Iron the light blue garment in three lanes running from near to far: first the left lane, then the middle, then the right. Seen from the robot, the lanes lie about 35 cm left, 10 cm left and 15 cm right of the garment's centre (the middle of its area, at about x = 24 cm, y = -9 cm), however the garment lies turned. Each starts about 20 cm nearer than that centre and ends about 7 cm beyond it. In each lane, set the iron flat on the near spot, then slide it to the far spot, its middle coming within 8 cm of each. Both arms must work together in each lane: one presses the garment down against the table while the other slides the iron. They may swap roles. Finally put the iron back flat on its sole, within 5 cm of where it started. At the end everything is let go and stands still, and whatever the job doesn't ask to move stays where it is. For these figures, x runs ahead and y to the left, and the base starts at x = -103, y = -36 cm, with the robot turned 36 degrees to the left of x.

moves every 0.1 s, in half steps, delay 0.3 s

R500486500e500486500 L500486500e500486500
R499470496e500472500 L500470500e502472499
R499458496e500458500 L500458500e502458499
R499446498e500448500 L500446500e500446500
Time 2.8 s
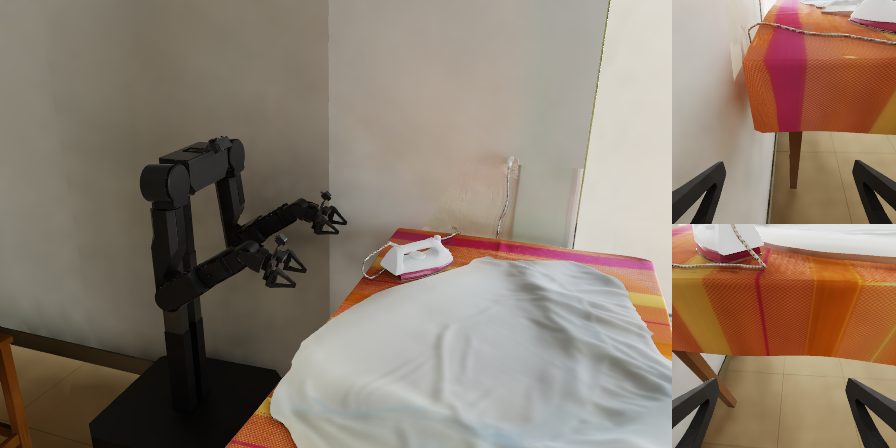C520 R473692657590537476474502404099e365718676 L505691762590534471470500405099e405718806

R499438498e500438500 L500438500e502438499
R499430498e500430500 L500428500e502430499
R499420498e500422500 L499424498e500422500
R501412497e499414503 L501410497e500414500
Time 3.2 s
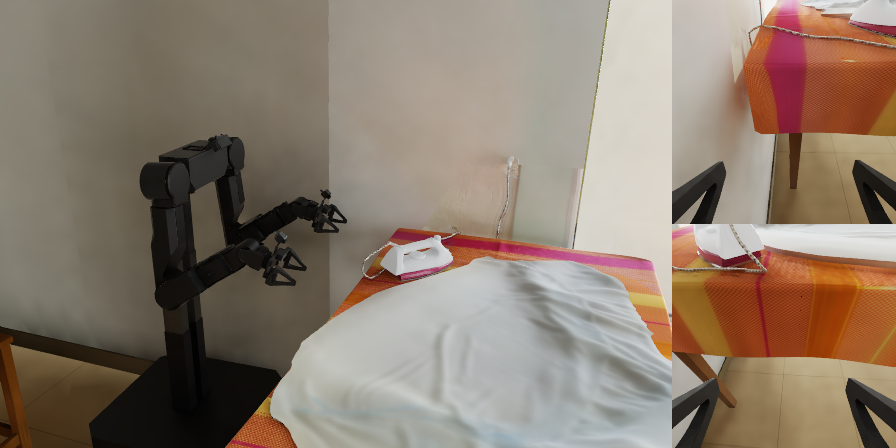C520 R473690657590537476474502404099e365716676 L505689762590534471470500405099e405716806

R500408500e493408504 L503406497e496406499
R500420500e487410506 L503418495e490410501
R499436498e482416508 L501434497e484416503
R500448500e480422508 L499446498e480422504
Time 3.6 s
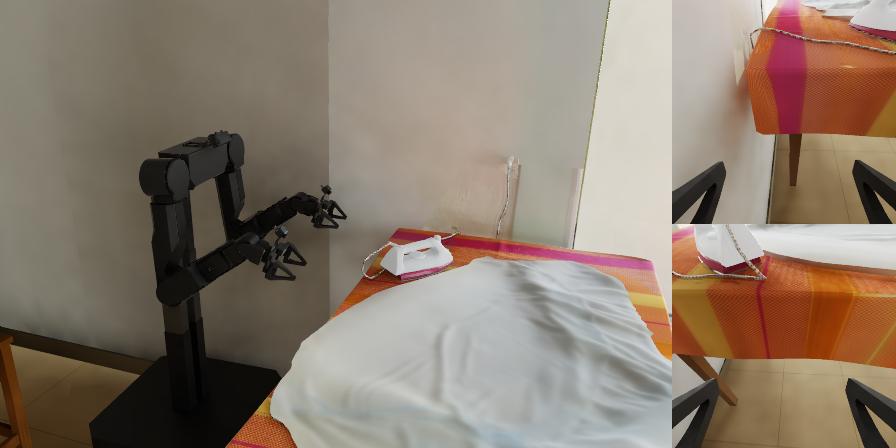C520 R473685657589539476473503404099e366713675 L505684762589536472470500405099e406713806

R497456499e480428508 L499454498e480428504
R497462499e482434508 L499460498e482434503
R496470499e482440508 L497468499e482440503
R496474499e485446507 L496474499e484446503
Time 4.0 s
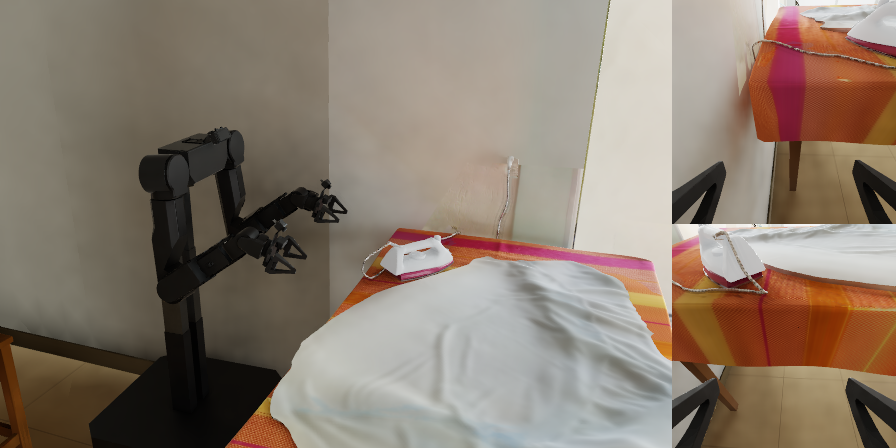C520 R473680657590536476473503404099e367710675 L506679762590533472470500405099e407710806

R497470499e489452506 L498472501e488452502
R499466498e494456502 L500466500e494456502
R499466498e496462501 L502466499e498462501
R500472500e496468501 L500472500e498468501
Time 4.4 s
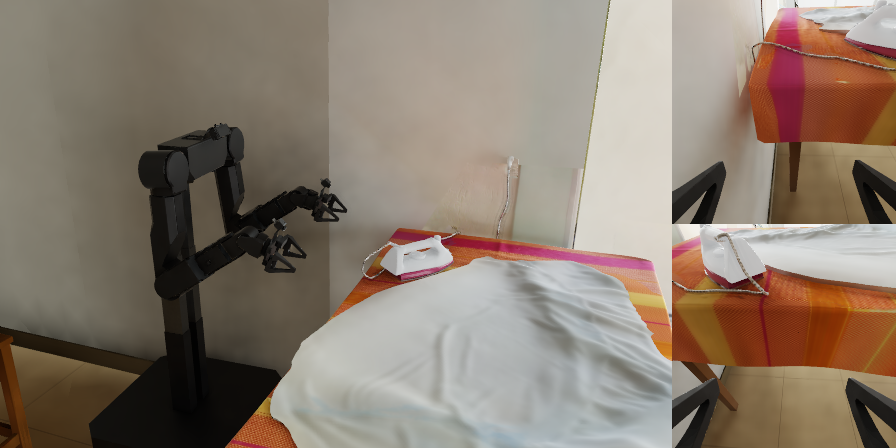C520 R473680657590537476473502404099e365707675 L505678762590534471470500405099e406707806

R500478500e496474501 L500478500e498474501
R500484500 L500484500e498480501
R500490500 L500490500
R500494500 L502494499
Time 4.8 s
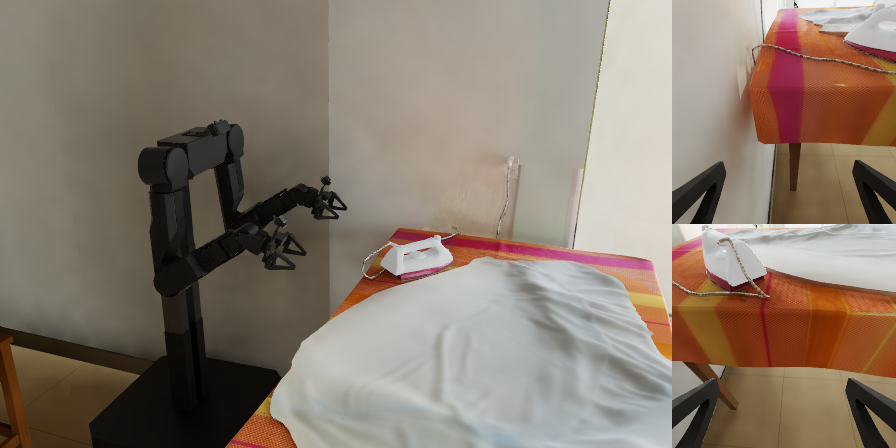C520 R473677657590537476474502404099e365704676 L505676762590534471470500405099e405704806

R499496498 L501496497
R499496498 L501496497
L501496497
L502496499
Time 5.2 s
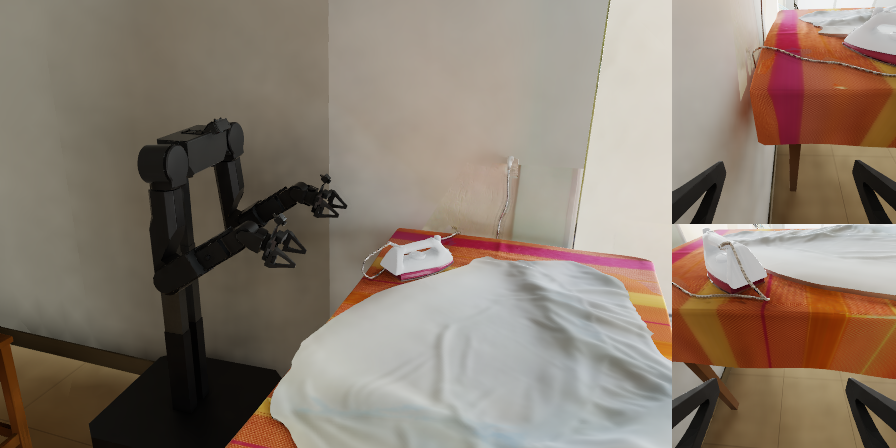C520 R473676657590537476474502404099e365703676 L505674762590534471470500405099e406702806

hold
B503496494
B506492488
B509489483
B511485480
B512484479
B512484479
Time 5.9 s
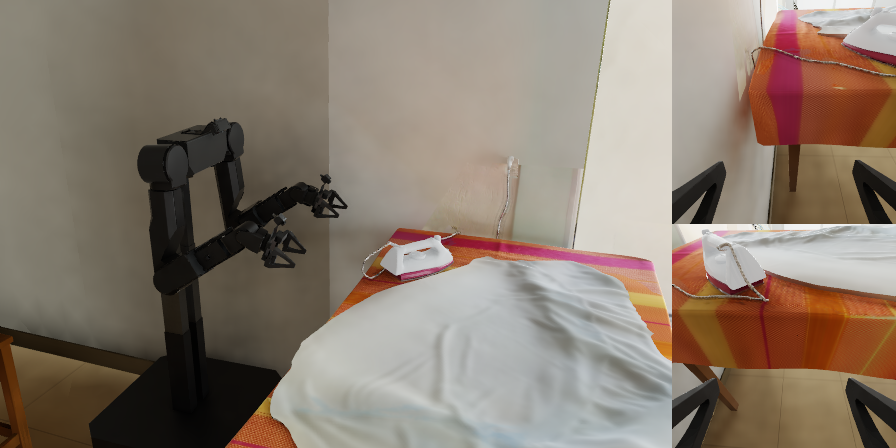C520 R472676656590537476473502404099e365703675 L506675760589534471469500405099e406702805

B512484479
B512484479
B512484479
B512484480
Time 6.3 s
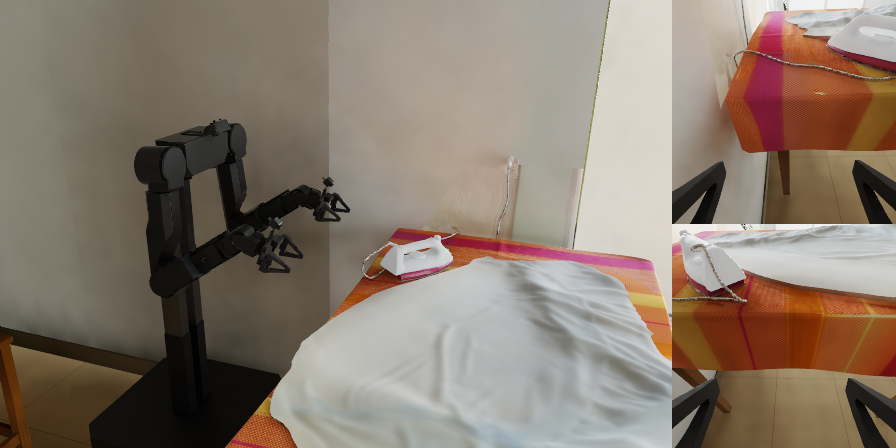C520 R470676647589537472469502405099e363703670 L508675750588534467465500406099e410702799

B512484480
B512484480
B512484480
B512484479
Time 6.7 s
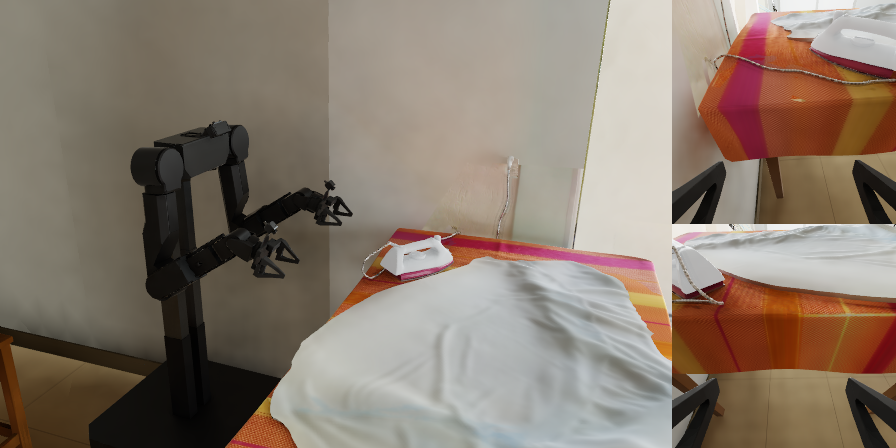C520 R467676638588537468465502406099e361703666 L509675739587534464461500408099e413702792

B513484479
B513484479
B513484479
B512484480
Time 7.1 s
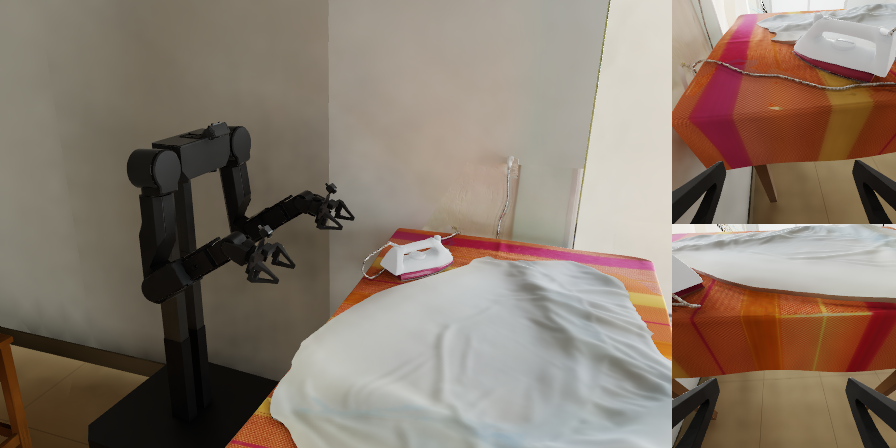C520 R464676629586537465462502408099e360703661 L510675728585534460458500409099e416702785

B512484480
B512484480
B512484479
B512485479
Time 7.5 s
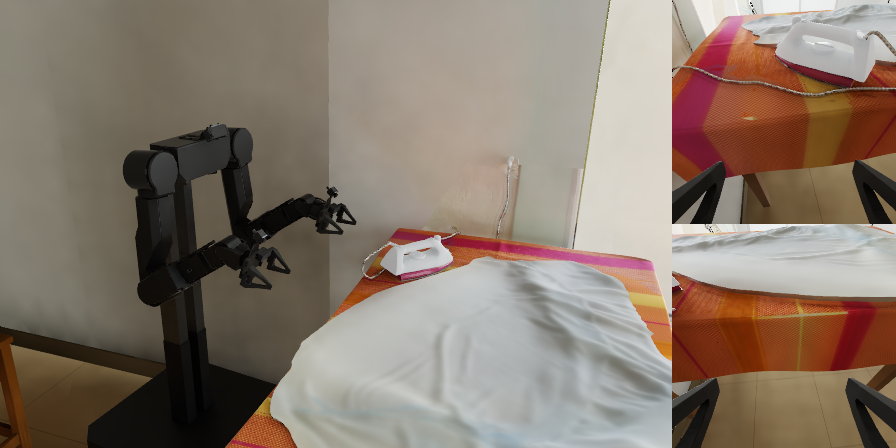C520 R461676620585537462458502409099e358703656 L511675717584534457454500411099e419702778

B512485479
B512485479
B512484480
B513484480
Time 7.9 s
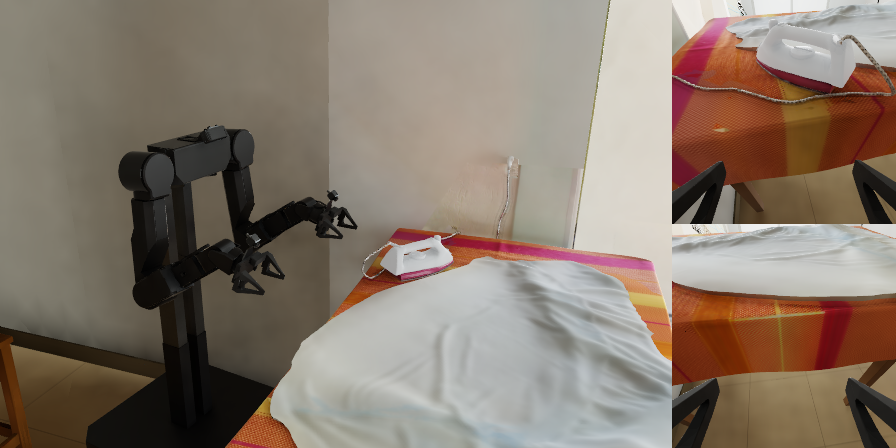C520 R457676611583537458454502411099e355703652 L511675707582534454451500413099e422702771

B513484480
B513484480
B512484479
B512484479
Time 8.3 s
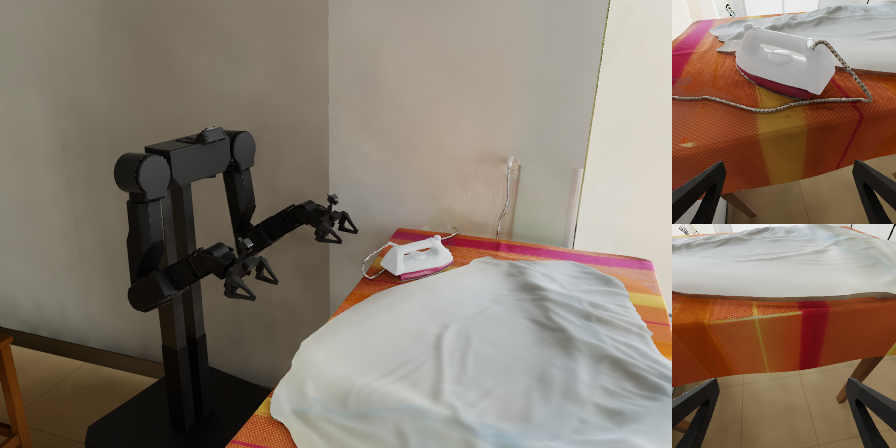C520 R453676603581537455451502413099e353703647 L510675696580534450447500415099e424702764

B512485479
B512485480
B512485480
B512484480
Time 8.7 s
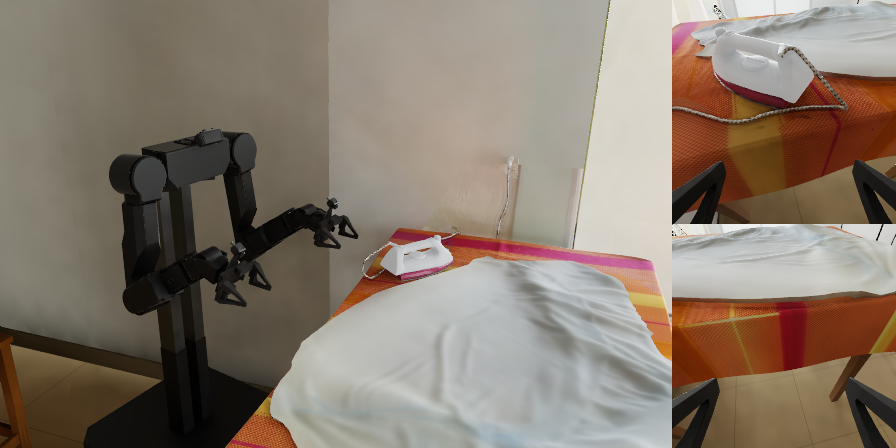C520 R448676594579537452447502415099e350703643 L510675685578534447444500417099e426702756

B513484479
B513484479
B513484479
B513484479
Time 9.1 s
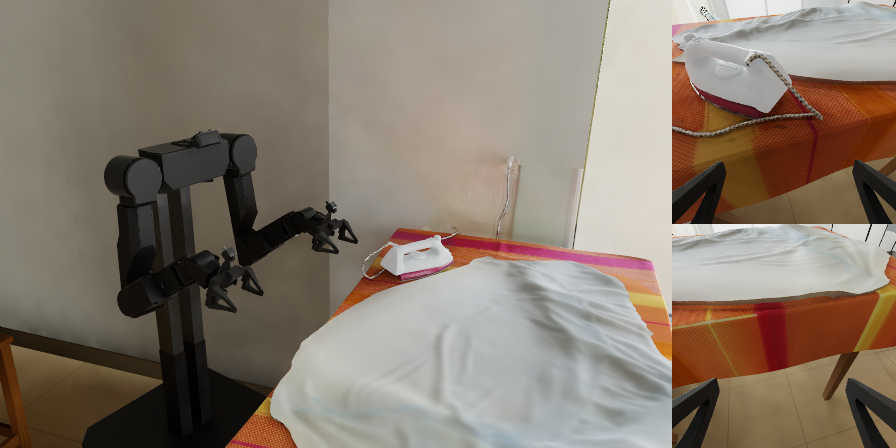C520 R444676586577537449444502417099e348703639 L508675675576534444441500420099e428702749

B512485480
B512485480
B512485480
B512485479
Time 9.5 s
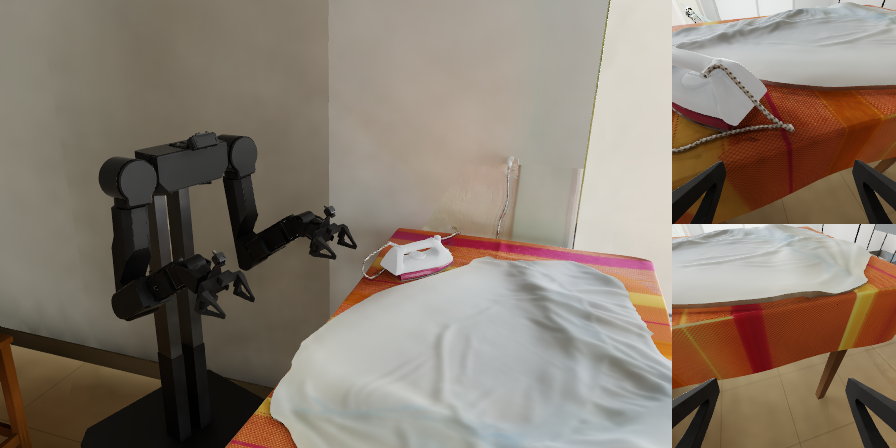C520 R439676578575537445441502420099e345703634 L507675664573534441437500422099e430702742

B513484479
B513484479
B513484479
B513484480
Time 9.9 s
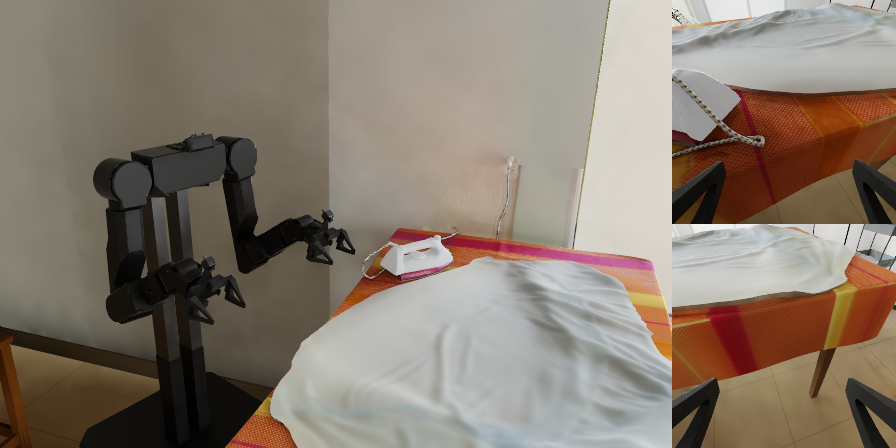C520 R433676571573537442437502422099e342703631 L505675654571534438434500425099e431702734

B512485480
B512485480
B512485479
B512485479
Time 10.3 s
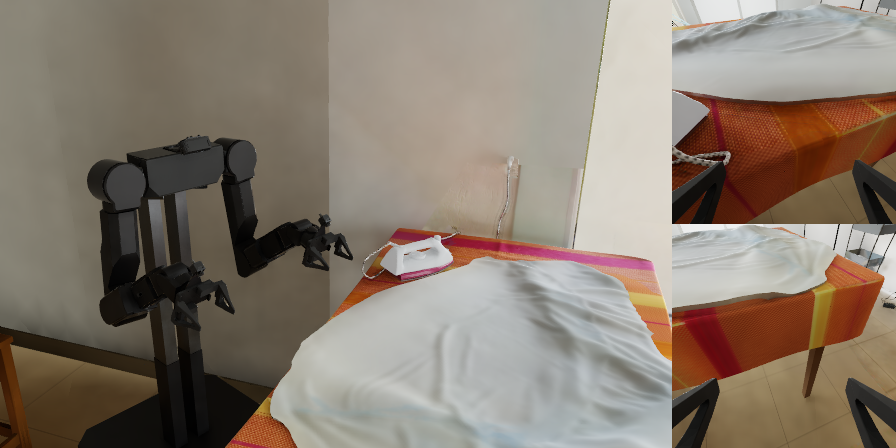C520 R427676563571537440434502425099e338703627 L502675643568534435431500427099e432702726

B513484479
B513484479
B513484480
B513485480
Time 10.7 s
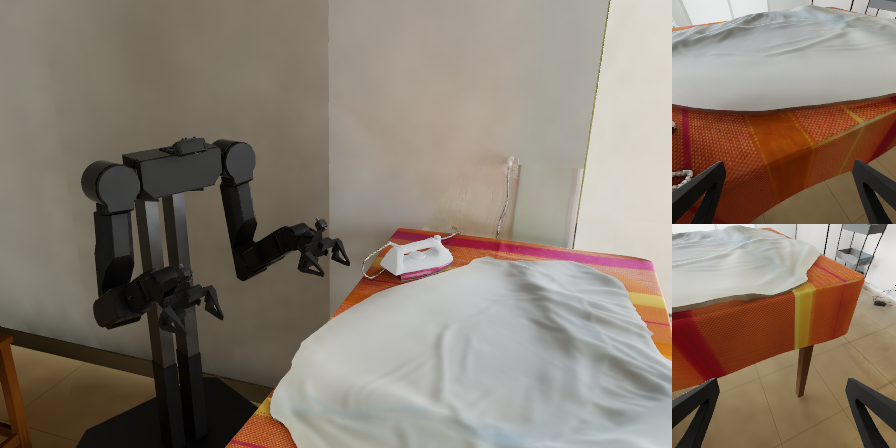C520 R421676556568537437431502427099e335703623 L500675633566534433428500430099e432702719

B512485480
B512485480
B512485479
B512485479
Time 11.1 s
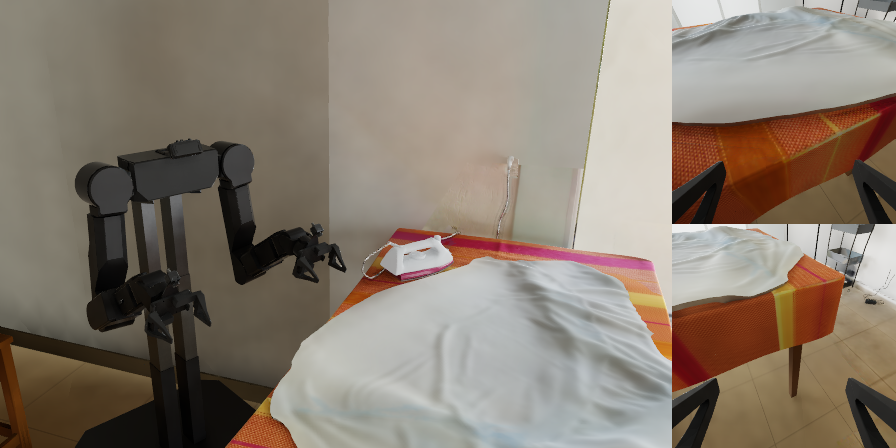C520 R415676549566537434428502430099e331703619 L496675622563534430426500433099e432702711

B513485479
B513485479
B513485480
B513484480
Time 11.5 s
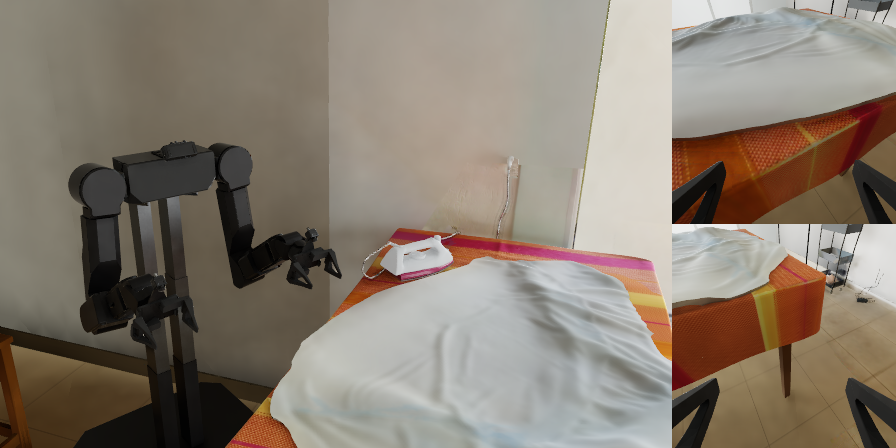C520 R409676542563537431426502433099e328703616 L493675612560534428423500436099e432702704

B512484480
B512484480
B512485479
B510489485
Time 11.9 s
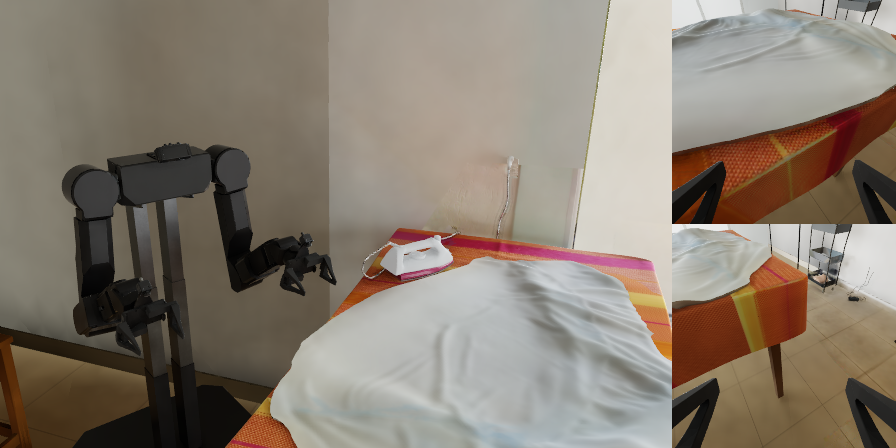C520 R402676536560537429423502436099e324703613 L488675602557534425420500439099e432702696

B507493491
B504496495
hold
hold
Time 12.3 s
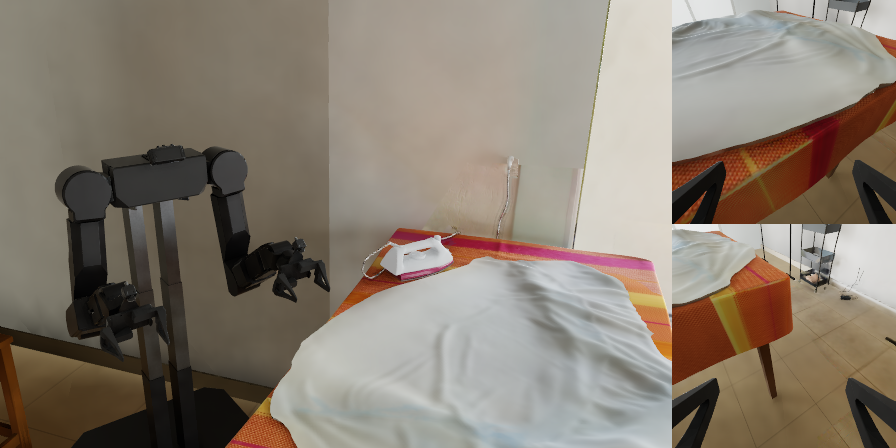C520 R395676530557537427421502439099e320703610 L484675593554534423418500442099e431702690

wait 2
L498494499e504496501
L502484494498502499500e519494501
L500468486496508495500e540488502
L505448479494512488500e568480501
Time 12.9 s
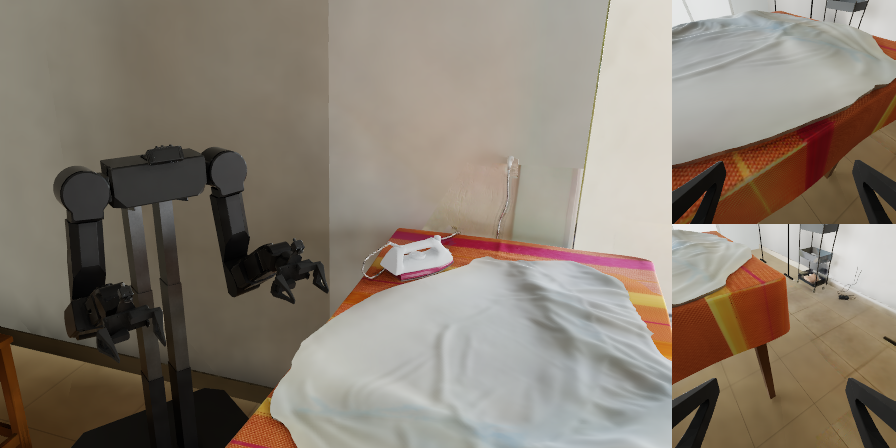C520 R394676529557537426420502440099e320703609 L484675592554534423418500443099e432702688

L508432474492514487500e589470499
L506426475493514485500e603460499
L506418475494516484500e616446501
L502418477499520484500e624432504
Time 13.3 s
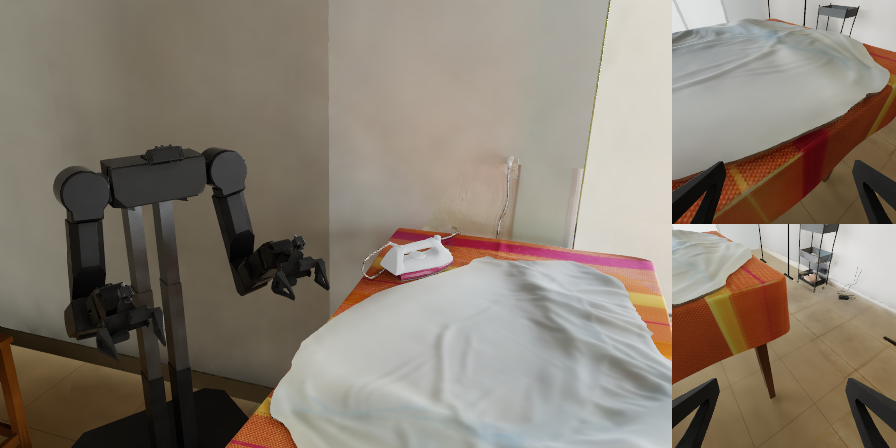C520 R394676529557537426420502440099e320703609 L484670589550531419415500447099e440700689

L507416483500518483500e630414510
L510420492503516482500e629398518
L515432503509514484500e624380526
L524438514513508485500e616364533
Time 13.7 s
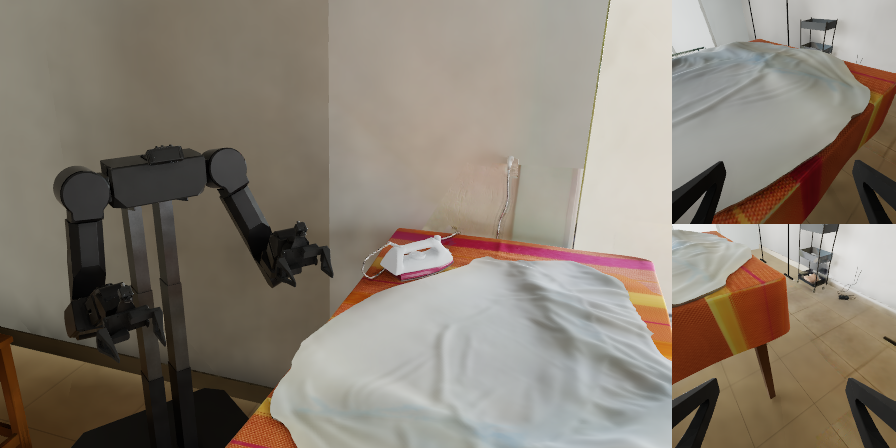C520 R394676529557537426420502440099e320703609 L486658585543526414410504456099e462689690

L536444528518502485500e602350543
L548454546522496489500e584340554
L565460568526488491500e562334568
L577464589526480494500e540330579
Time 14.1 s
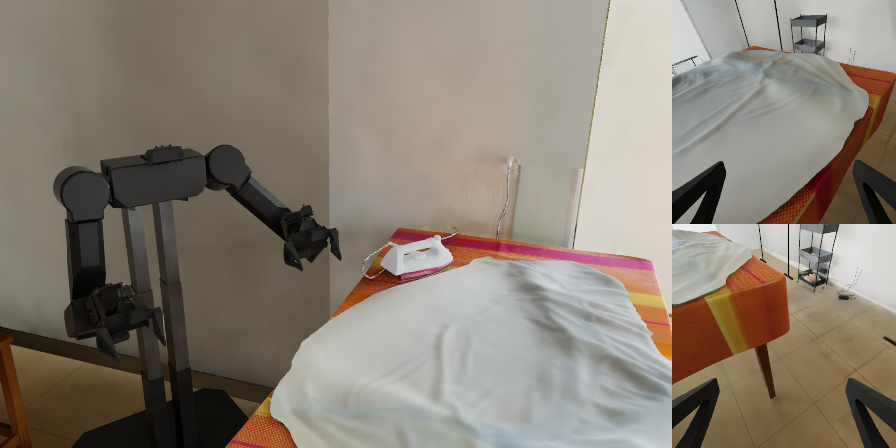C520 R394676529557537426420502440099e320703609 L492647586539530413408512463099e485666696

L590464612527468497500e516334589
L593466639527460500500e491340596
L591466662522454503500e465352605
L586470687520446507500e442366611
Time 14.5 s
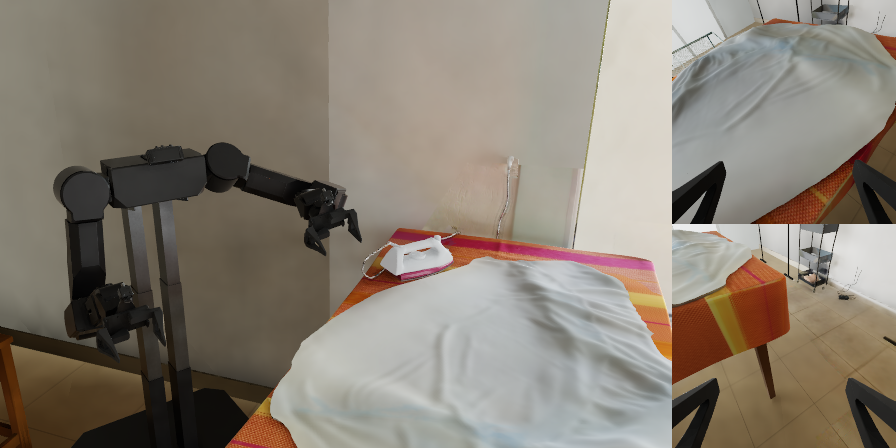C520 R394676529557537426420502440099e320703609 L507642601549545425413519455099e496634710

L572472704516440509500e423386610
L551476717511436512500e407406608
L525486725505434518500e395426604
L499498727501432520500e385444598
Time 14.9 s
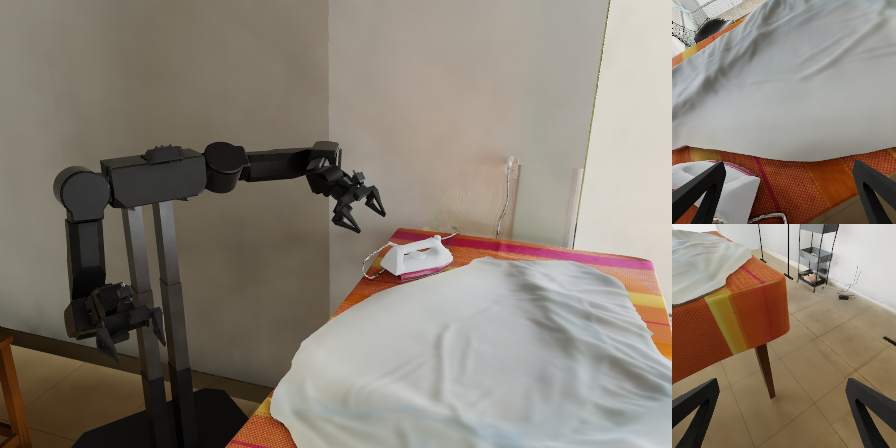C520 R394676529557537426420502440099e320703609 L526638635567559455433522429099e489607730

L476504718495432518500e380466591
L452522701491436523500e380482580
L435530679489442522500e383496569
L424538657487446522500e388506558
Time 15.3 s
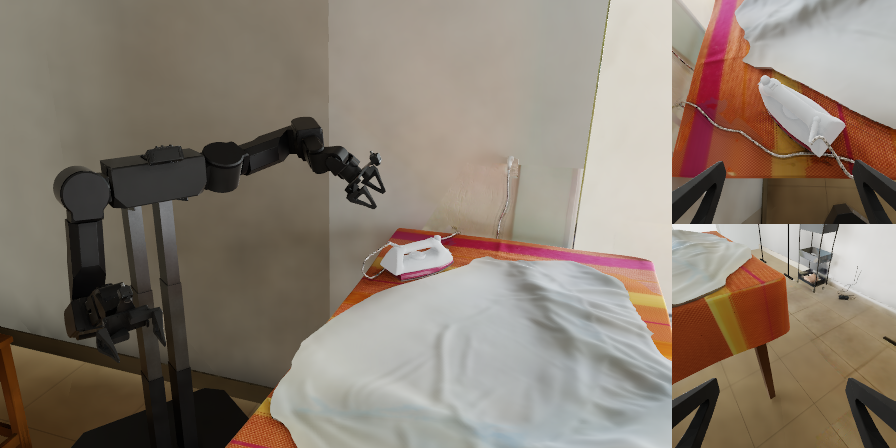C520 R394676529557537426420502440099e320703609 L532636681571570492473517405099e469593750

L415546631484450523500e398514548
L418544603486458520500e410518537
L423542578486466517500e423520529
L433538553487472515500e439520521
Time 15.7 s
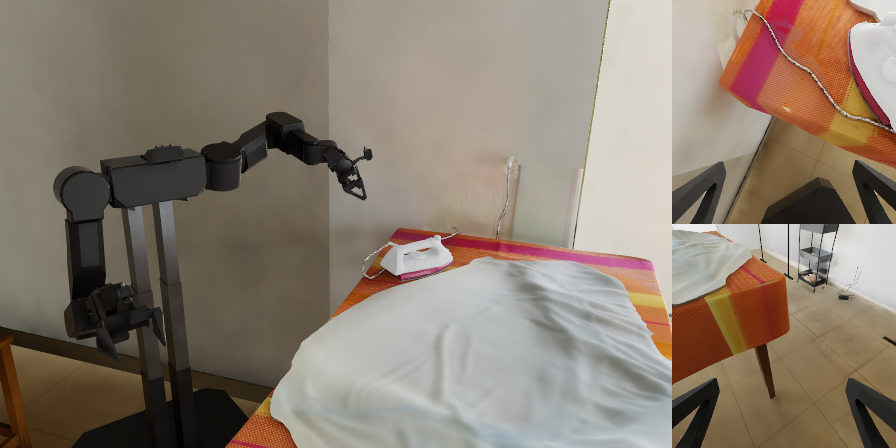C520 R394676529557537426420502440099e320703609 L519644717557581514514507401099e447592763

L450528536490480510500e455516515
L468518514493492507500e473510508
L483506503e485504504
L492500497
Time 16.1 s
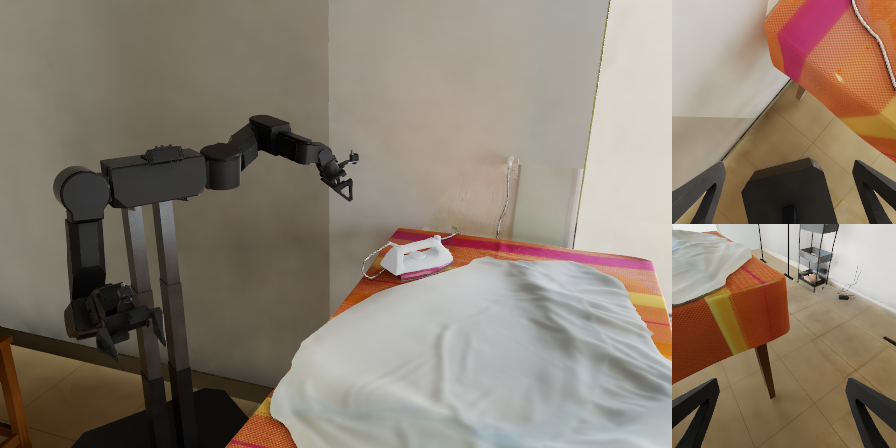C520 R394676529557537426420502440099e320703609 L506651734543588519538501407099e433595769

L495500494
L495500494
L495500494
L495500494
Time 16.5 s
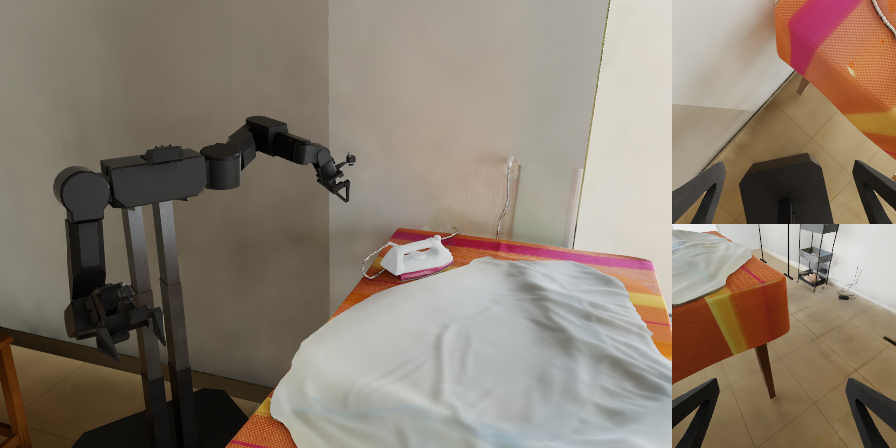C520 R394676529557537426420502440099e320703609 L504653736541589519541501409099e430596770

L495500497
hold
hold
hold
hold
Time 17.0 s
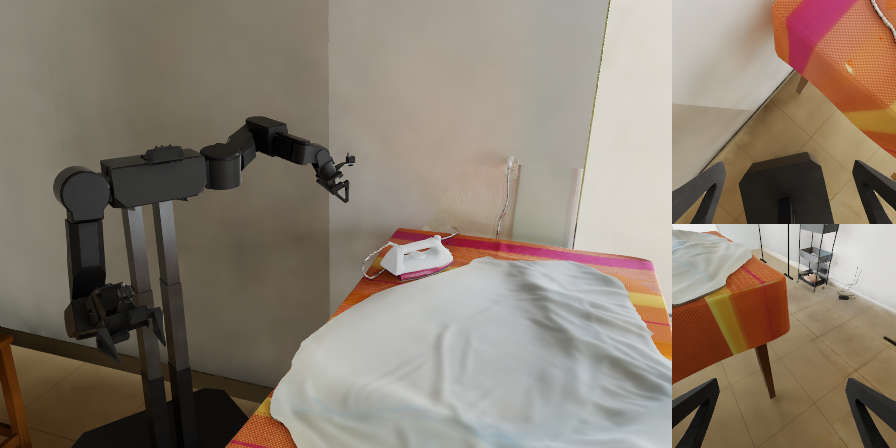C520 R394676529557537426420502440099e320703609 L503653735541590518540500408099e430596770

B506501499
B511503497
B516504496
B519505495
B520505495
B520505495
B520505495
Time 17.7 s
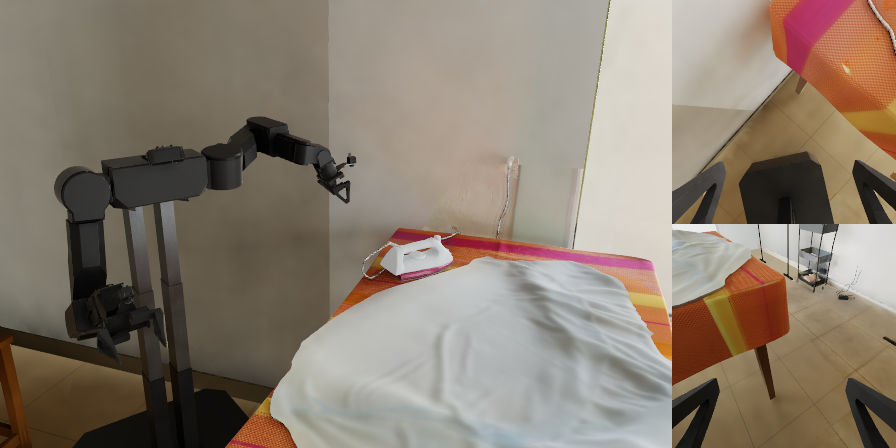C520 R395676528557537426420502440099e321703608 L505653733541590518540500408099e431596768

B520505495
B520506495
B521506495
B521506495
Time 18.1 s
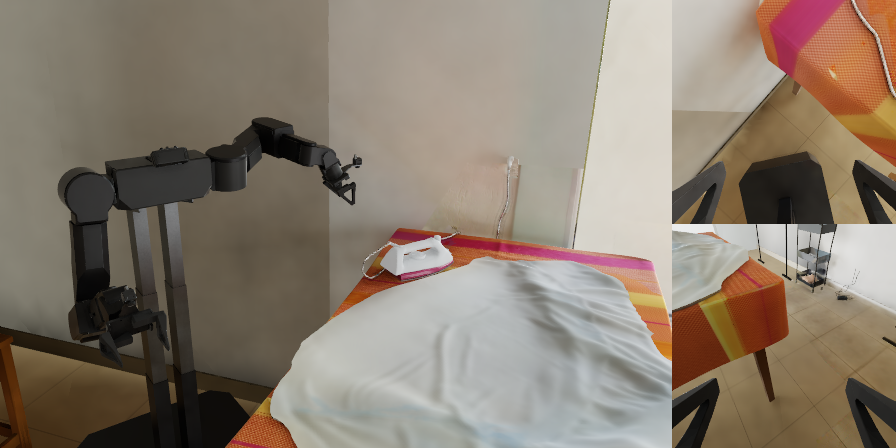C520 R397676524556537426420502441099e324703605 L509653729541590517539500408099e436596765

B521505495
B520505495
B520505495
B520505495
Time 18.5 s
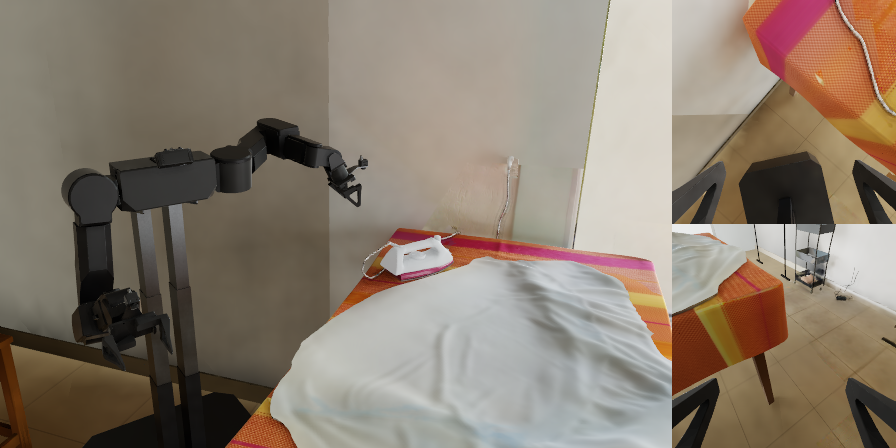C520 R400676521555537425419502442099e328703603 L514653724541590517538500407099e441596761

B520505495
B520506495
B520506495
B520506495
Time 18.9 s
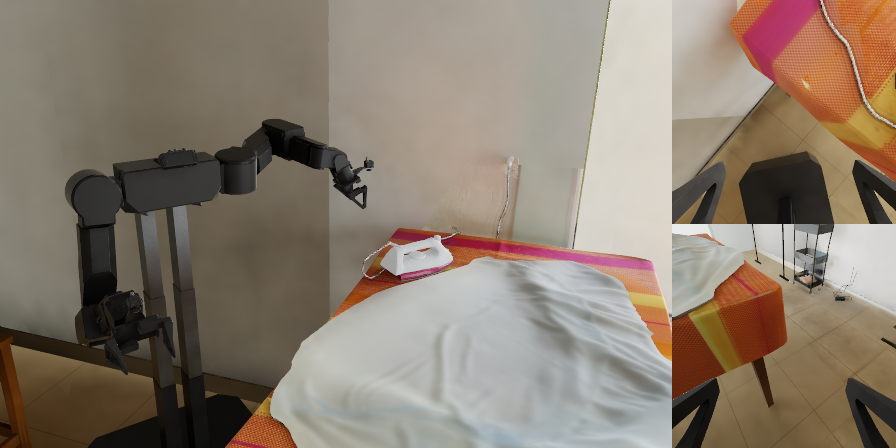C520 R402676517554537425418502442099e331703600 L518653719541590516537500407099e446596757

B520505495
B521505495
B521505494
B521505494
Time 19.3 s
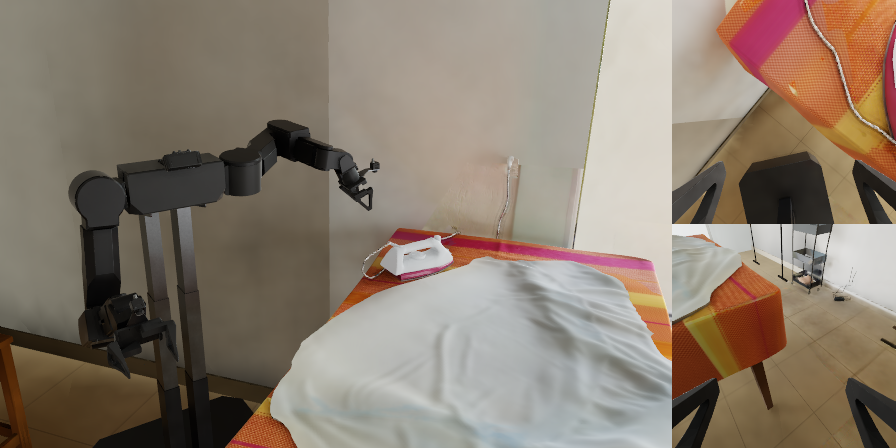C520 R405676514554537424418502443099e334703597 L523653715541590516536500407099e451596753

B521506495
B520506495
B520506495
B520505495
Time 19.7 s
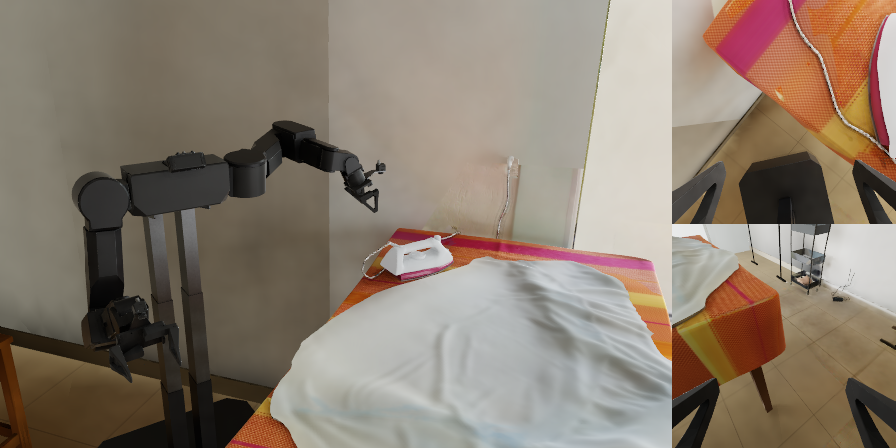C520 R407676510553537423417502444099e337703594 L527653710542590516535500406099e456596749

B520505495
B520505495
B520505494
B520506495
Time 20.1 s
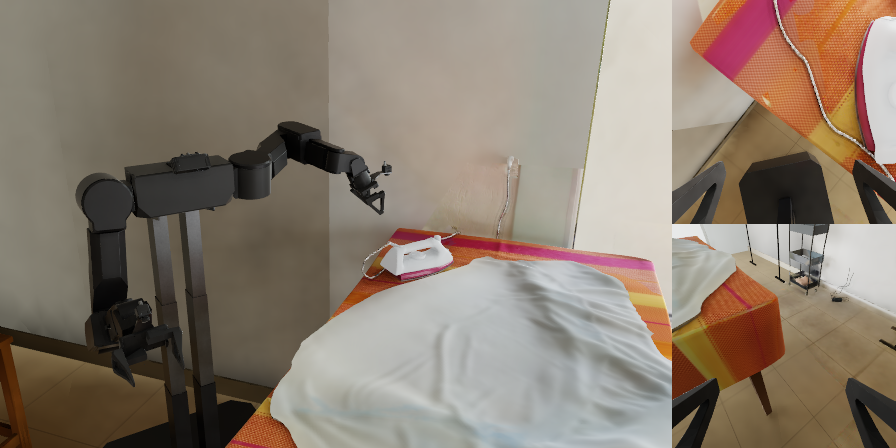C520 R409676507552537423417502445099e341703592 L532653705542590515534500406099e461596745

B520506495
B520506495
B521506495
B521505495
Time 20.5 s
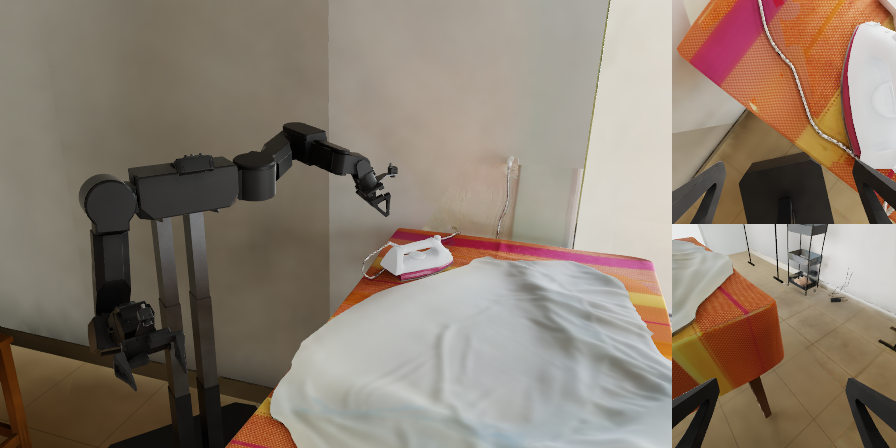C520 R412676503551537422416502446099e344703589 L536653700542590515533500406099e465596740

B521505495
B520505495
B520505494
B520506494
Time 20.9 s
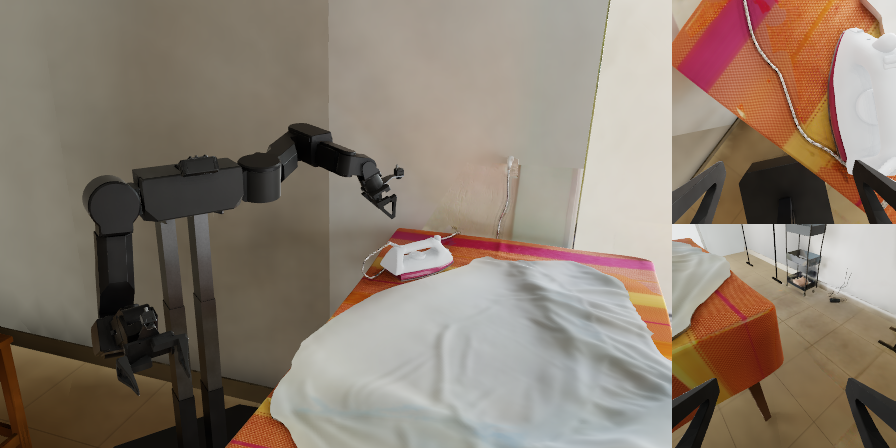C520 R414676500550537422415502447099e347703586 L540653695542590514532500405099e470596736

B520506495
B520506495
B520506495
B520505495
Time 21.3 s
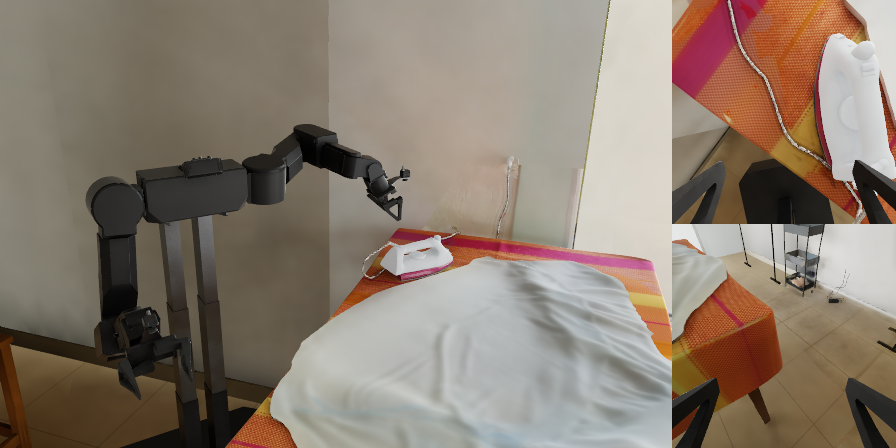C520 R416676496549537421415502448099e350703583 L544653690542590514531500405099e475596732

B520505495
B521505495
B521505495
B521506495
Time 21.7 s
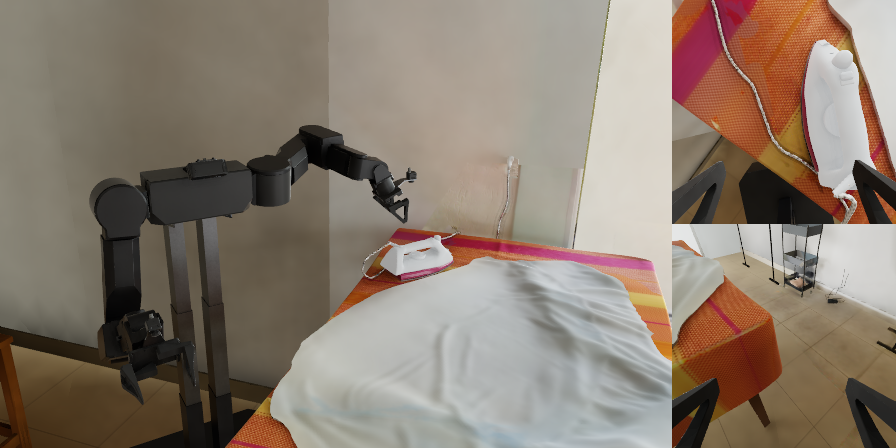C520 R418676492549537421414502448099e353703580 L549653685542590513530500405099e479596728

B521506495
B520506495
B520506495
B520505495
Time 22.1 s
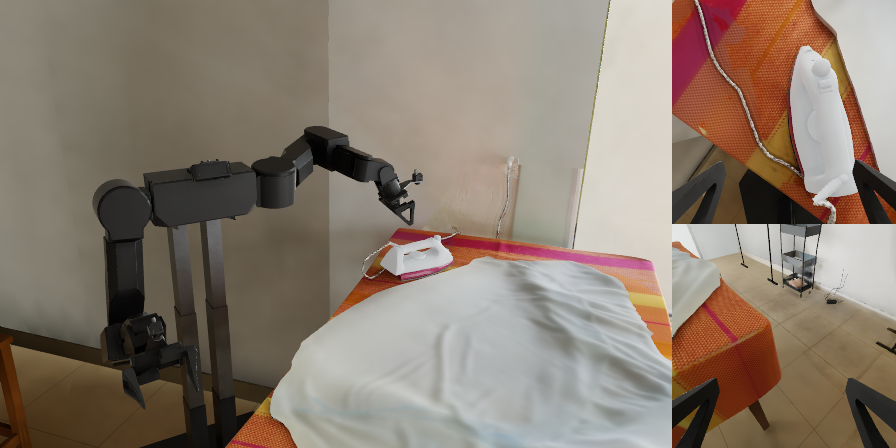C520 R420676488548537420414502449099e356703577 L553653680542590513529500404099e484596723

B520505494
B520505494
B520505495
B520506495
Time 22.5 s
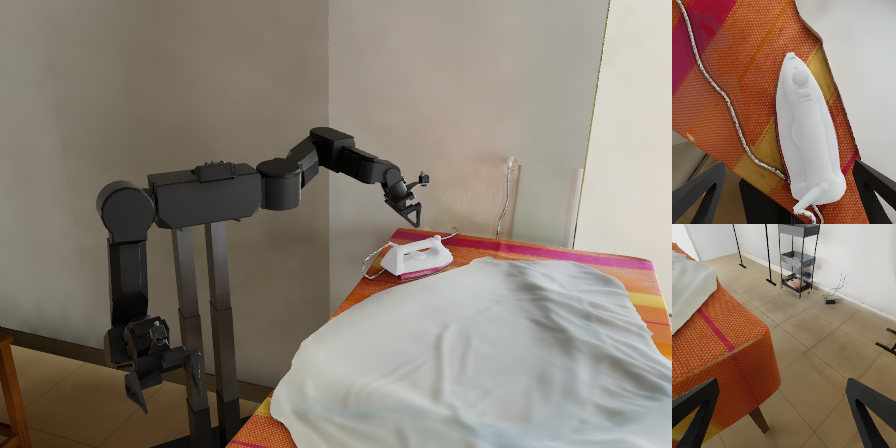C520 R423676485547537420413502450099e359703574 L557653675543590513528500404099e489596719

B516504496
B511503498
B506501499
hold
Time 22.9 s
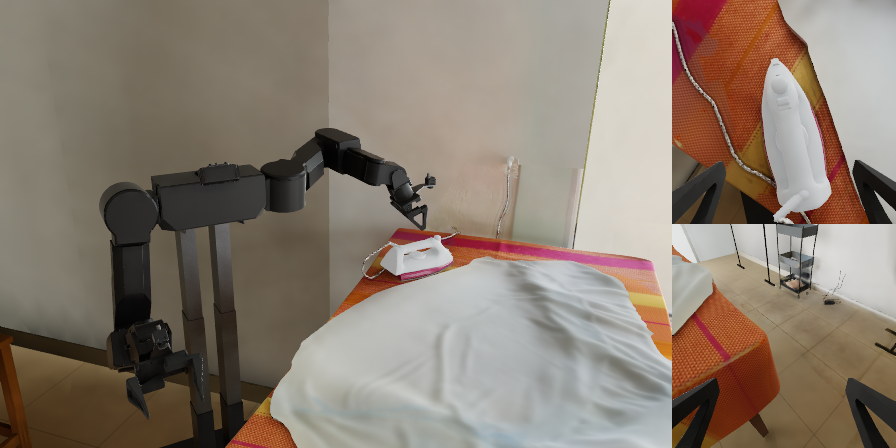C520 R424676481546537419413502451099e362703571 L561653670543590512527500404099e493596715

hold
hold
R504496502502496501500 L500498500500498500500
R507494504502492501500 L500498500500496500500
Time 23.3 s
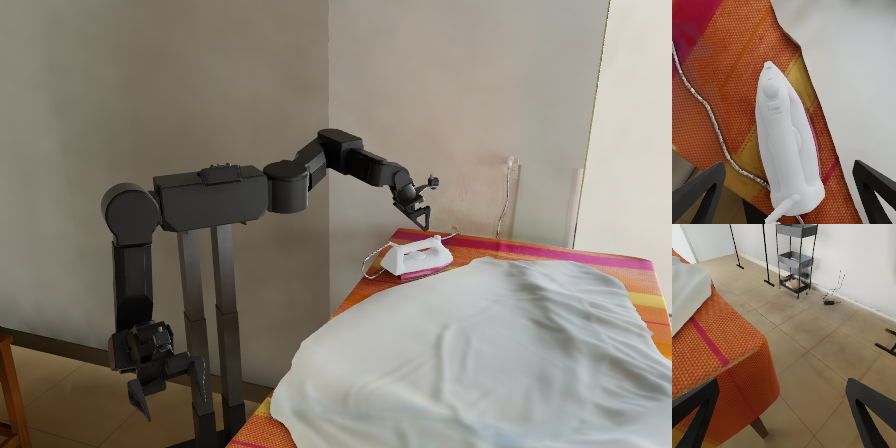C520 R425676480546537419413502451099e363703570 L562653668543590512527500404099e494596713

R532486525507474504500 L501502503500488500500
R552480542512460511500 L502504501499482502500
R587464567509444513500 L500522496496480507500
R616458589511432514500 L502536501495478513500
R630470602510426521500 L502554501493484519500
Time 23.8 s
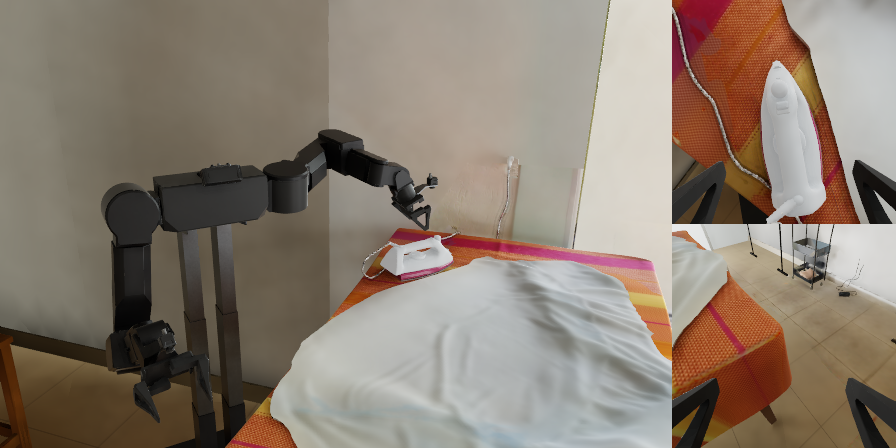C520 R430678484554544429419505441099e362702567 L562653670542590515534500406099e496597713

R633476601507426522500 L506562505493490519500
R633490601508426524500e557450379 L503564508490492520500
R637500601509428527500e572438375 L503560508491494518500
R634504602500426531500 L504544509495494513500
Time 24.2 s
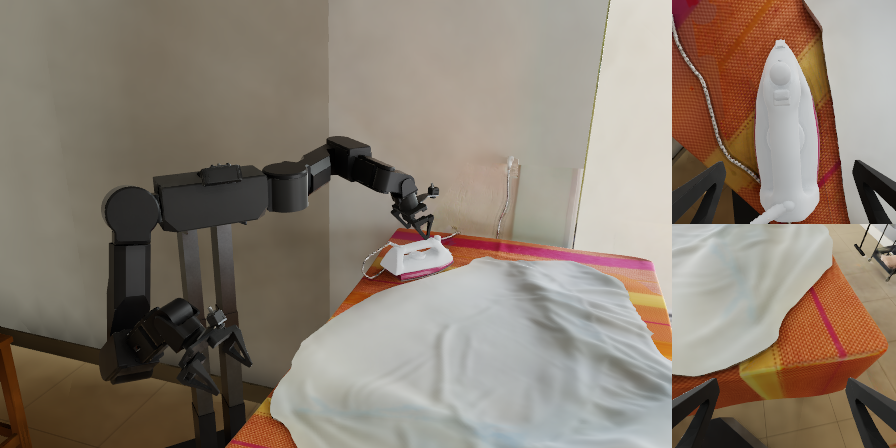C520 R452673504574558466456504410099e367698551 L561662668531594515542500409099e502602711

R632506598498428530500 L504532509496494512500e512498495
R641502607499438524500e636414421 L506518505499496506500
R640502605495448522500e644408441 L507510513
R617506588496468516500 L504506511
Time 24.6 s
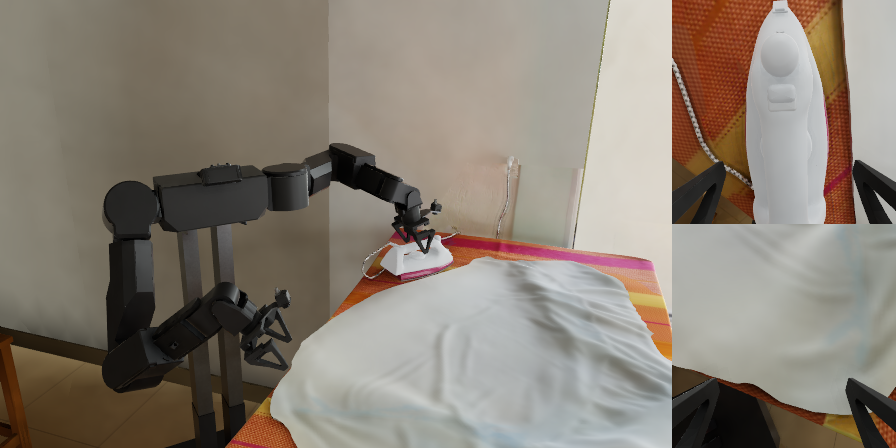C520 R477673525569572507506504400099e382687530 L561673668521597509544499410099e503607711

R602506577499484511500 L503502508
R562506550499494506500e558458491 L505498507
R533504523e525452472 L505498507
R506498496495498502500 L505498507
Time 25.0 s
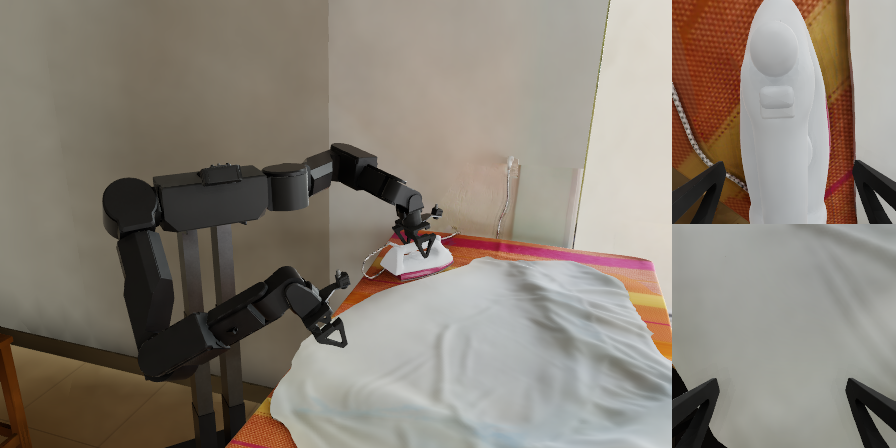C520 R502672544555580525536504407099e406673520 L561675668519598509544500410099e504607711

R497506487 L505498507
R496510491 L504498505
R496508494 L503498504
R496506495
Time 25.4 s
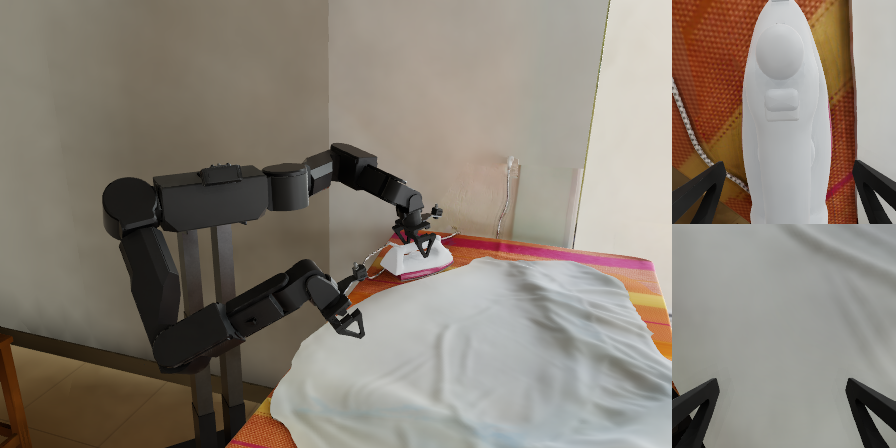C520 R509672550554580526538504408099e414667519 L561675669519598509545500410099e504607711

R496506494
R498504495
hold
hold
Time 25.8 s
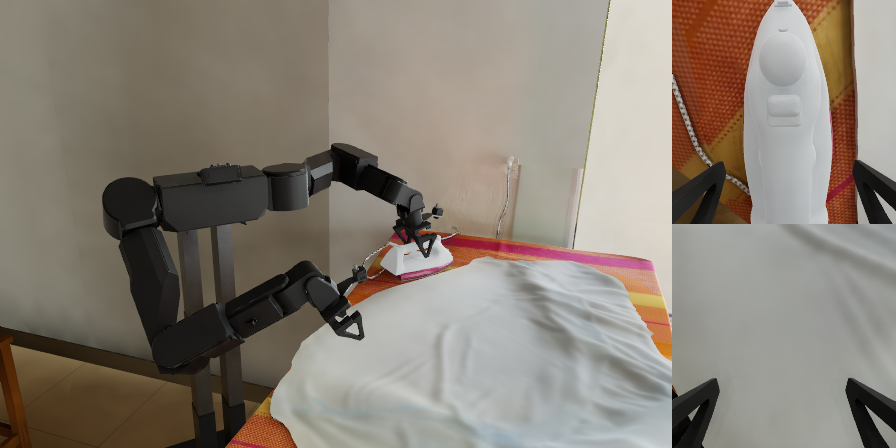C520 R509672550554580526538504407099e413667519 L561675669519598510545500411099e504607711

hold
hold
R500502500 L500498500500500500460
R500506500 L500498500500500500460
R498528499e489480478 L500498500500500500460
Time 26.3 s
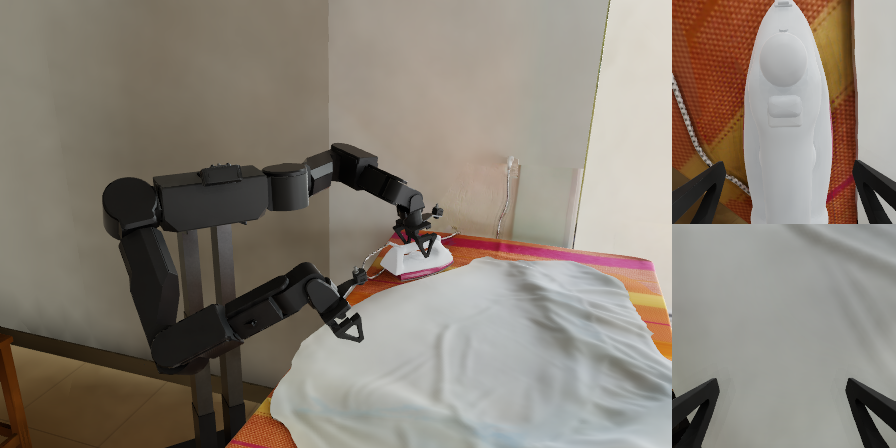C520 R509673550553581526537505407099e413667519 L561675669519598510545500411099e505607711

R499548497e481478475 L500498500500500500460
R492564489495500506500 L500498500500500500460
R499558493 L500498500500500500460
R501544503e493496496 L498498499500500500460
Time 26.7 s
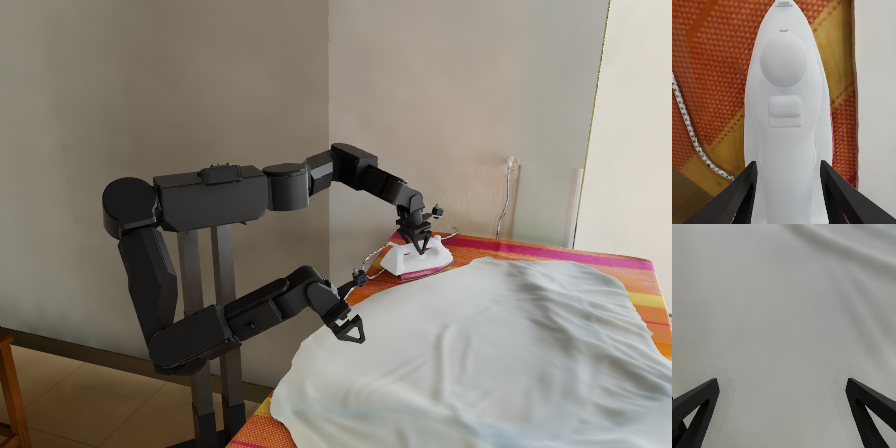C520 R509676551555579527538505408099e412667518 L561675669519598510545501411048e505607711

R498542504e492494494 L498498499500500500460
R494534499
R500522496
R500522496
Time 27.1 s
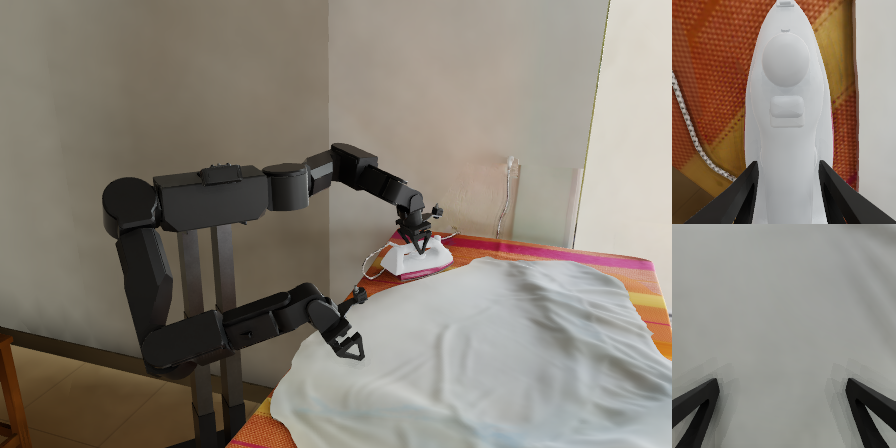C520 R509687550554580526538505408099e410666516 L561675669519598510545501411047e505607711

R498520495
R496520495
R496520495e498492495
R496520495e498492495
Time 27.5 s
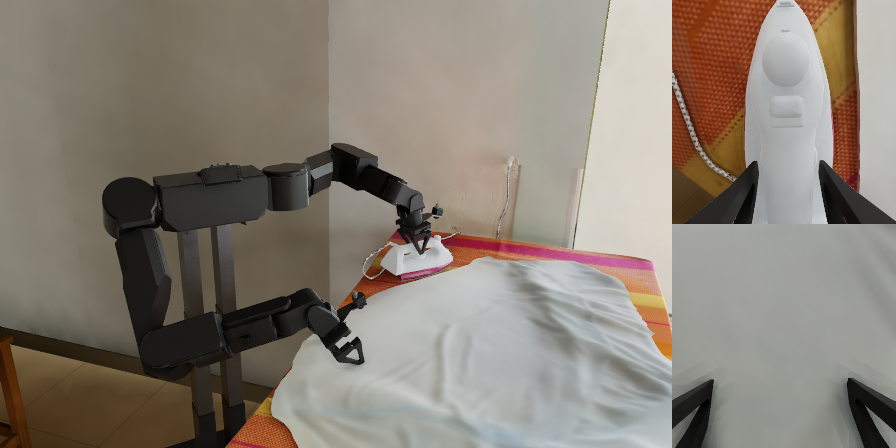C520 R509688550554579527539505408099e409665515 L561675669519598510545501411047e505607711

R494520495497502505500
R494518495
R494518495
R493516496
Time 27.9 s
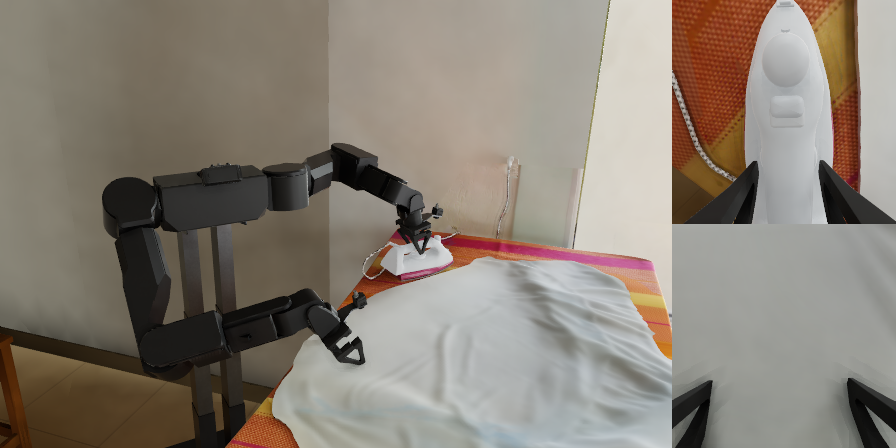C520 R509689550555579526539503408099e409664514 L561675669519598510545501411047e505607711

R493516496
R493516496
R493516496
R493516496
R493516496
R493516496
R493516496
R493516496
R493516496 L500490500
R493516496 L500484500
R493516496 L502460501
R493516496 L503434499
R493516496 L515426488503510490490
R493516496 L521432472503518486490
R493516496e496492494 L529456443505530485490
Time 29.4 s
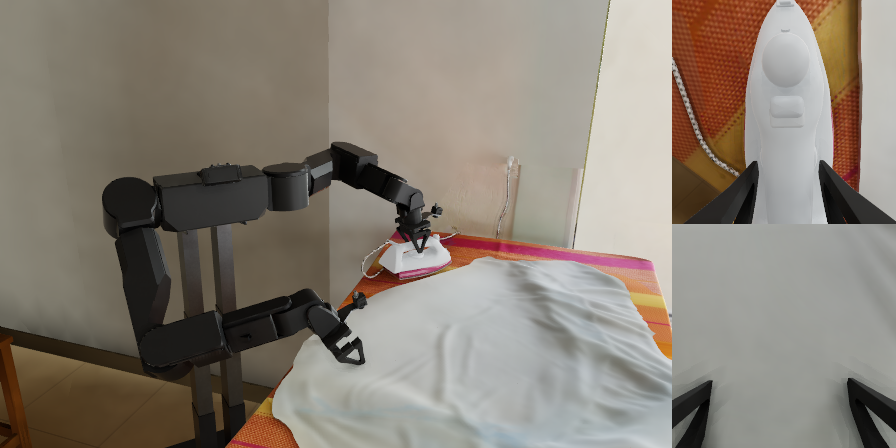C520 R509689550555579526539504408099e409664514 L560673670516598510546501411047e504605710

R493516496e497490492 L539472419505542485490
R491516495 L547484394502554487490
R493516496 L548484392501554489490
R493516496 L546492409501546494490
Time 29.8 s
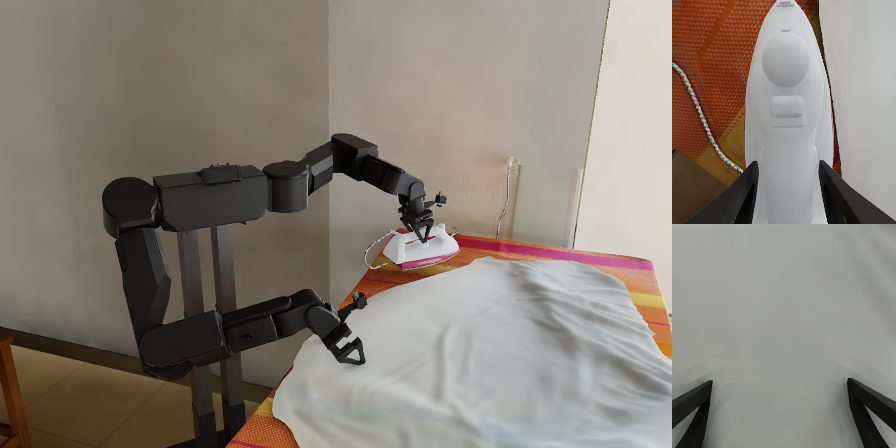C520 R510689550555579526538504408099e409664514 L564664664523597510535501406047e507599708

R491516495 L542500422500538496490e552482459
R491516495 L533510456500522496490
R491516495 L525518481502510496490
R491516495 L513520496
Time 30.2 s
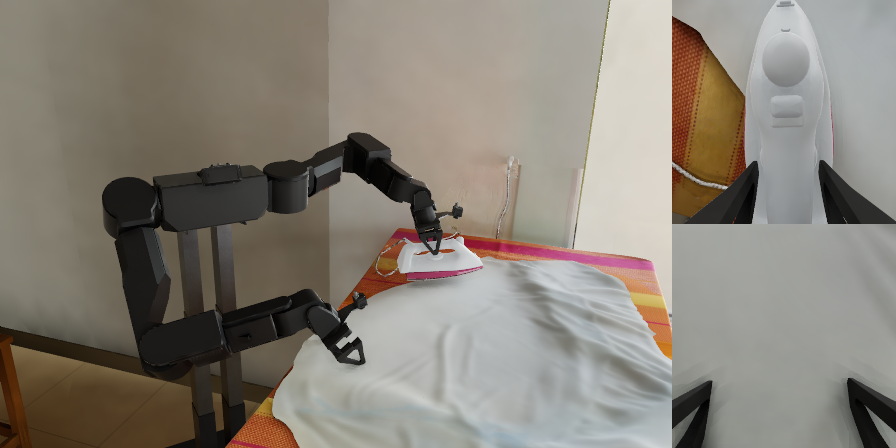C520 R510689550555579526538504408099e409663514 L571665643529596499497500400047e518597701

R491516495 L511516501
R491516495 L509506496
R491516495 L511502492
R491516495e497488492 L511500492
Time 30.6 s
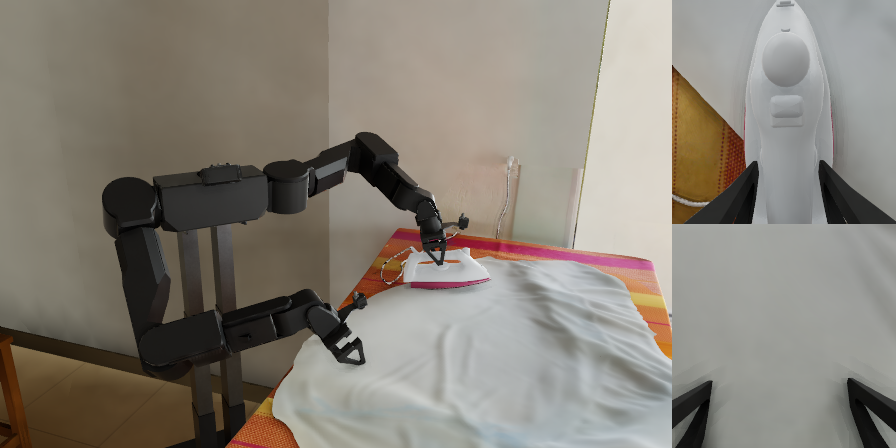C520 R510689550555579526538504408099e409663514 L573671639529596499489502401047e523597697

R491516495e498486490 L509498491
R491516495 L506496492
R491516495 L505494491
R491516495 L506490492
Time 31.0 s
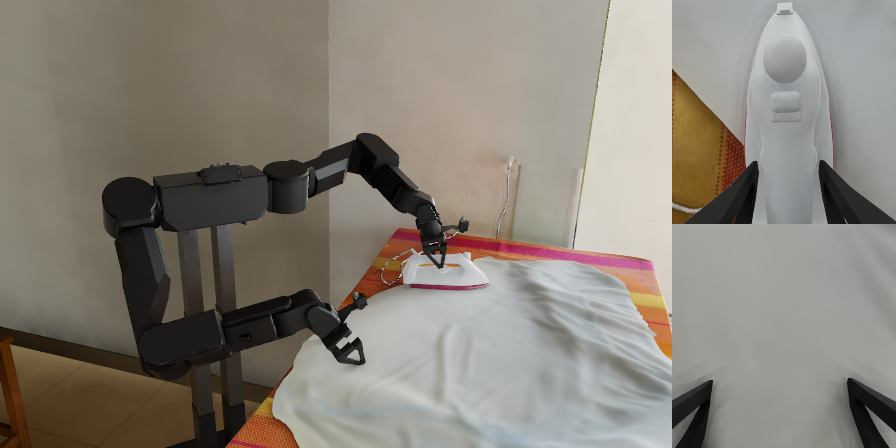C520 R510689550555579526538504407099e409663513 L574673640530595499490502401047e524597697

R491516495 L507490490
R491514495 L523486485496502494490
R491516495 L539482480496502491490
R491516495 L567480474496502491490
R491514495 L587480470498502490490
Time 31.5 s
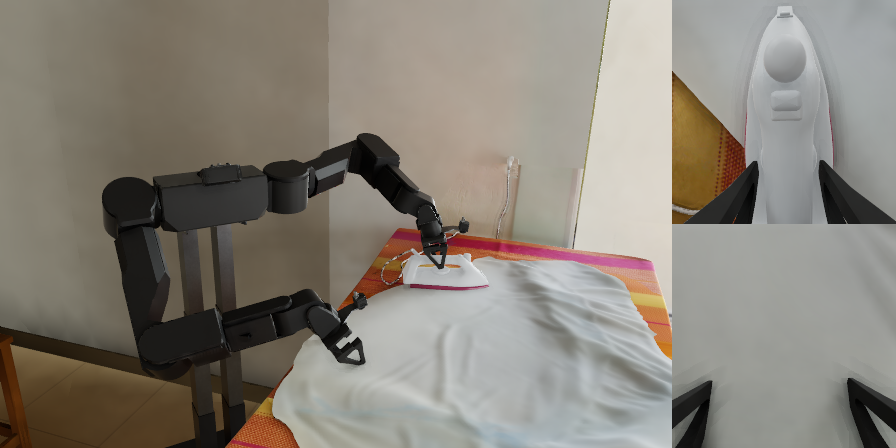C520 R510689550555579526538504408099e409662513 L575673639530595499490502401047e525598696

R491514495 L598480471498502490490
R491516495 L599480474497502492490
R491516495 L598480480498498495490
R491516495 L599480481499498493490
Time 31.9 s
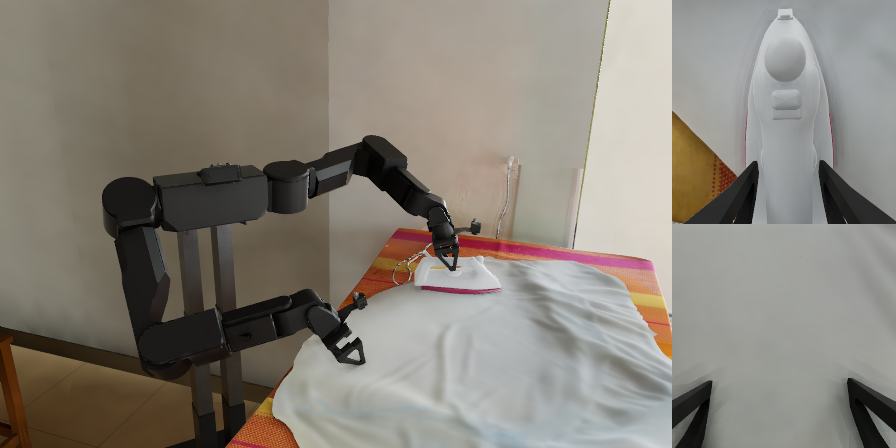C520 R510689550555579526538504408099e409662513 L584673635532595497486501401047e529599692

R491516495 L599480478499500493490
R491516495 L597480477496500494490
R491516495 L598482480496498494490
R491516495e497488492 L599480483499498493490
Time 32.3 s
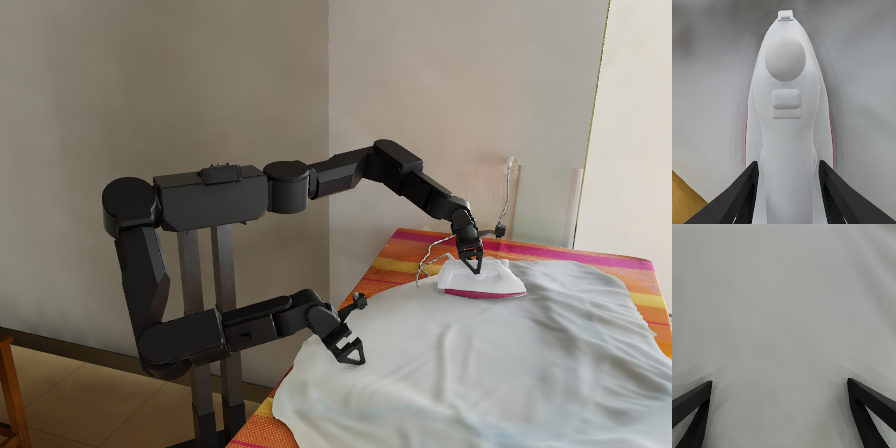C520 R510689550555579526538504408099e409662513 L600673629533594495483501401047e537600683

R491514495e497486492 L599482483499498493490
R491516495 L598482480496498494490
R491516495 L589482485498496495490
R491516495 L581484490498494495490
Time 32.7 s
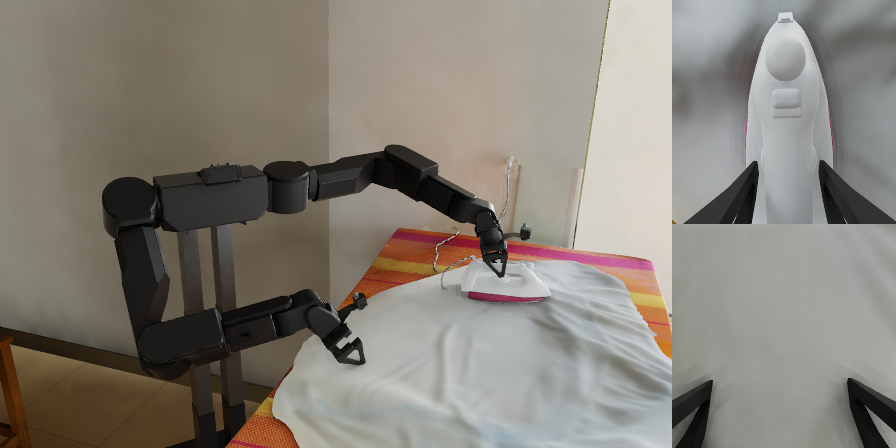C520 R510689550555579526538504408099e409661512 L616673624534594494479502402047e544602673

R491516495 L560490497496496498490
R491516495 L541496503497494501490
R491516495 L522500505499494502490
R491516495 L511504505498496504490
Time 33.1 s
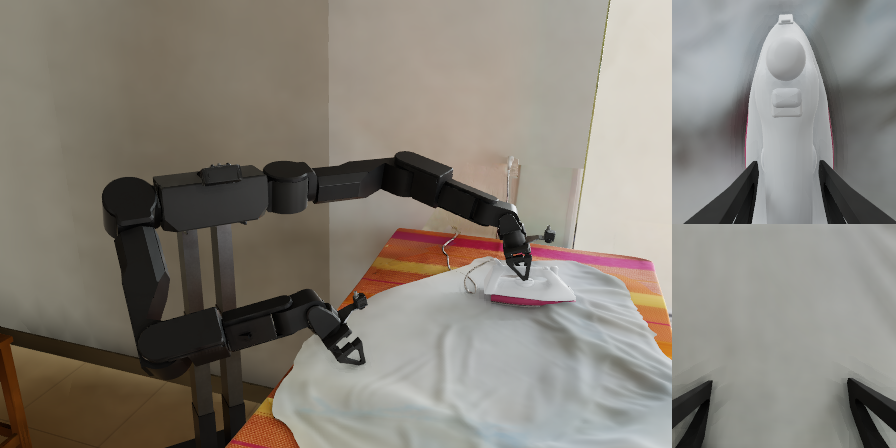C520 R510689550555579526538504408099e409660512 L630673619535594494477502403047e550604661

R491516495 L505504507
R491516495 L504502506
R491516495 L502502505
R491516495 L500502504
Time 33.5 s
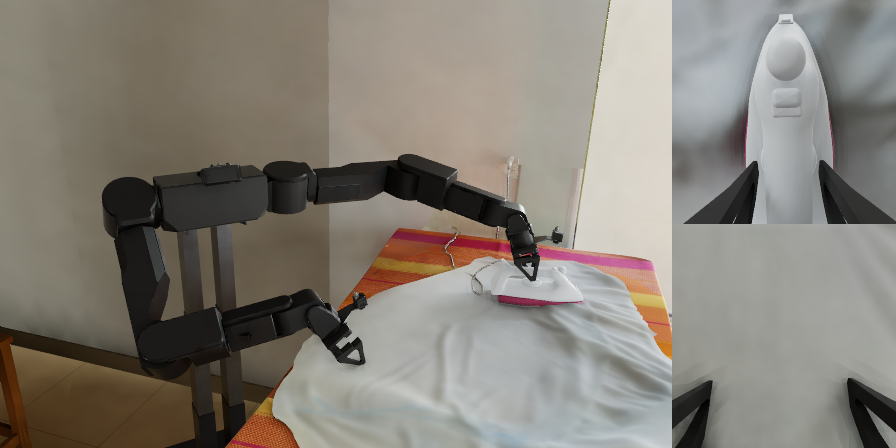C520 R510689550555579526538504408099e409660512 L634673619534594493478501402047e552605657

R491516495 L502502505
R491516495 L500502504
R491516495 L500502504
R491516495 L500502504
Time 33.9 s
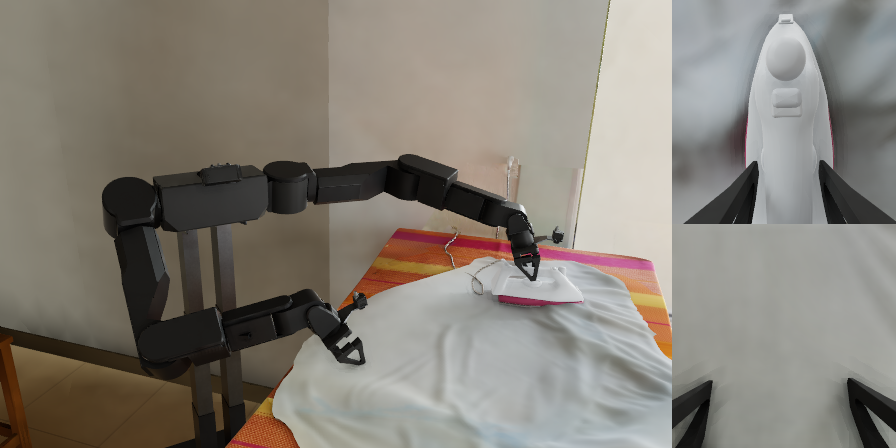C520 R510689550555579526538504408099e409660512 L634673619534594493478500402047e552605657

R491516495 L500502504
R491516495 L500502504
R491516495
R491516495
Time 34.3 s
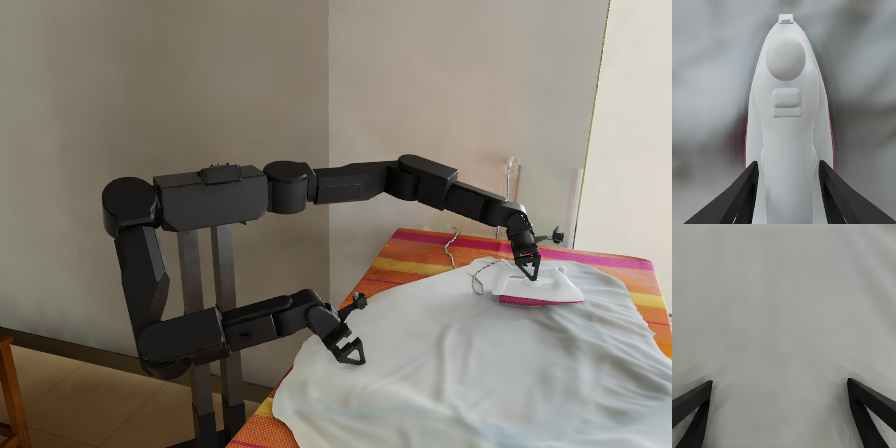C520 R510689550555579526538504408099e409660512 L634673619534594493479500402047e552605657

R491516495
R491516495
R491516495
R491516495 L499494502
R491516495 L499488502
R491516495 L499466502
R491516495 L498442499
R491516495 L488430485496502491490
R491516495 L477424470488506483490
R491516495 L431442445486516484490
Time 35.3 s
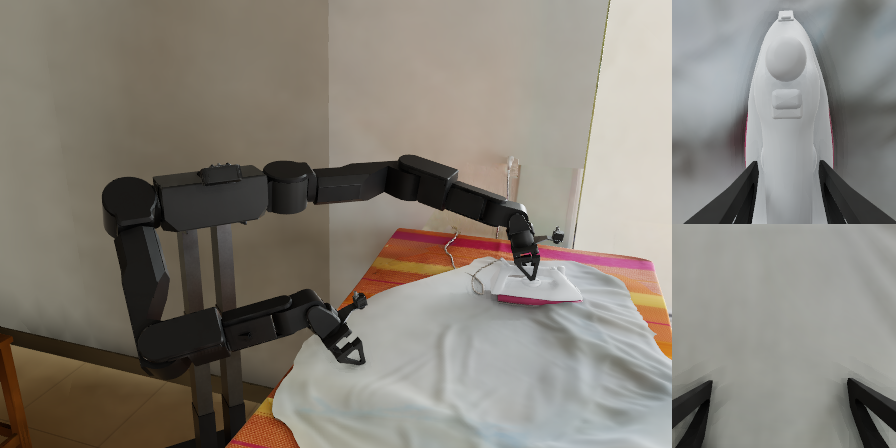C520 R510689550555579526538504408099e409660512 L633673621531595497479503402047e552605657

R491516495 L401460425488522485490
R491516495 L364468406488532487490
R491516495 L344470396489534490490
R491516495 L329472395489534495490
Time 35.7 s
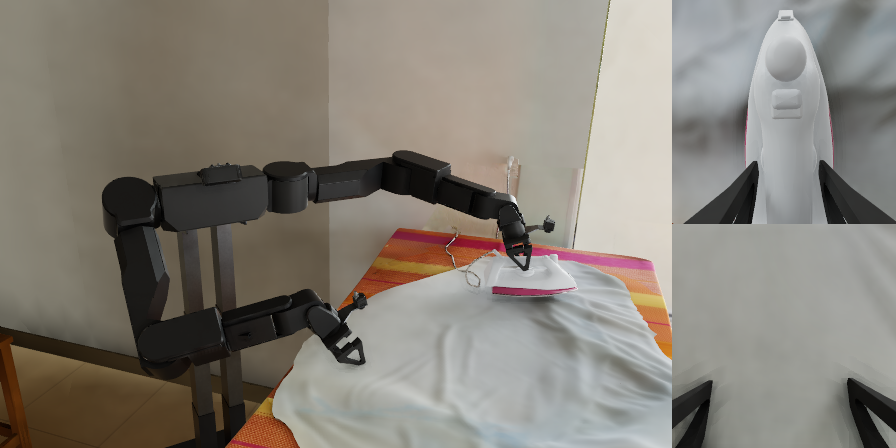C520 R510689550555579526538504408099e409660512 L626666620537593497481505402047e548603665

R491516495 L325472398491536495490
R491516495 L327472399491536495490
R491516495e497488492 L333470404492534494490
R491516495e497488492 L341474410491532495490
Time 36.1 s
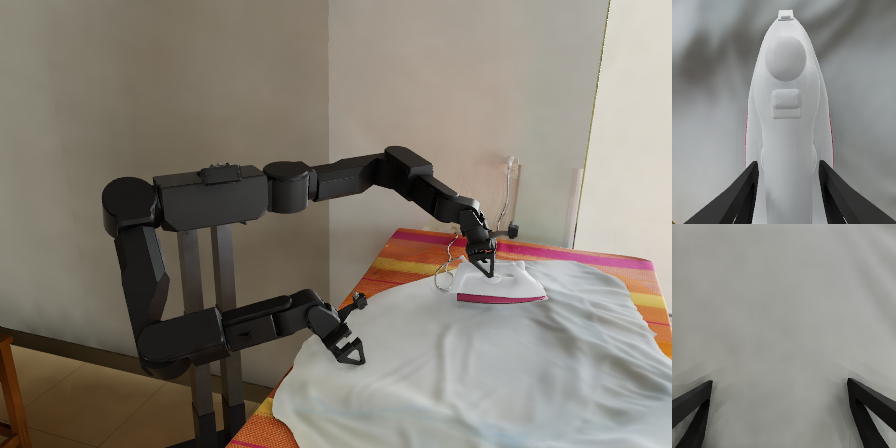C520 R510689550555579526538504408099e409660512 L599666607538592490468503405047e544602673

R491516495 L348476407489534495490
R491516495 L378488422491530495490
R491516495 L409496440491524495490
R491516495 L450508466494514495490
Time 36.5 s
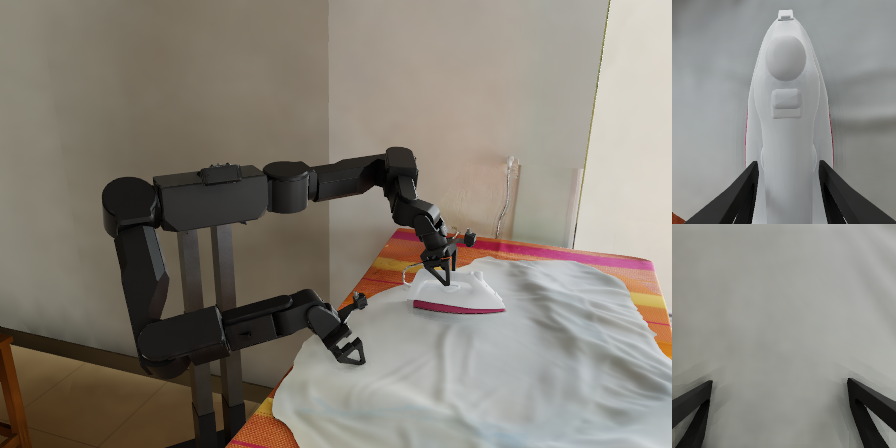C520 R510689550555579526538504408099e410659511 L569666595536592485456503410047e546602671

R491516495 L474514480494510495490
R491516495 L490510488495506497490
R491516495 L496502489495504497490
R491516495 L499498488496504495490
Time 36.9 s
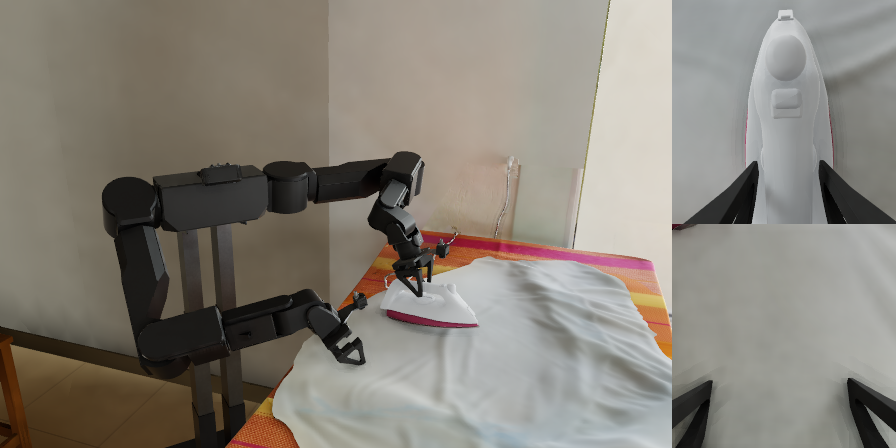C520 R510689550555579526538504408099e410659511 L555670587535591480446502416047e550604662

R491516495 L496498489497504496490
R491516495 L494496490496504498490
R491516495 L494494490496504498490
R491516495 L495494493
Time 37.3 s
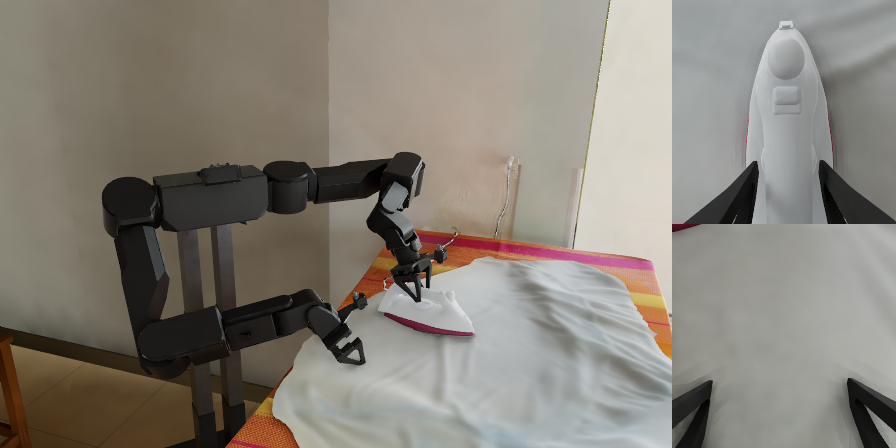C520 R510689550555579526538504408099e410659511 L554673586535591479446501416047e550604661

R491516495 L495494493
R491516495 L501490489495504497490
R491516495 L508486488494504495490
R491516495e499488493 L531484482494502495490
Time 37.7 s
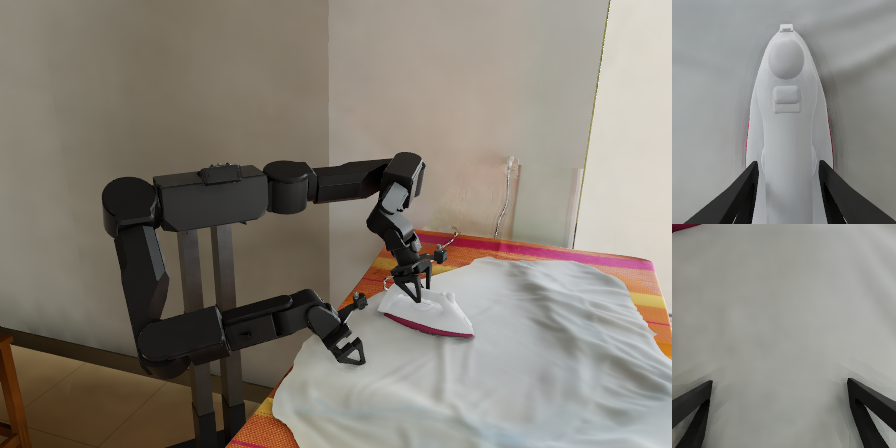C520 R510689550555579526538504408099e410659511 L554673586536591478446501416047e550604661

R491516495e497488492 L556480474493500492490
R491516495 L582482472496494491490
R491516495 L592482468495492493490
R491516495 L598482462494494495490
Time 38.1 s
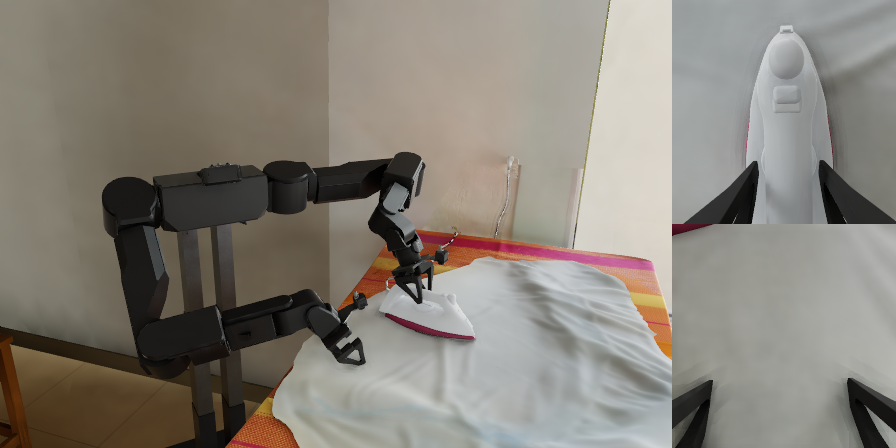C520 R510689550555579526538504408099e410658511 L556673584536590476443500418047e550604661

R491516495 L600480463495494493490
R491516495 L600482466495492493490
R491516495 L599480465495492493490
R491516495 L600480466496492494490
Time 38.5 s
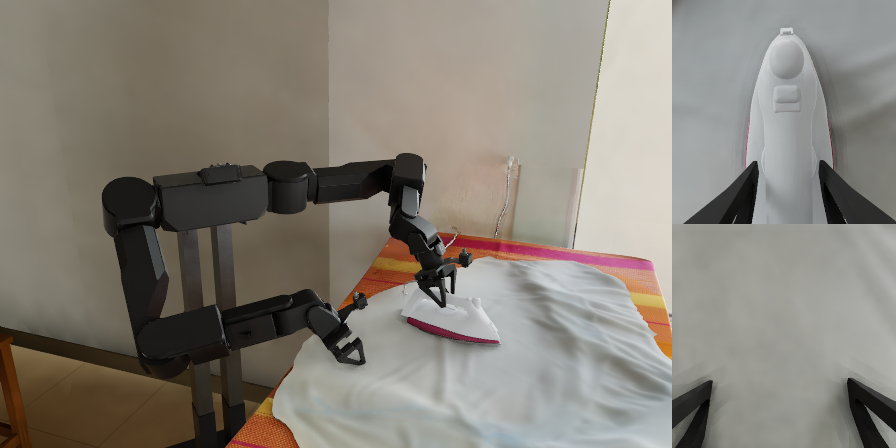C520 R510689550555579526538504408099e410658510 L571673579537590476444501417047e551604658

R491516495 L600482466496492494490
R491516495 L600482468496492494490
R491516495 L599482469496494494490
R491516495 L598482471496492494490
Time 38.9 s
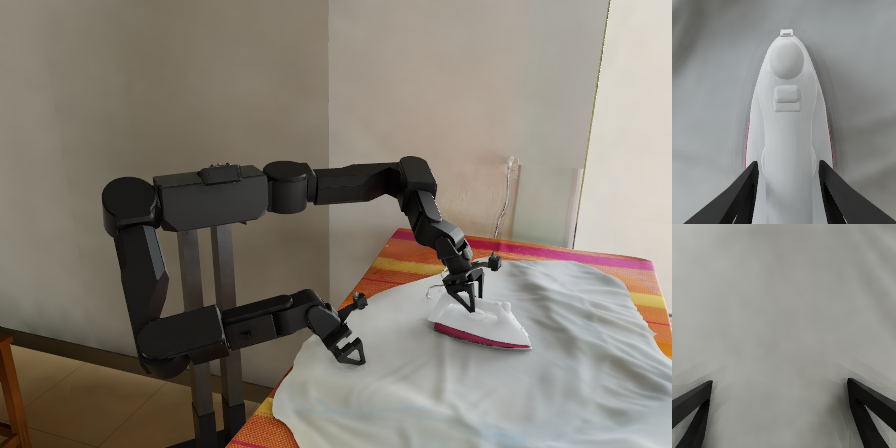C520 R510689550555579526538504408099e410658510 L587673572539589476446501416047e553605652

R491516495 L597482473496492494490
R491516495 L582484479498494495490
R491516495 L568488485499492497490
R491516495 L544494493501494498490
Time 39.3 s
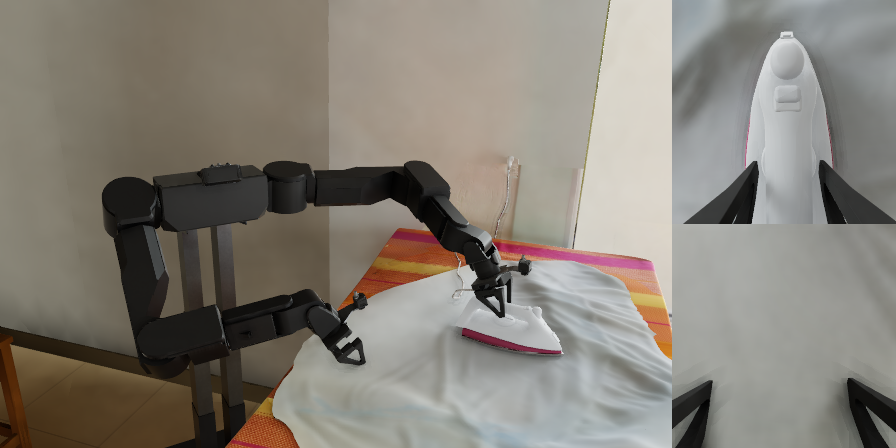C520 R510689550555579526538504408099e410658510 L603673566540588476448500415047e555606644

R490516497 L526502498502496501490
R491516495 L513502502
R491516495 L508502502
R491516495 L504502502
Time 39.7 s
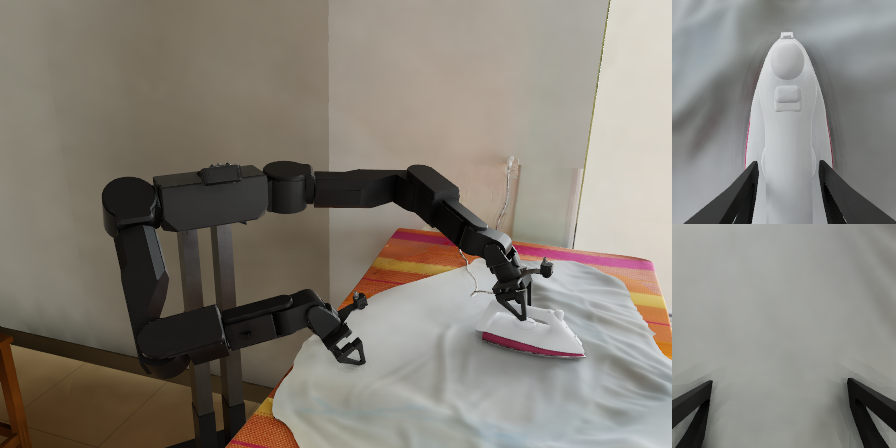C520 R510689550555579526538504408099e410658510 L613673563541588476450500414047e556607637

R491516495e498490495
R491516495e498490495
R491516495
R491516495
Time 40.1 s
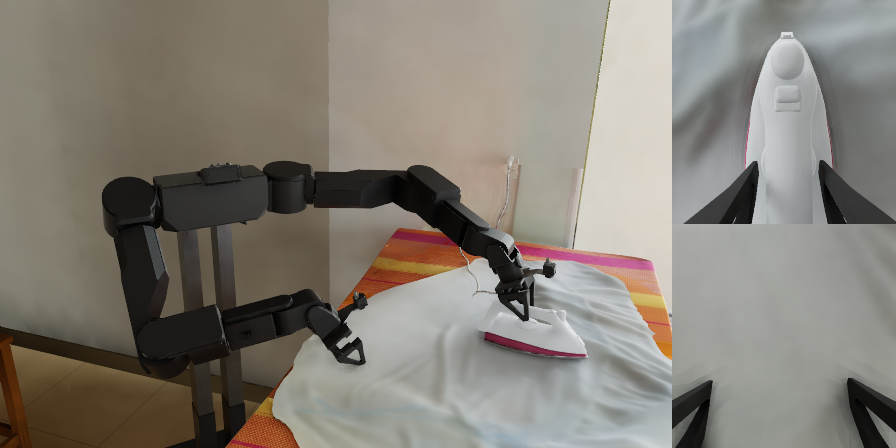C520 R510689550555579526538504408099e410657510 L614673563541588477450500413047e556607636

R491514495
R490516497
R491516495
R490516497
R491516495
R491516495
R491516495
R491516495
R491514495 L501494503
R491512495 L501488503
R491488495 L502464501
R491462495 L502444501
R495440497 L488430487495502493490
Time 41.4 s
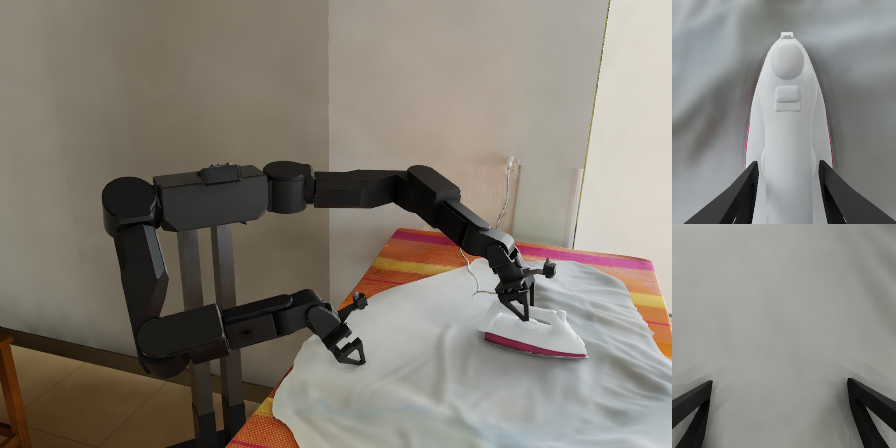C520 R510689550555579526538504408099e410656510 L614673563541588477450500413047e556607636

R502420501 L472420470488506487490
R502426487498500490500 L431428447483516485490
R501438471499504488500 L395442429483520485490
R483462410499522493500 L356452413485528490490
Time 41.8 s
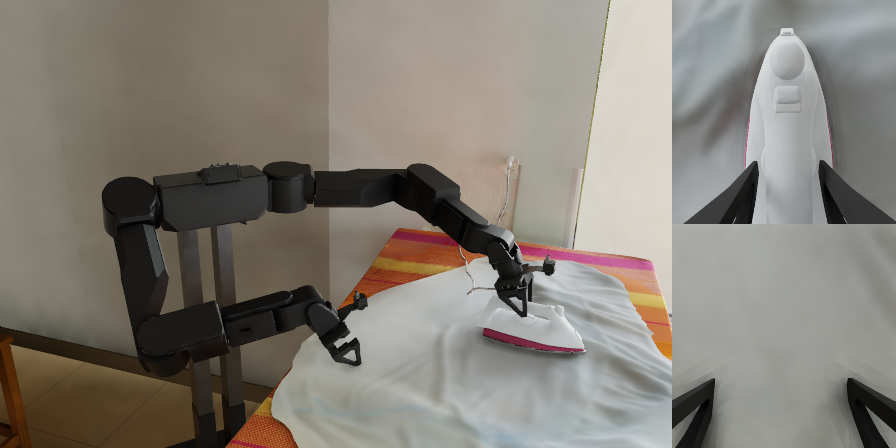C520 R507687548549583525535507407099e410655509 L613670565540590482452504412047e556606637

R470466357497536492500 L338456404486530493490
R461464312497544492500 L327458398487532495490
R460464297497548492500 L319458389487536495490
R471470328497542492500e449490485 L316456390487536498490
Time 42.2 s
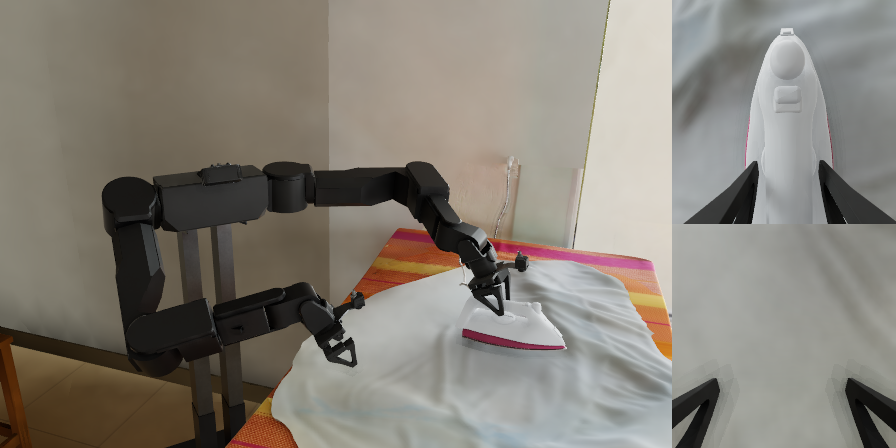C520 R504683536552583519525506403099e404652505 L595667559545586477448505415047e556605638

R480478368496532494500e469498495 L325460404487532498490
R499496436499516493500 L341464415487528498490
R505516480501506494500 L348466419487526498490
R506522501 L380478435487522498490
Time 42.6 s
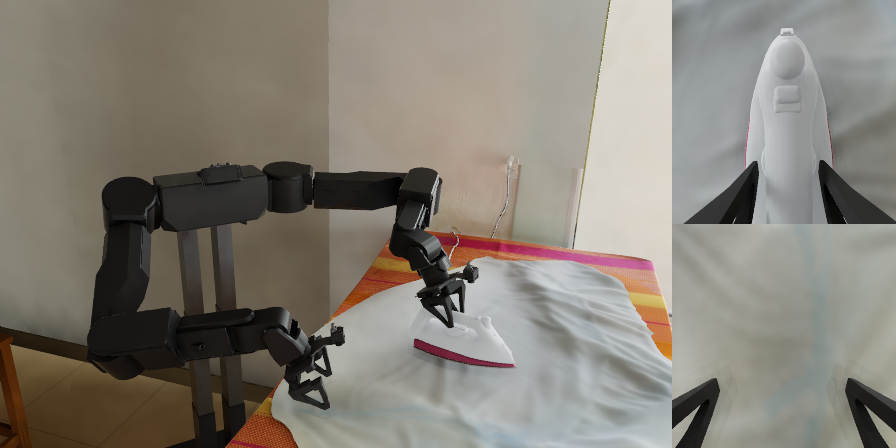C520 R495682499556583501494505400099e390650500 L563667543541586470435504424047e556607625

R507518504 L410488448489518499490
R512508504496498496500 L454496472491510500490
R511506505496498496500 L480496481490506497490
R511508510 L496492487490502497490
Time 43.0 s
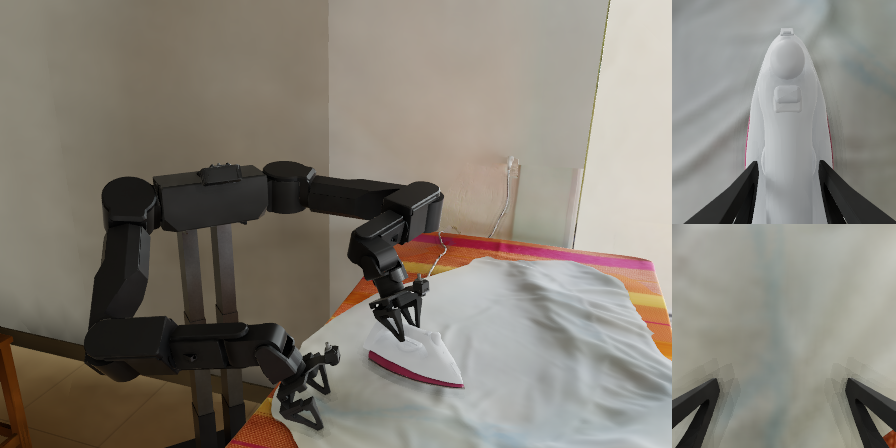C520 R493687493557582498488506401099e388652501 L538669531536586463426503433047e554611607

R508516511 L496494489492502498490
R506516510 L494494490494502499490
R505516512 L493496492494504499490
R505514512 L492496494496504500490
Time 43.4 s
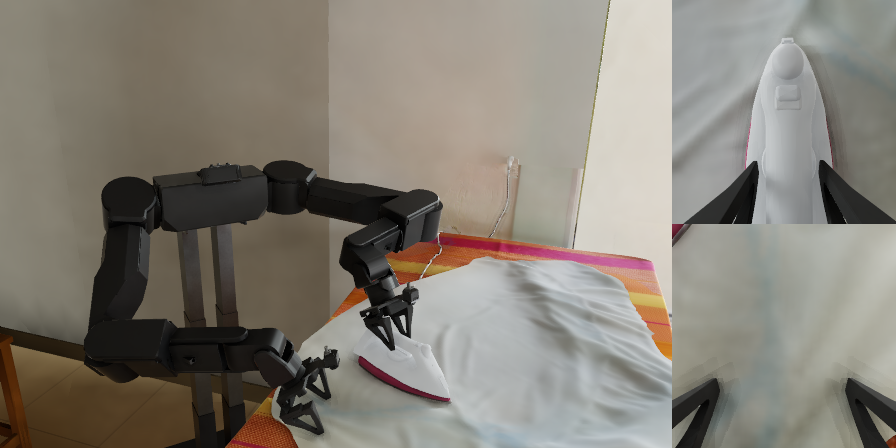C520 R494688492559581496488504401099e387653502 L534672529536585461424502435047e553615603

R504514513 L491496495
R504514513 L493496496
R504512513 L493496496
R504512513 L498492495496502500490
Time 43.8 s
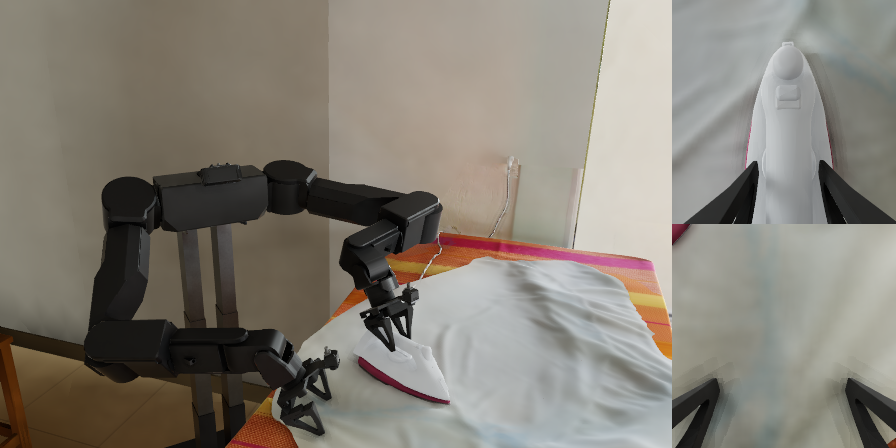C520 R494689492559580496488504401099e387653502 L534672528536584460424501435047e553616603

R504512513 L506488492495502497490
R504512513 L530486484493500496490
R504512513 L555482476492498494490
R504512513 L583482473494492495490
R504512513 L603482474496488496490
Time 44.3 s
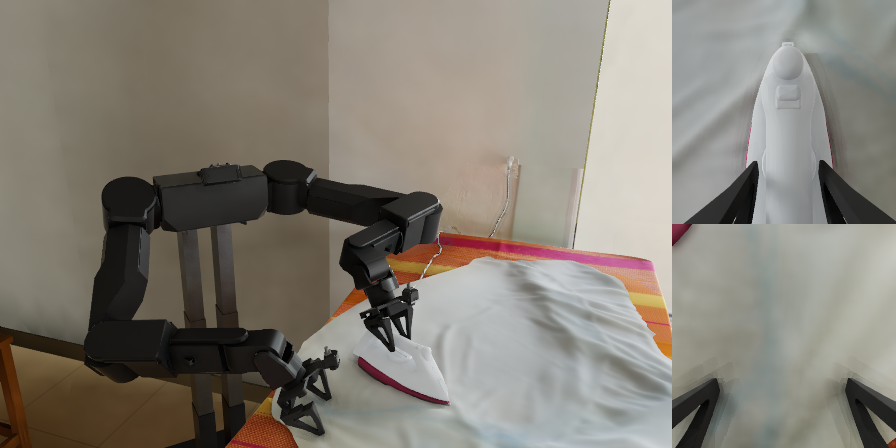C520 R494689492559580496488504401099e387653502 L534672527536584458423501436047e554616604

R504512513 L615484475496484494490
R504512513 L619482477496484494490
R504512513 L616484478496486494490
R504512513 L616482478496486494490
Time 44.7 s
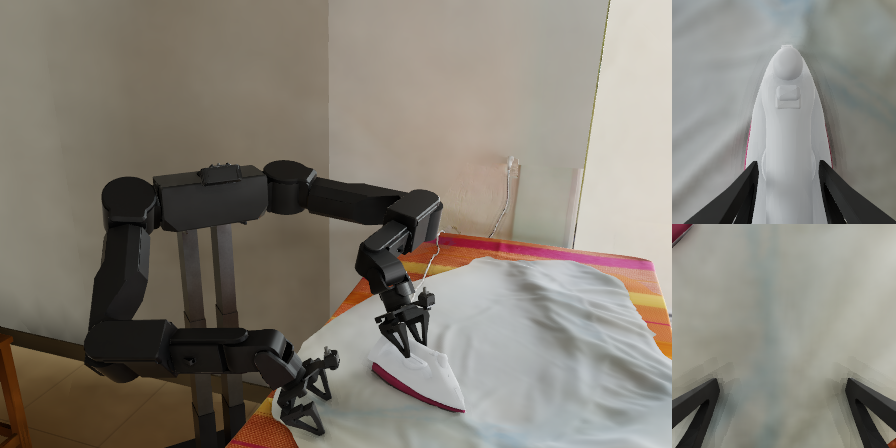C520 R494689492560580496488504401099e387653502 L544672521535582455422499437047e554615605

R504512513 L615484480498484495490
R504512513 L614484479499484493490
R504512513 L613484476499486493490
R504512513 L607484475498488495490
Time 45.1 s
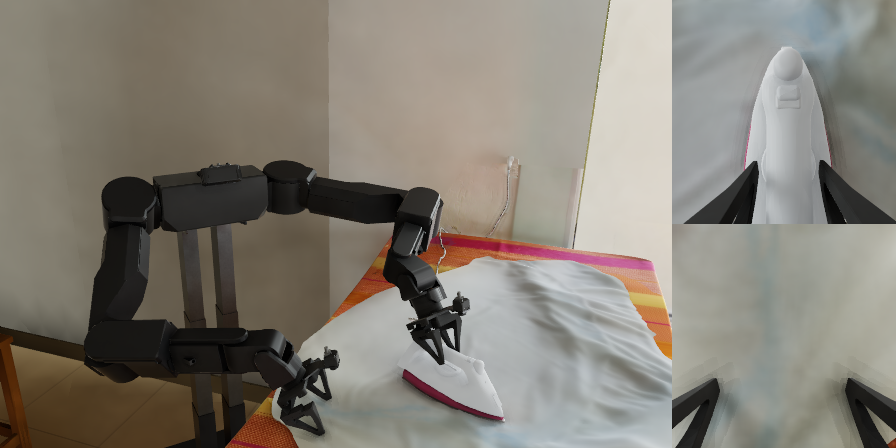C520 R494689492560580496488504401099e387653502 L561672515537582456425499434047e554614605

R504512513 L606484477498488495490
R504512513 L607484480498486495490
R504512513 L592486486498486495490
R504512513 L579488490500488496490
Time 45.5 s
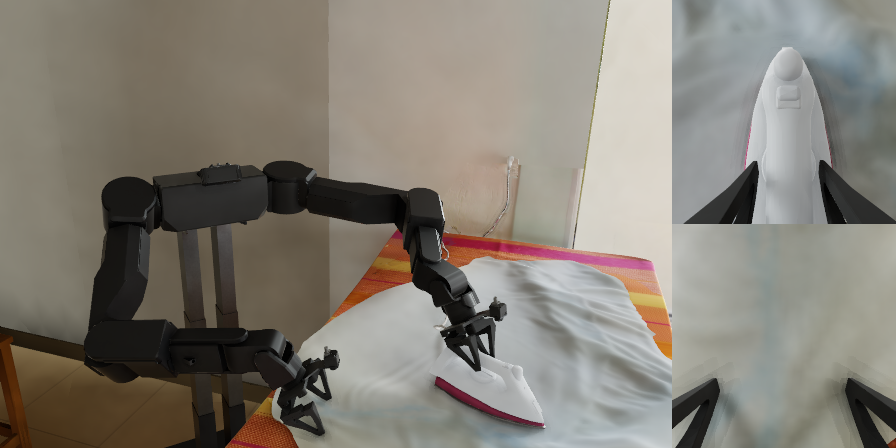C520 R494689492560580496488504401099e387653502 L578672509540581457427499432047e553613601

R504512513 L552496499501492498490
R504512513 L538502505503492499490
R504512513 L521502508
R504512513 L517502511
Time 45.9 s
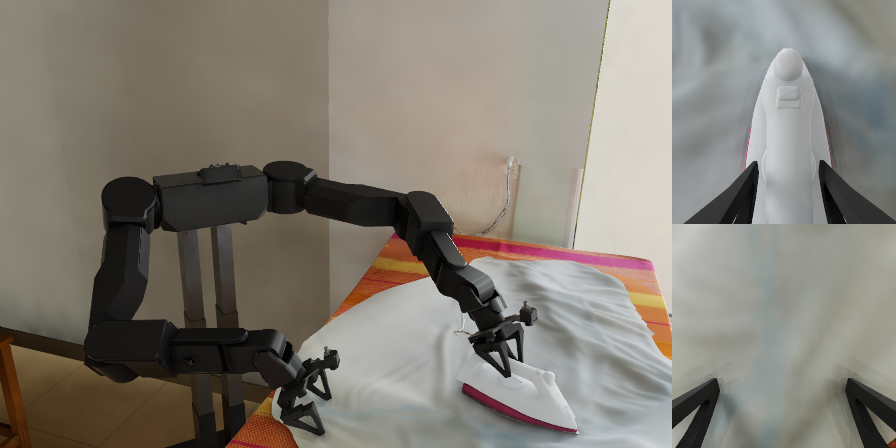C520 R494689492560580496488504401099e387653502 L590672504542581458430499429047e551613595

R504512513 L514500512
R504512513 L512502511
R504512513 L512500511
R504512513 L512500511
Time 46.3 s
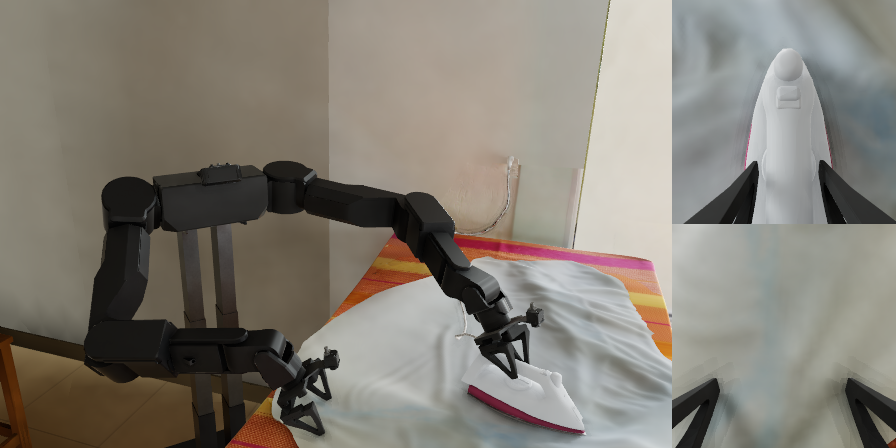C520 R494689492560580496488504401099e387653502 L592672504542581459431499428047e550613594

R504512513 L512502508
R504512513 L510500507
R504512513 L509500509
R504512513 L507502508
R504512513 L507500508
R504512513 L507500508
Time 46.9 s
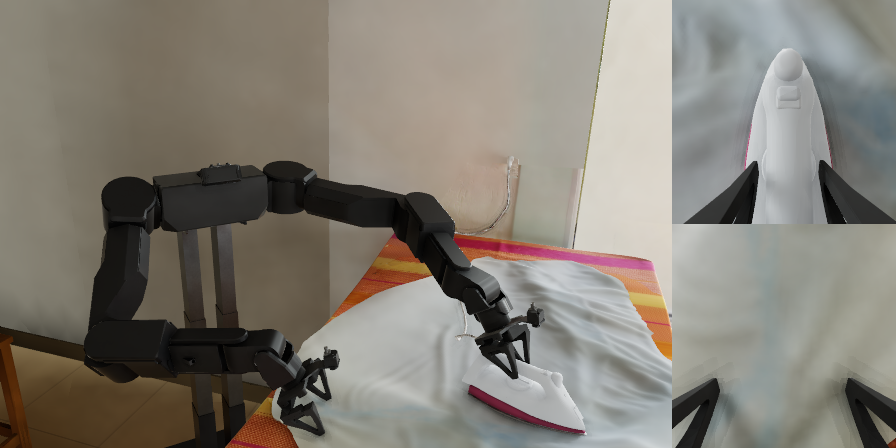C520 R494689492560580496488504401099e387653502 L592672504542581459431500428047e550613593

R504512513 L507500508
R504512513 L507500508
R504512513 L507500508
R504512513 L507500508
R504512513 L507500508
R504512513 L508500506
R504512513 L507500508
R504512513 L507494508
R504512513 L507488508
R504498513 L507462508
R504488513 L506436505
R504452513 L504424511
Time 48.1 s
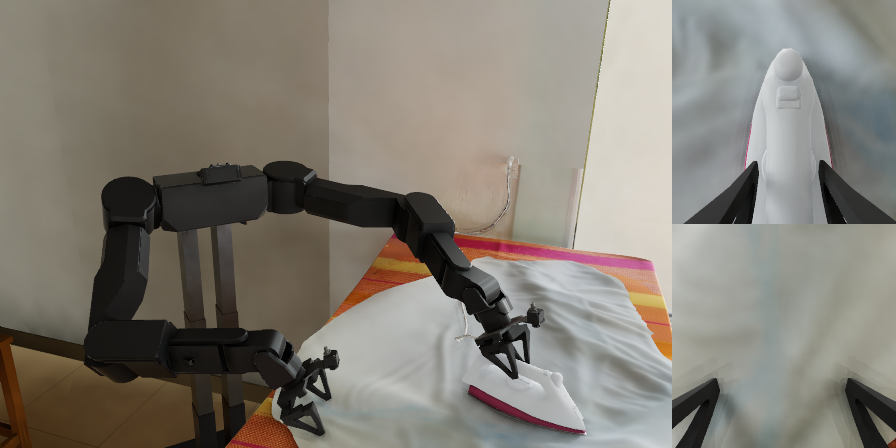C520 R494689492560580496488504401099e387653502 L592672504543581459431500428047e550613593

R505418512 L499408511493504496490
R513396509499496493500 L487414529488506496490
R520382505495494488500 L476418539485508495490
R510400503494498486500 L460434574487510495490
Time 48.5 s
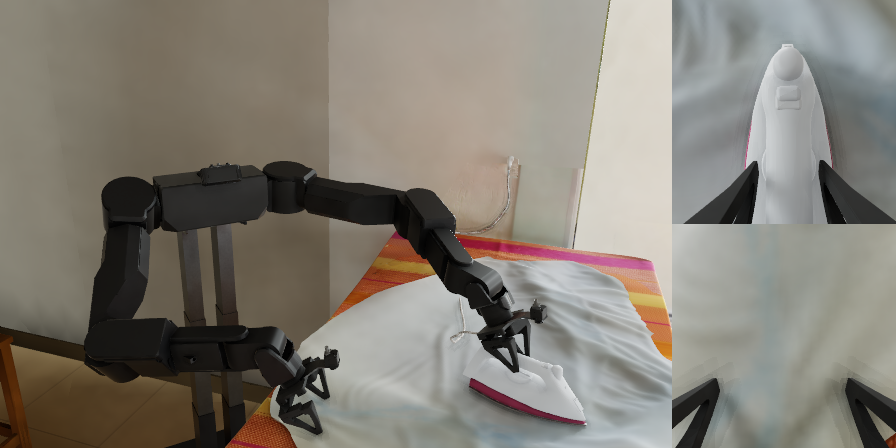C520 R492688493556583497487505401099e388652501 L594671510542584467434504425047e551611596

R498428504495502484500 L455440598488510496490
R473454504496506485500 L448444621488510496490
R457464501496512482500 L445446631488510496490
R447466503495514479500 L439452635488508496490
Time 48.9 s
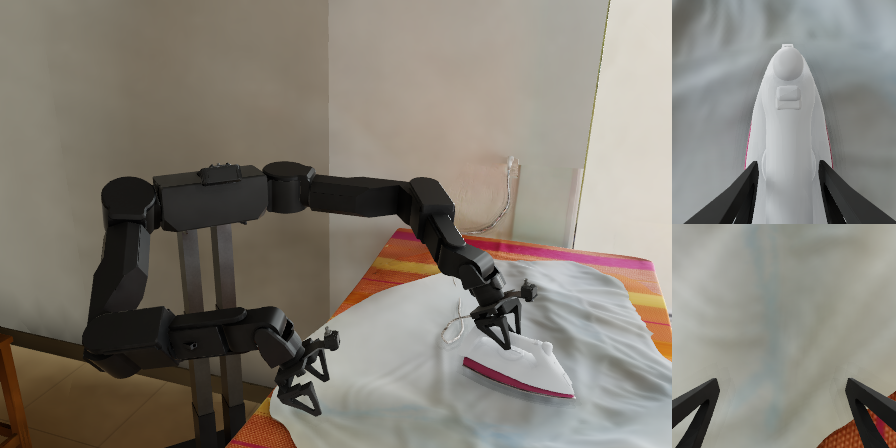C520 R492677492556583496486505401099e387649500 L593667527543584467435504424047e555608614

R446464504493512479500 L438458637488502496490
R456458507490510479500 L437462638490490497490
R465458507491508482500 L438464641490478497490
R486458511494502486500 L440462636489474495490
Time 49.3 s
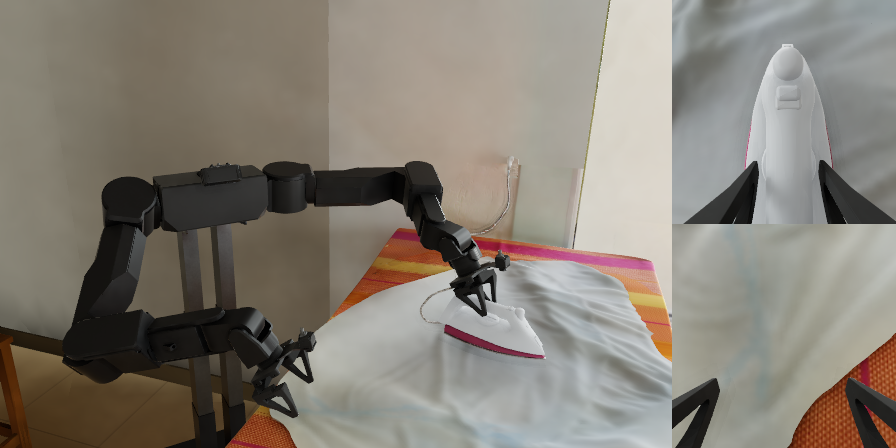C520 R482677490560579489475506403099e376652501 L587665559544584468437503422047e555605644

R497460510495498488500 L441464634490472493490
R505460507494498490500 L446464634490470493490
R508462506496498491500 L449466638492470494490
R508464506496498491500 L452468639492468494490
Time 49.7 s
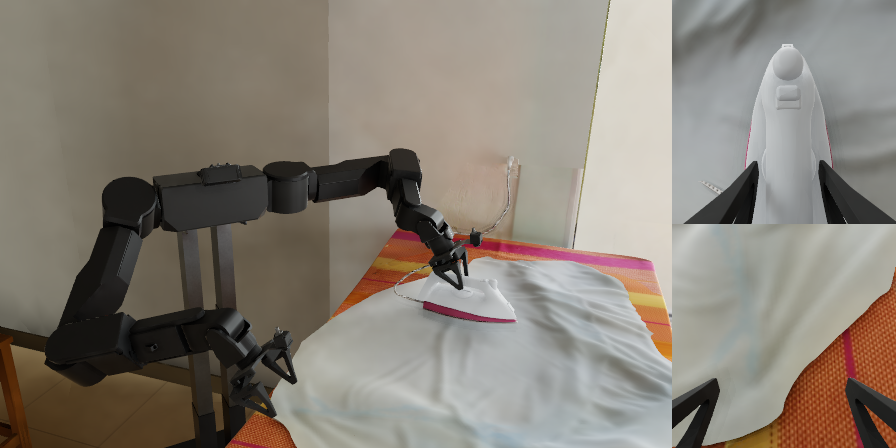C520 R475677490563575483468505405099e368656503 L579664593550584480458503409047e545602670

R508464506496498491500 L457466638489464490490
R508466506496496491500 L458470636489464490490
R507472504496498494500 L459474634491466491490
R504482500 L464476625493464492490
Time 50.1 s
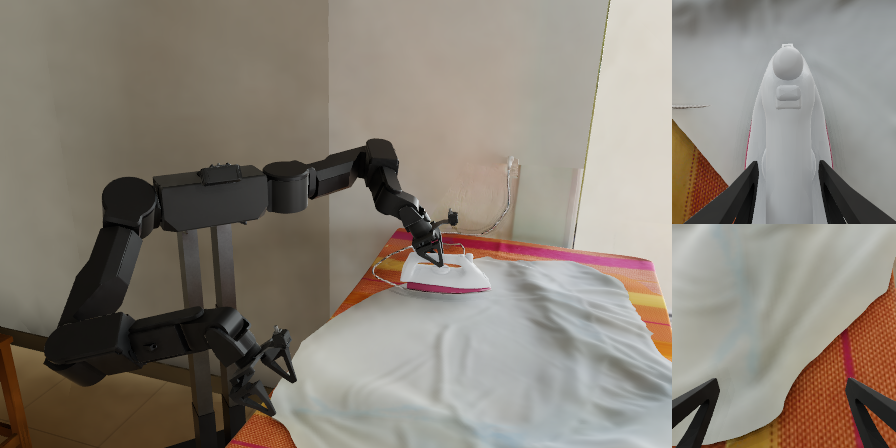C520 R474676490564575482468505405099e367656503 L571663626554584496486504401047e528600692

R504486502 L470480613494462490490
R504490500 L480488575494468490490
R503492499 L488496550494472490490e459526519
R503492499 L497514519493484492490
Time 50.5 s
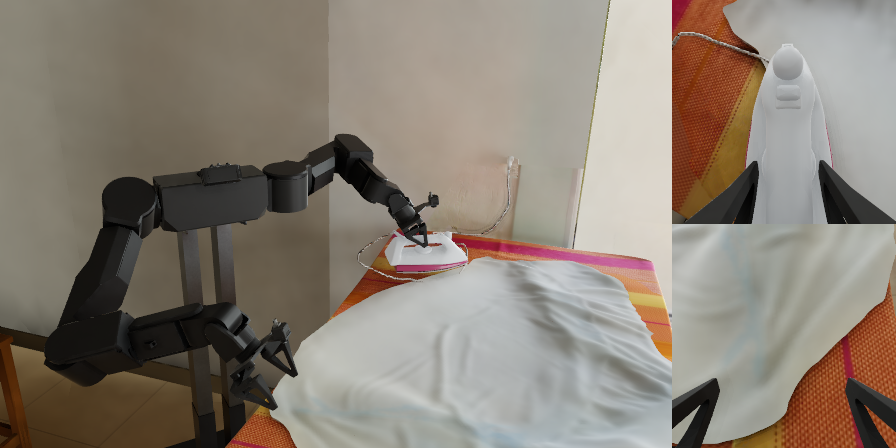C520 R475673491566573482469505405099e367656503 L563662658554583513517504402047e506600709

R503494499 L507522504496494491490
R503494499 L512524495496498491490
L507522490495500493490
L512510486496502491490
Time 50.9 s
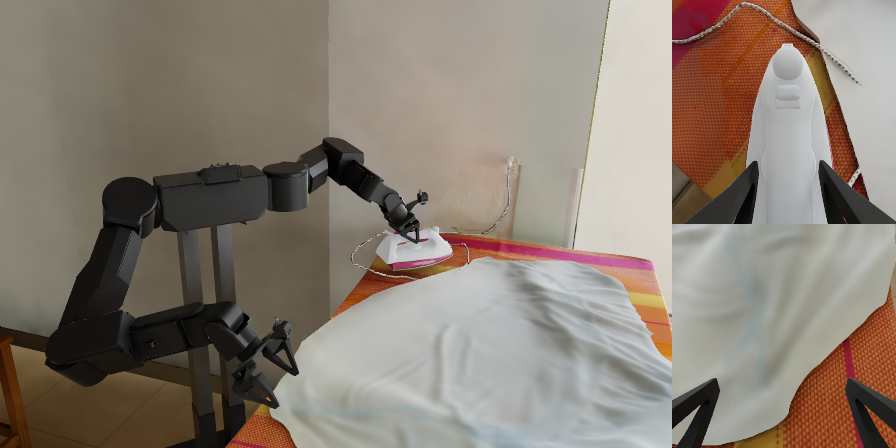C520 R476673491567572482470505405099e368656503 L559667670551583522534504406047e498604713

L512502486496502491490
L513498484497504489490
L511502483496504491490
L506502483494504495490
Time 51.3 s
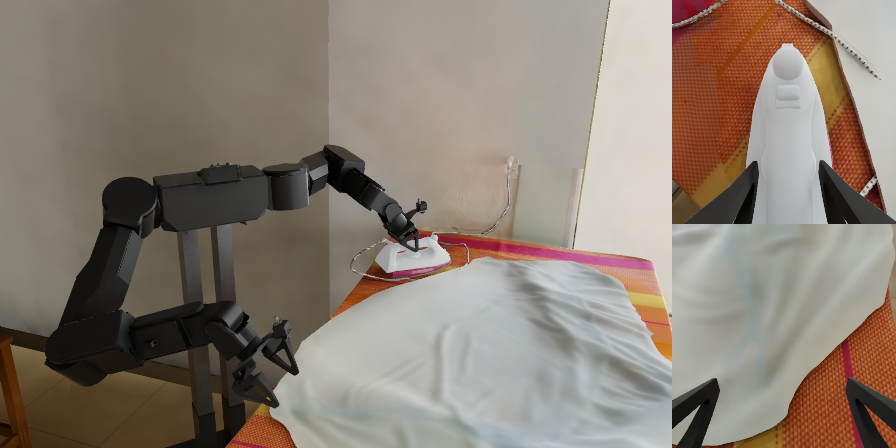C520 R476672491567572482469504405099e368655502 L559673671551583524537504407047e498610713

L504502484495504497490
L504500484495504497490
L503500486
L502500483
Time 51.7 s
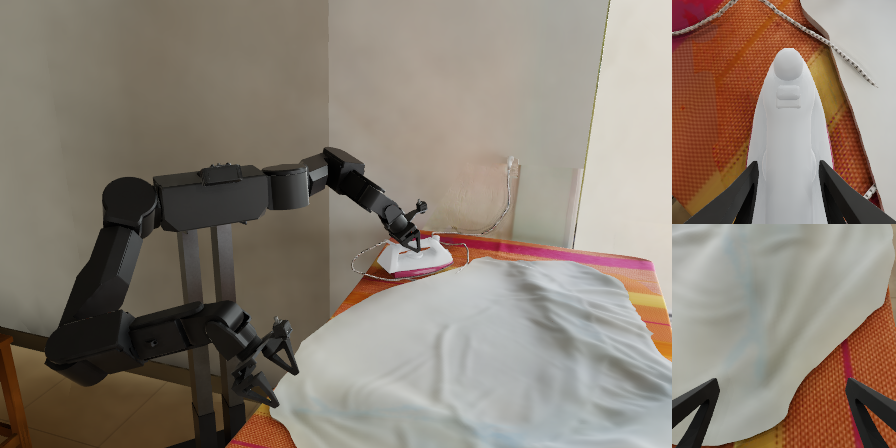C520 R476672491567572482470504405099e368655502 L560673671554581524537503407047e498611714

L502500483
L502500483
L501500485
L501500485
L502500483
L502500483
L502500483
L501500485
L501500485
L502500483
L502500487496504500540
L502498492496504500540
L502496496496502498540
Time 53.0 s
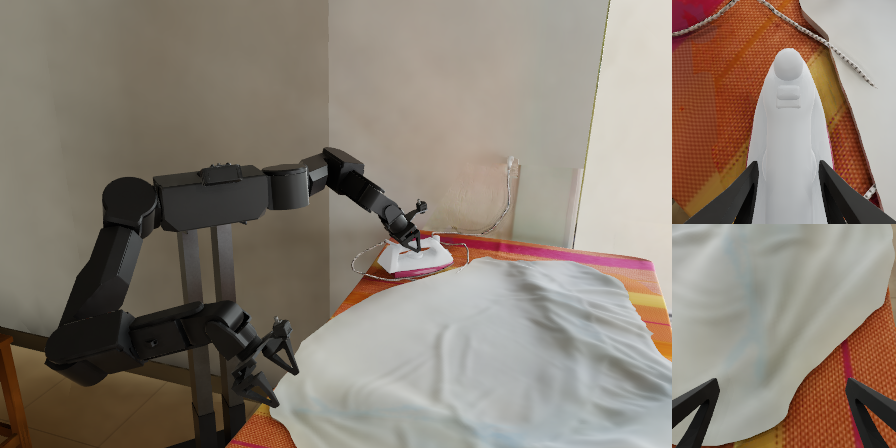C520 R476672491567572482470504405099e368655502 L560674671554581523537502407047e497612714

L500492500497502496528
L501484498497502496514
L499474497499502497506
L505450491
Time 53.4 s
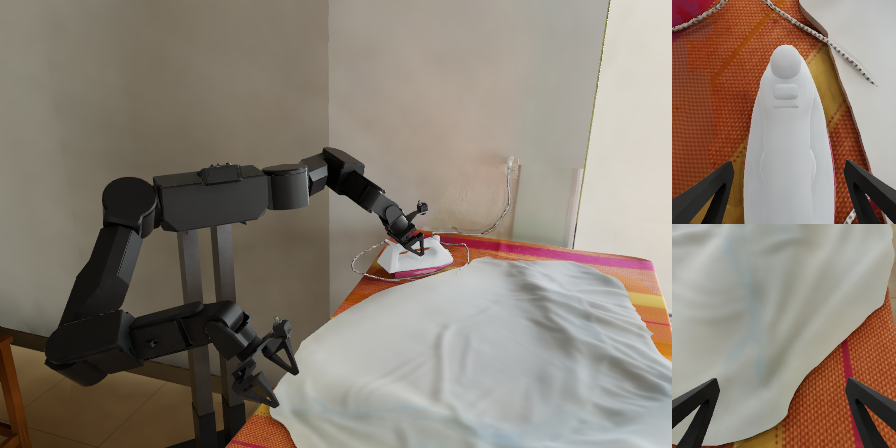C520 R476672491567572482469504405099e368655502 L560675671554581522536501407090e497611714

L505428487497504496500
L500412482496512498500
L497406476495518502500
L491414482495520504500
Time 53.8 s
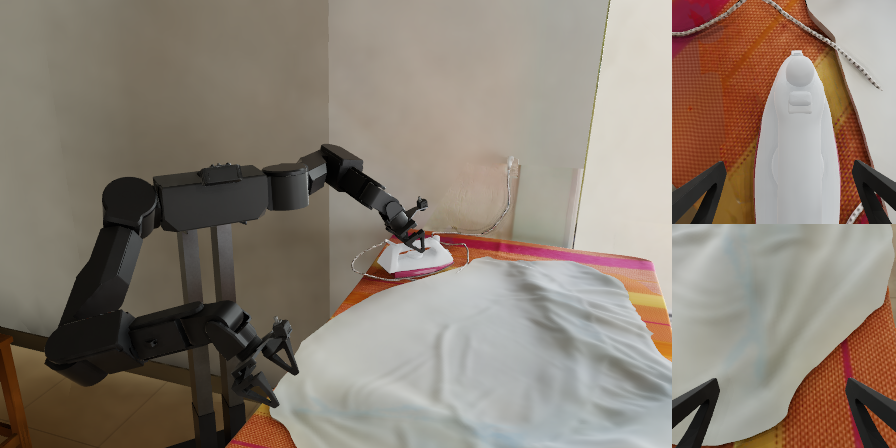C520 R476672491567572482469504405099e368655502 L560670674552582524538502408099e495607714

L492424485495522506500
L492450489495516504500
L498466495498510499500
L501482489497506496500
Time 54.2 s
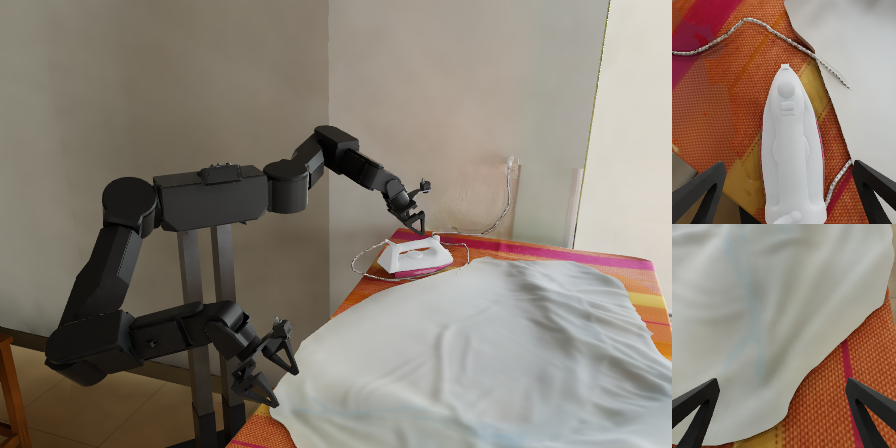C520 R476672490567572482469504405099e368655502 L559656671548586515528501404099e491593714

L500486491
L500488487
L501488485497506496500
L501488485497506496500
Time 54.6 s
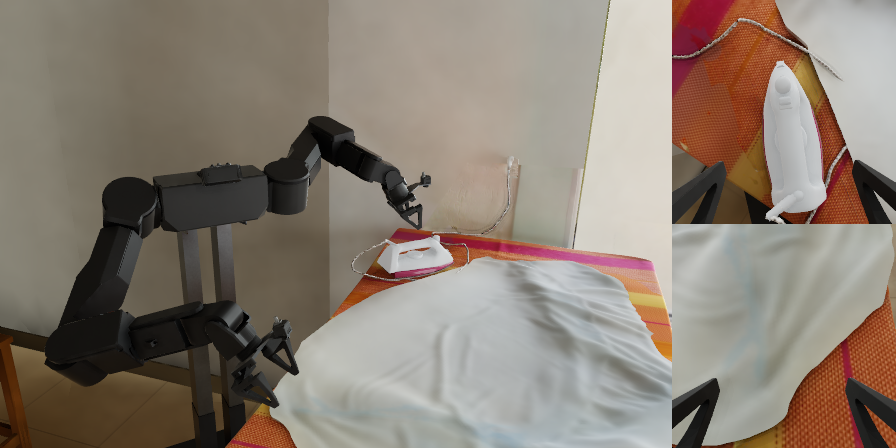C520 R476672490567572482469504405099e368655502 L558653671547588513524502403099e487587713

L500488487497504496500
L498492490
L497496492
L496498494
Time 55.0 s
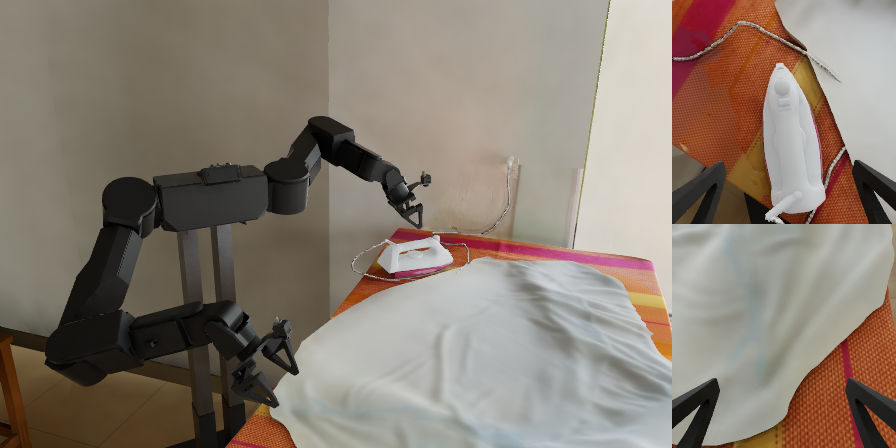C520 R476672490567572482469504405099e368655502 L558652671548587512523501403099e487587713

L498498495
L499498497
hold
hold
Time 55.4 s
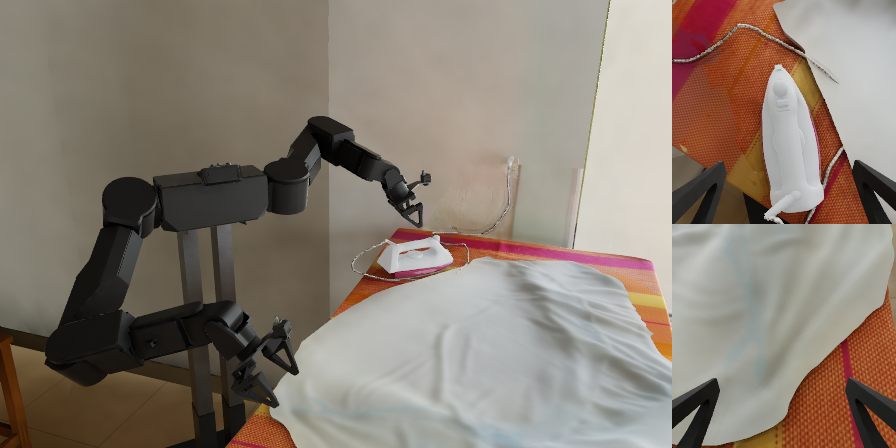C520 R476672490567572482469504405099e368655502 L558651671548587512523501403099e487587713

hold
hold
hold
hold
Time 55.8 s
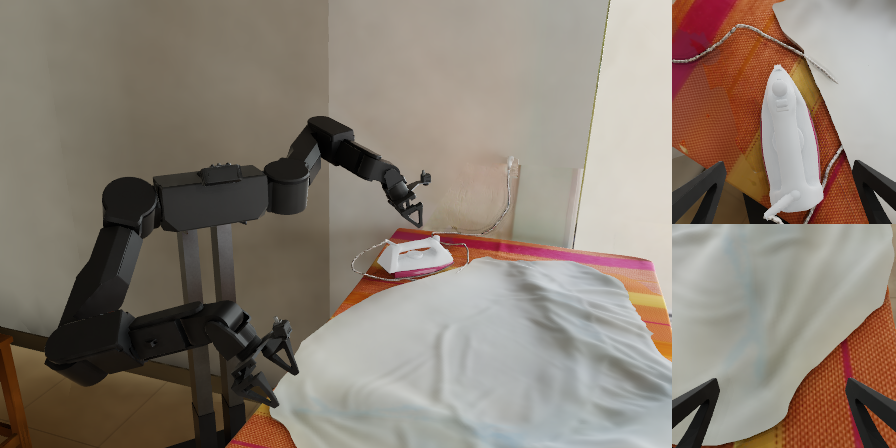C520 R476672490567572482469504405099e368655502 L558651671548587512523501403099e487587713

hold
hold
hold
hold
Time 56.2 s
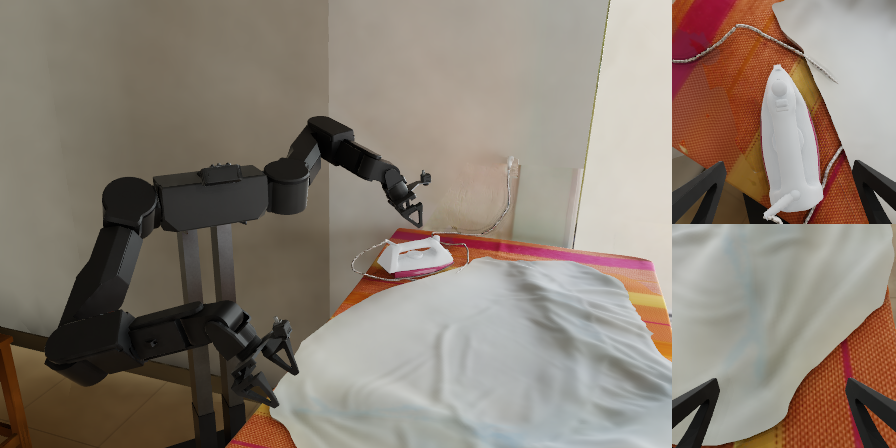C520 R476672490567572482469504405099e368655502 L558651671548587512523501403099e487587713

hold
hold
hold
hold
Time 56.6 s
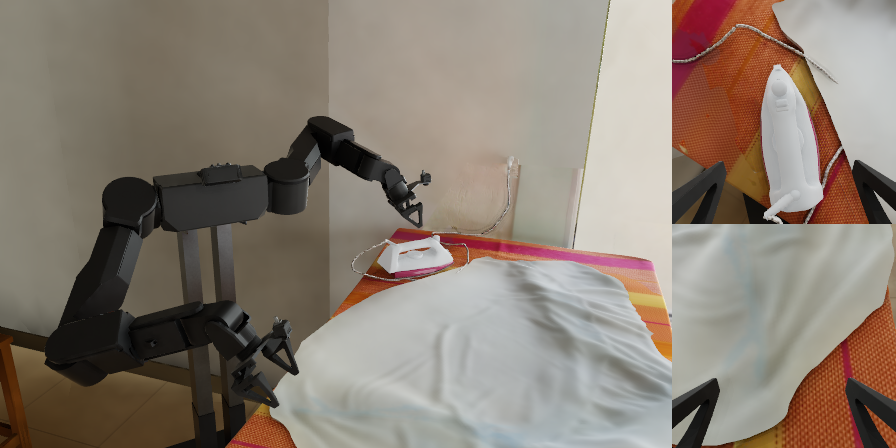C520 R476672490567572482469504405099e368655502 L558651671548587512523501403099e487587713

done
